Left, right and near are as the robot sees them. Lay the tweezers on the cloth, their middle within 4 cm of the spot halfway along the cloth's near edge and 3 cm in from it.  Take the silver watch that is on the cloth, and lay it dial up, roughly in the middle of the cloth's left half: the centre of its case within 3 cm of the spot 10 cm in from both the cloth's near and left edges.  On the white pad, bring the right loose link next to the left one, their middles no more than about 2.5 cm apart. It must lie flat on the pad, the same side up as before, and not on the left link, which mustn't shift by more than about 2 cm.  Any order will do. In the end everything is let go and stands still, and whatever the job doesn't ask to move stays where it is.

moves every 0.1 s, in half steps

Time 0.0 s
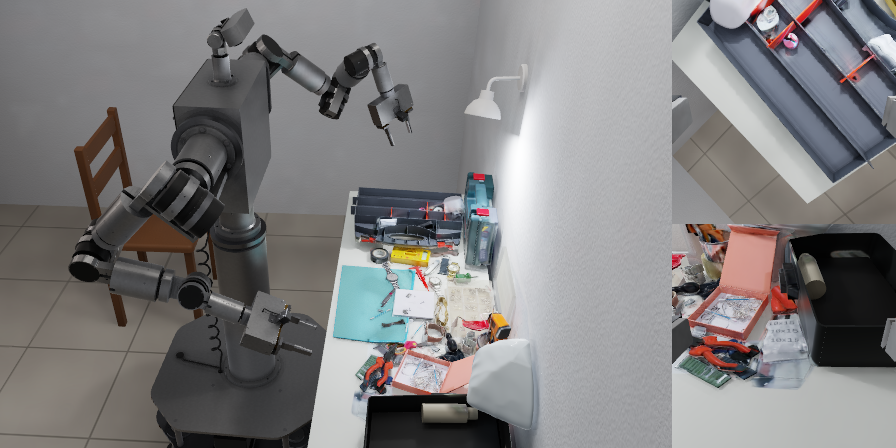C535 R485777530592537491489501401078e354737551 L552750735532595495427522436078e502721780

R506502506503500499500e503504499
R521508526508498498500e514518497
R541518554516494498500e529534496
R561524581523490498500e548550493
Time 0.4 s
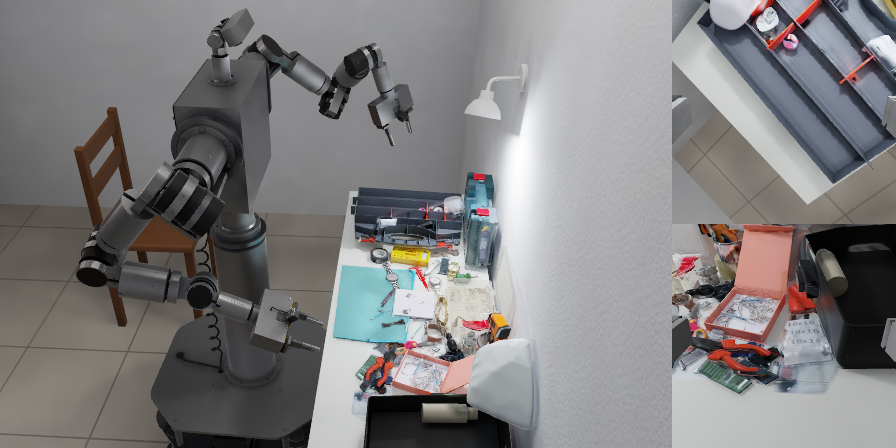C535 R491780538593538496492509401078e359742551 L552750735532594495427522436078e502721780

R580526608530486498500e566562491
R591524635532480499500e583568490
R595518657531474501500e598568490
R595512676528468504500e613566489
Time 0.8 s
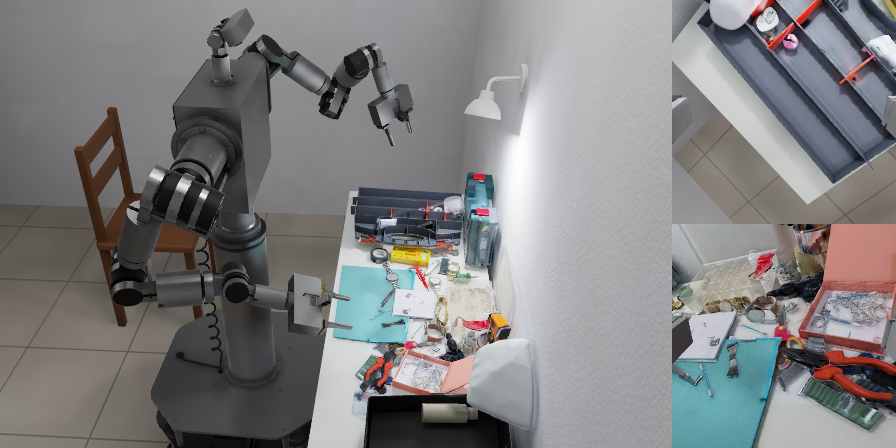C535 R509786568591538520507531405078e378755550 L552750735532594495427522436078e502721780

R587506687523464506500e629558487
R576502690513462509500e639546489
R562504681503458509500e648534490
R549510665495458511500e652518488
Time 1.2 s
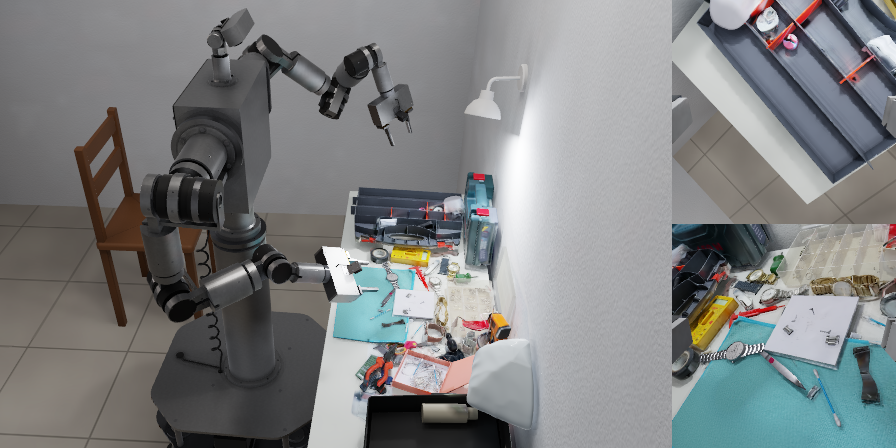C535 R524788608577542547531540414078e407764548 L552750735532594495427522436078e502721780

R537518635485464512500e651502490
R533526601475468509500e645486491
R535532566467472509500e639474494
R538532533466480508500e626464495
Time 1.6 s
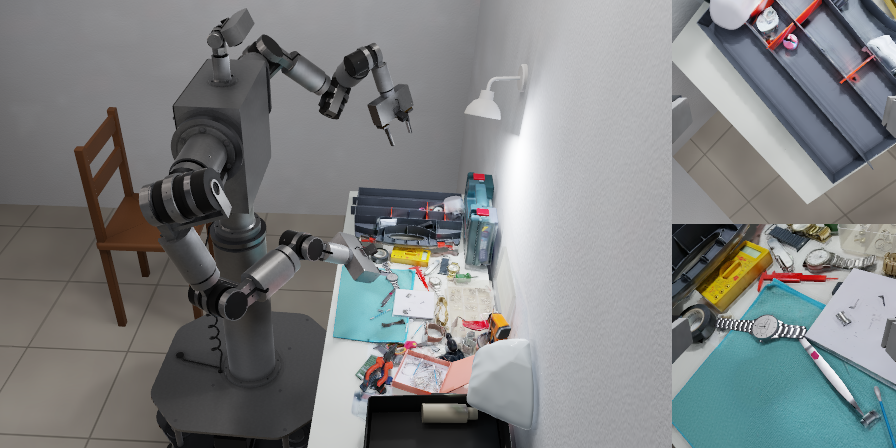C535 R531795628561559553548526416078e436761546 L552750735532594495427522436078e502721780

R543530504464488507500e611458495
R547526480463492505500e597454495
R548518467467496502500e580456495
R543512464473500501500e560462497
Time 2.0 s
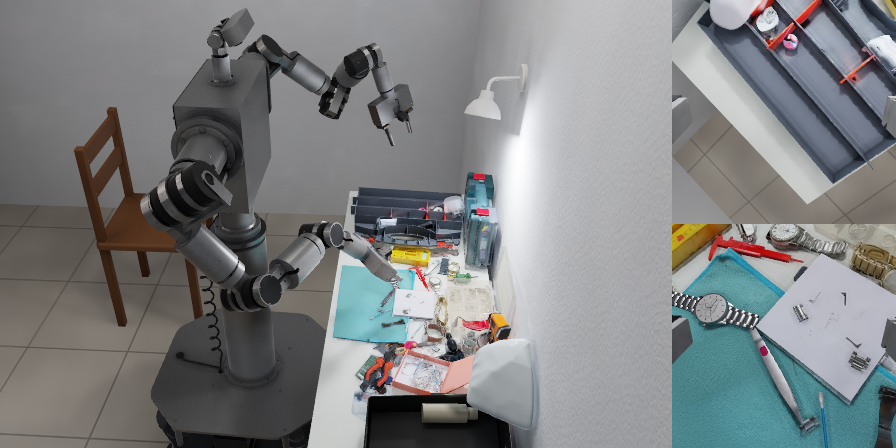C535 R540801624557573539552506415078e455752546 L552750735532594495427522436078e502721780

R534504467481502499500e543470497
R520500480491502499500e524482497
R508500491e508494498
hold
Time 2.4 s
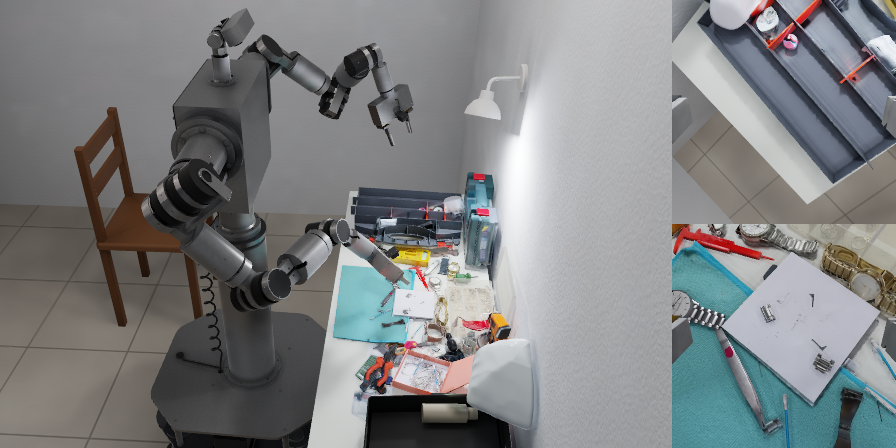C535 R543801621557575534551500414078e460749545 L552750735532594495427522436078e502721780

hold
hold
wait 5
R500506500499502502500e502498504
R503522499498508503500e502498511
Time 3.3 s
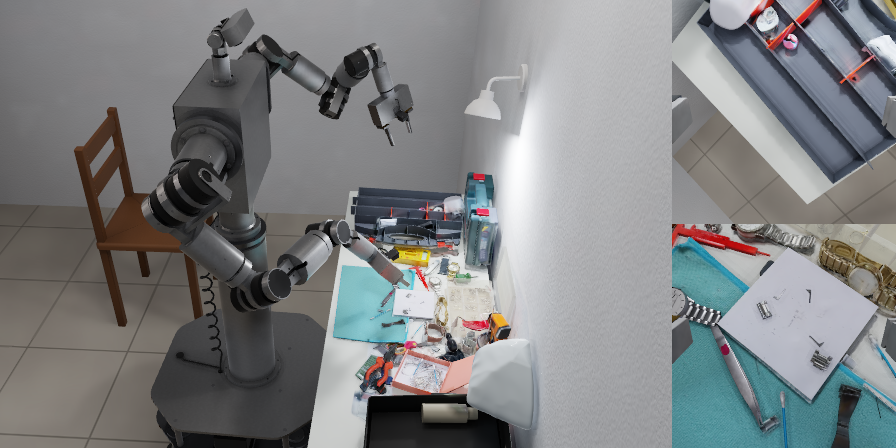C535 R543803620557576532549500413078e460749546 L552750735532594495427522436078e502721780

R506540499499514504500e503498521
R507552497499520504500e501498527
R507560493498524503500e501498534
R509560489497524501500e501496539
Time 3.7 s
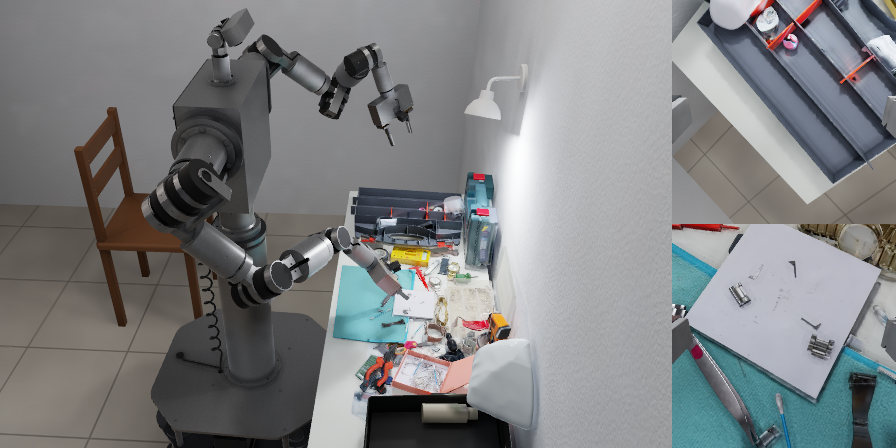C535 R545814618559578522534501406078e461748552 L552750735532594495427522436078e502721780

R513554484498526499500e500496540
R514546483499524497500e500494540
R515536484498520496500e499494538
R514526486499518494500e498494535
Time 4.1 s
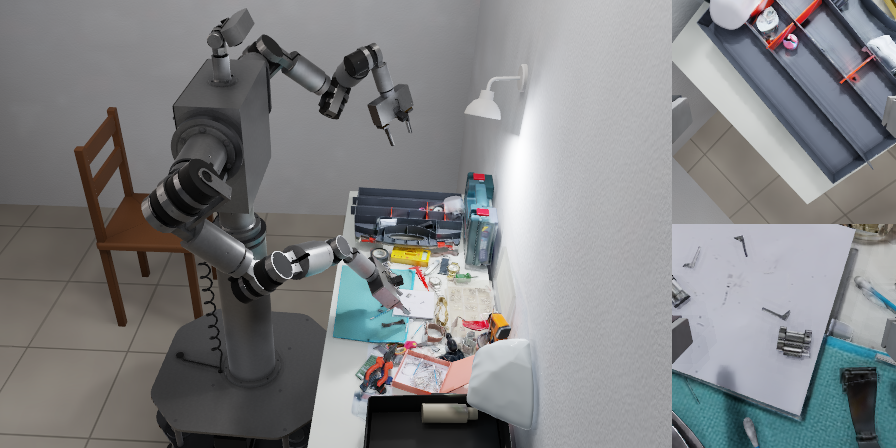C535 R549823614564576510516500401078e461747559 L552750735532594495427522436078e502721780

R514516490501514496500e498496525
R509508494499506497500e499498516
Re499500504
hold
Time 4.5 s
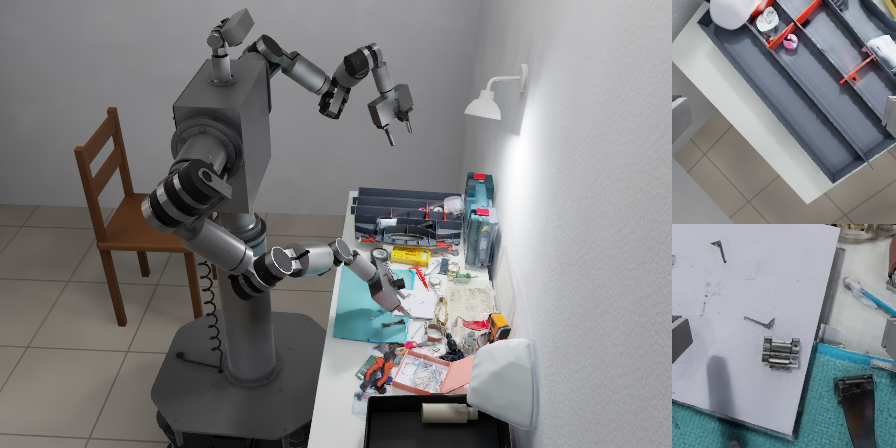C535 R550825613565575507512500401078e460746562 L552750735532594495427522436078e502721780

hold
hold
hold
R500502500500500500460
R499504502500500500460
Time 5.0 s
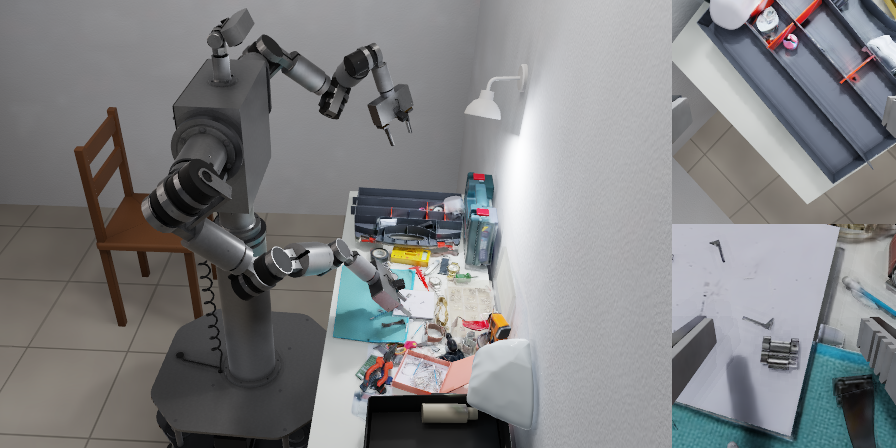C535 R550825613565575507512500401050e460746562 L552750735532594495427522436078e502721780

R499504502500500500468
R499506502500500500484
R501506503500500500494
hold
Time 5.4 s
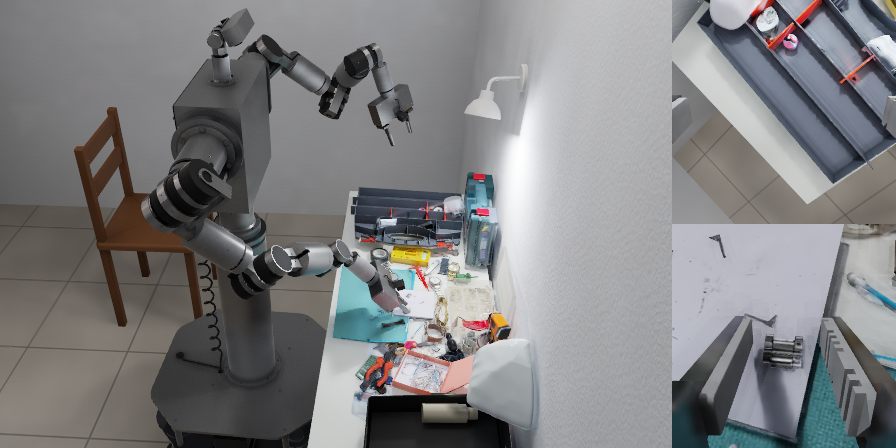C535 R550826614566575507512500401028e460746563 L552750735532594495427522436078e502721780

R500502500e512492496
R500504500e513490494
R501504498
R499506502
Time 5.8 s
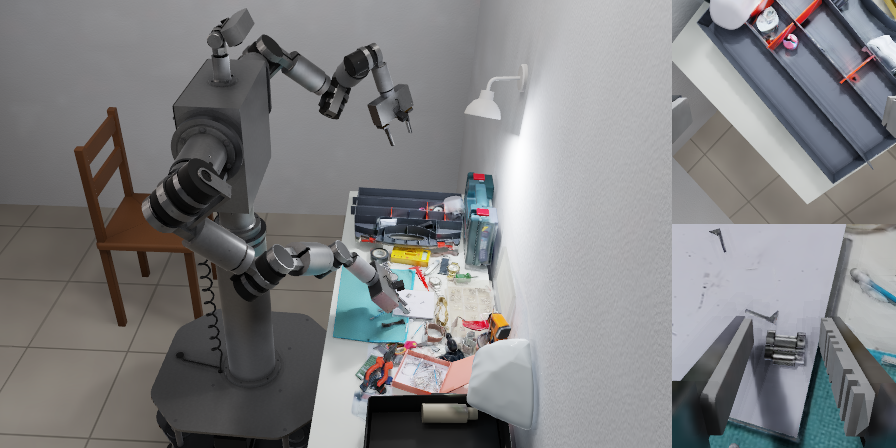C535 R550827614565575507512499401027e461745563 L552750735532594495427522436078e502721780

R499506502
R499506502
R499506502
R499504502
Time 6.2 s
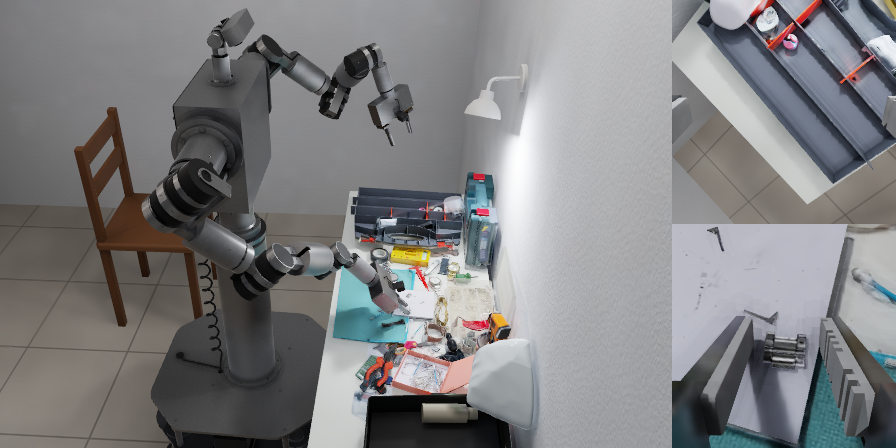C535 R550827614566575507512499401027e461745564 L552750735532594495427522436078e502721780

R499504502e513492499
R499504502e513490499
R501504498
R500506500
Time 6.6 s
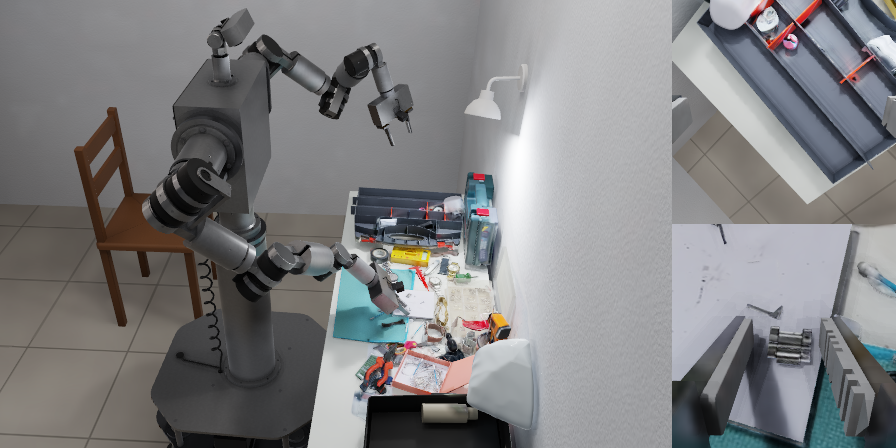C535 R550828614566575507512499401027e462744564 L552750735532594495427522436078e502721780

R500506500
R500504500
R498504499
R500500500
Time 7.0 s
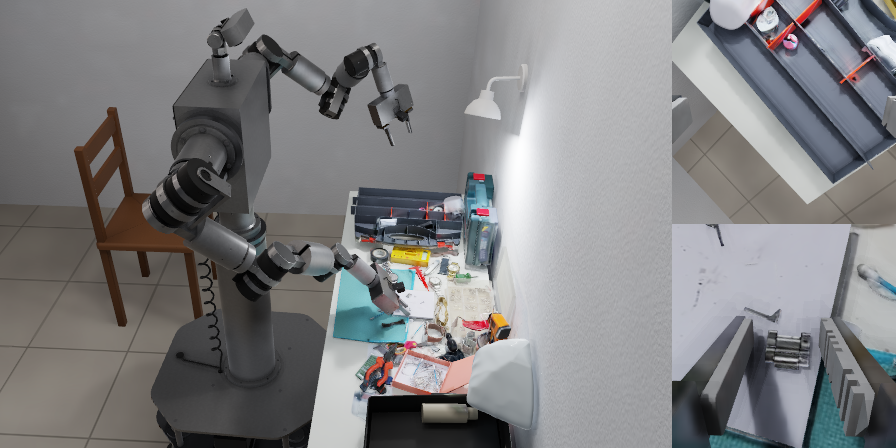C535 R551828614566575507512500401027e462744565 L552750735532595495427522436078e502721780

R500500500
hold
hold
R500502500500500500473
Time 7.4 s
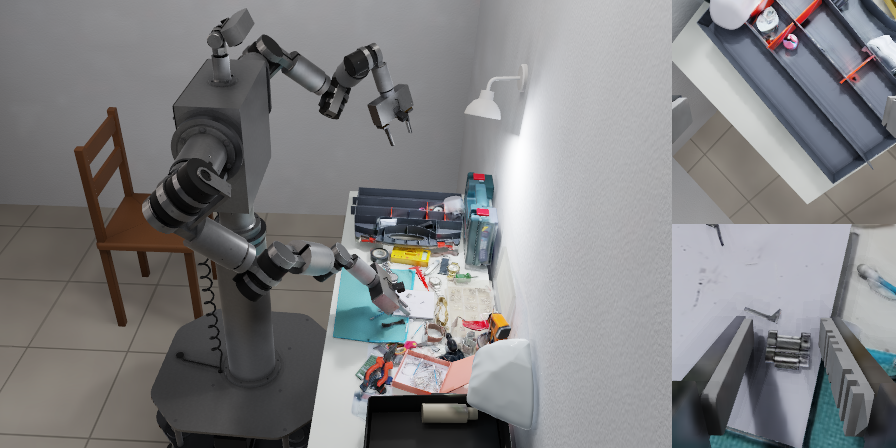C535 R550828614566575508512500401022e462744565 L552750735532595495427522436078e502721780

R500500500500500500473
R498500499500500500485
R499502497500500500485
R500500500500500500485
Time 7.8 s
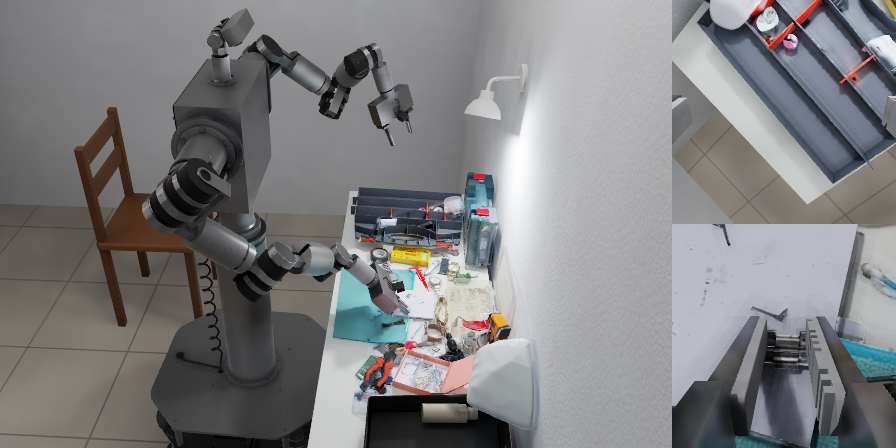C535 R550828614566575508512500401016e462744565 L552750735532595495427522436078e502721780

R499494502
R500488500
R501492498
hold
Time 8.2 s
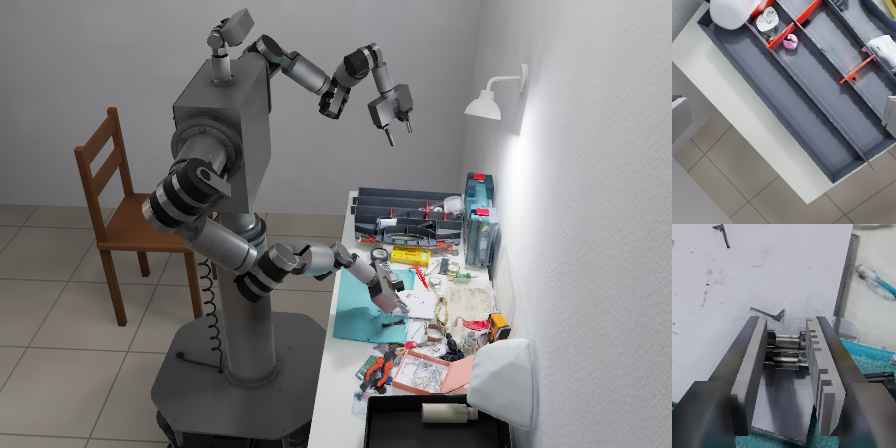C535 R550828614565575508512500401016e463744564 L552750735532595495427522436078e502721780

hold
hold
R501500513501494498490
R499500523501490498490
R499500526499488497490
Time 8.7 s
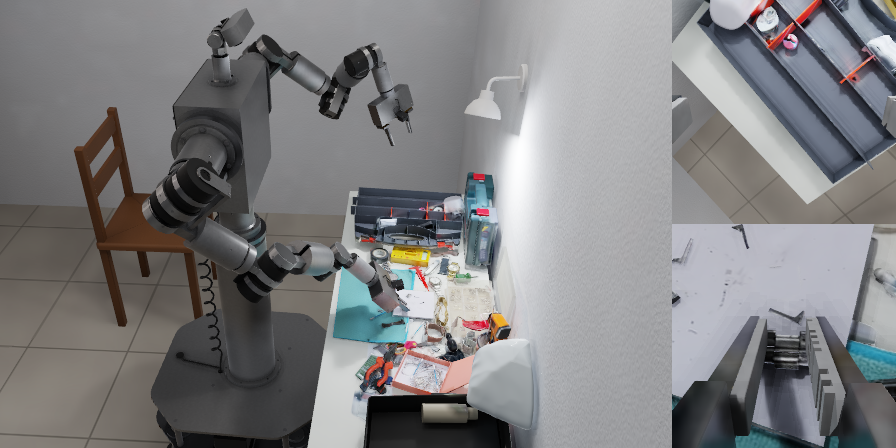C535 R550828617566575511516500401016e463744564 L552750735532595495427522436078e502721780

R499498526499488497490
R499498526501488498490
R501500527501488498490
R501500527501488498490
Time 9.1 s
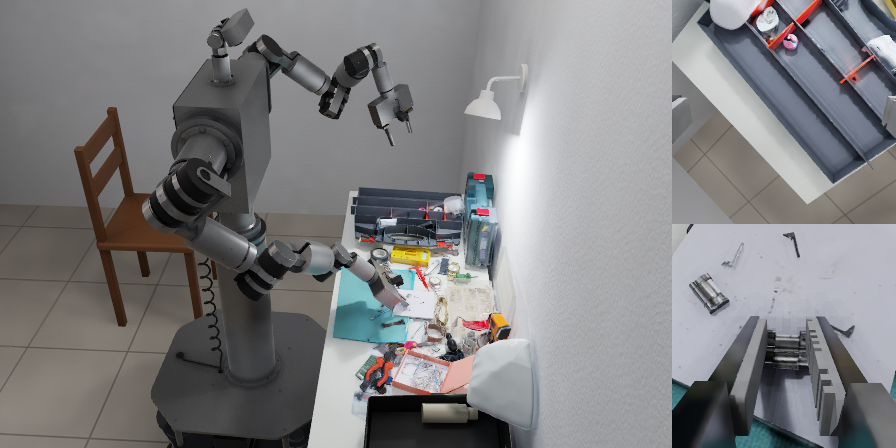C535 R550828622566574517525500403016e463743566 L552750735532595495427522436078e502721780

R498500528501488498490e509490508
R499500526499490497490e509490508
R501498524499488497490
R500500529501488498490
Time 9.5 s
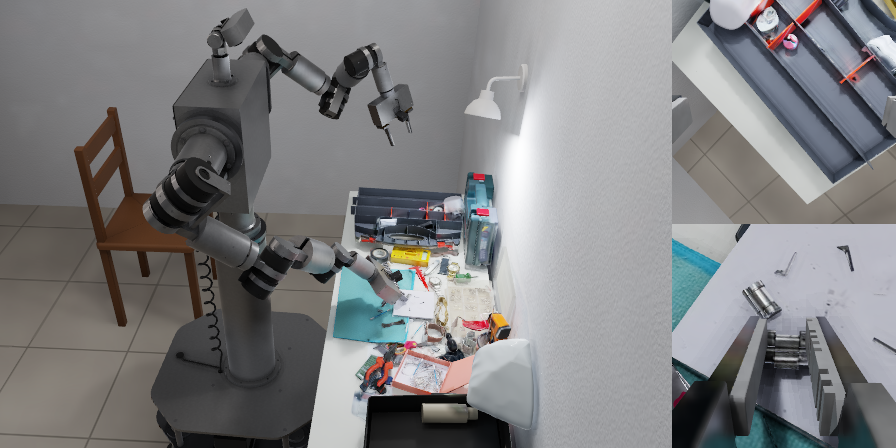C535 R550827628565572523533500406016e464742568 L552750735532595495427522436078e502721780

R501502524501488498490
R499500519501492498490
R499502509
R499502509500496500490
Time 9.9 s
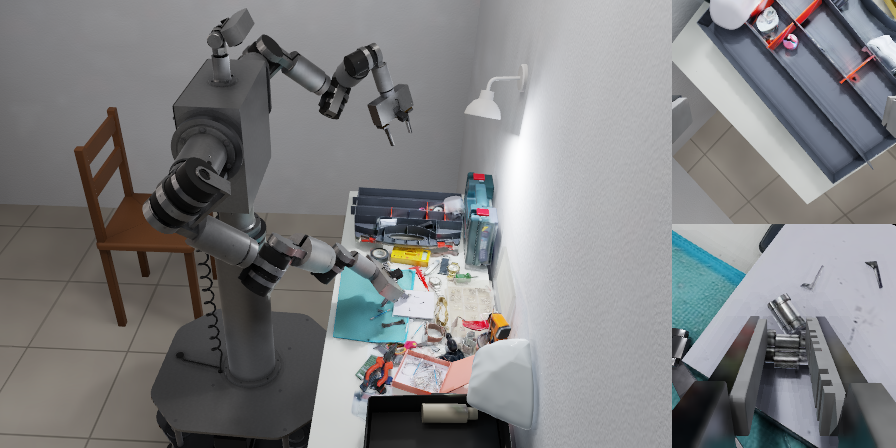C535 R550828631565572526538500407016e463742571 L552750735532595495427522436078e502721780

R498502506500496500514
R501500503500500500510
hold
Re508496496
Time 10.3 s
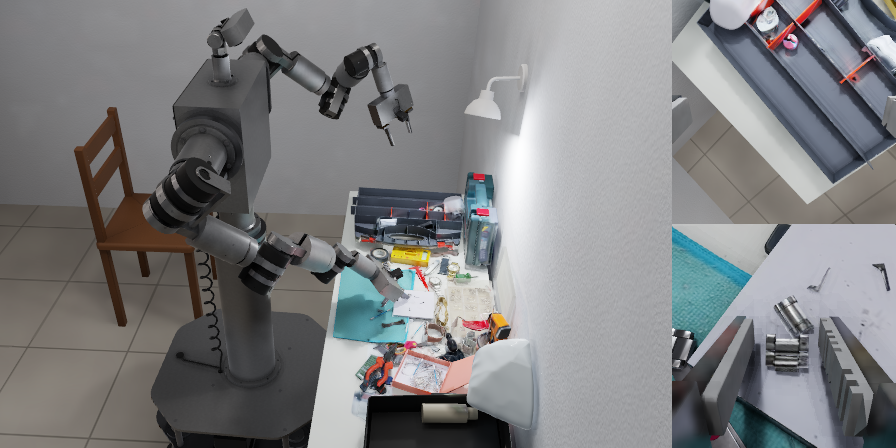C535 R550828632564572526538500408027e462741572 L552750735532595495427522436078e502721780

Re507496493
hold
hold
R497494501
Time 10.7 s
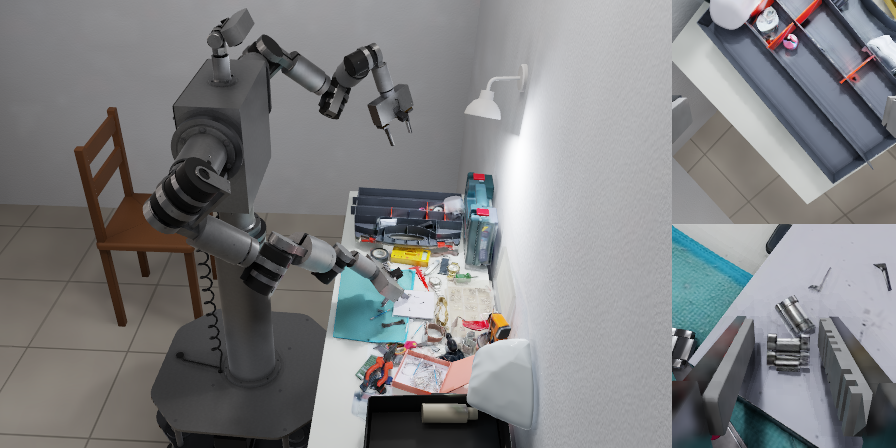C535 R550828632564572527539500408026e464741571 L552750735532595495427522436078e502721780

R499484502
R491456492
R479432488
R493456486
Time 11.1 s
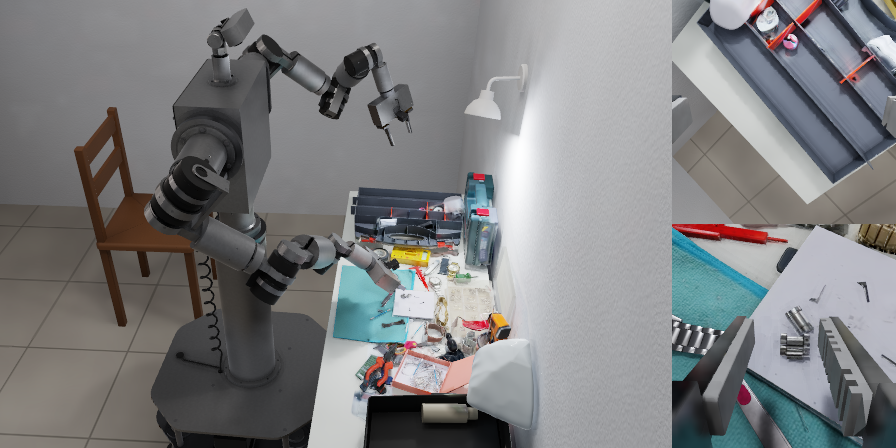C535 R547818631564572527539500408026e469739560 L552750735532595495427522436078e502721780

R500490493
hold
hold
R498504499
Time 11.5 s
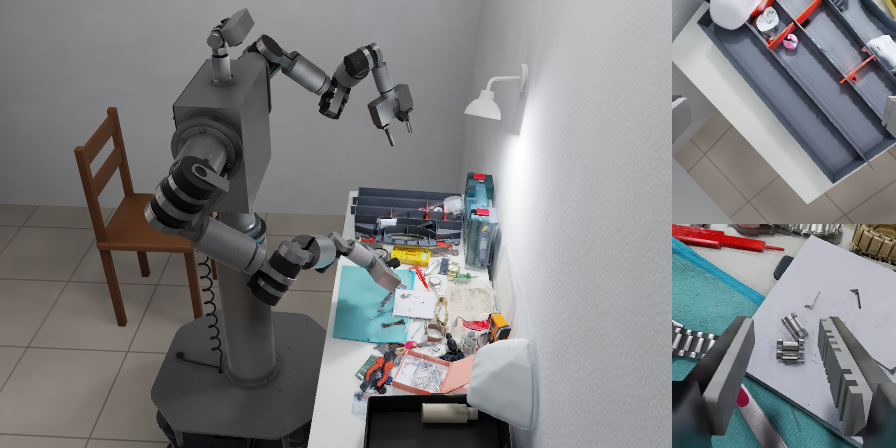C535 R548817631564572527539500408026e470738559 L552750735532595495427522436078e502721780

R498502499
hold
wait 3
R496502502500496500500e502498497
R490504508496486502500e509492494
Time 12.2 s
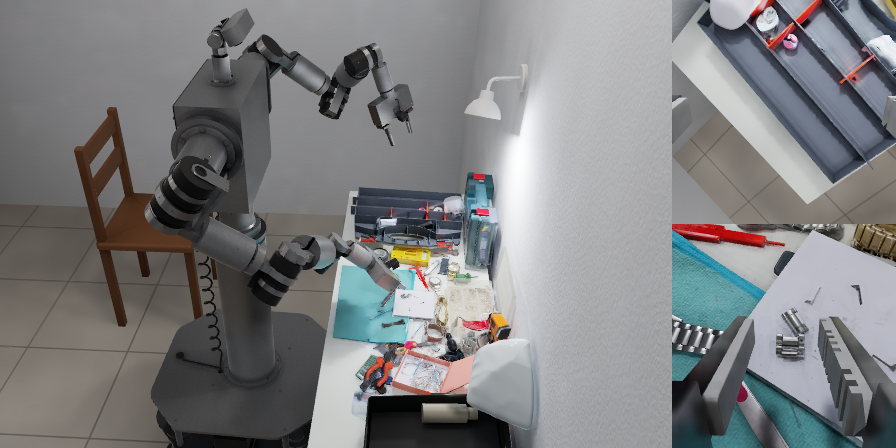C535 R547818631563572528541499409026e471738558 L552750735532595495427522436078e502721780

R482508512494476506500e518480491
R477510513492468509500e529470486
R471510507491460511500e534462482
R467510500492460512500e535456476
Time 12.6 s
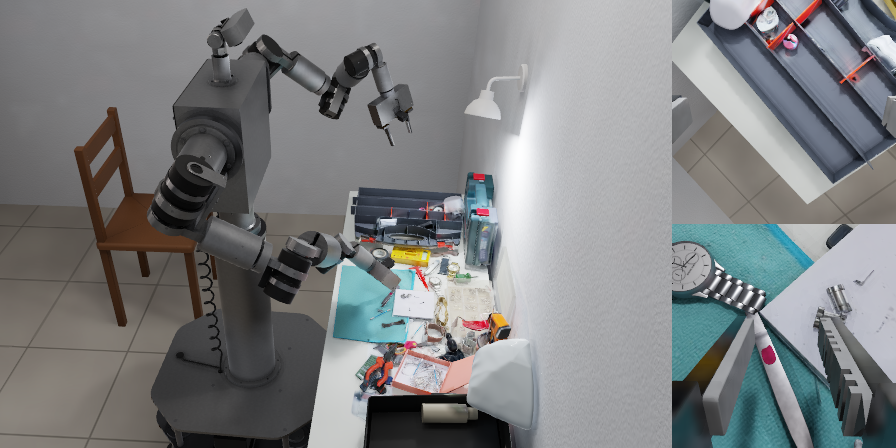C535 R540821634549578538564497423026e476731555 L552750735532595495427522436078e502721780

R466510487493460510500e535452476
R469506477494462508500e534448474
R478500468496468507500e530450477
R484496466498476506500e524454478
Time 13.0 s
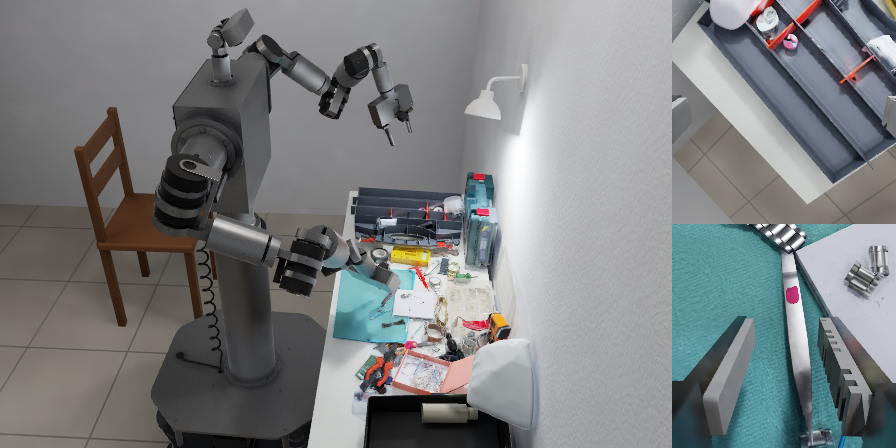C535 R534822629533582546583498444026e483721550 L552750735532595495427522436078e502721780

R492494466499482504500e520460480
R497492469501488503500e514468486
R501494481e509480489
R502498494e503492495
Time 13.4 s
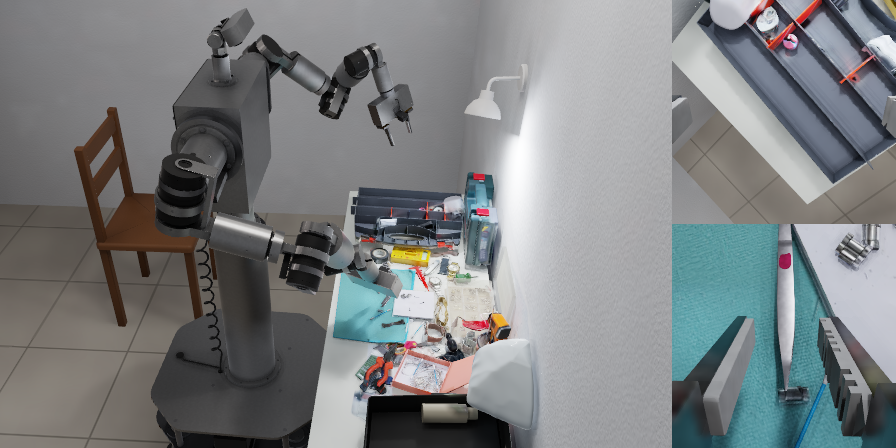C535 R533821624528583548587500450026e486716548 L552750735532595495427522436078e502721780

hold
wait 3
R503508507e501500517
R506518513500498500500e499500538
R507520519
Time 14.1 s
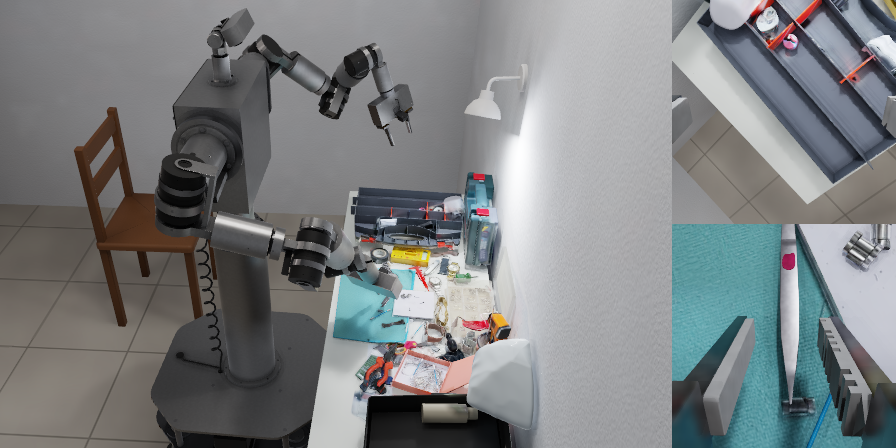C535 R533823625528583549587499450026e485716552 L552750735532595495427522436078e502721780

R508520520500496500500
R507516519
R505516518
R506518516499494502500
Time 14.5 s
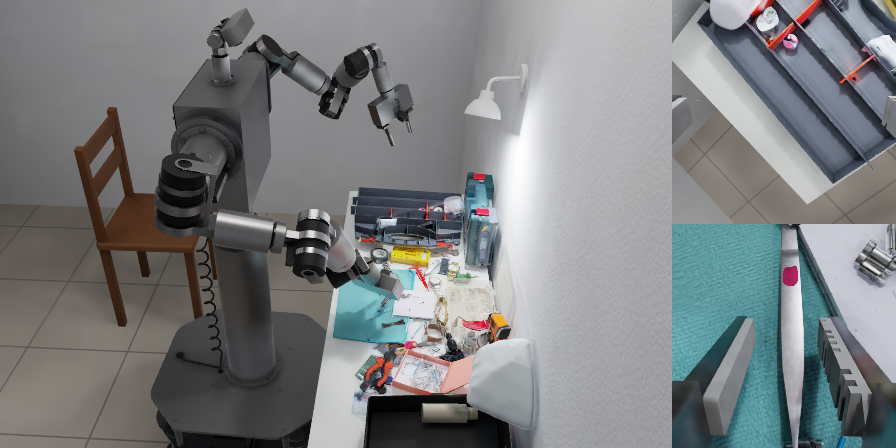C535 R535827629529582549586500450026e484717561 L552750735532595495427522436078e502721780

R503516514497492501500
R502512511
R503510509e488522507
R500508507e491522496
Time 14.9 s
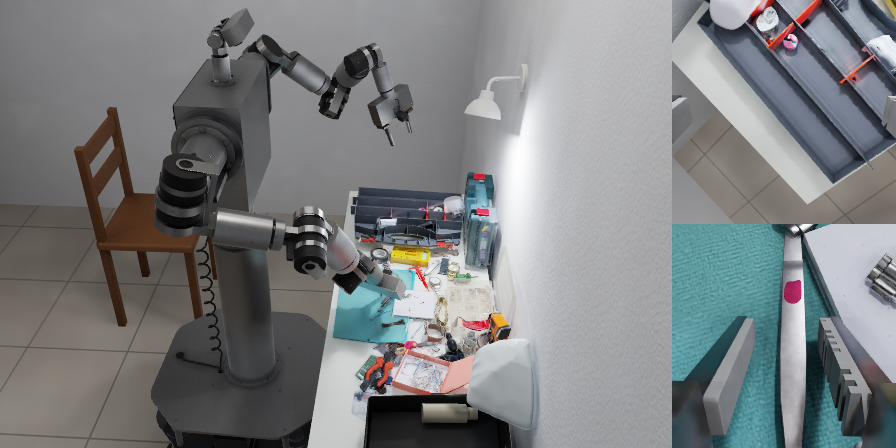C535 R536829631528583549588499452026e482720567 L552750735532595495427522436078e502721780

R499508502
R499504502500498500474
R500502500500498500474
R500500500500500500493
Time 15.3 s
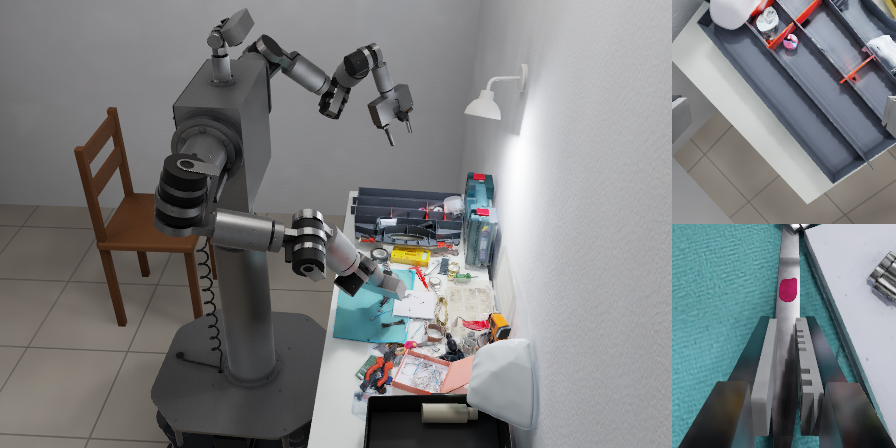C535 R537830631527583549588499453008e481722566 L552750735532595495427522436078e502721780

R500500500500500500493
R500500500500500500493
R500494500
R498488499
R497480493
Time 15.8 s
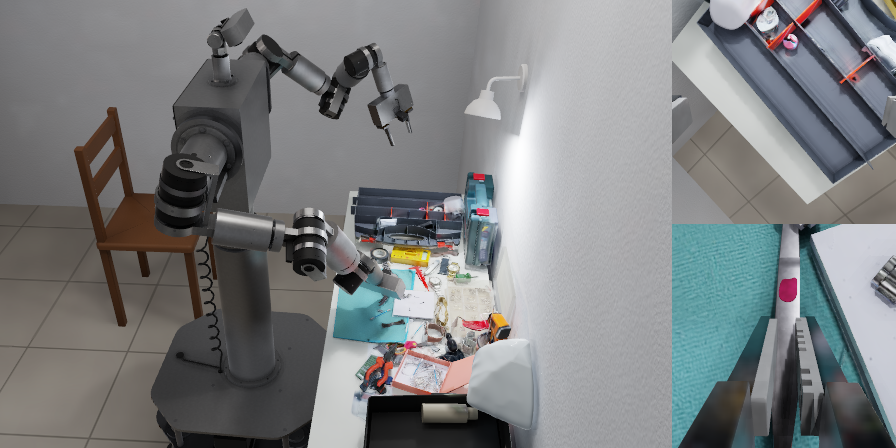C535 R536828631527583550588500453008e482720565 L552750735532595495427522436078e502721780

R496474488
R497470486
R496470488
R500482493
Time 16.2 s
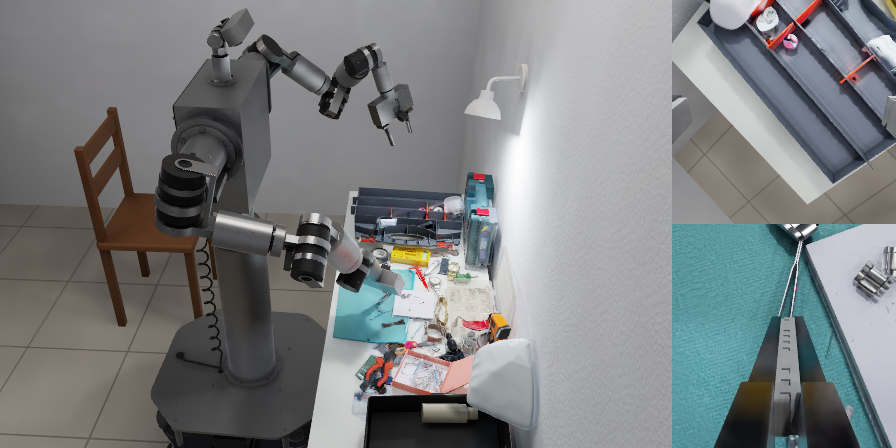C535 R535823629527583550588500452000e485717556 L552750735532595495427522436078e502721780

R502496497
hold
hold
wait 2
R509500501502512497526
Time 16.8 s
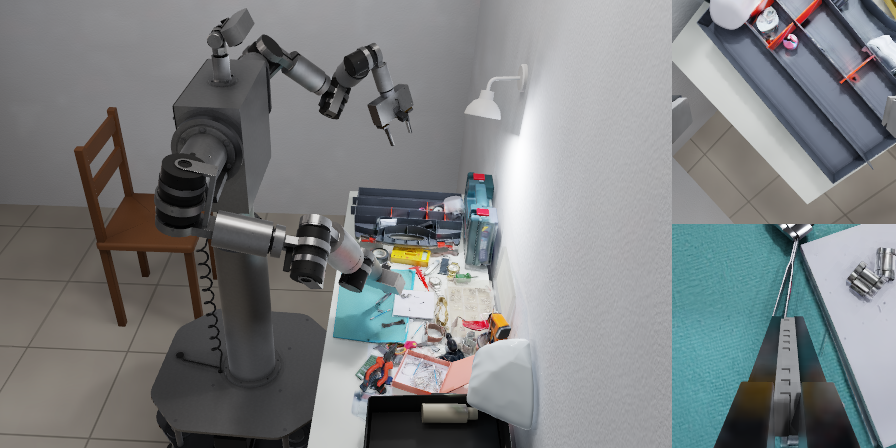C535 R536822629529582549587499451007e485717555 L552750735532595495427522436078e502721780

R517500504503524495526
R521500504505530496512
R523500506506532494500
R512502503503522495500
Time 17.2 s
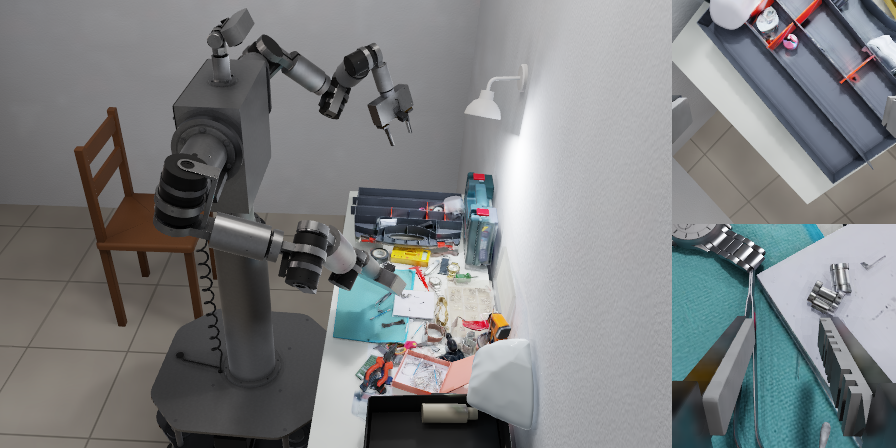C535 R540822630542579545575497434026e483721555 L552750735532595495427522436078e502721780

R511502502502518497500
R517502504505522496500
R514504504505522496500
R506504502501512498500
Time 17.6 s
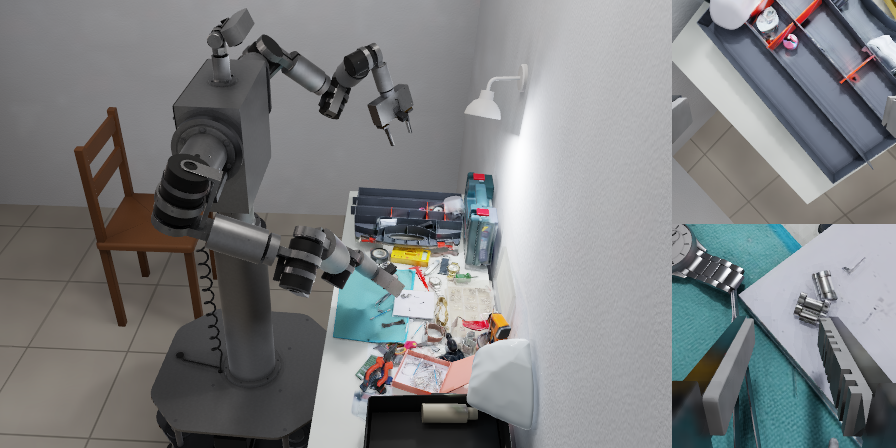C535 R542823630549577541565498424026e481725556 L552750735532595495427522436078e502721780

R506502502501512498500
R511504502502516497500e481530504
R511506502504516498500e477536506
R507506500504516501500
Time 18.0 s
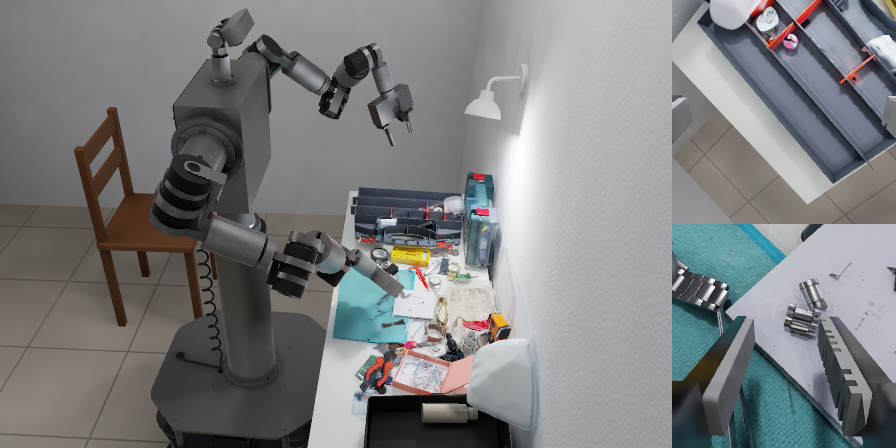C535 R545823631555575536557498418026e478729557 L552750735532595495427522436078e502721780

R506502502501512498500
R506504502501510498500
R506504502501510498500
R505504503501510498500e482522509
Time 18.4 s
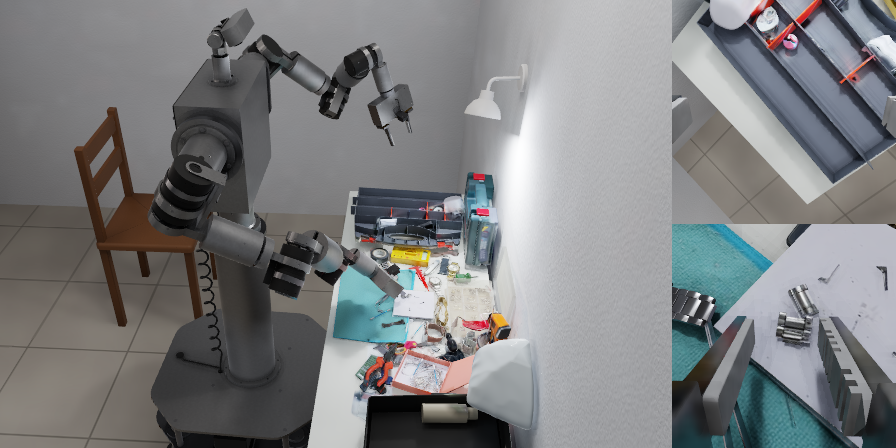C535 R547824631559574532550498414026e475732560 L552750735532595495427522436078e502721780

R505502503501508498500e480522508
R502504501503508499500
R504502501501506498500
R503504502501506498500
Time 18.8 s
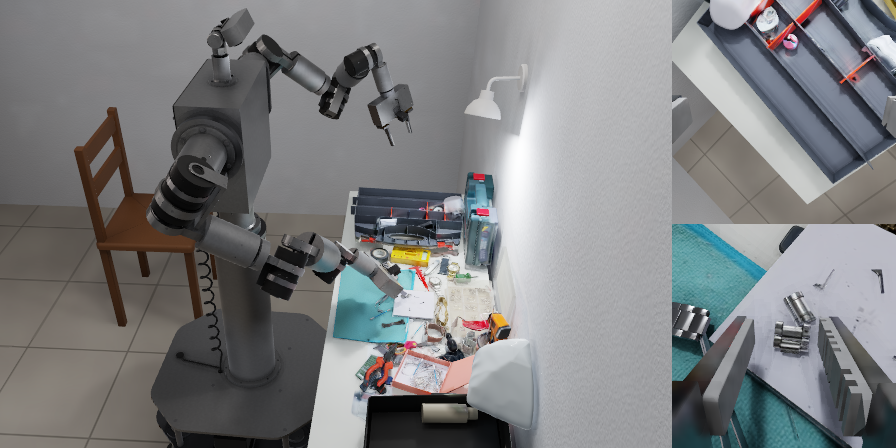C535 R548824631561573530545499411026e472735562 L552750735532595495427522436078e502721780

R503502502501506498500
R503502502501506498500
hold
R500502500500504500500
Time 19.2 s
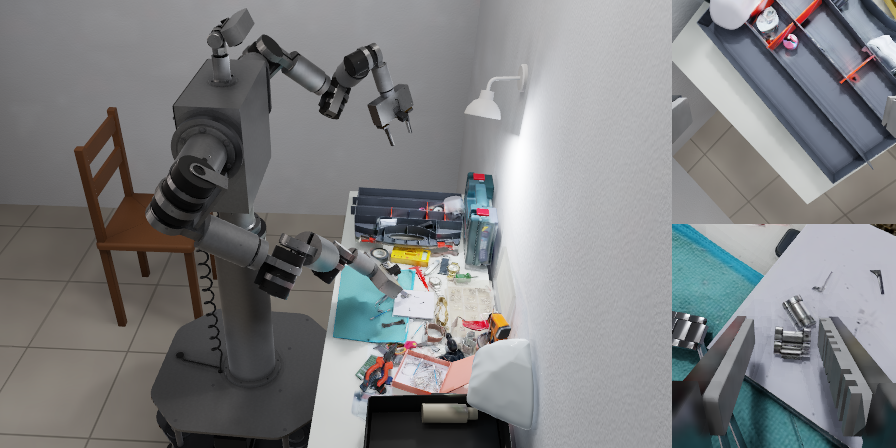C535 R548824631563572528542499409026e471736564 L552750735532595495427522436078e502721780

R503502499500506500500
R503502502503506499500
R503504502503506499500
R503504499
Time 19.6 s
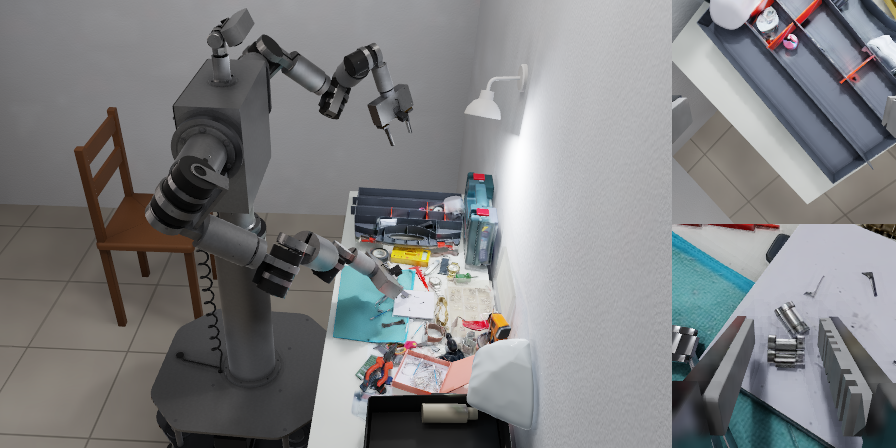C535 R550825631565572526538499408026e469737567 L552750735532595495427522436078e502721780

R503502502501506498500
hold
R498502503
hold
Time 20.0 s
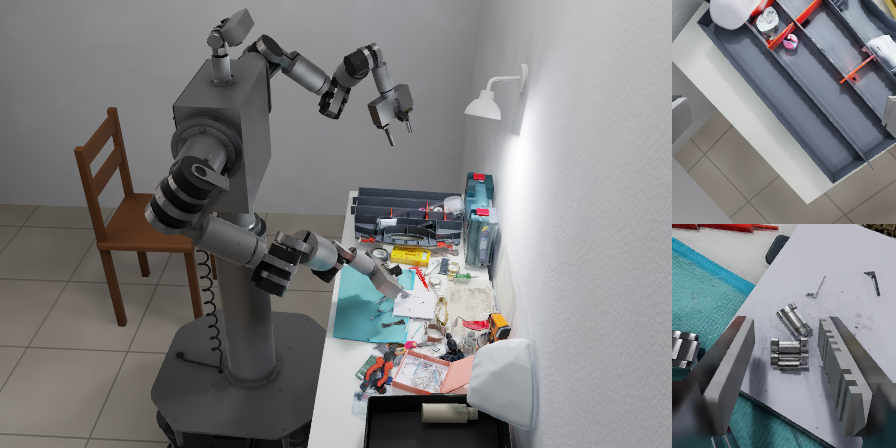C535 R550825632566571525536500407026e468738568 L552750735532595495427522436078e502721780

hold
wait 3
R500504500
R501506498
R500504500
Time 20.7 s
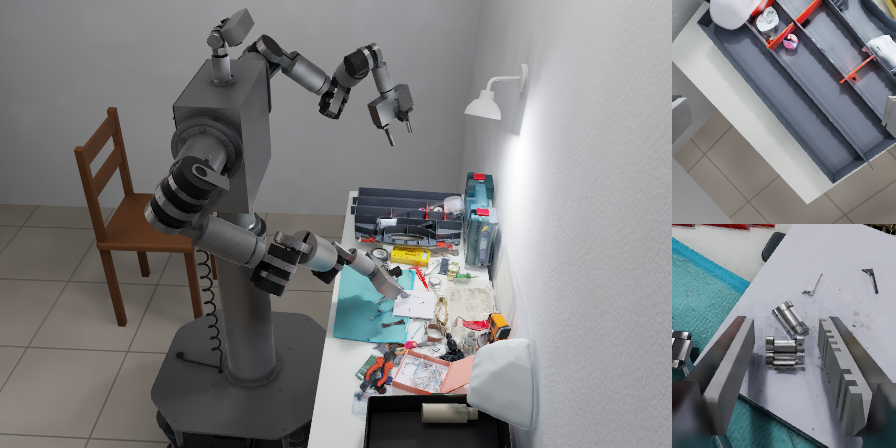C535 R550826631566571525536500407026e467738569 L552750735532595495427522436078e502721780

R500504500
R500504500
R500504500
R500504500
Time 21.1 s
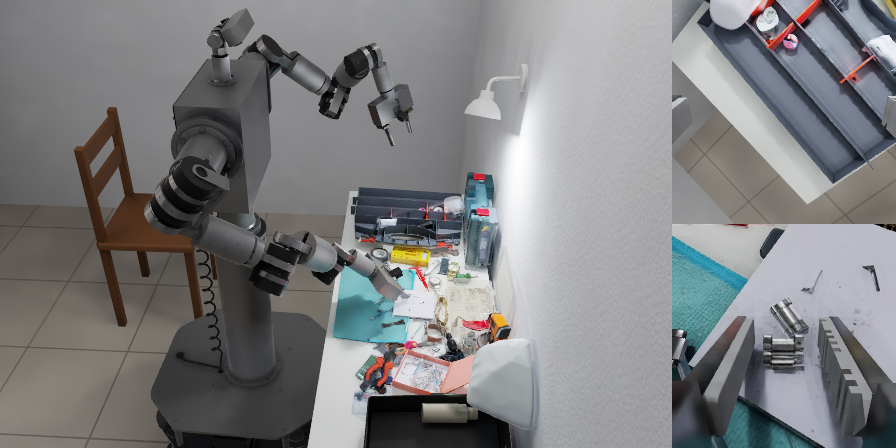C535 R550827631566571525536499407026e467738570 L552750735532595495427522436078e502721780

R500504500
R500504500
hold
R499504502
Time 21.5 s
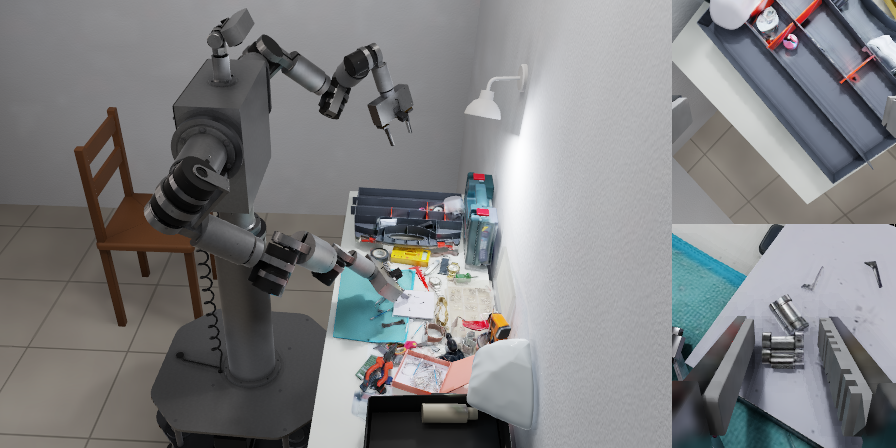C535 R550827631566571525536499407026e466739571 L552750735532595495427522436078e502721780

R500504500
R499504502e504494505
R500504500e505494503
R500500500
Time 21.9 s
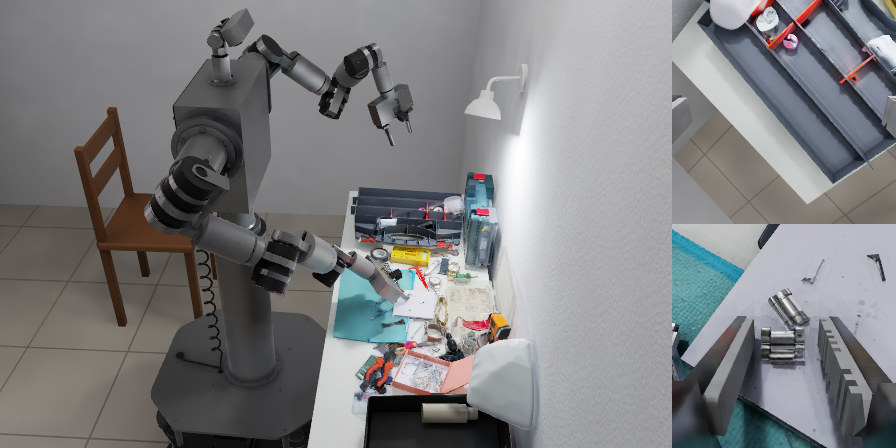C535 R550828631566571525536500407026e466738572 L552750735532595495427522436078e502721780

R500500500
hold
hold
hold
hold
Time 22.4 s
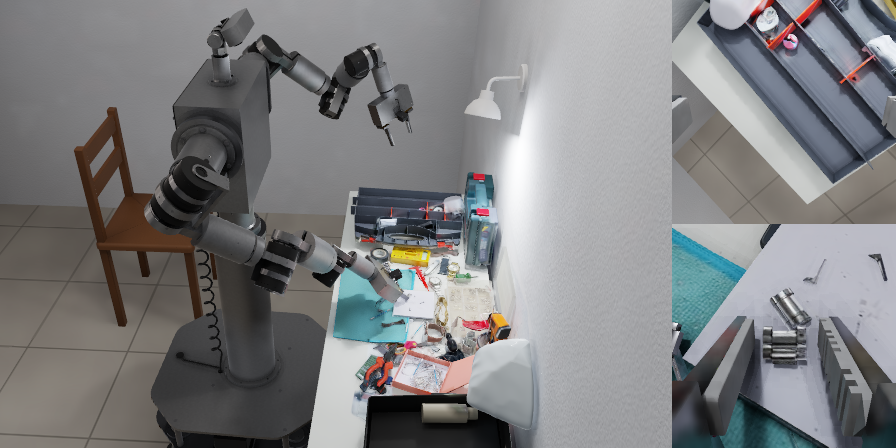C535 R550828631566571525536500407026e466738572 L552750735532595495427522436078e502721780

R500500500500500500474
R500500500500500500474
R500500500500500500485
R500500500500500500485
R500500500500500500485
R498496499
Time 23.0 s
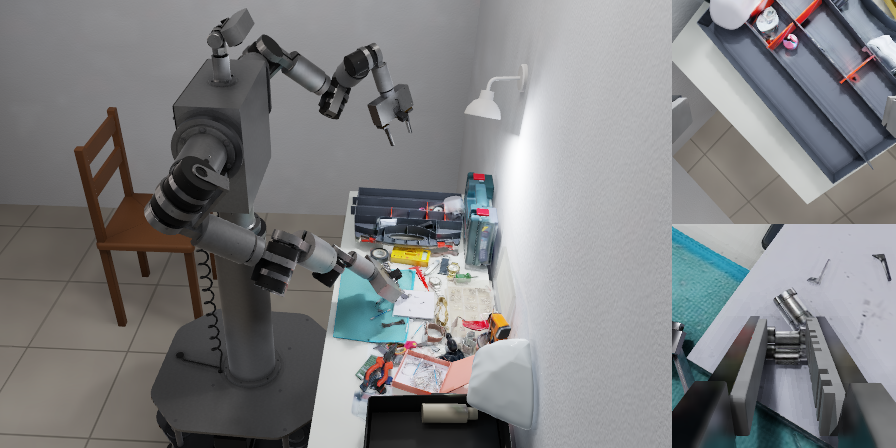C535 R550828631566571525536500407016e466738572 L552750735532595495427522436078e502721780

R498494499
R497496498
R495500497
R497502498
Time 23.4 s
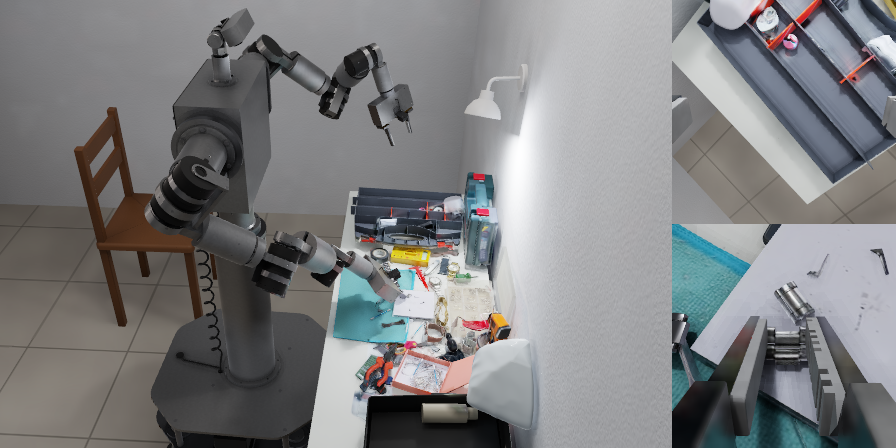C535 R549828631566571525536500407016e467738570 L552750735532595495427522436078e502721780

hold
R500500500500500500514
R500500500500500500510
hold
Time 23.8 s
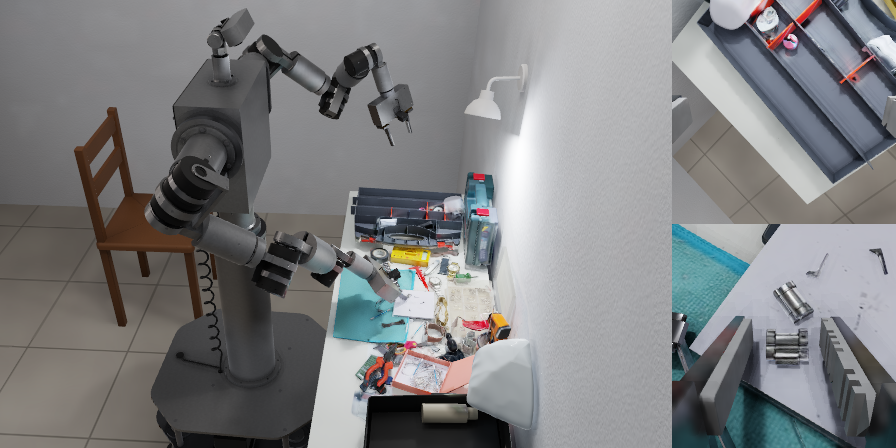C535 R549828631566571525536500407027e468738569 L552750735532595495427522436078e502721780

hold
hold
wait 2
R500492500
R500484500
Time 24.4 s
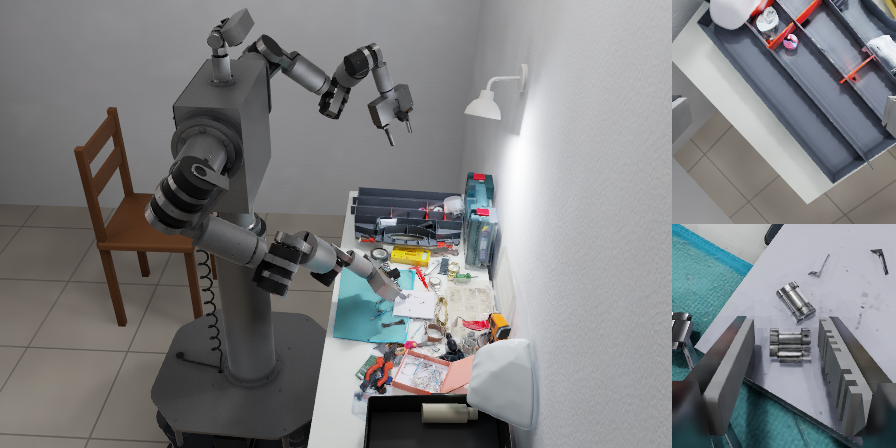C535 R549827631565571525536500407026e469737568 L552750735532595495427522436078e502721780

R490458493
R481434489
R493454488
R502486494
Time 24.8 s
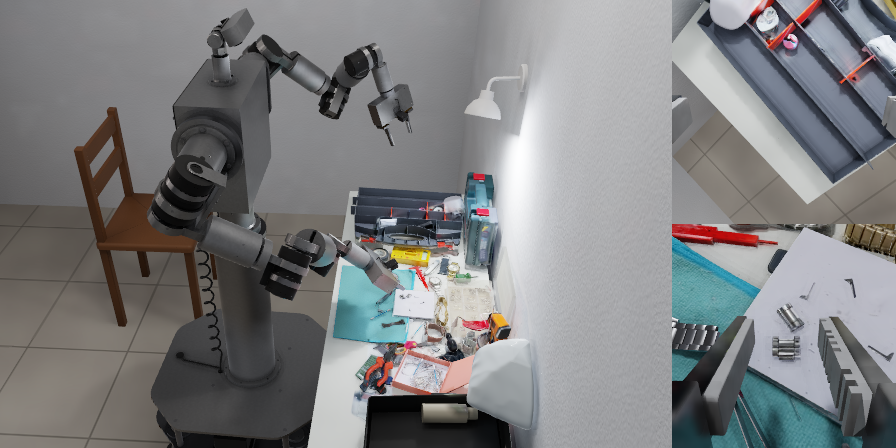C535 R546818630566571525536500407026e475732559 L552750735532595495427522436078e502721780

hold
hold
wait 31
R497500498499498502500e502498497
R489500491497492505500e508492481
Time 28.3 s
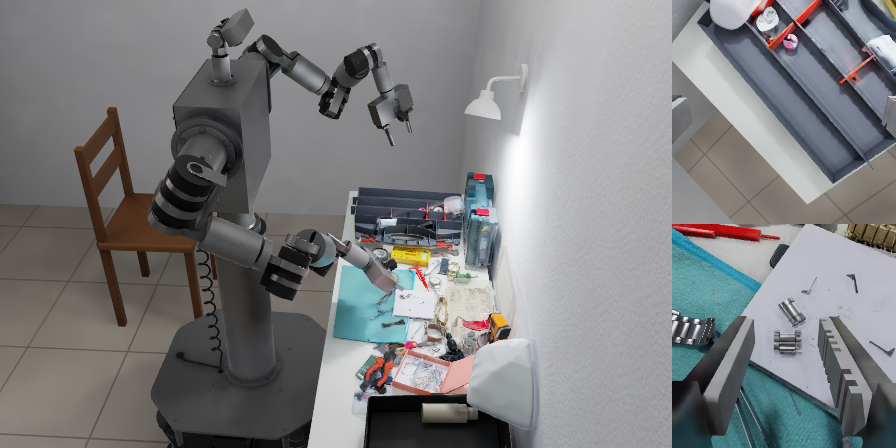C535 R545818629564572526538499407026e476732558 L552750735532595495427522436078e502721780

R482500481493486507500e516486465
R474494473492480509500e522478449
R468484469492474512500e525470437
R462474467492472512500e523464429
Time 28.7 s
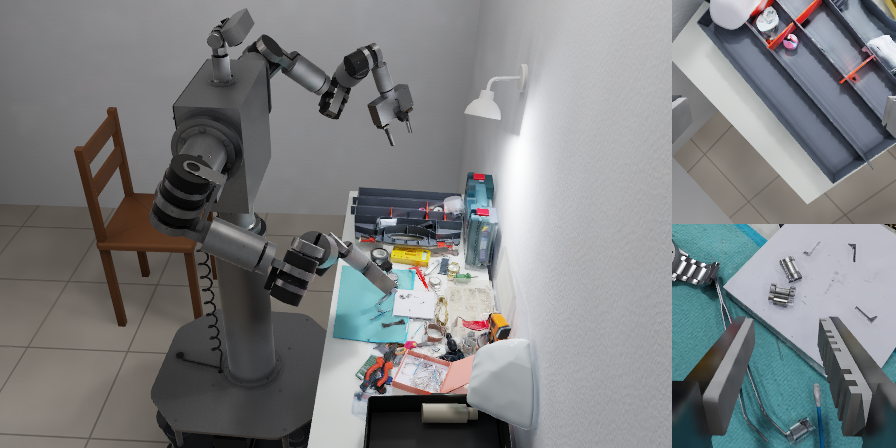C535 R538816624554578531554496416026e480727547 L552750735532595495427522436078e502721780

R456466468495470511500e519460428
R451458472496468509500e516458429
R451452477497470508500e510458435
R456454483499474504500e505464446
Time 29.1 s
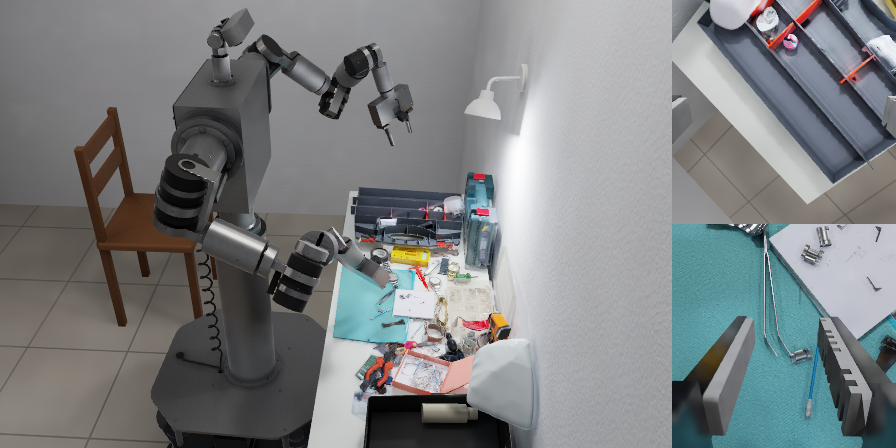C535 R527807619540582540572498431026e483719533 L552750735532595495427522436078e502721780

R466462487501482503500e502472458
R481476492502490501500e501482474
R495490497e499494490
hold
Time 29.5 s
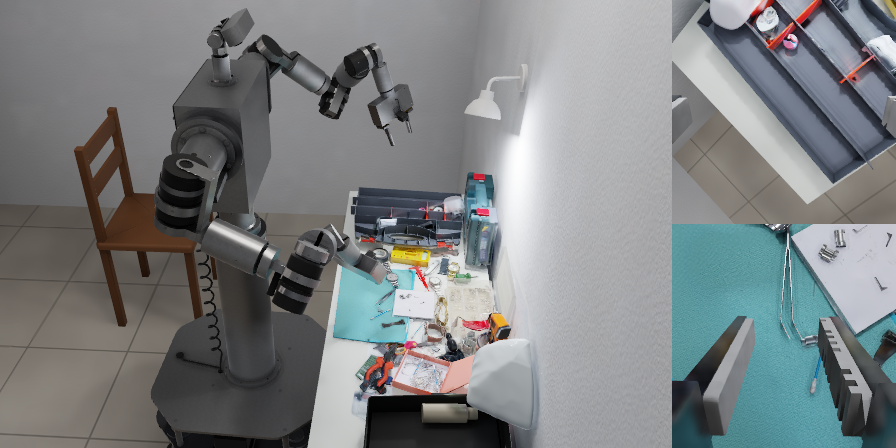C535 R524803618537582543577499436026e483716528 L552750735532595495427522436078e502721780

hold
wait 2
L502506494e499502497
L505520474496504502500e501508491
L507540450493510507500e501514481
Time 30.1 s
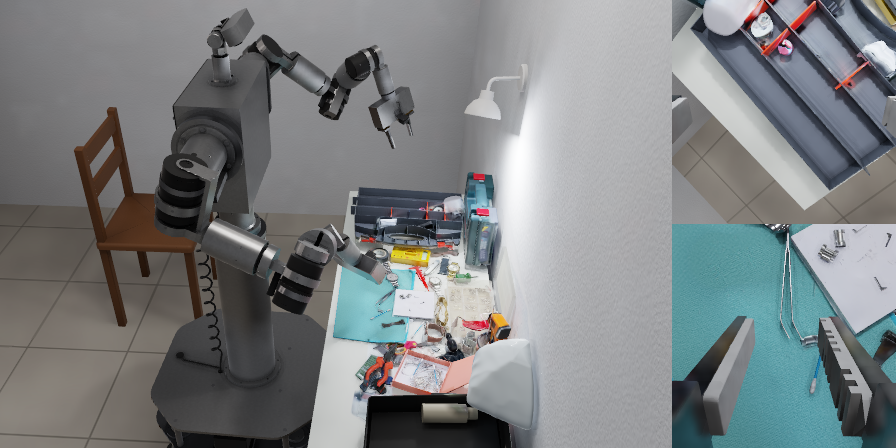C535 R524803618537582543577499436026e483716528 L553753732531595493425519437078e502722778

L508560426490514508500e502520472
L509576407487518508500e500528464
L505590395486520510500e498532456
L498600384486520510500e497534450
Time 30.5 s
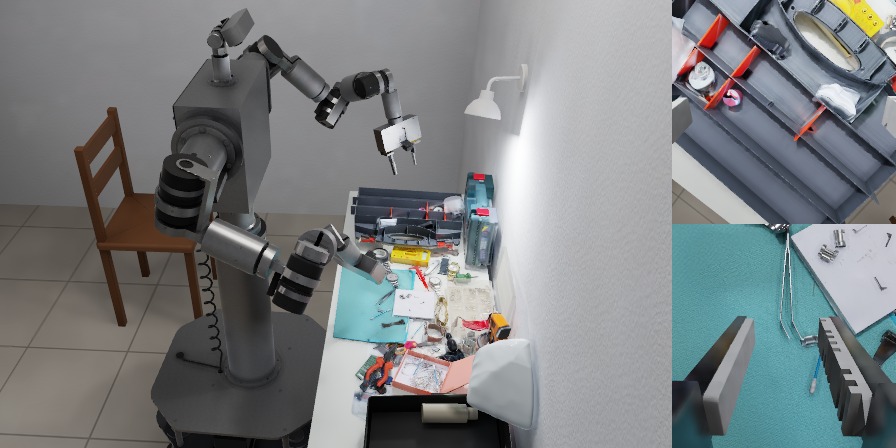C535 R524803618537582543577499436026e483716528 L554770711523595480416509446078e502727770

L493608377484522509500e494534448
L486610376484522506500e490536446
L480610379485520504500e487536443
L472608383484520502500e484532444
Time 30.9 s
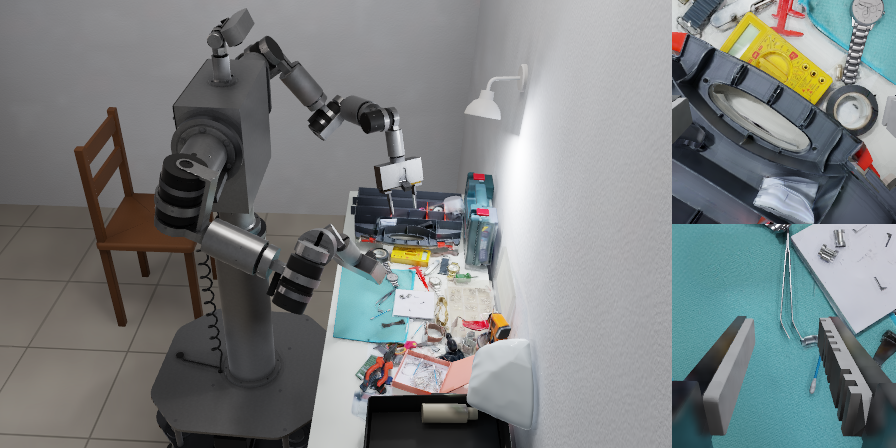C535 R524803618537582543577499436026e483716528 L551793685515593467408500460078e500734759

L468600390486520500500e483530446
L467592401487518498500e482526447
L465580415489516495500e483522453
L468566429492516494500e484518458
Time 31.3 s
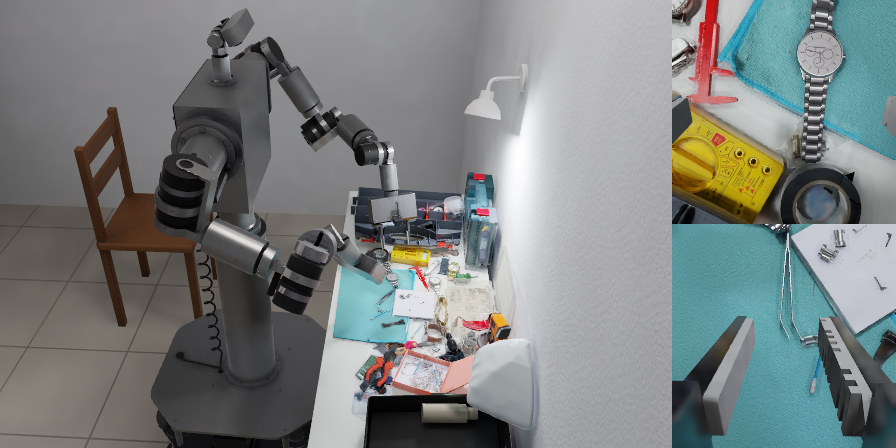C535 R524803618537582543577499436026e483716528 L544812666511589457404499473078e497740749

L473552443493512496500e487514462
L478536457494508498500e489510473
L487522477497506498500e494506484
L495506489e497502493
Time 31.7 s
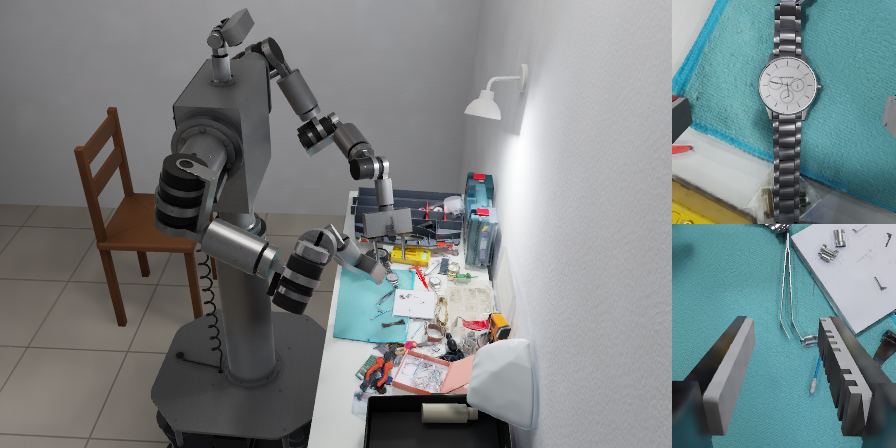C535 R524803618537582543577499436026e483716528 L541818659511588453402500478078e495742744

hold
hold
hold
hold
L501512496500500500478
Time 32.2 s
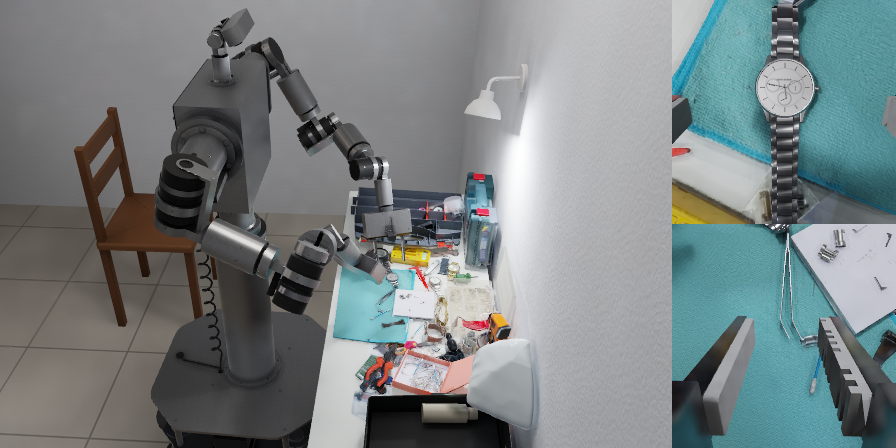C535 R524803618537582543577499436026e483716528 L540819658511588453402501478070e494742743

L502522489500500500478
L503524488500500500493
L503522488e480514465
L502520489e477514466
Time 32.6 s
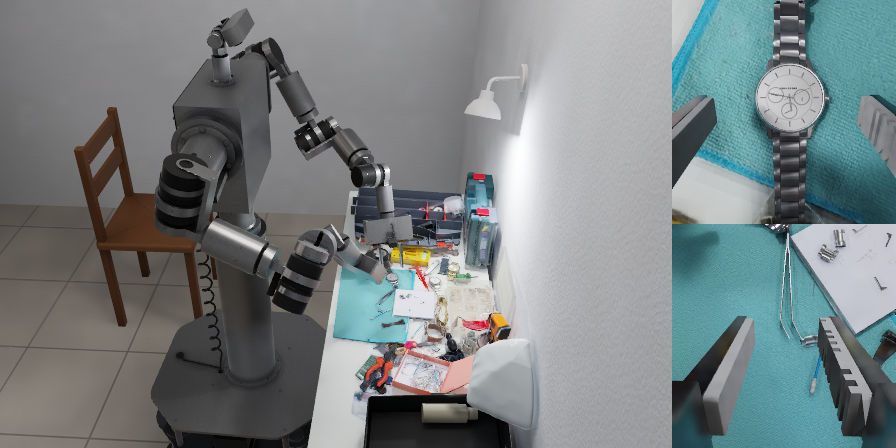C535 R524803618537582543577499436026e483716528 L541824656511588453402501479057e492743738

L498520489
L501516491
L501514491
L503512492
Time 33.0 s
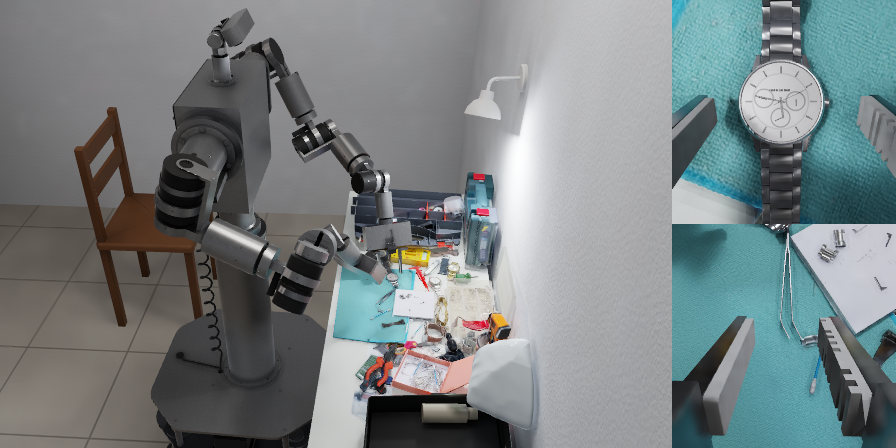C535 R524803618537582543577499436026e483716528 L541828655511588454402501478057e491743734

L503510492
L502510494
L501506496
L501504496
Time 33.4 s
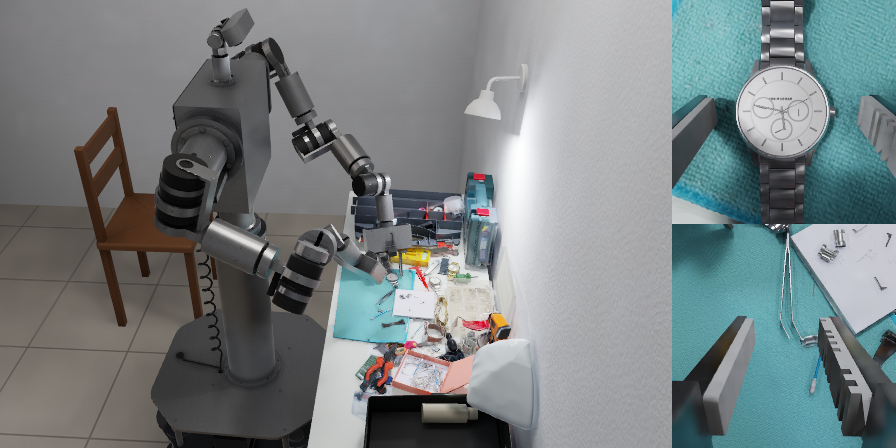C535 R524803618537582543577499436026e483716528 L541830654511588454402501478057e491742731

L499504497
L499502497500502500460
L501500498500502500460
L500500500499500502462
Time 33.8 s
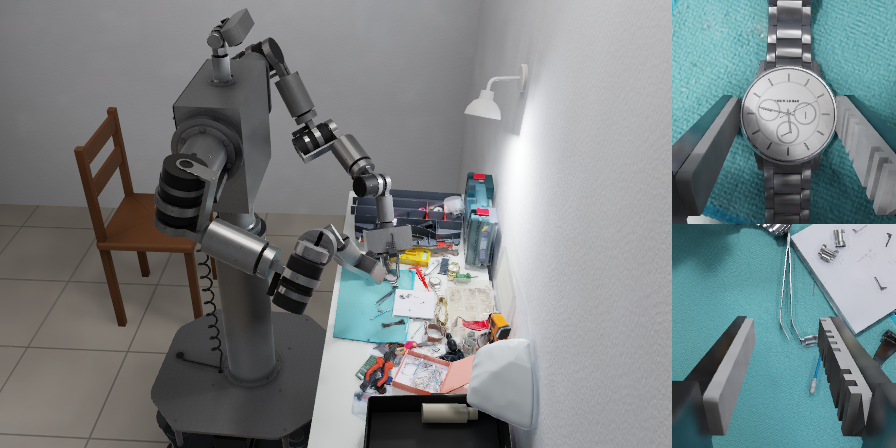C535 R524803618537582543577499436026e483716528 L541830653510588454402500479038e491742730

L500500500500500500463
L500498500500500500463
L500492500
L500486500
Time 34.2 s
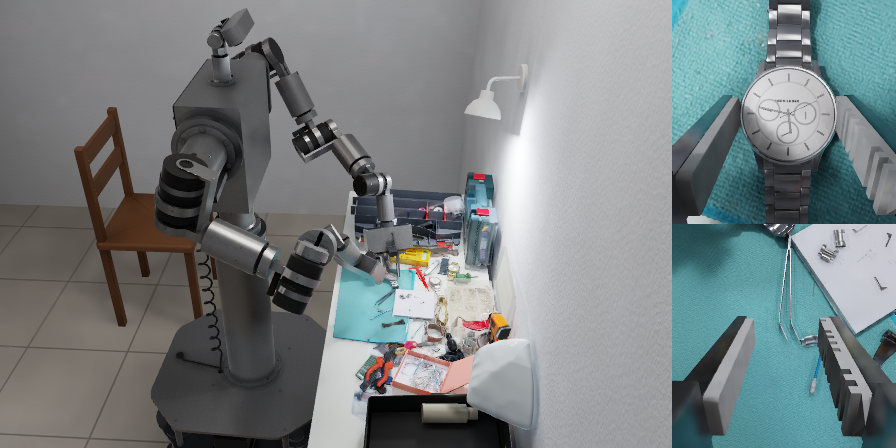C535 R524803618537582543577499436026e483716528 L541828653510588453402500479038e491742731

L500478500
L500472500
L501484503
L501496503
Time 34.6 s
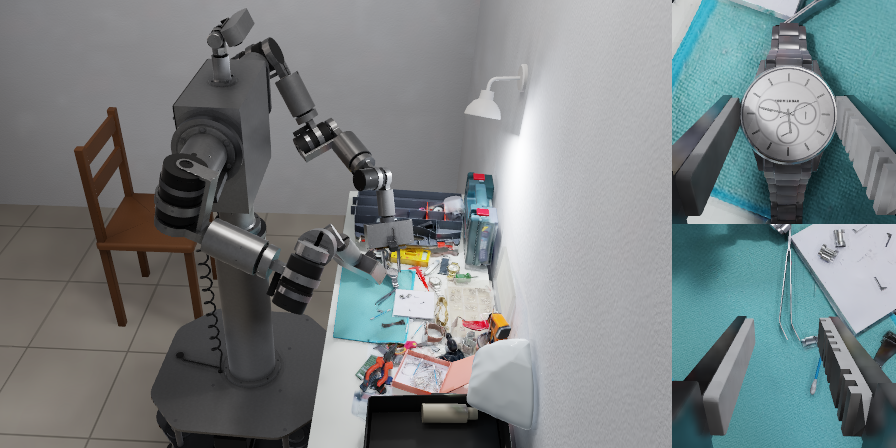C535 R524803618537582543577499436026e483716528 L542824652510588453402500479038e492742733

hold
Le492506497
Le492506497
hold
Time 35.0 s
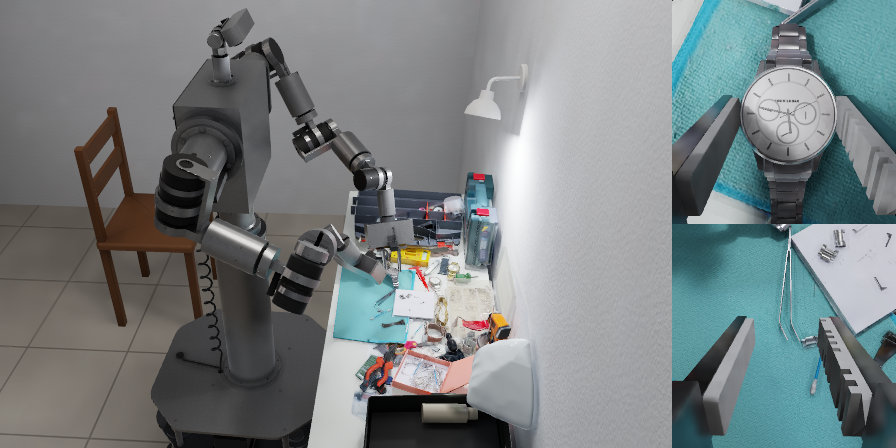C535 R524803618537582543577499436026e483716528 L542824653510588453402501479038e491742733

L492498497500502500490
L486494493500506500490
L479496491500508500490
L477498487500510500490
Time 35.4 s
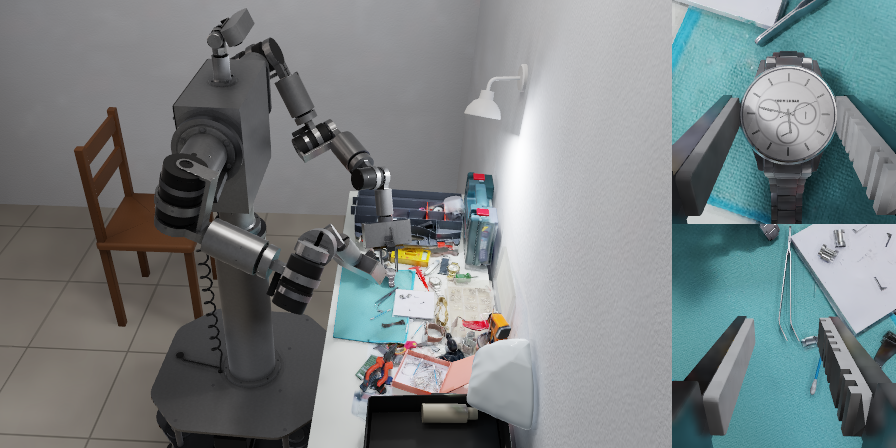C535 R524803618537582543577499436026e483716528 L539823651509588453401501483038e491743733

L477500487500510500490
L477500487500508500490
L474500488500510500490
L474500488500510500490
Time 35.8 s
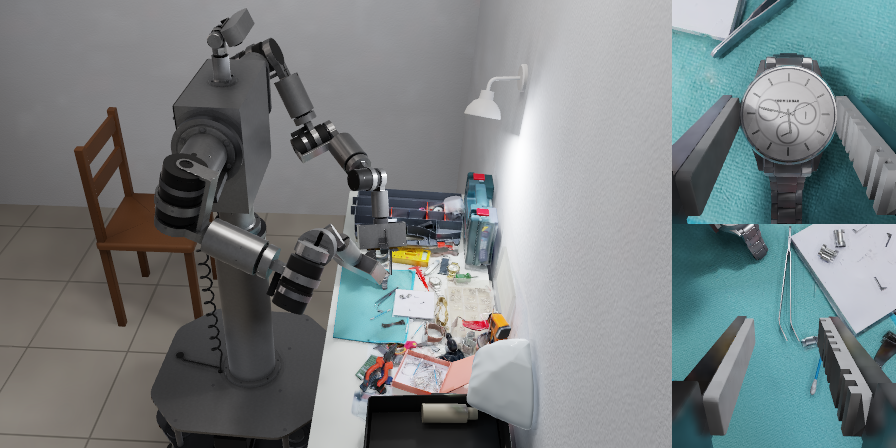C535 R524803618537582543577499436026e483716528 L534823649505588452400501490038e490744732

L482500491500506500490
L483500489500508500490
L477500487500510500490
L476500486500510500490e483510486
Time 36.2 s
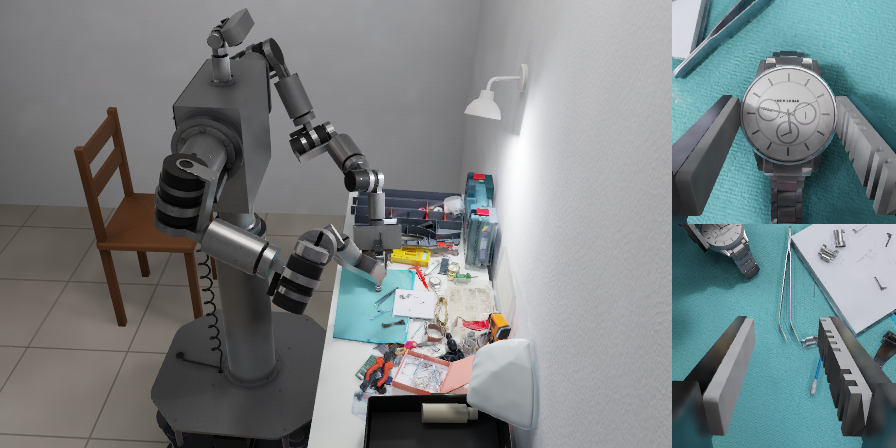C535 R524803618537582543577499436026e483716528 L529824646502588452400501497038e489744731

L486502493500506500490e484510487
L487508491500504500490
L482514491500508500490
L486510493
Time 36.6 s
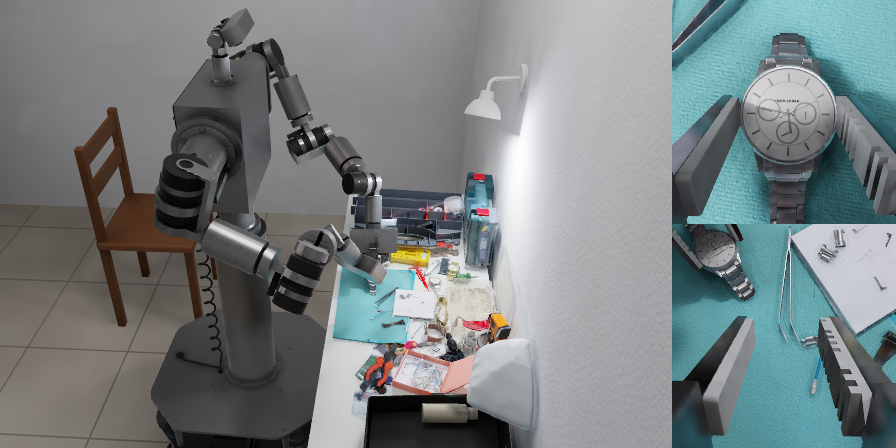C535 R524803618537582543577499436026e483716528 L526825644500588452400501502038e487745729

L493514496
L495520497500502500490
L497516498
L498512499
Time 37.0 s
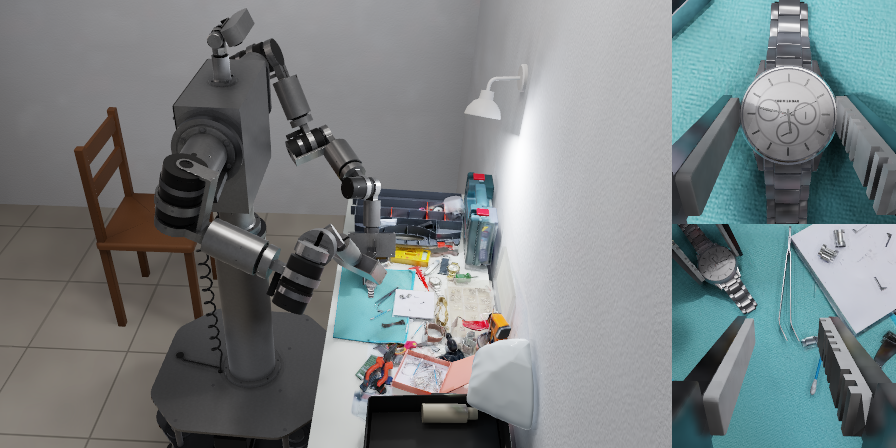C535 R524803618537582543577499436026e483716528 L524829644499588452400501503038e487745727

L500506500500500500519
L500500500500500500519
L500500500500500500513
hold
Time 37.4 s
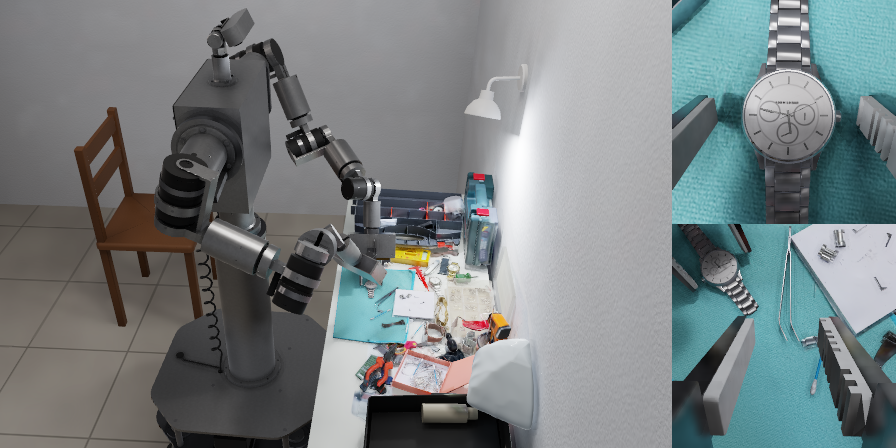C535 R524803618537582543577499436026e483716528 L524829644499588452400501503057e486745727

hold
hold
L500490500
L500482500
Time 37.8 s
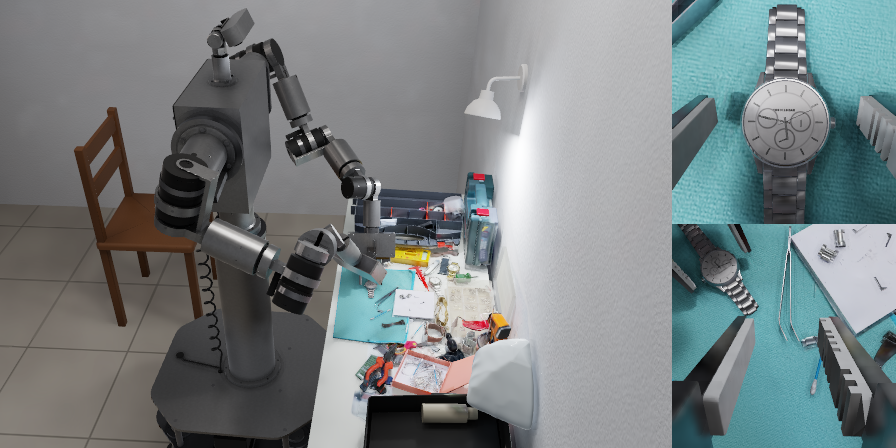C535 R524803618537582543577499436026e483716528 L524828643499588452400500503057e486745728

L499468502
L500456507
L501450517
L501448524
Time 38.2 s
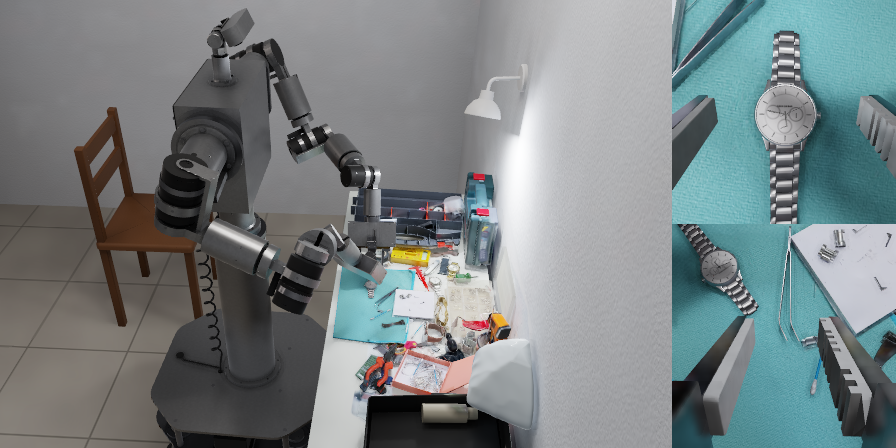C535 R524803618537582543577499436026e483716528 L524818645499587452400500503057e487746733

L502448530
L503448531
L502448533e499506526
L501448534e499506523
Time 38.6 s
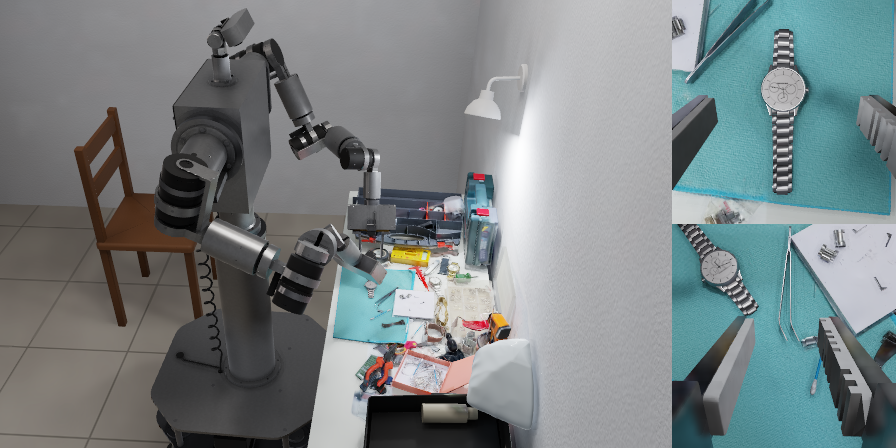C535 R524803618537582543577499436026e483716528 L524806652499588452400500503057e488747739

L503472521
L503494507
hold
hold
R503510507
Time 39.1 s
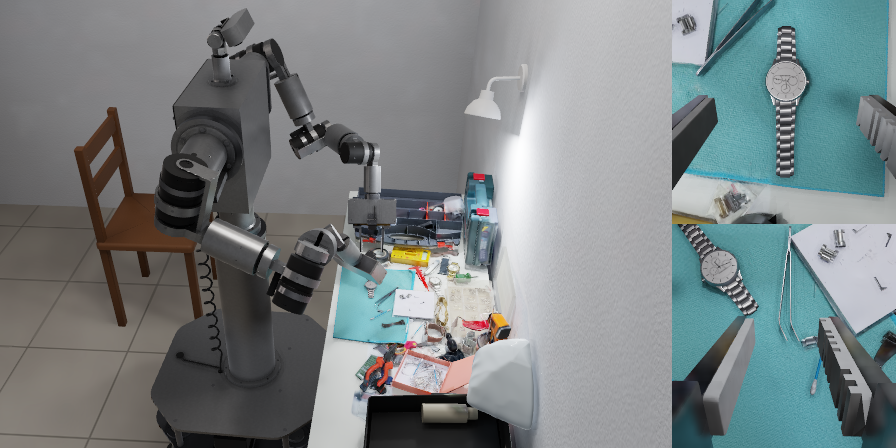C535 R524803618537582543577499436026e483716529 L525804653499588452400501503057e488747741

R507520512
R509522516
R509522516e485540516
R510522514499502502500e480548513
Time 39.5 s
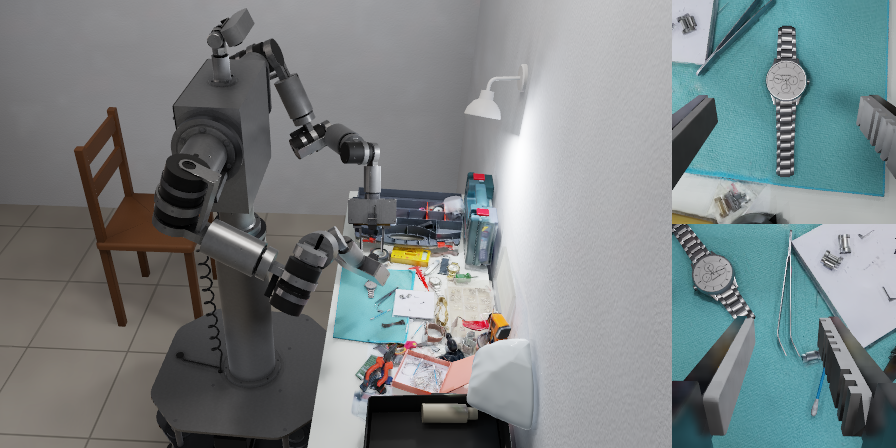C535 R526808621537582543577499436026e482721532 L525804653499588452400501503057e488747741

R502518508
R503516509
R508520513
R509522516e483534518
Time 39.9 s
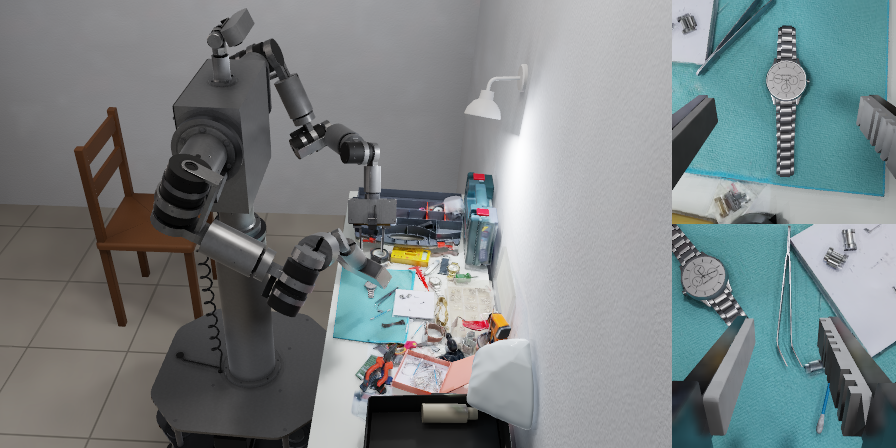C535 R528811623537583542576499436026e480725536 L525804653499588452400501503057e488747741

R507522514500502500500e481538518
R504524512
R507518512
R505516511
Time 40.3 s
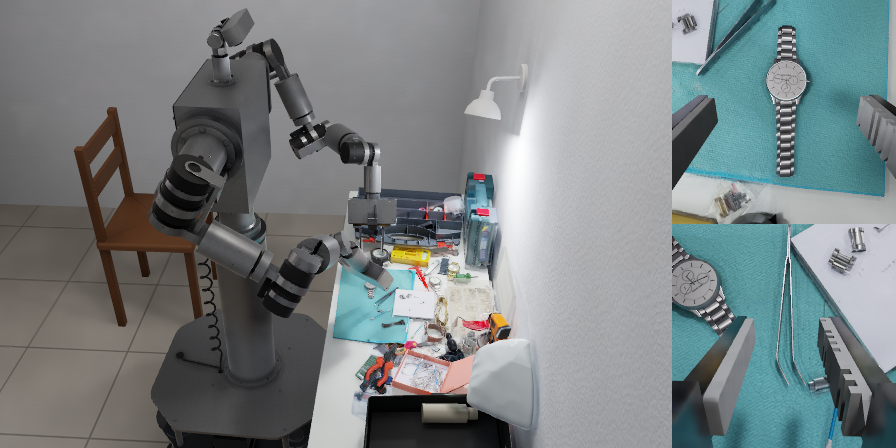C535 R530816626537583542575499434026e478730539 L525804653499588452400501503057e488747741

R505514511e488520514
R502510508e486520510
R500510507502502501500
R504510505
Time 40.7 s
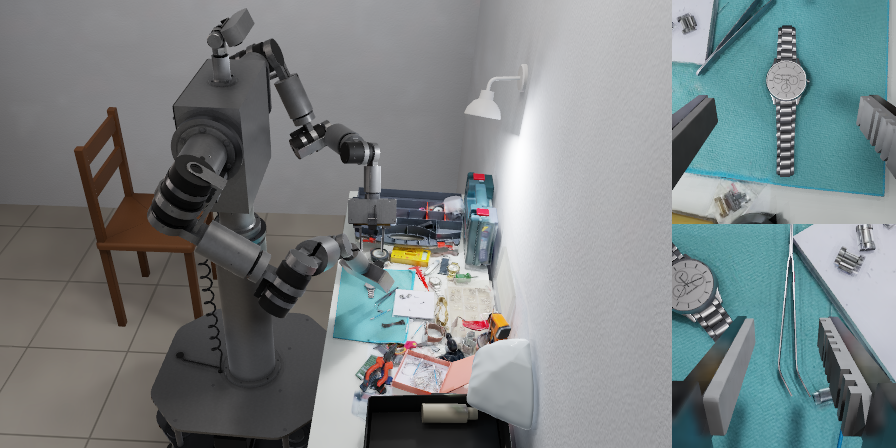C535 R531818627537583542575499434026e476732542 L525804653499588452400501503057e488747741

R504510508
R503510507
R503508507
R504508505
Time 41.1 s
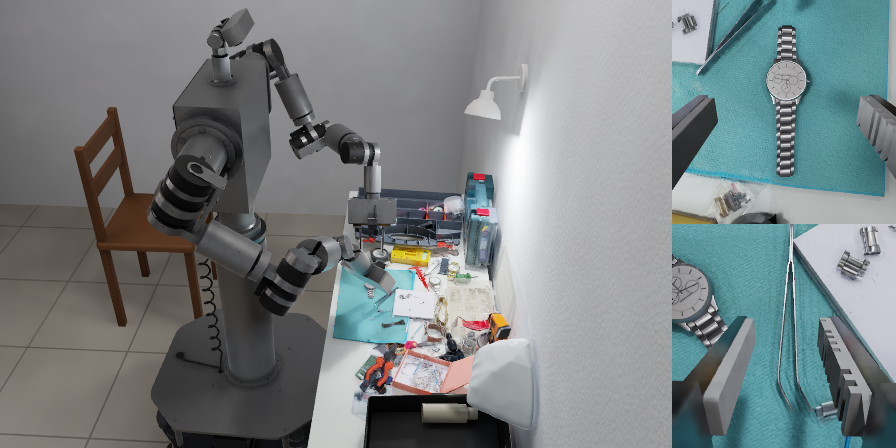C535 R532820628538583542575499434026e476733544 L525804653499588452400501503057e488747741

R501508506500502500500e489514509
R501506506e487516508
R499506504
R502504504
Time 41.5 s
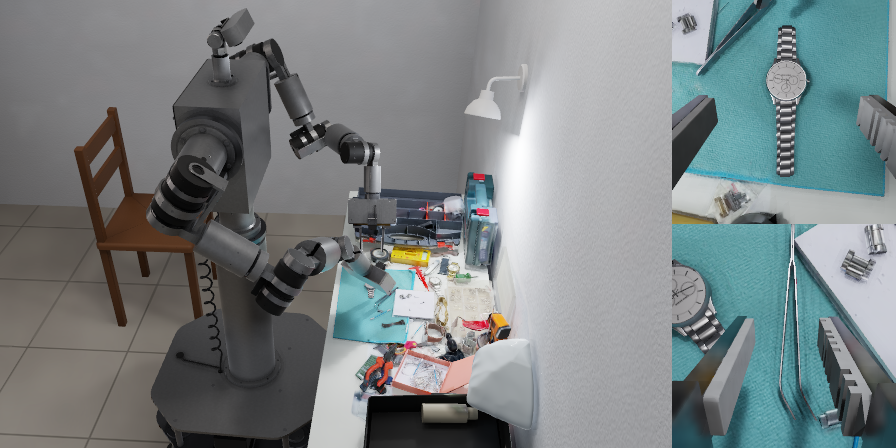C535 R532821629538583542575499433026e474735546 L525804653499588452400501503057e488747741

R501504503
R501504503
R503504502
R502504504
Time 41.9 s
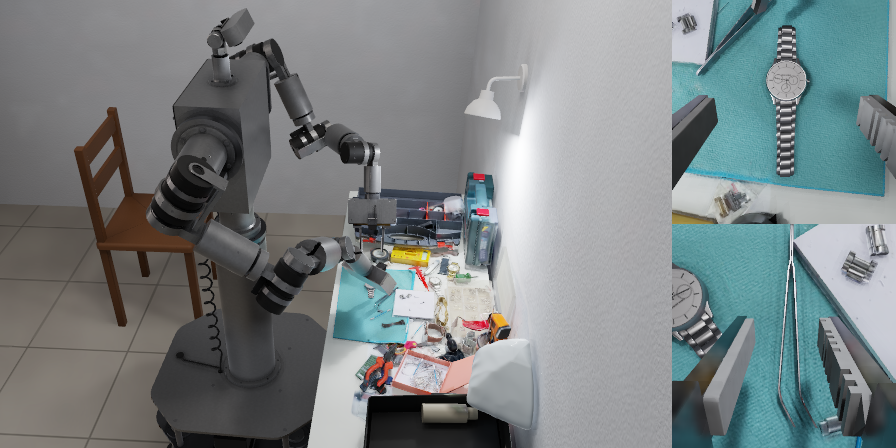C535 R533822629538583542574499433026e474735547 L525804653499588452400501503057e488747741

R501504503
R501504503
R501504503
R501504503
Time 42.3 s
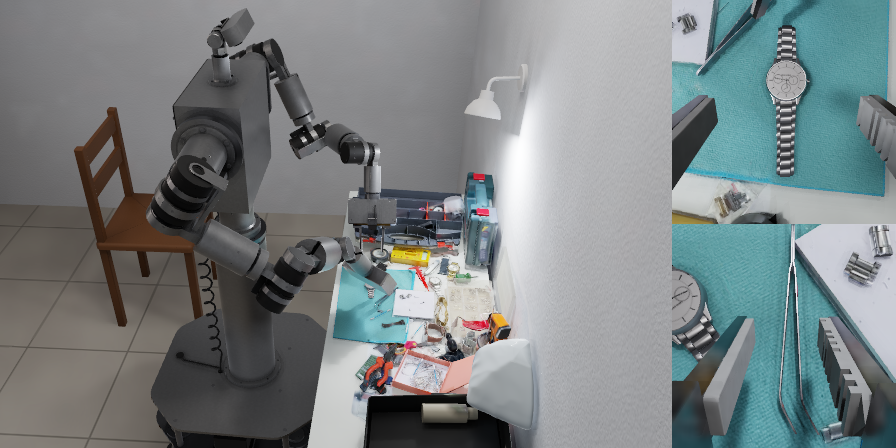C535 R533823630538583542575499433026e474735548 L525804653499588452400501503057e488747741

R501504503
R501504503
R502502504
R501502503
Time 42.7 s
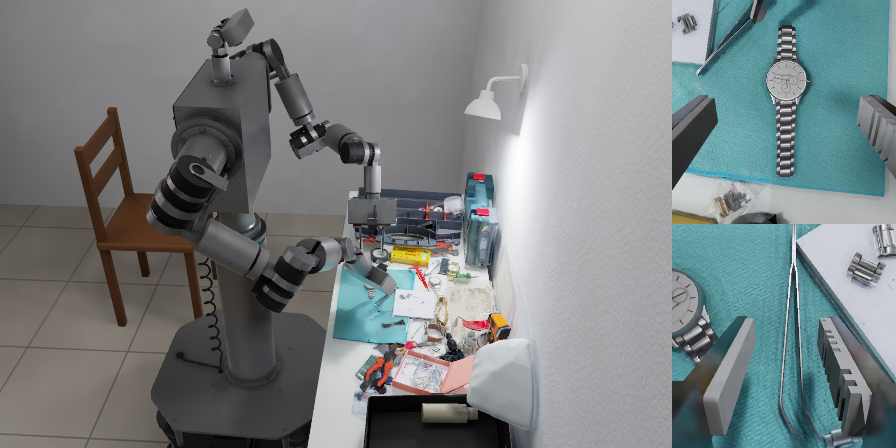C535 R533824630538583542575499433026e474735549 L525804653499588452400501503057e488747741

Re493508500
hold
hold
hold
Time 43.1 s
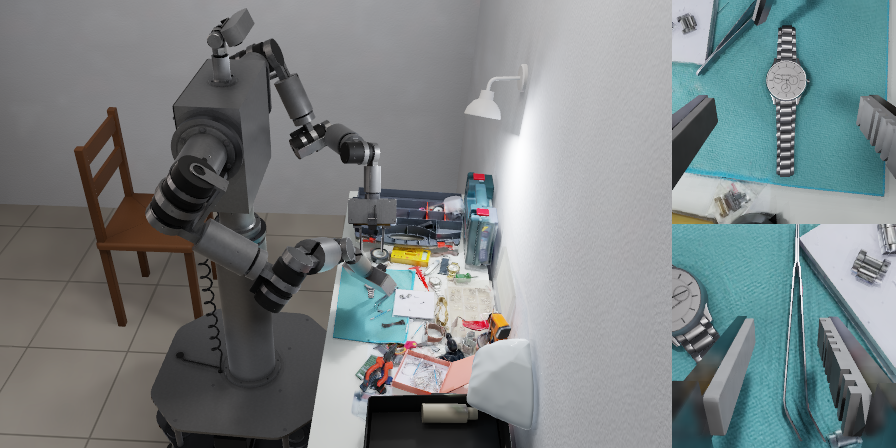C535 R533824631538583542575500433026e473736550 L525804653499588452400501503057e488747741

hold
hold
R503504502
R505510503
R505510503
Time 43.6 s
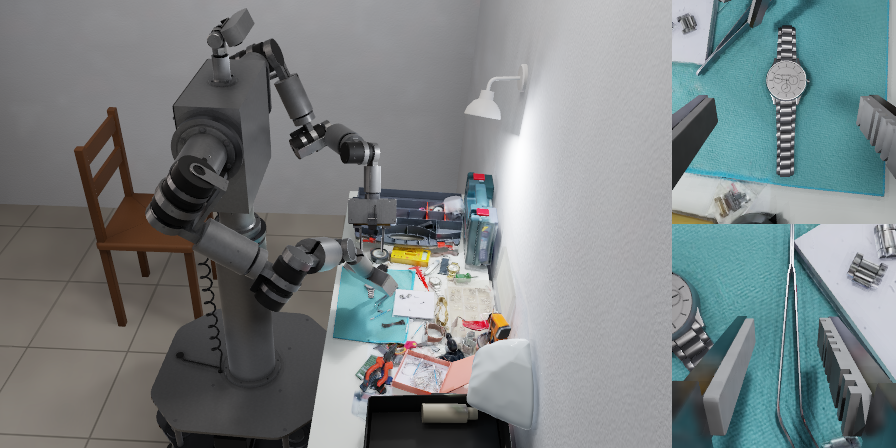C535 R534825631538583541575499433026e473736551 L525804653499588452400501503057e488747741

R505508503
R504508505
R504508505
R502508504
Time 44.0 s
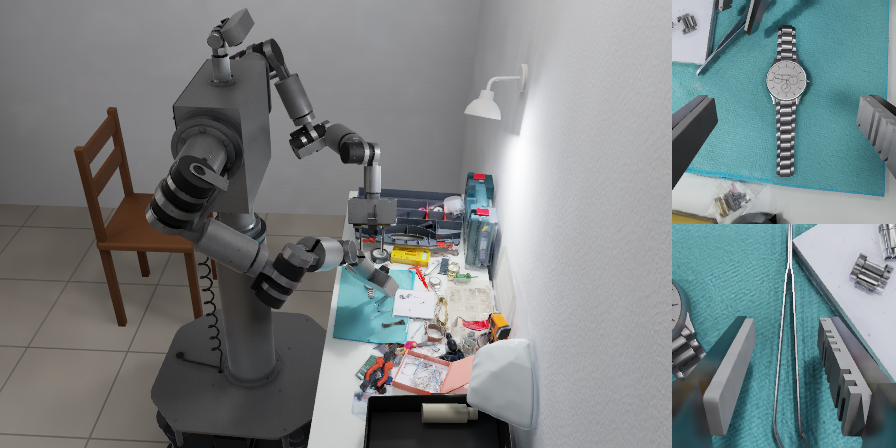C535 R535827631538583541575499433026e473736553 L525804653499588452400501503057e488747741

R503506502
R502504501
R501504503
R502504504e508490510
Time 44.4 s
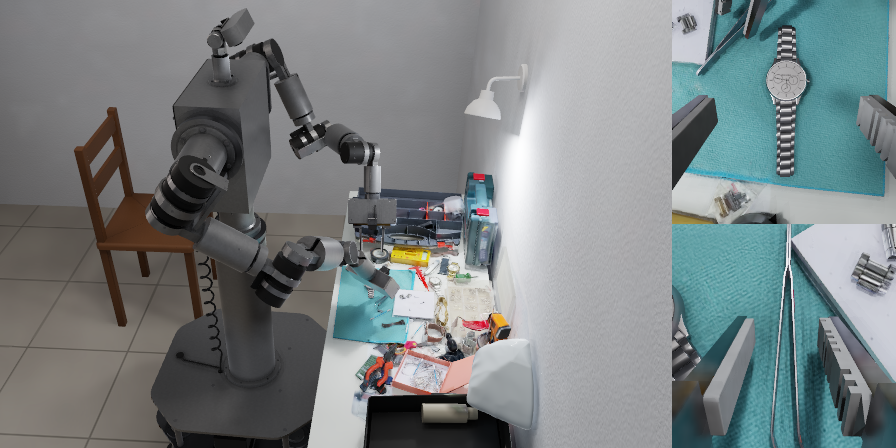C535 R535828632538583541575499433026e473736555 L525804653499588452400501503057e488747741

R502504504e509488508
R503502502
R502504501
R501504503
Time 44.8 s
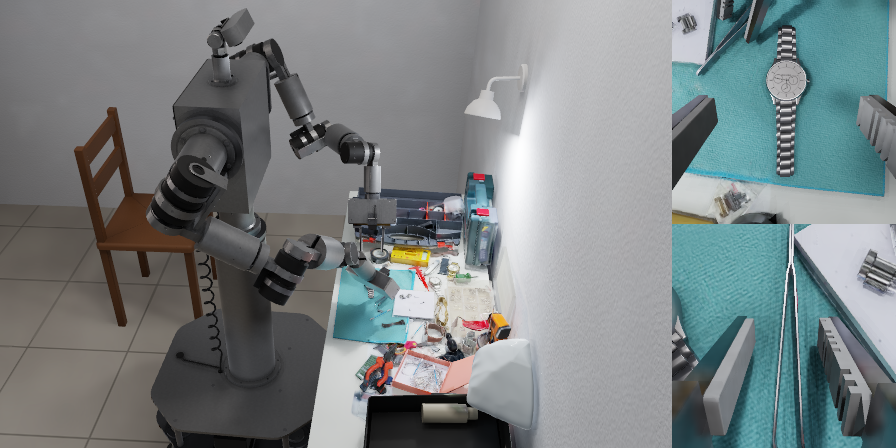C535 R536829632538583542575499433026e473735557 L525804653499588452400501503057e488747741

R501504503
R502504504
R503502502
R501502503
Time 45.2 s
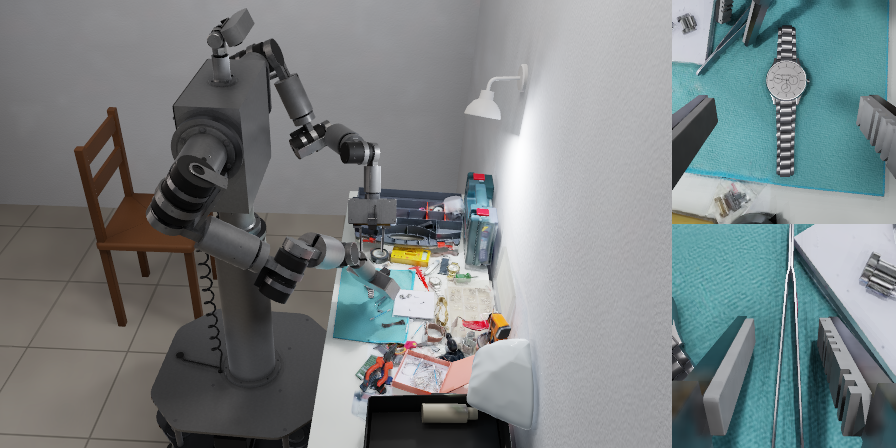C535 R536829633538583542575499433026e473735558 L525804653499588452400501503057e488747741

R501504503
R501504503
R501504503e507490507
R500502500500502500493e507490504
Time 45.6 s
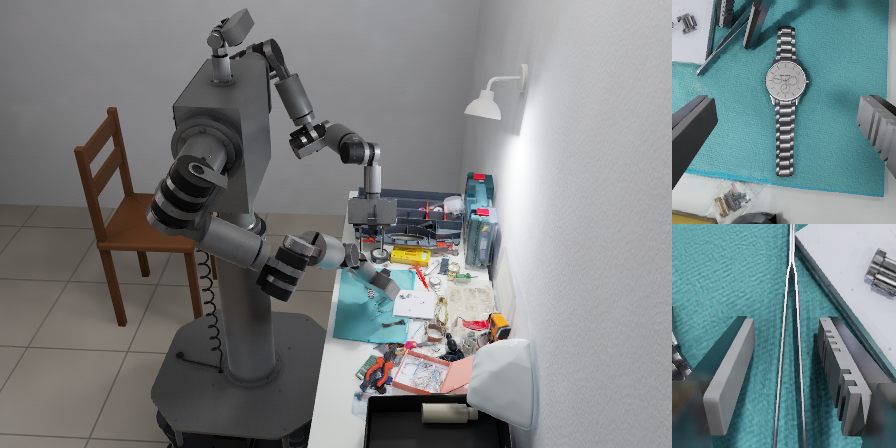C535 R536830633538583542574500433024e474734560 L525804653499588452400501503057e488747741

R503498499500500500493
R500500500500500500487
R500500500500502500488
R498502499500500500492
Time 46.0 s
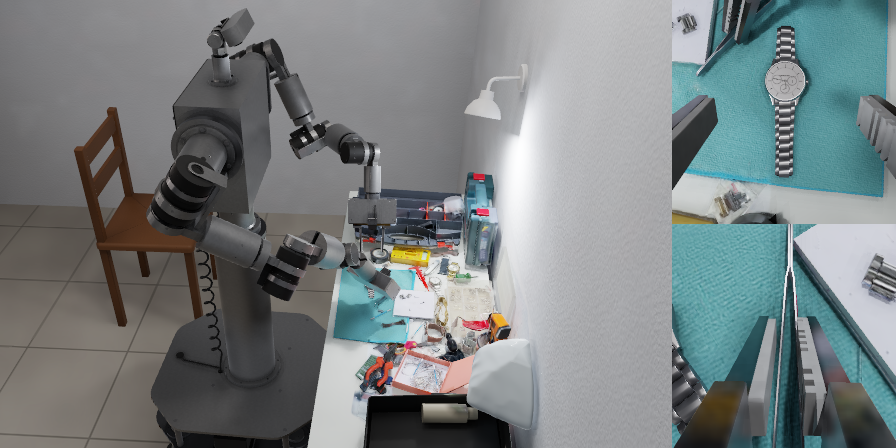C535 R536830633538583541574499433006e474734560 L525804653499588452400501503057e488747741

R500500500500500500494
hold
hold
hold
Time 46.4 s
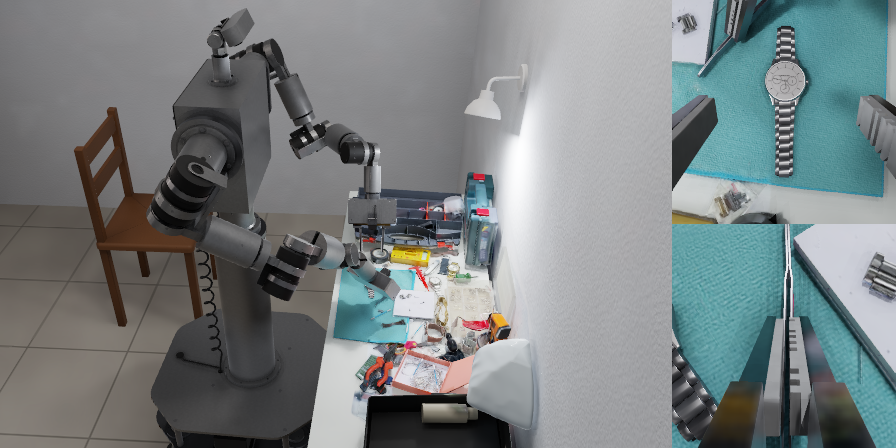C535 R536830633538583541574500433003e474734560 L525804653499588452400501503057e488747741

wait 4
R500494500
R500488500
R498480499
R496474499500496500498
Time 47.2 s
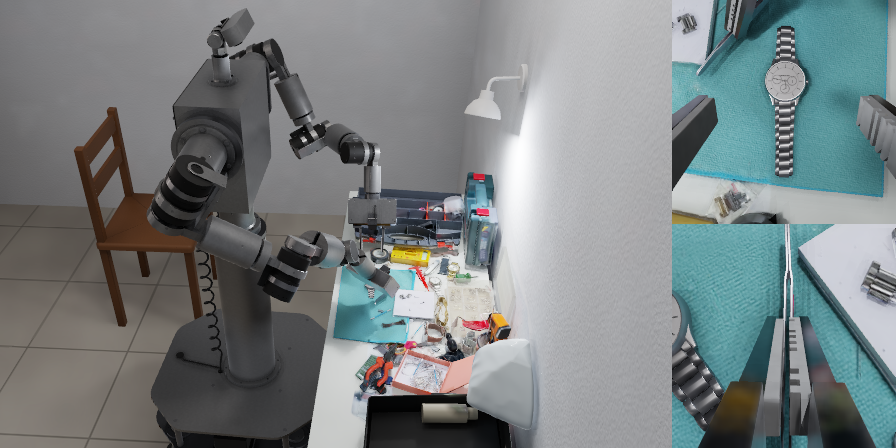C535 R536827633538583542574500433003e475733557 L525804653499588452400501503057e488747741

R487474498500490500498
R479476498500486500498
R475486498500484500498
R475494498500484500498
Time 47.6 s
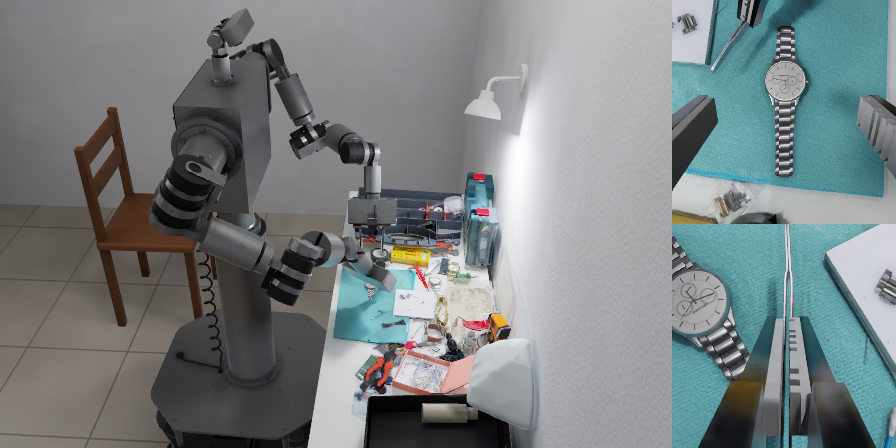C535 R531823633533583545581500441003e478730551 L525804653499588452400501503057e488747741

R472496498500484500498
R472496498500486500498e504496479
R478498497500488500498
R477500499500486500498
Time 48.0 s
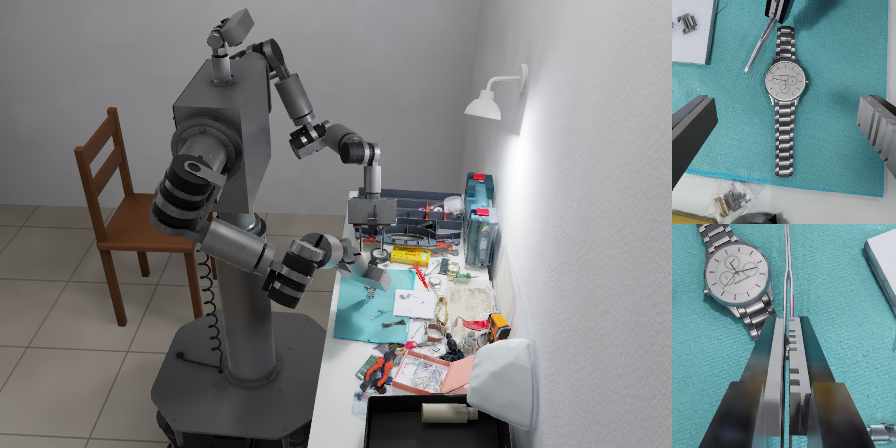C535 R525823633528583549587500451003e479728547 L525804653499588452400501503057e488747741

R474502499500484500498
R477502499500486500498
R477502499500486500498
R474502499500486500498
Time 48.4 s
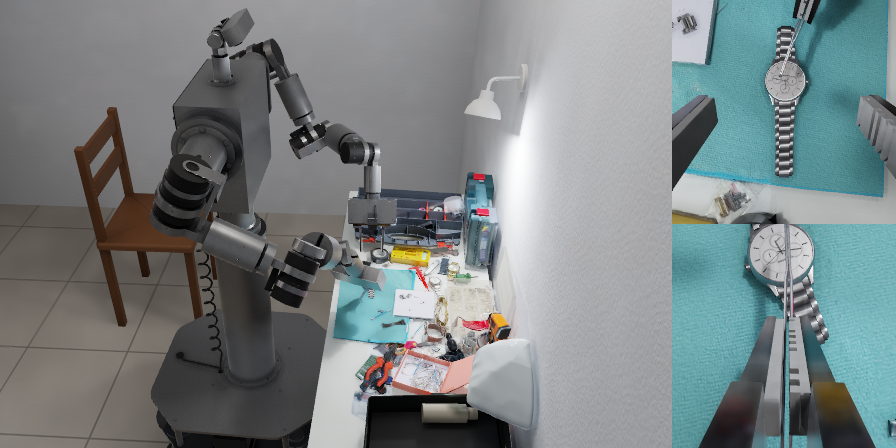C535 R520823633522583551592499461003e480726546 L525804653499588452400501503057e488747741

R474502499500488500498e517470504
R474504499500486500498e519466511
R478506497499482497498
R476508501500486500498
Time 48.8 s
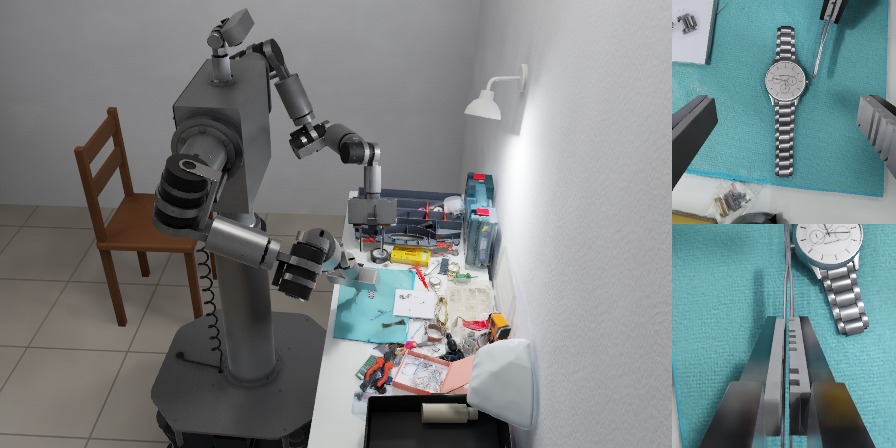C535 R514825633517583553596499471003e483721547 L525804653499588452400501503057e488747741

R474508499500486500498
R478506500500488500498
R481510499500488500498e508482520
R480514501500488500498e506486523
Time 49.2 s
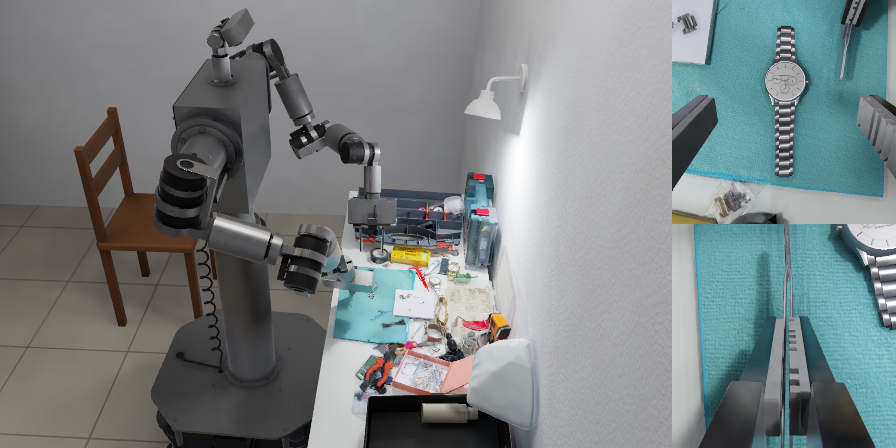C535 R509827633512583555598499480003e484719550 L525804653499588452400501503057e488747741

R480514501500488500498
R486514500500492500498
R493514500500494500498
R496510499
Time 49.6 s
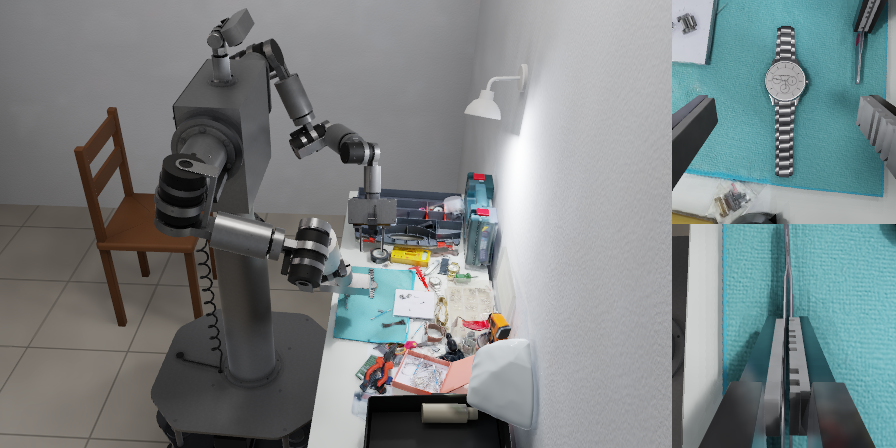C535 R506830633508583555599500486003e485718553 L525804653499588452400501503057e488747741

R499504502e496512492
R500502500500500500523e496512488
R498502499499496497523
R500500500501500498509
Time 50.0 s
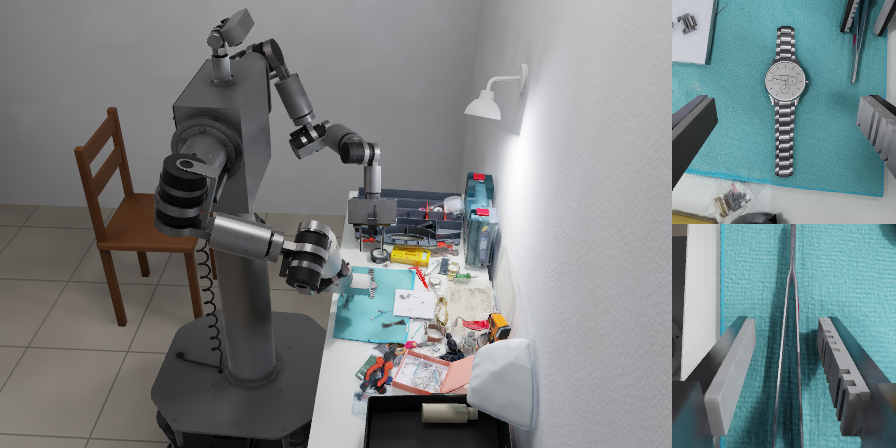C535 R506830633509583555599499486026e484719552 L525804653499588452400501503057e488747741

hold
Re501496506
Re502494508
R499490502
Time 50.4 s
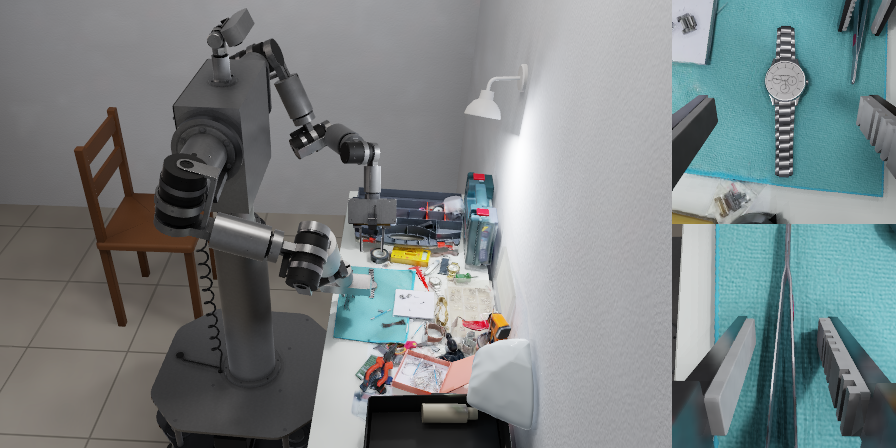C535 R507830633509583556599499485026e484719552 L525804653499588452400501503057e488747741

R497482501
R497468498
R499456494
R499454487
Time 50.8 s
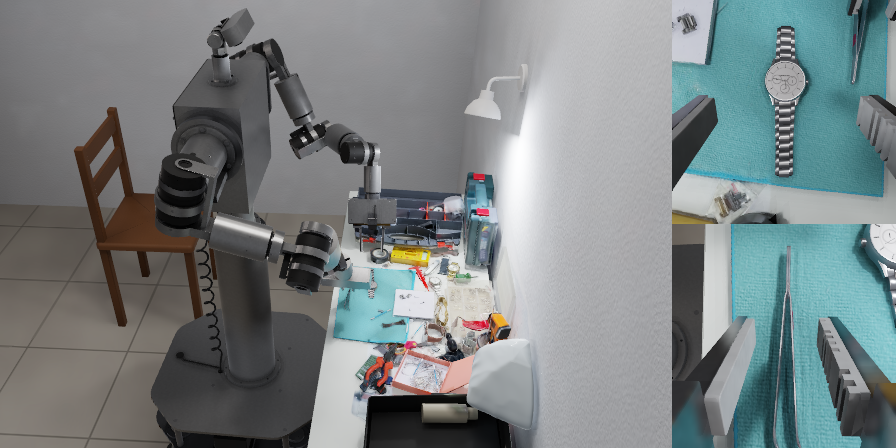C535 R507822632510582556599499485026e486716546 L525804653499588452400501503057e488747741

R495460482
R493462478
R491462477
R489462476
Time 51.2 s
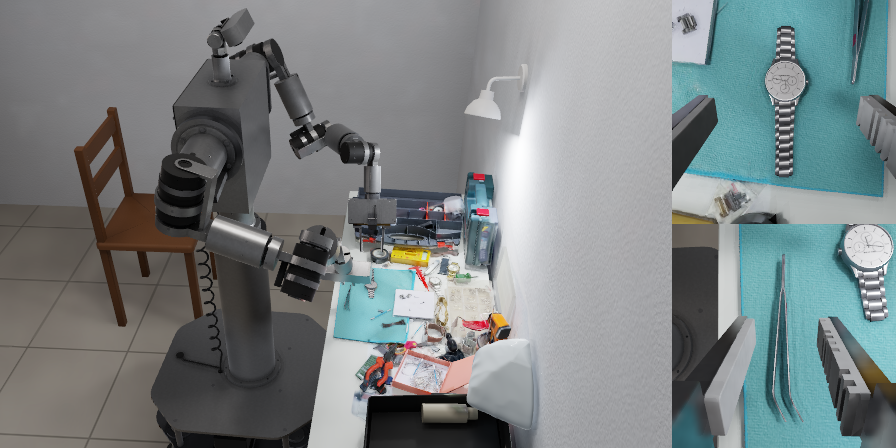C535 R507814628510582556599499484026e485714537 L525804653499588452400501503057e488747741

R489462476
R491478484
R492496494
R490502501498494503500
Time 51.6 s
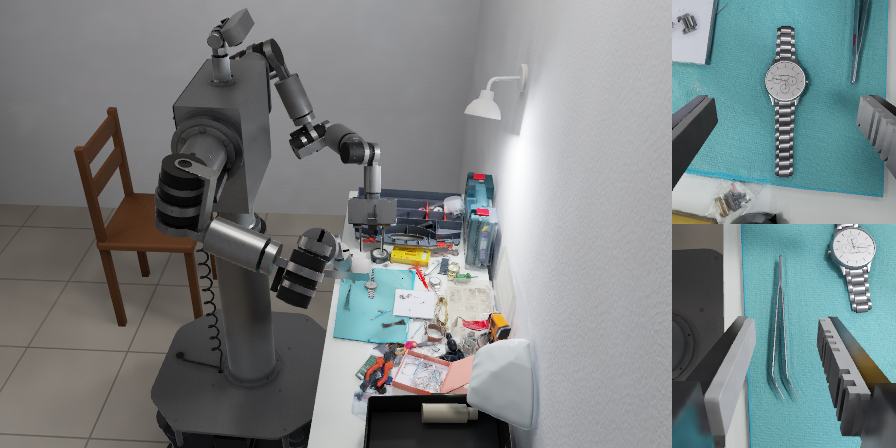C535 R507810625511582556599498483026e484714531 L525804653499588452400501503057e488747741

R490500501498494503500
R490500501498494503500
R490502501501494503500
R494500501
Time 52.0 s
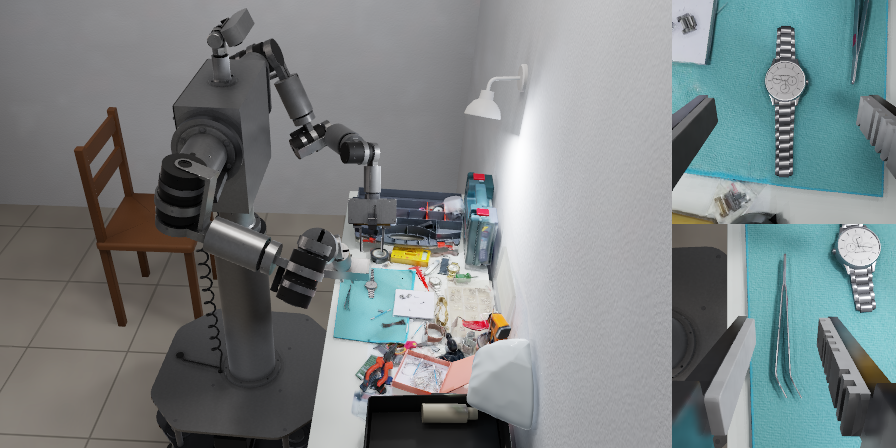C535 R506810625510582556599498485026e484714531 L525804653499588452400501503057e488747741

hold
hold
hold
hold
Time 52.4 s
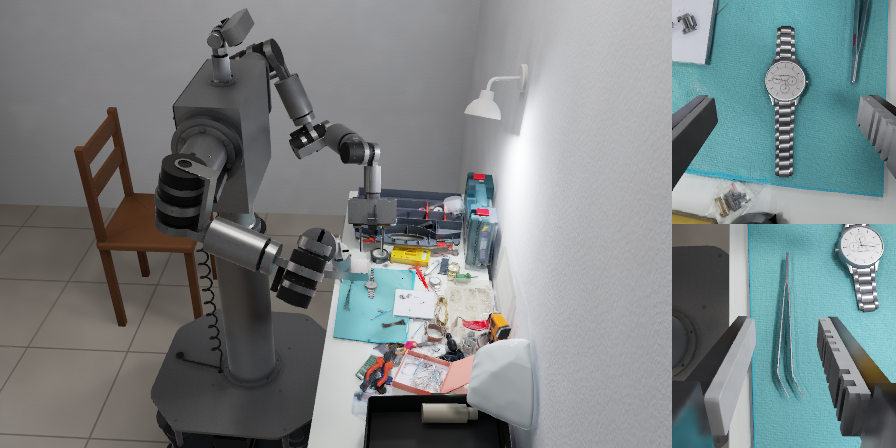C535 R505810625510583556599498485026e484714531 L525804653499588452400501503057e488747741

hold
hold
hold
hold
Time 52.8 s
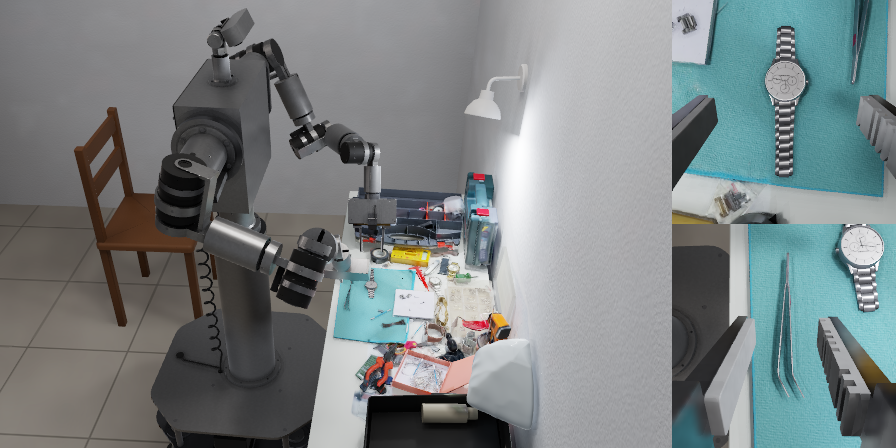C535 R505810625510583556599498485026e484714531 L525804653499588452400501503057e488747741

hold
hold
hold
hold
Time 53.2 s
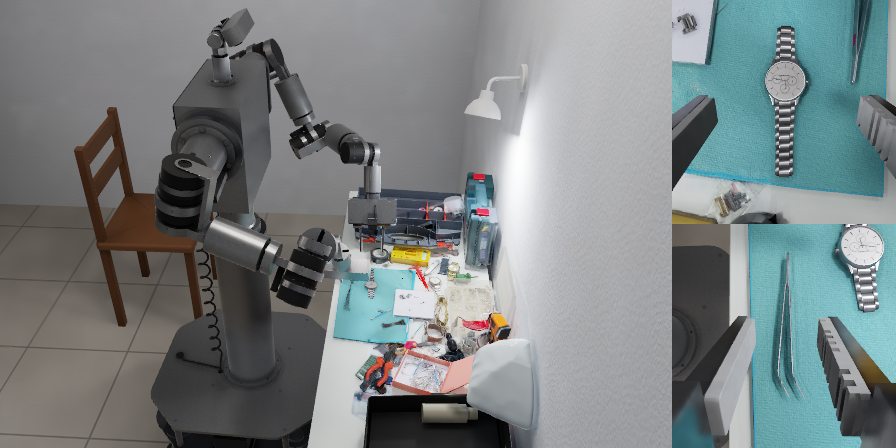C535 R505810625510582556599498485026e484714531 L525804653499588452400501503057e488747741

hold
hold
hold
hold
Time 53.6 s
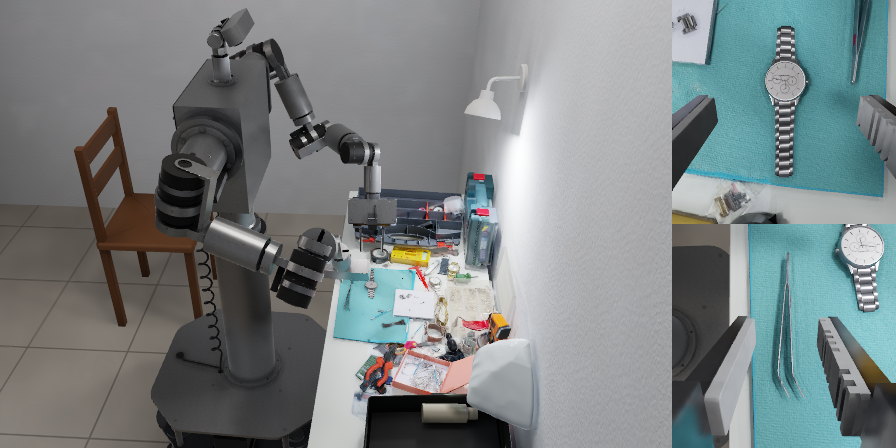C535 R505810625510582556599498485026e484714531 L525804653499588452400501503057e488747741

done
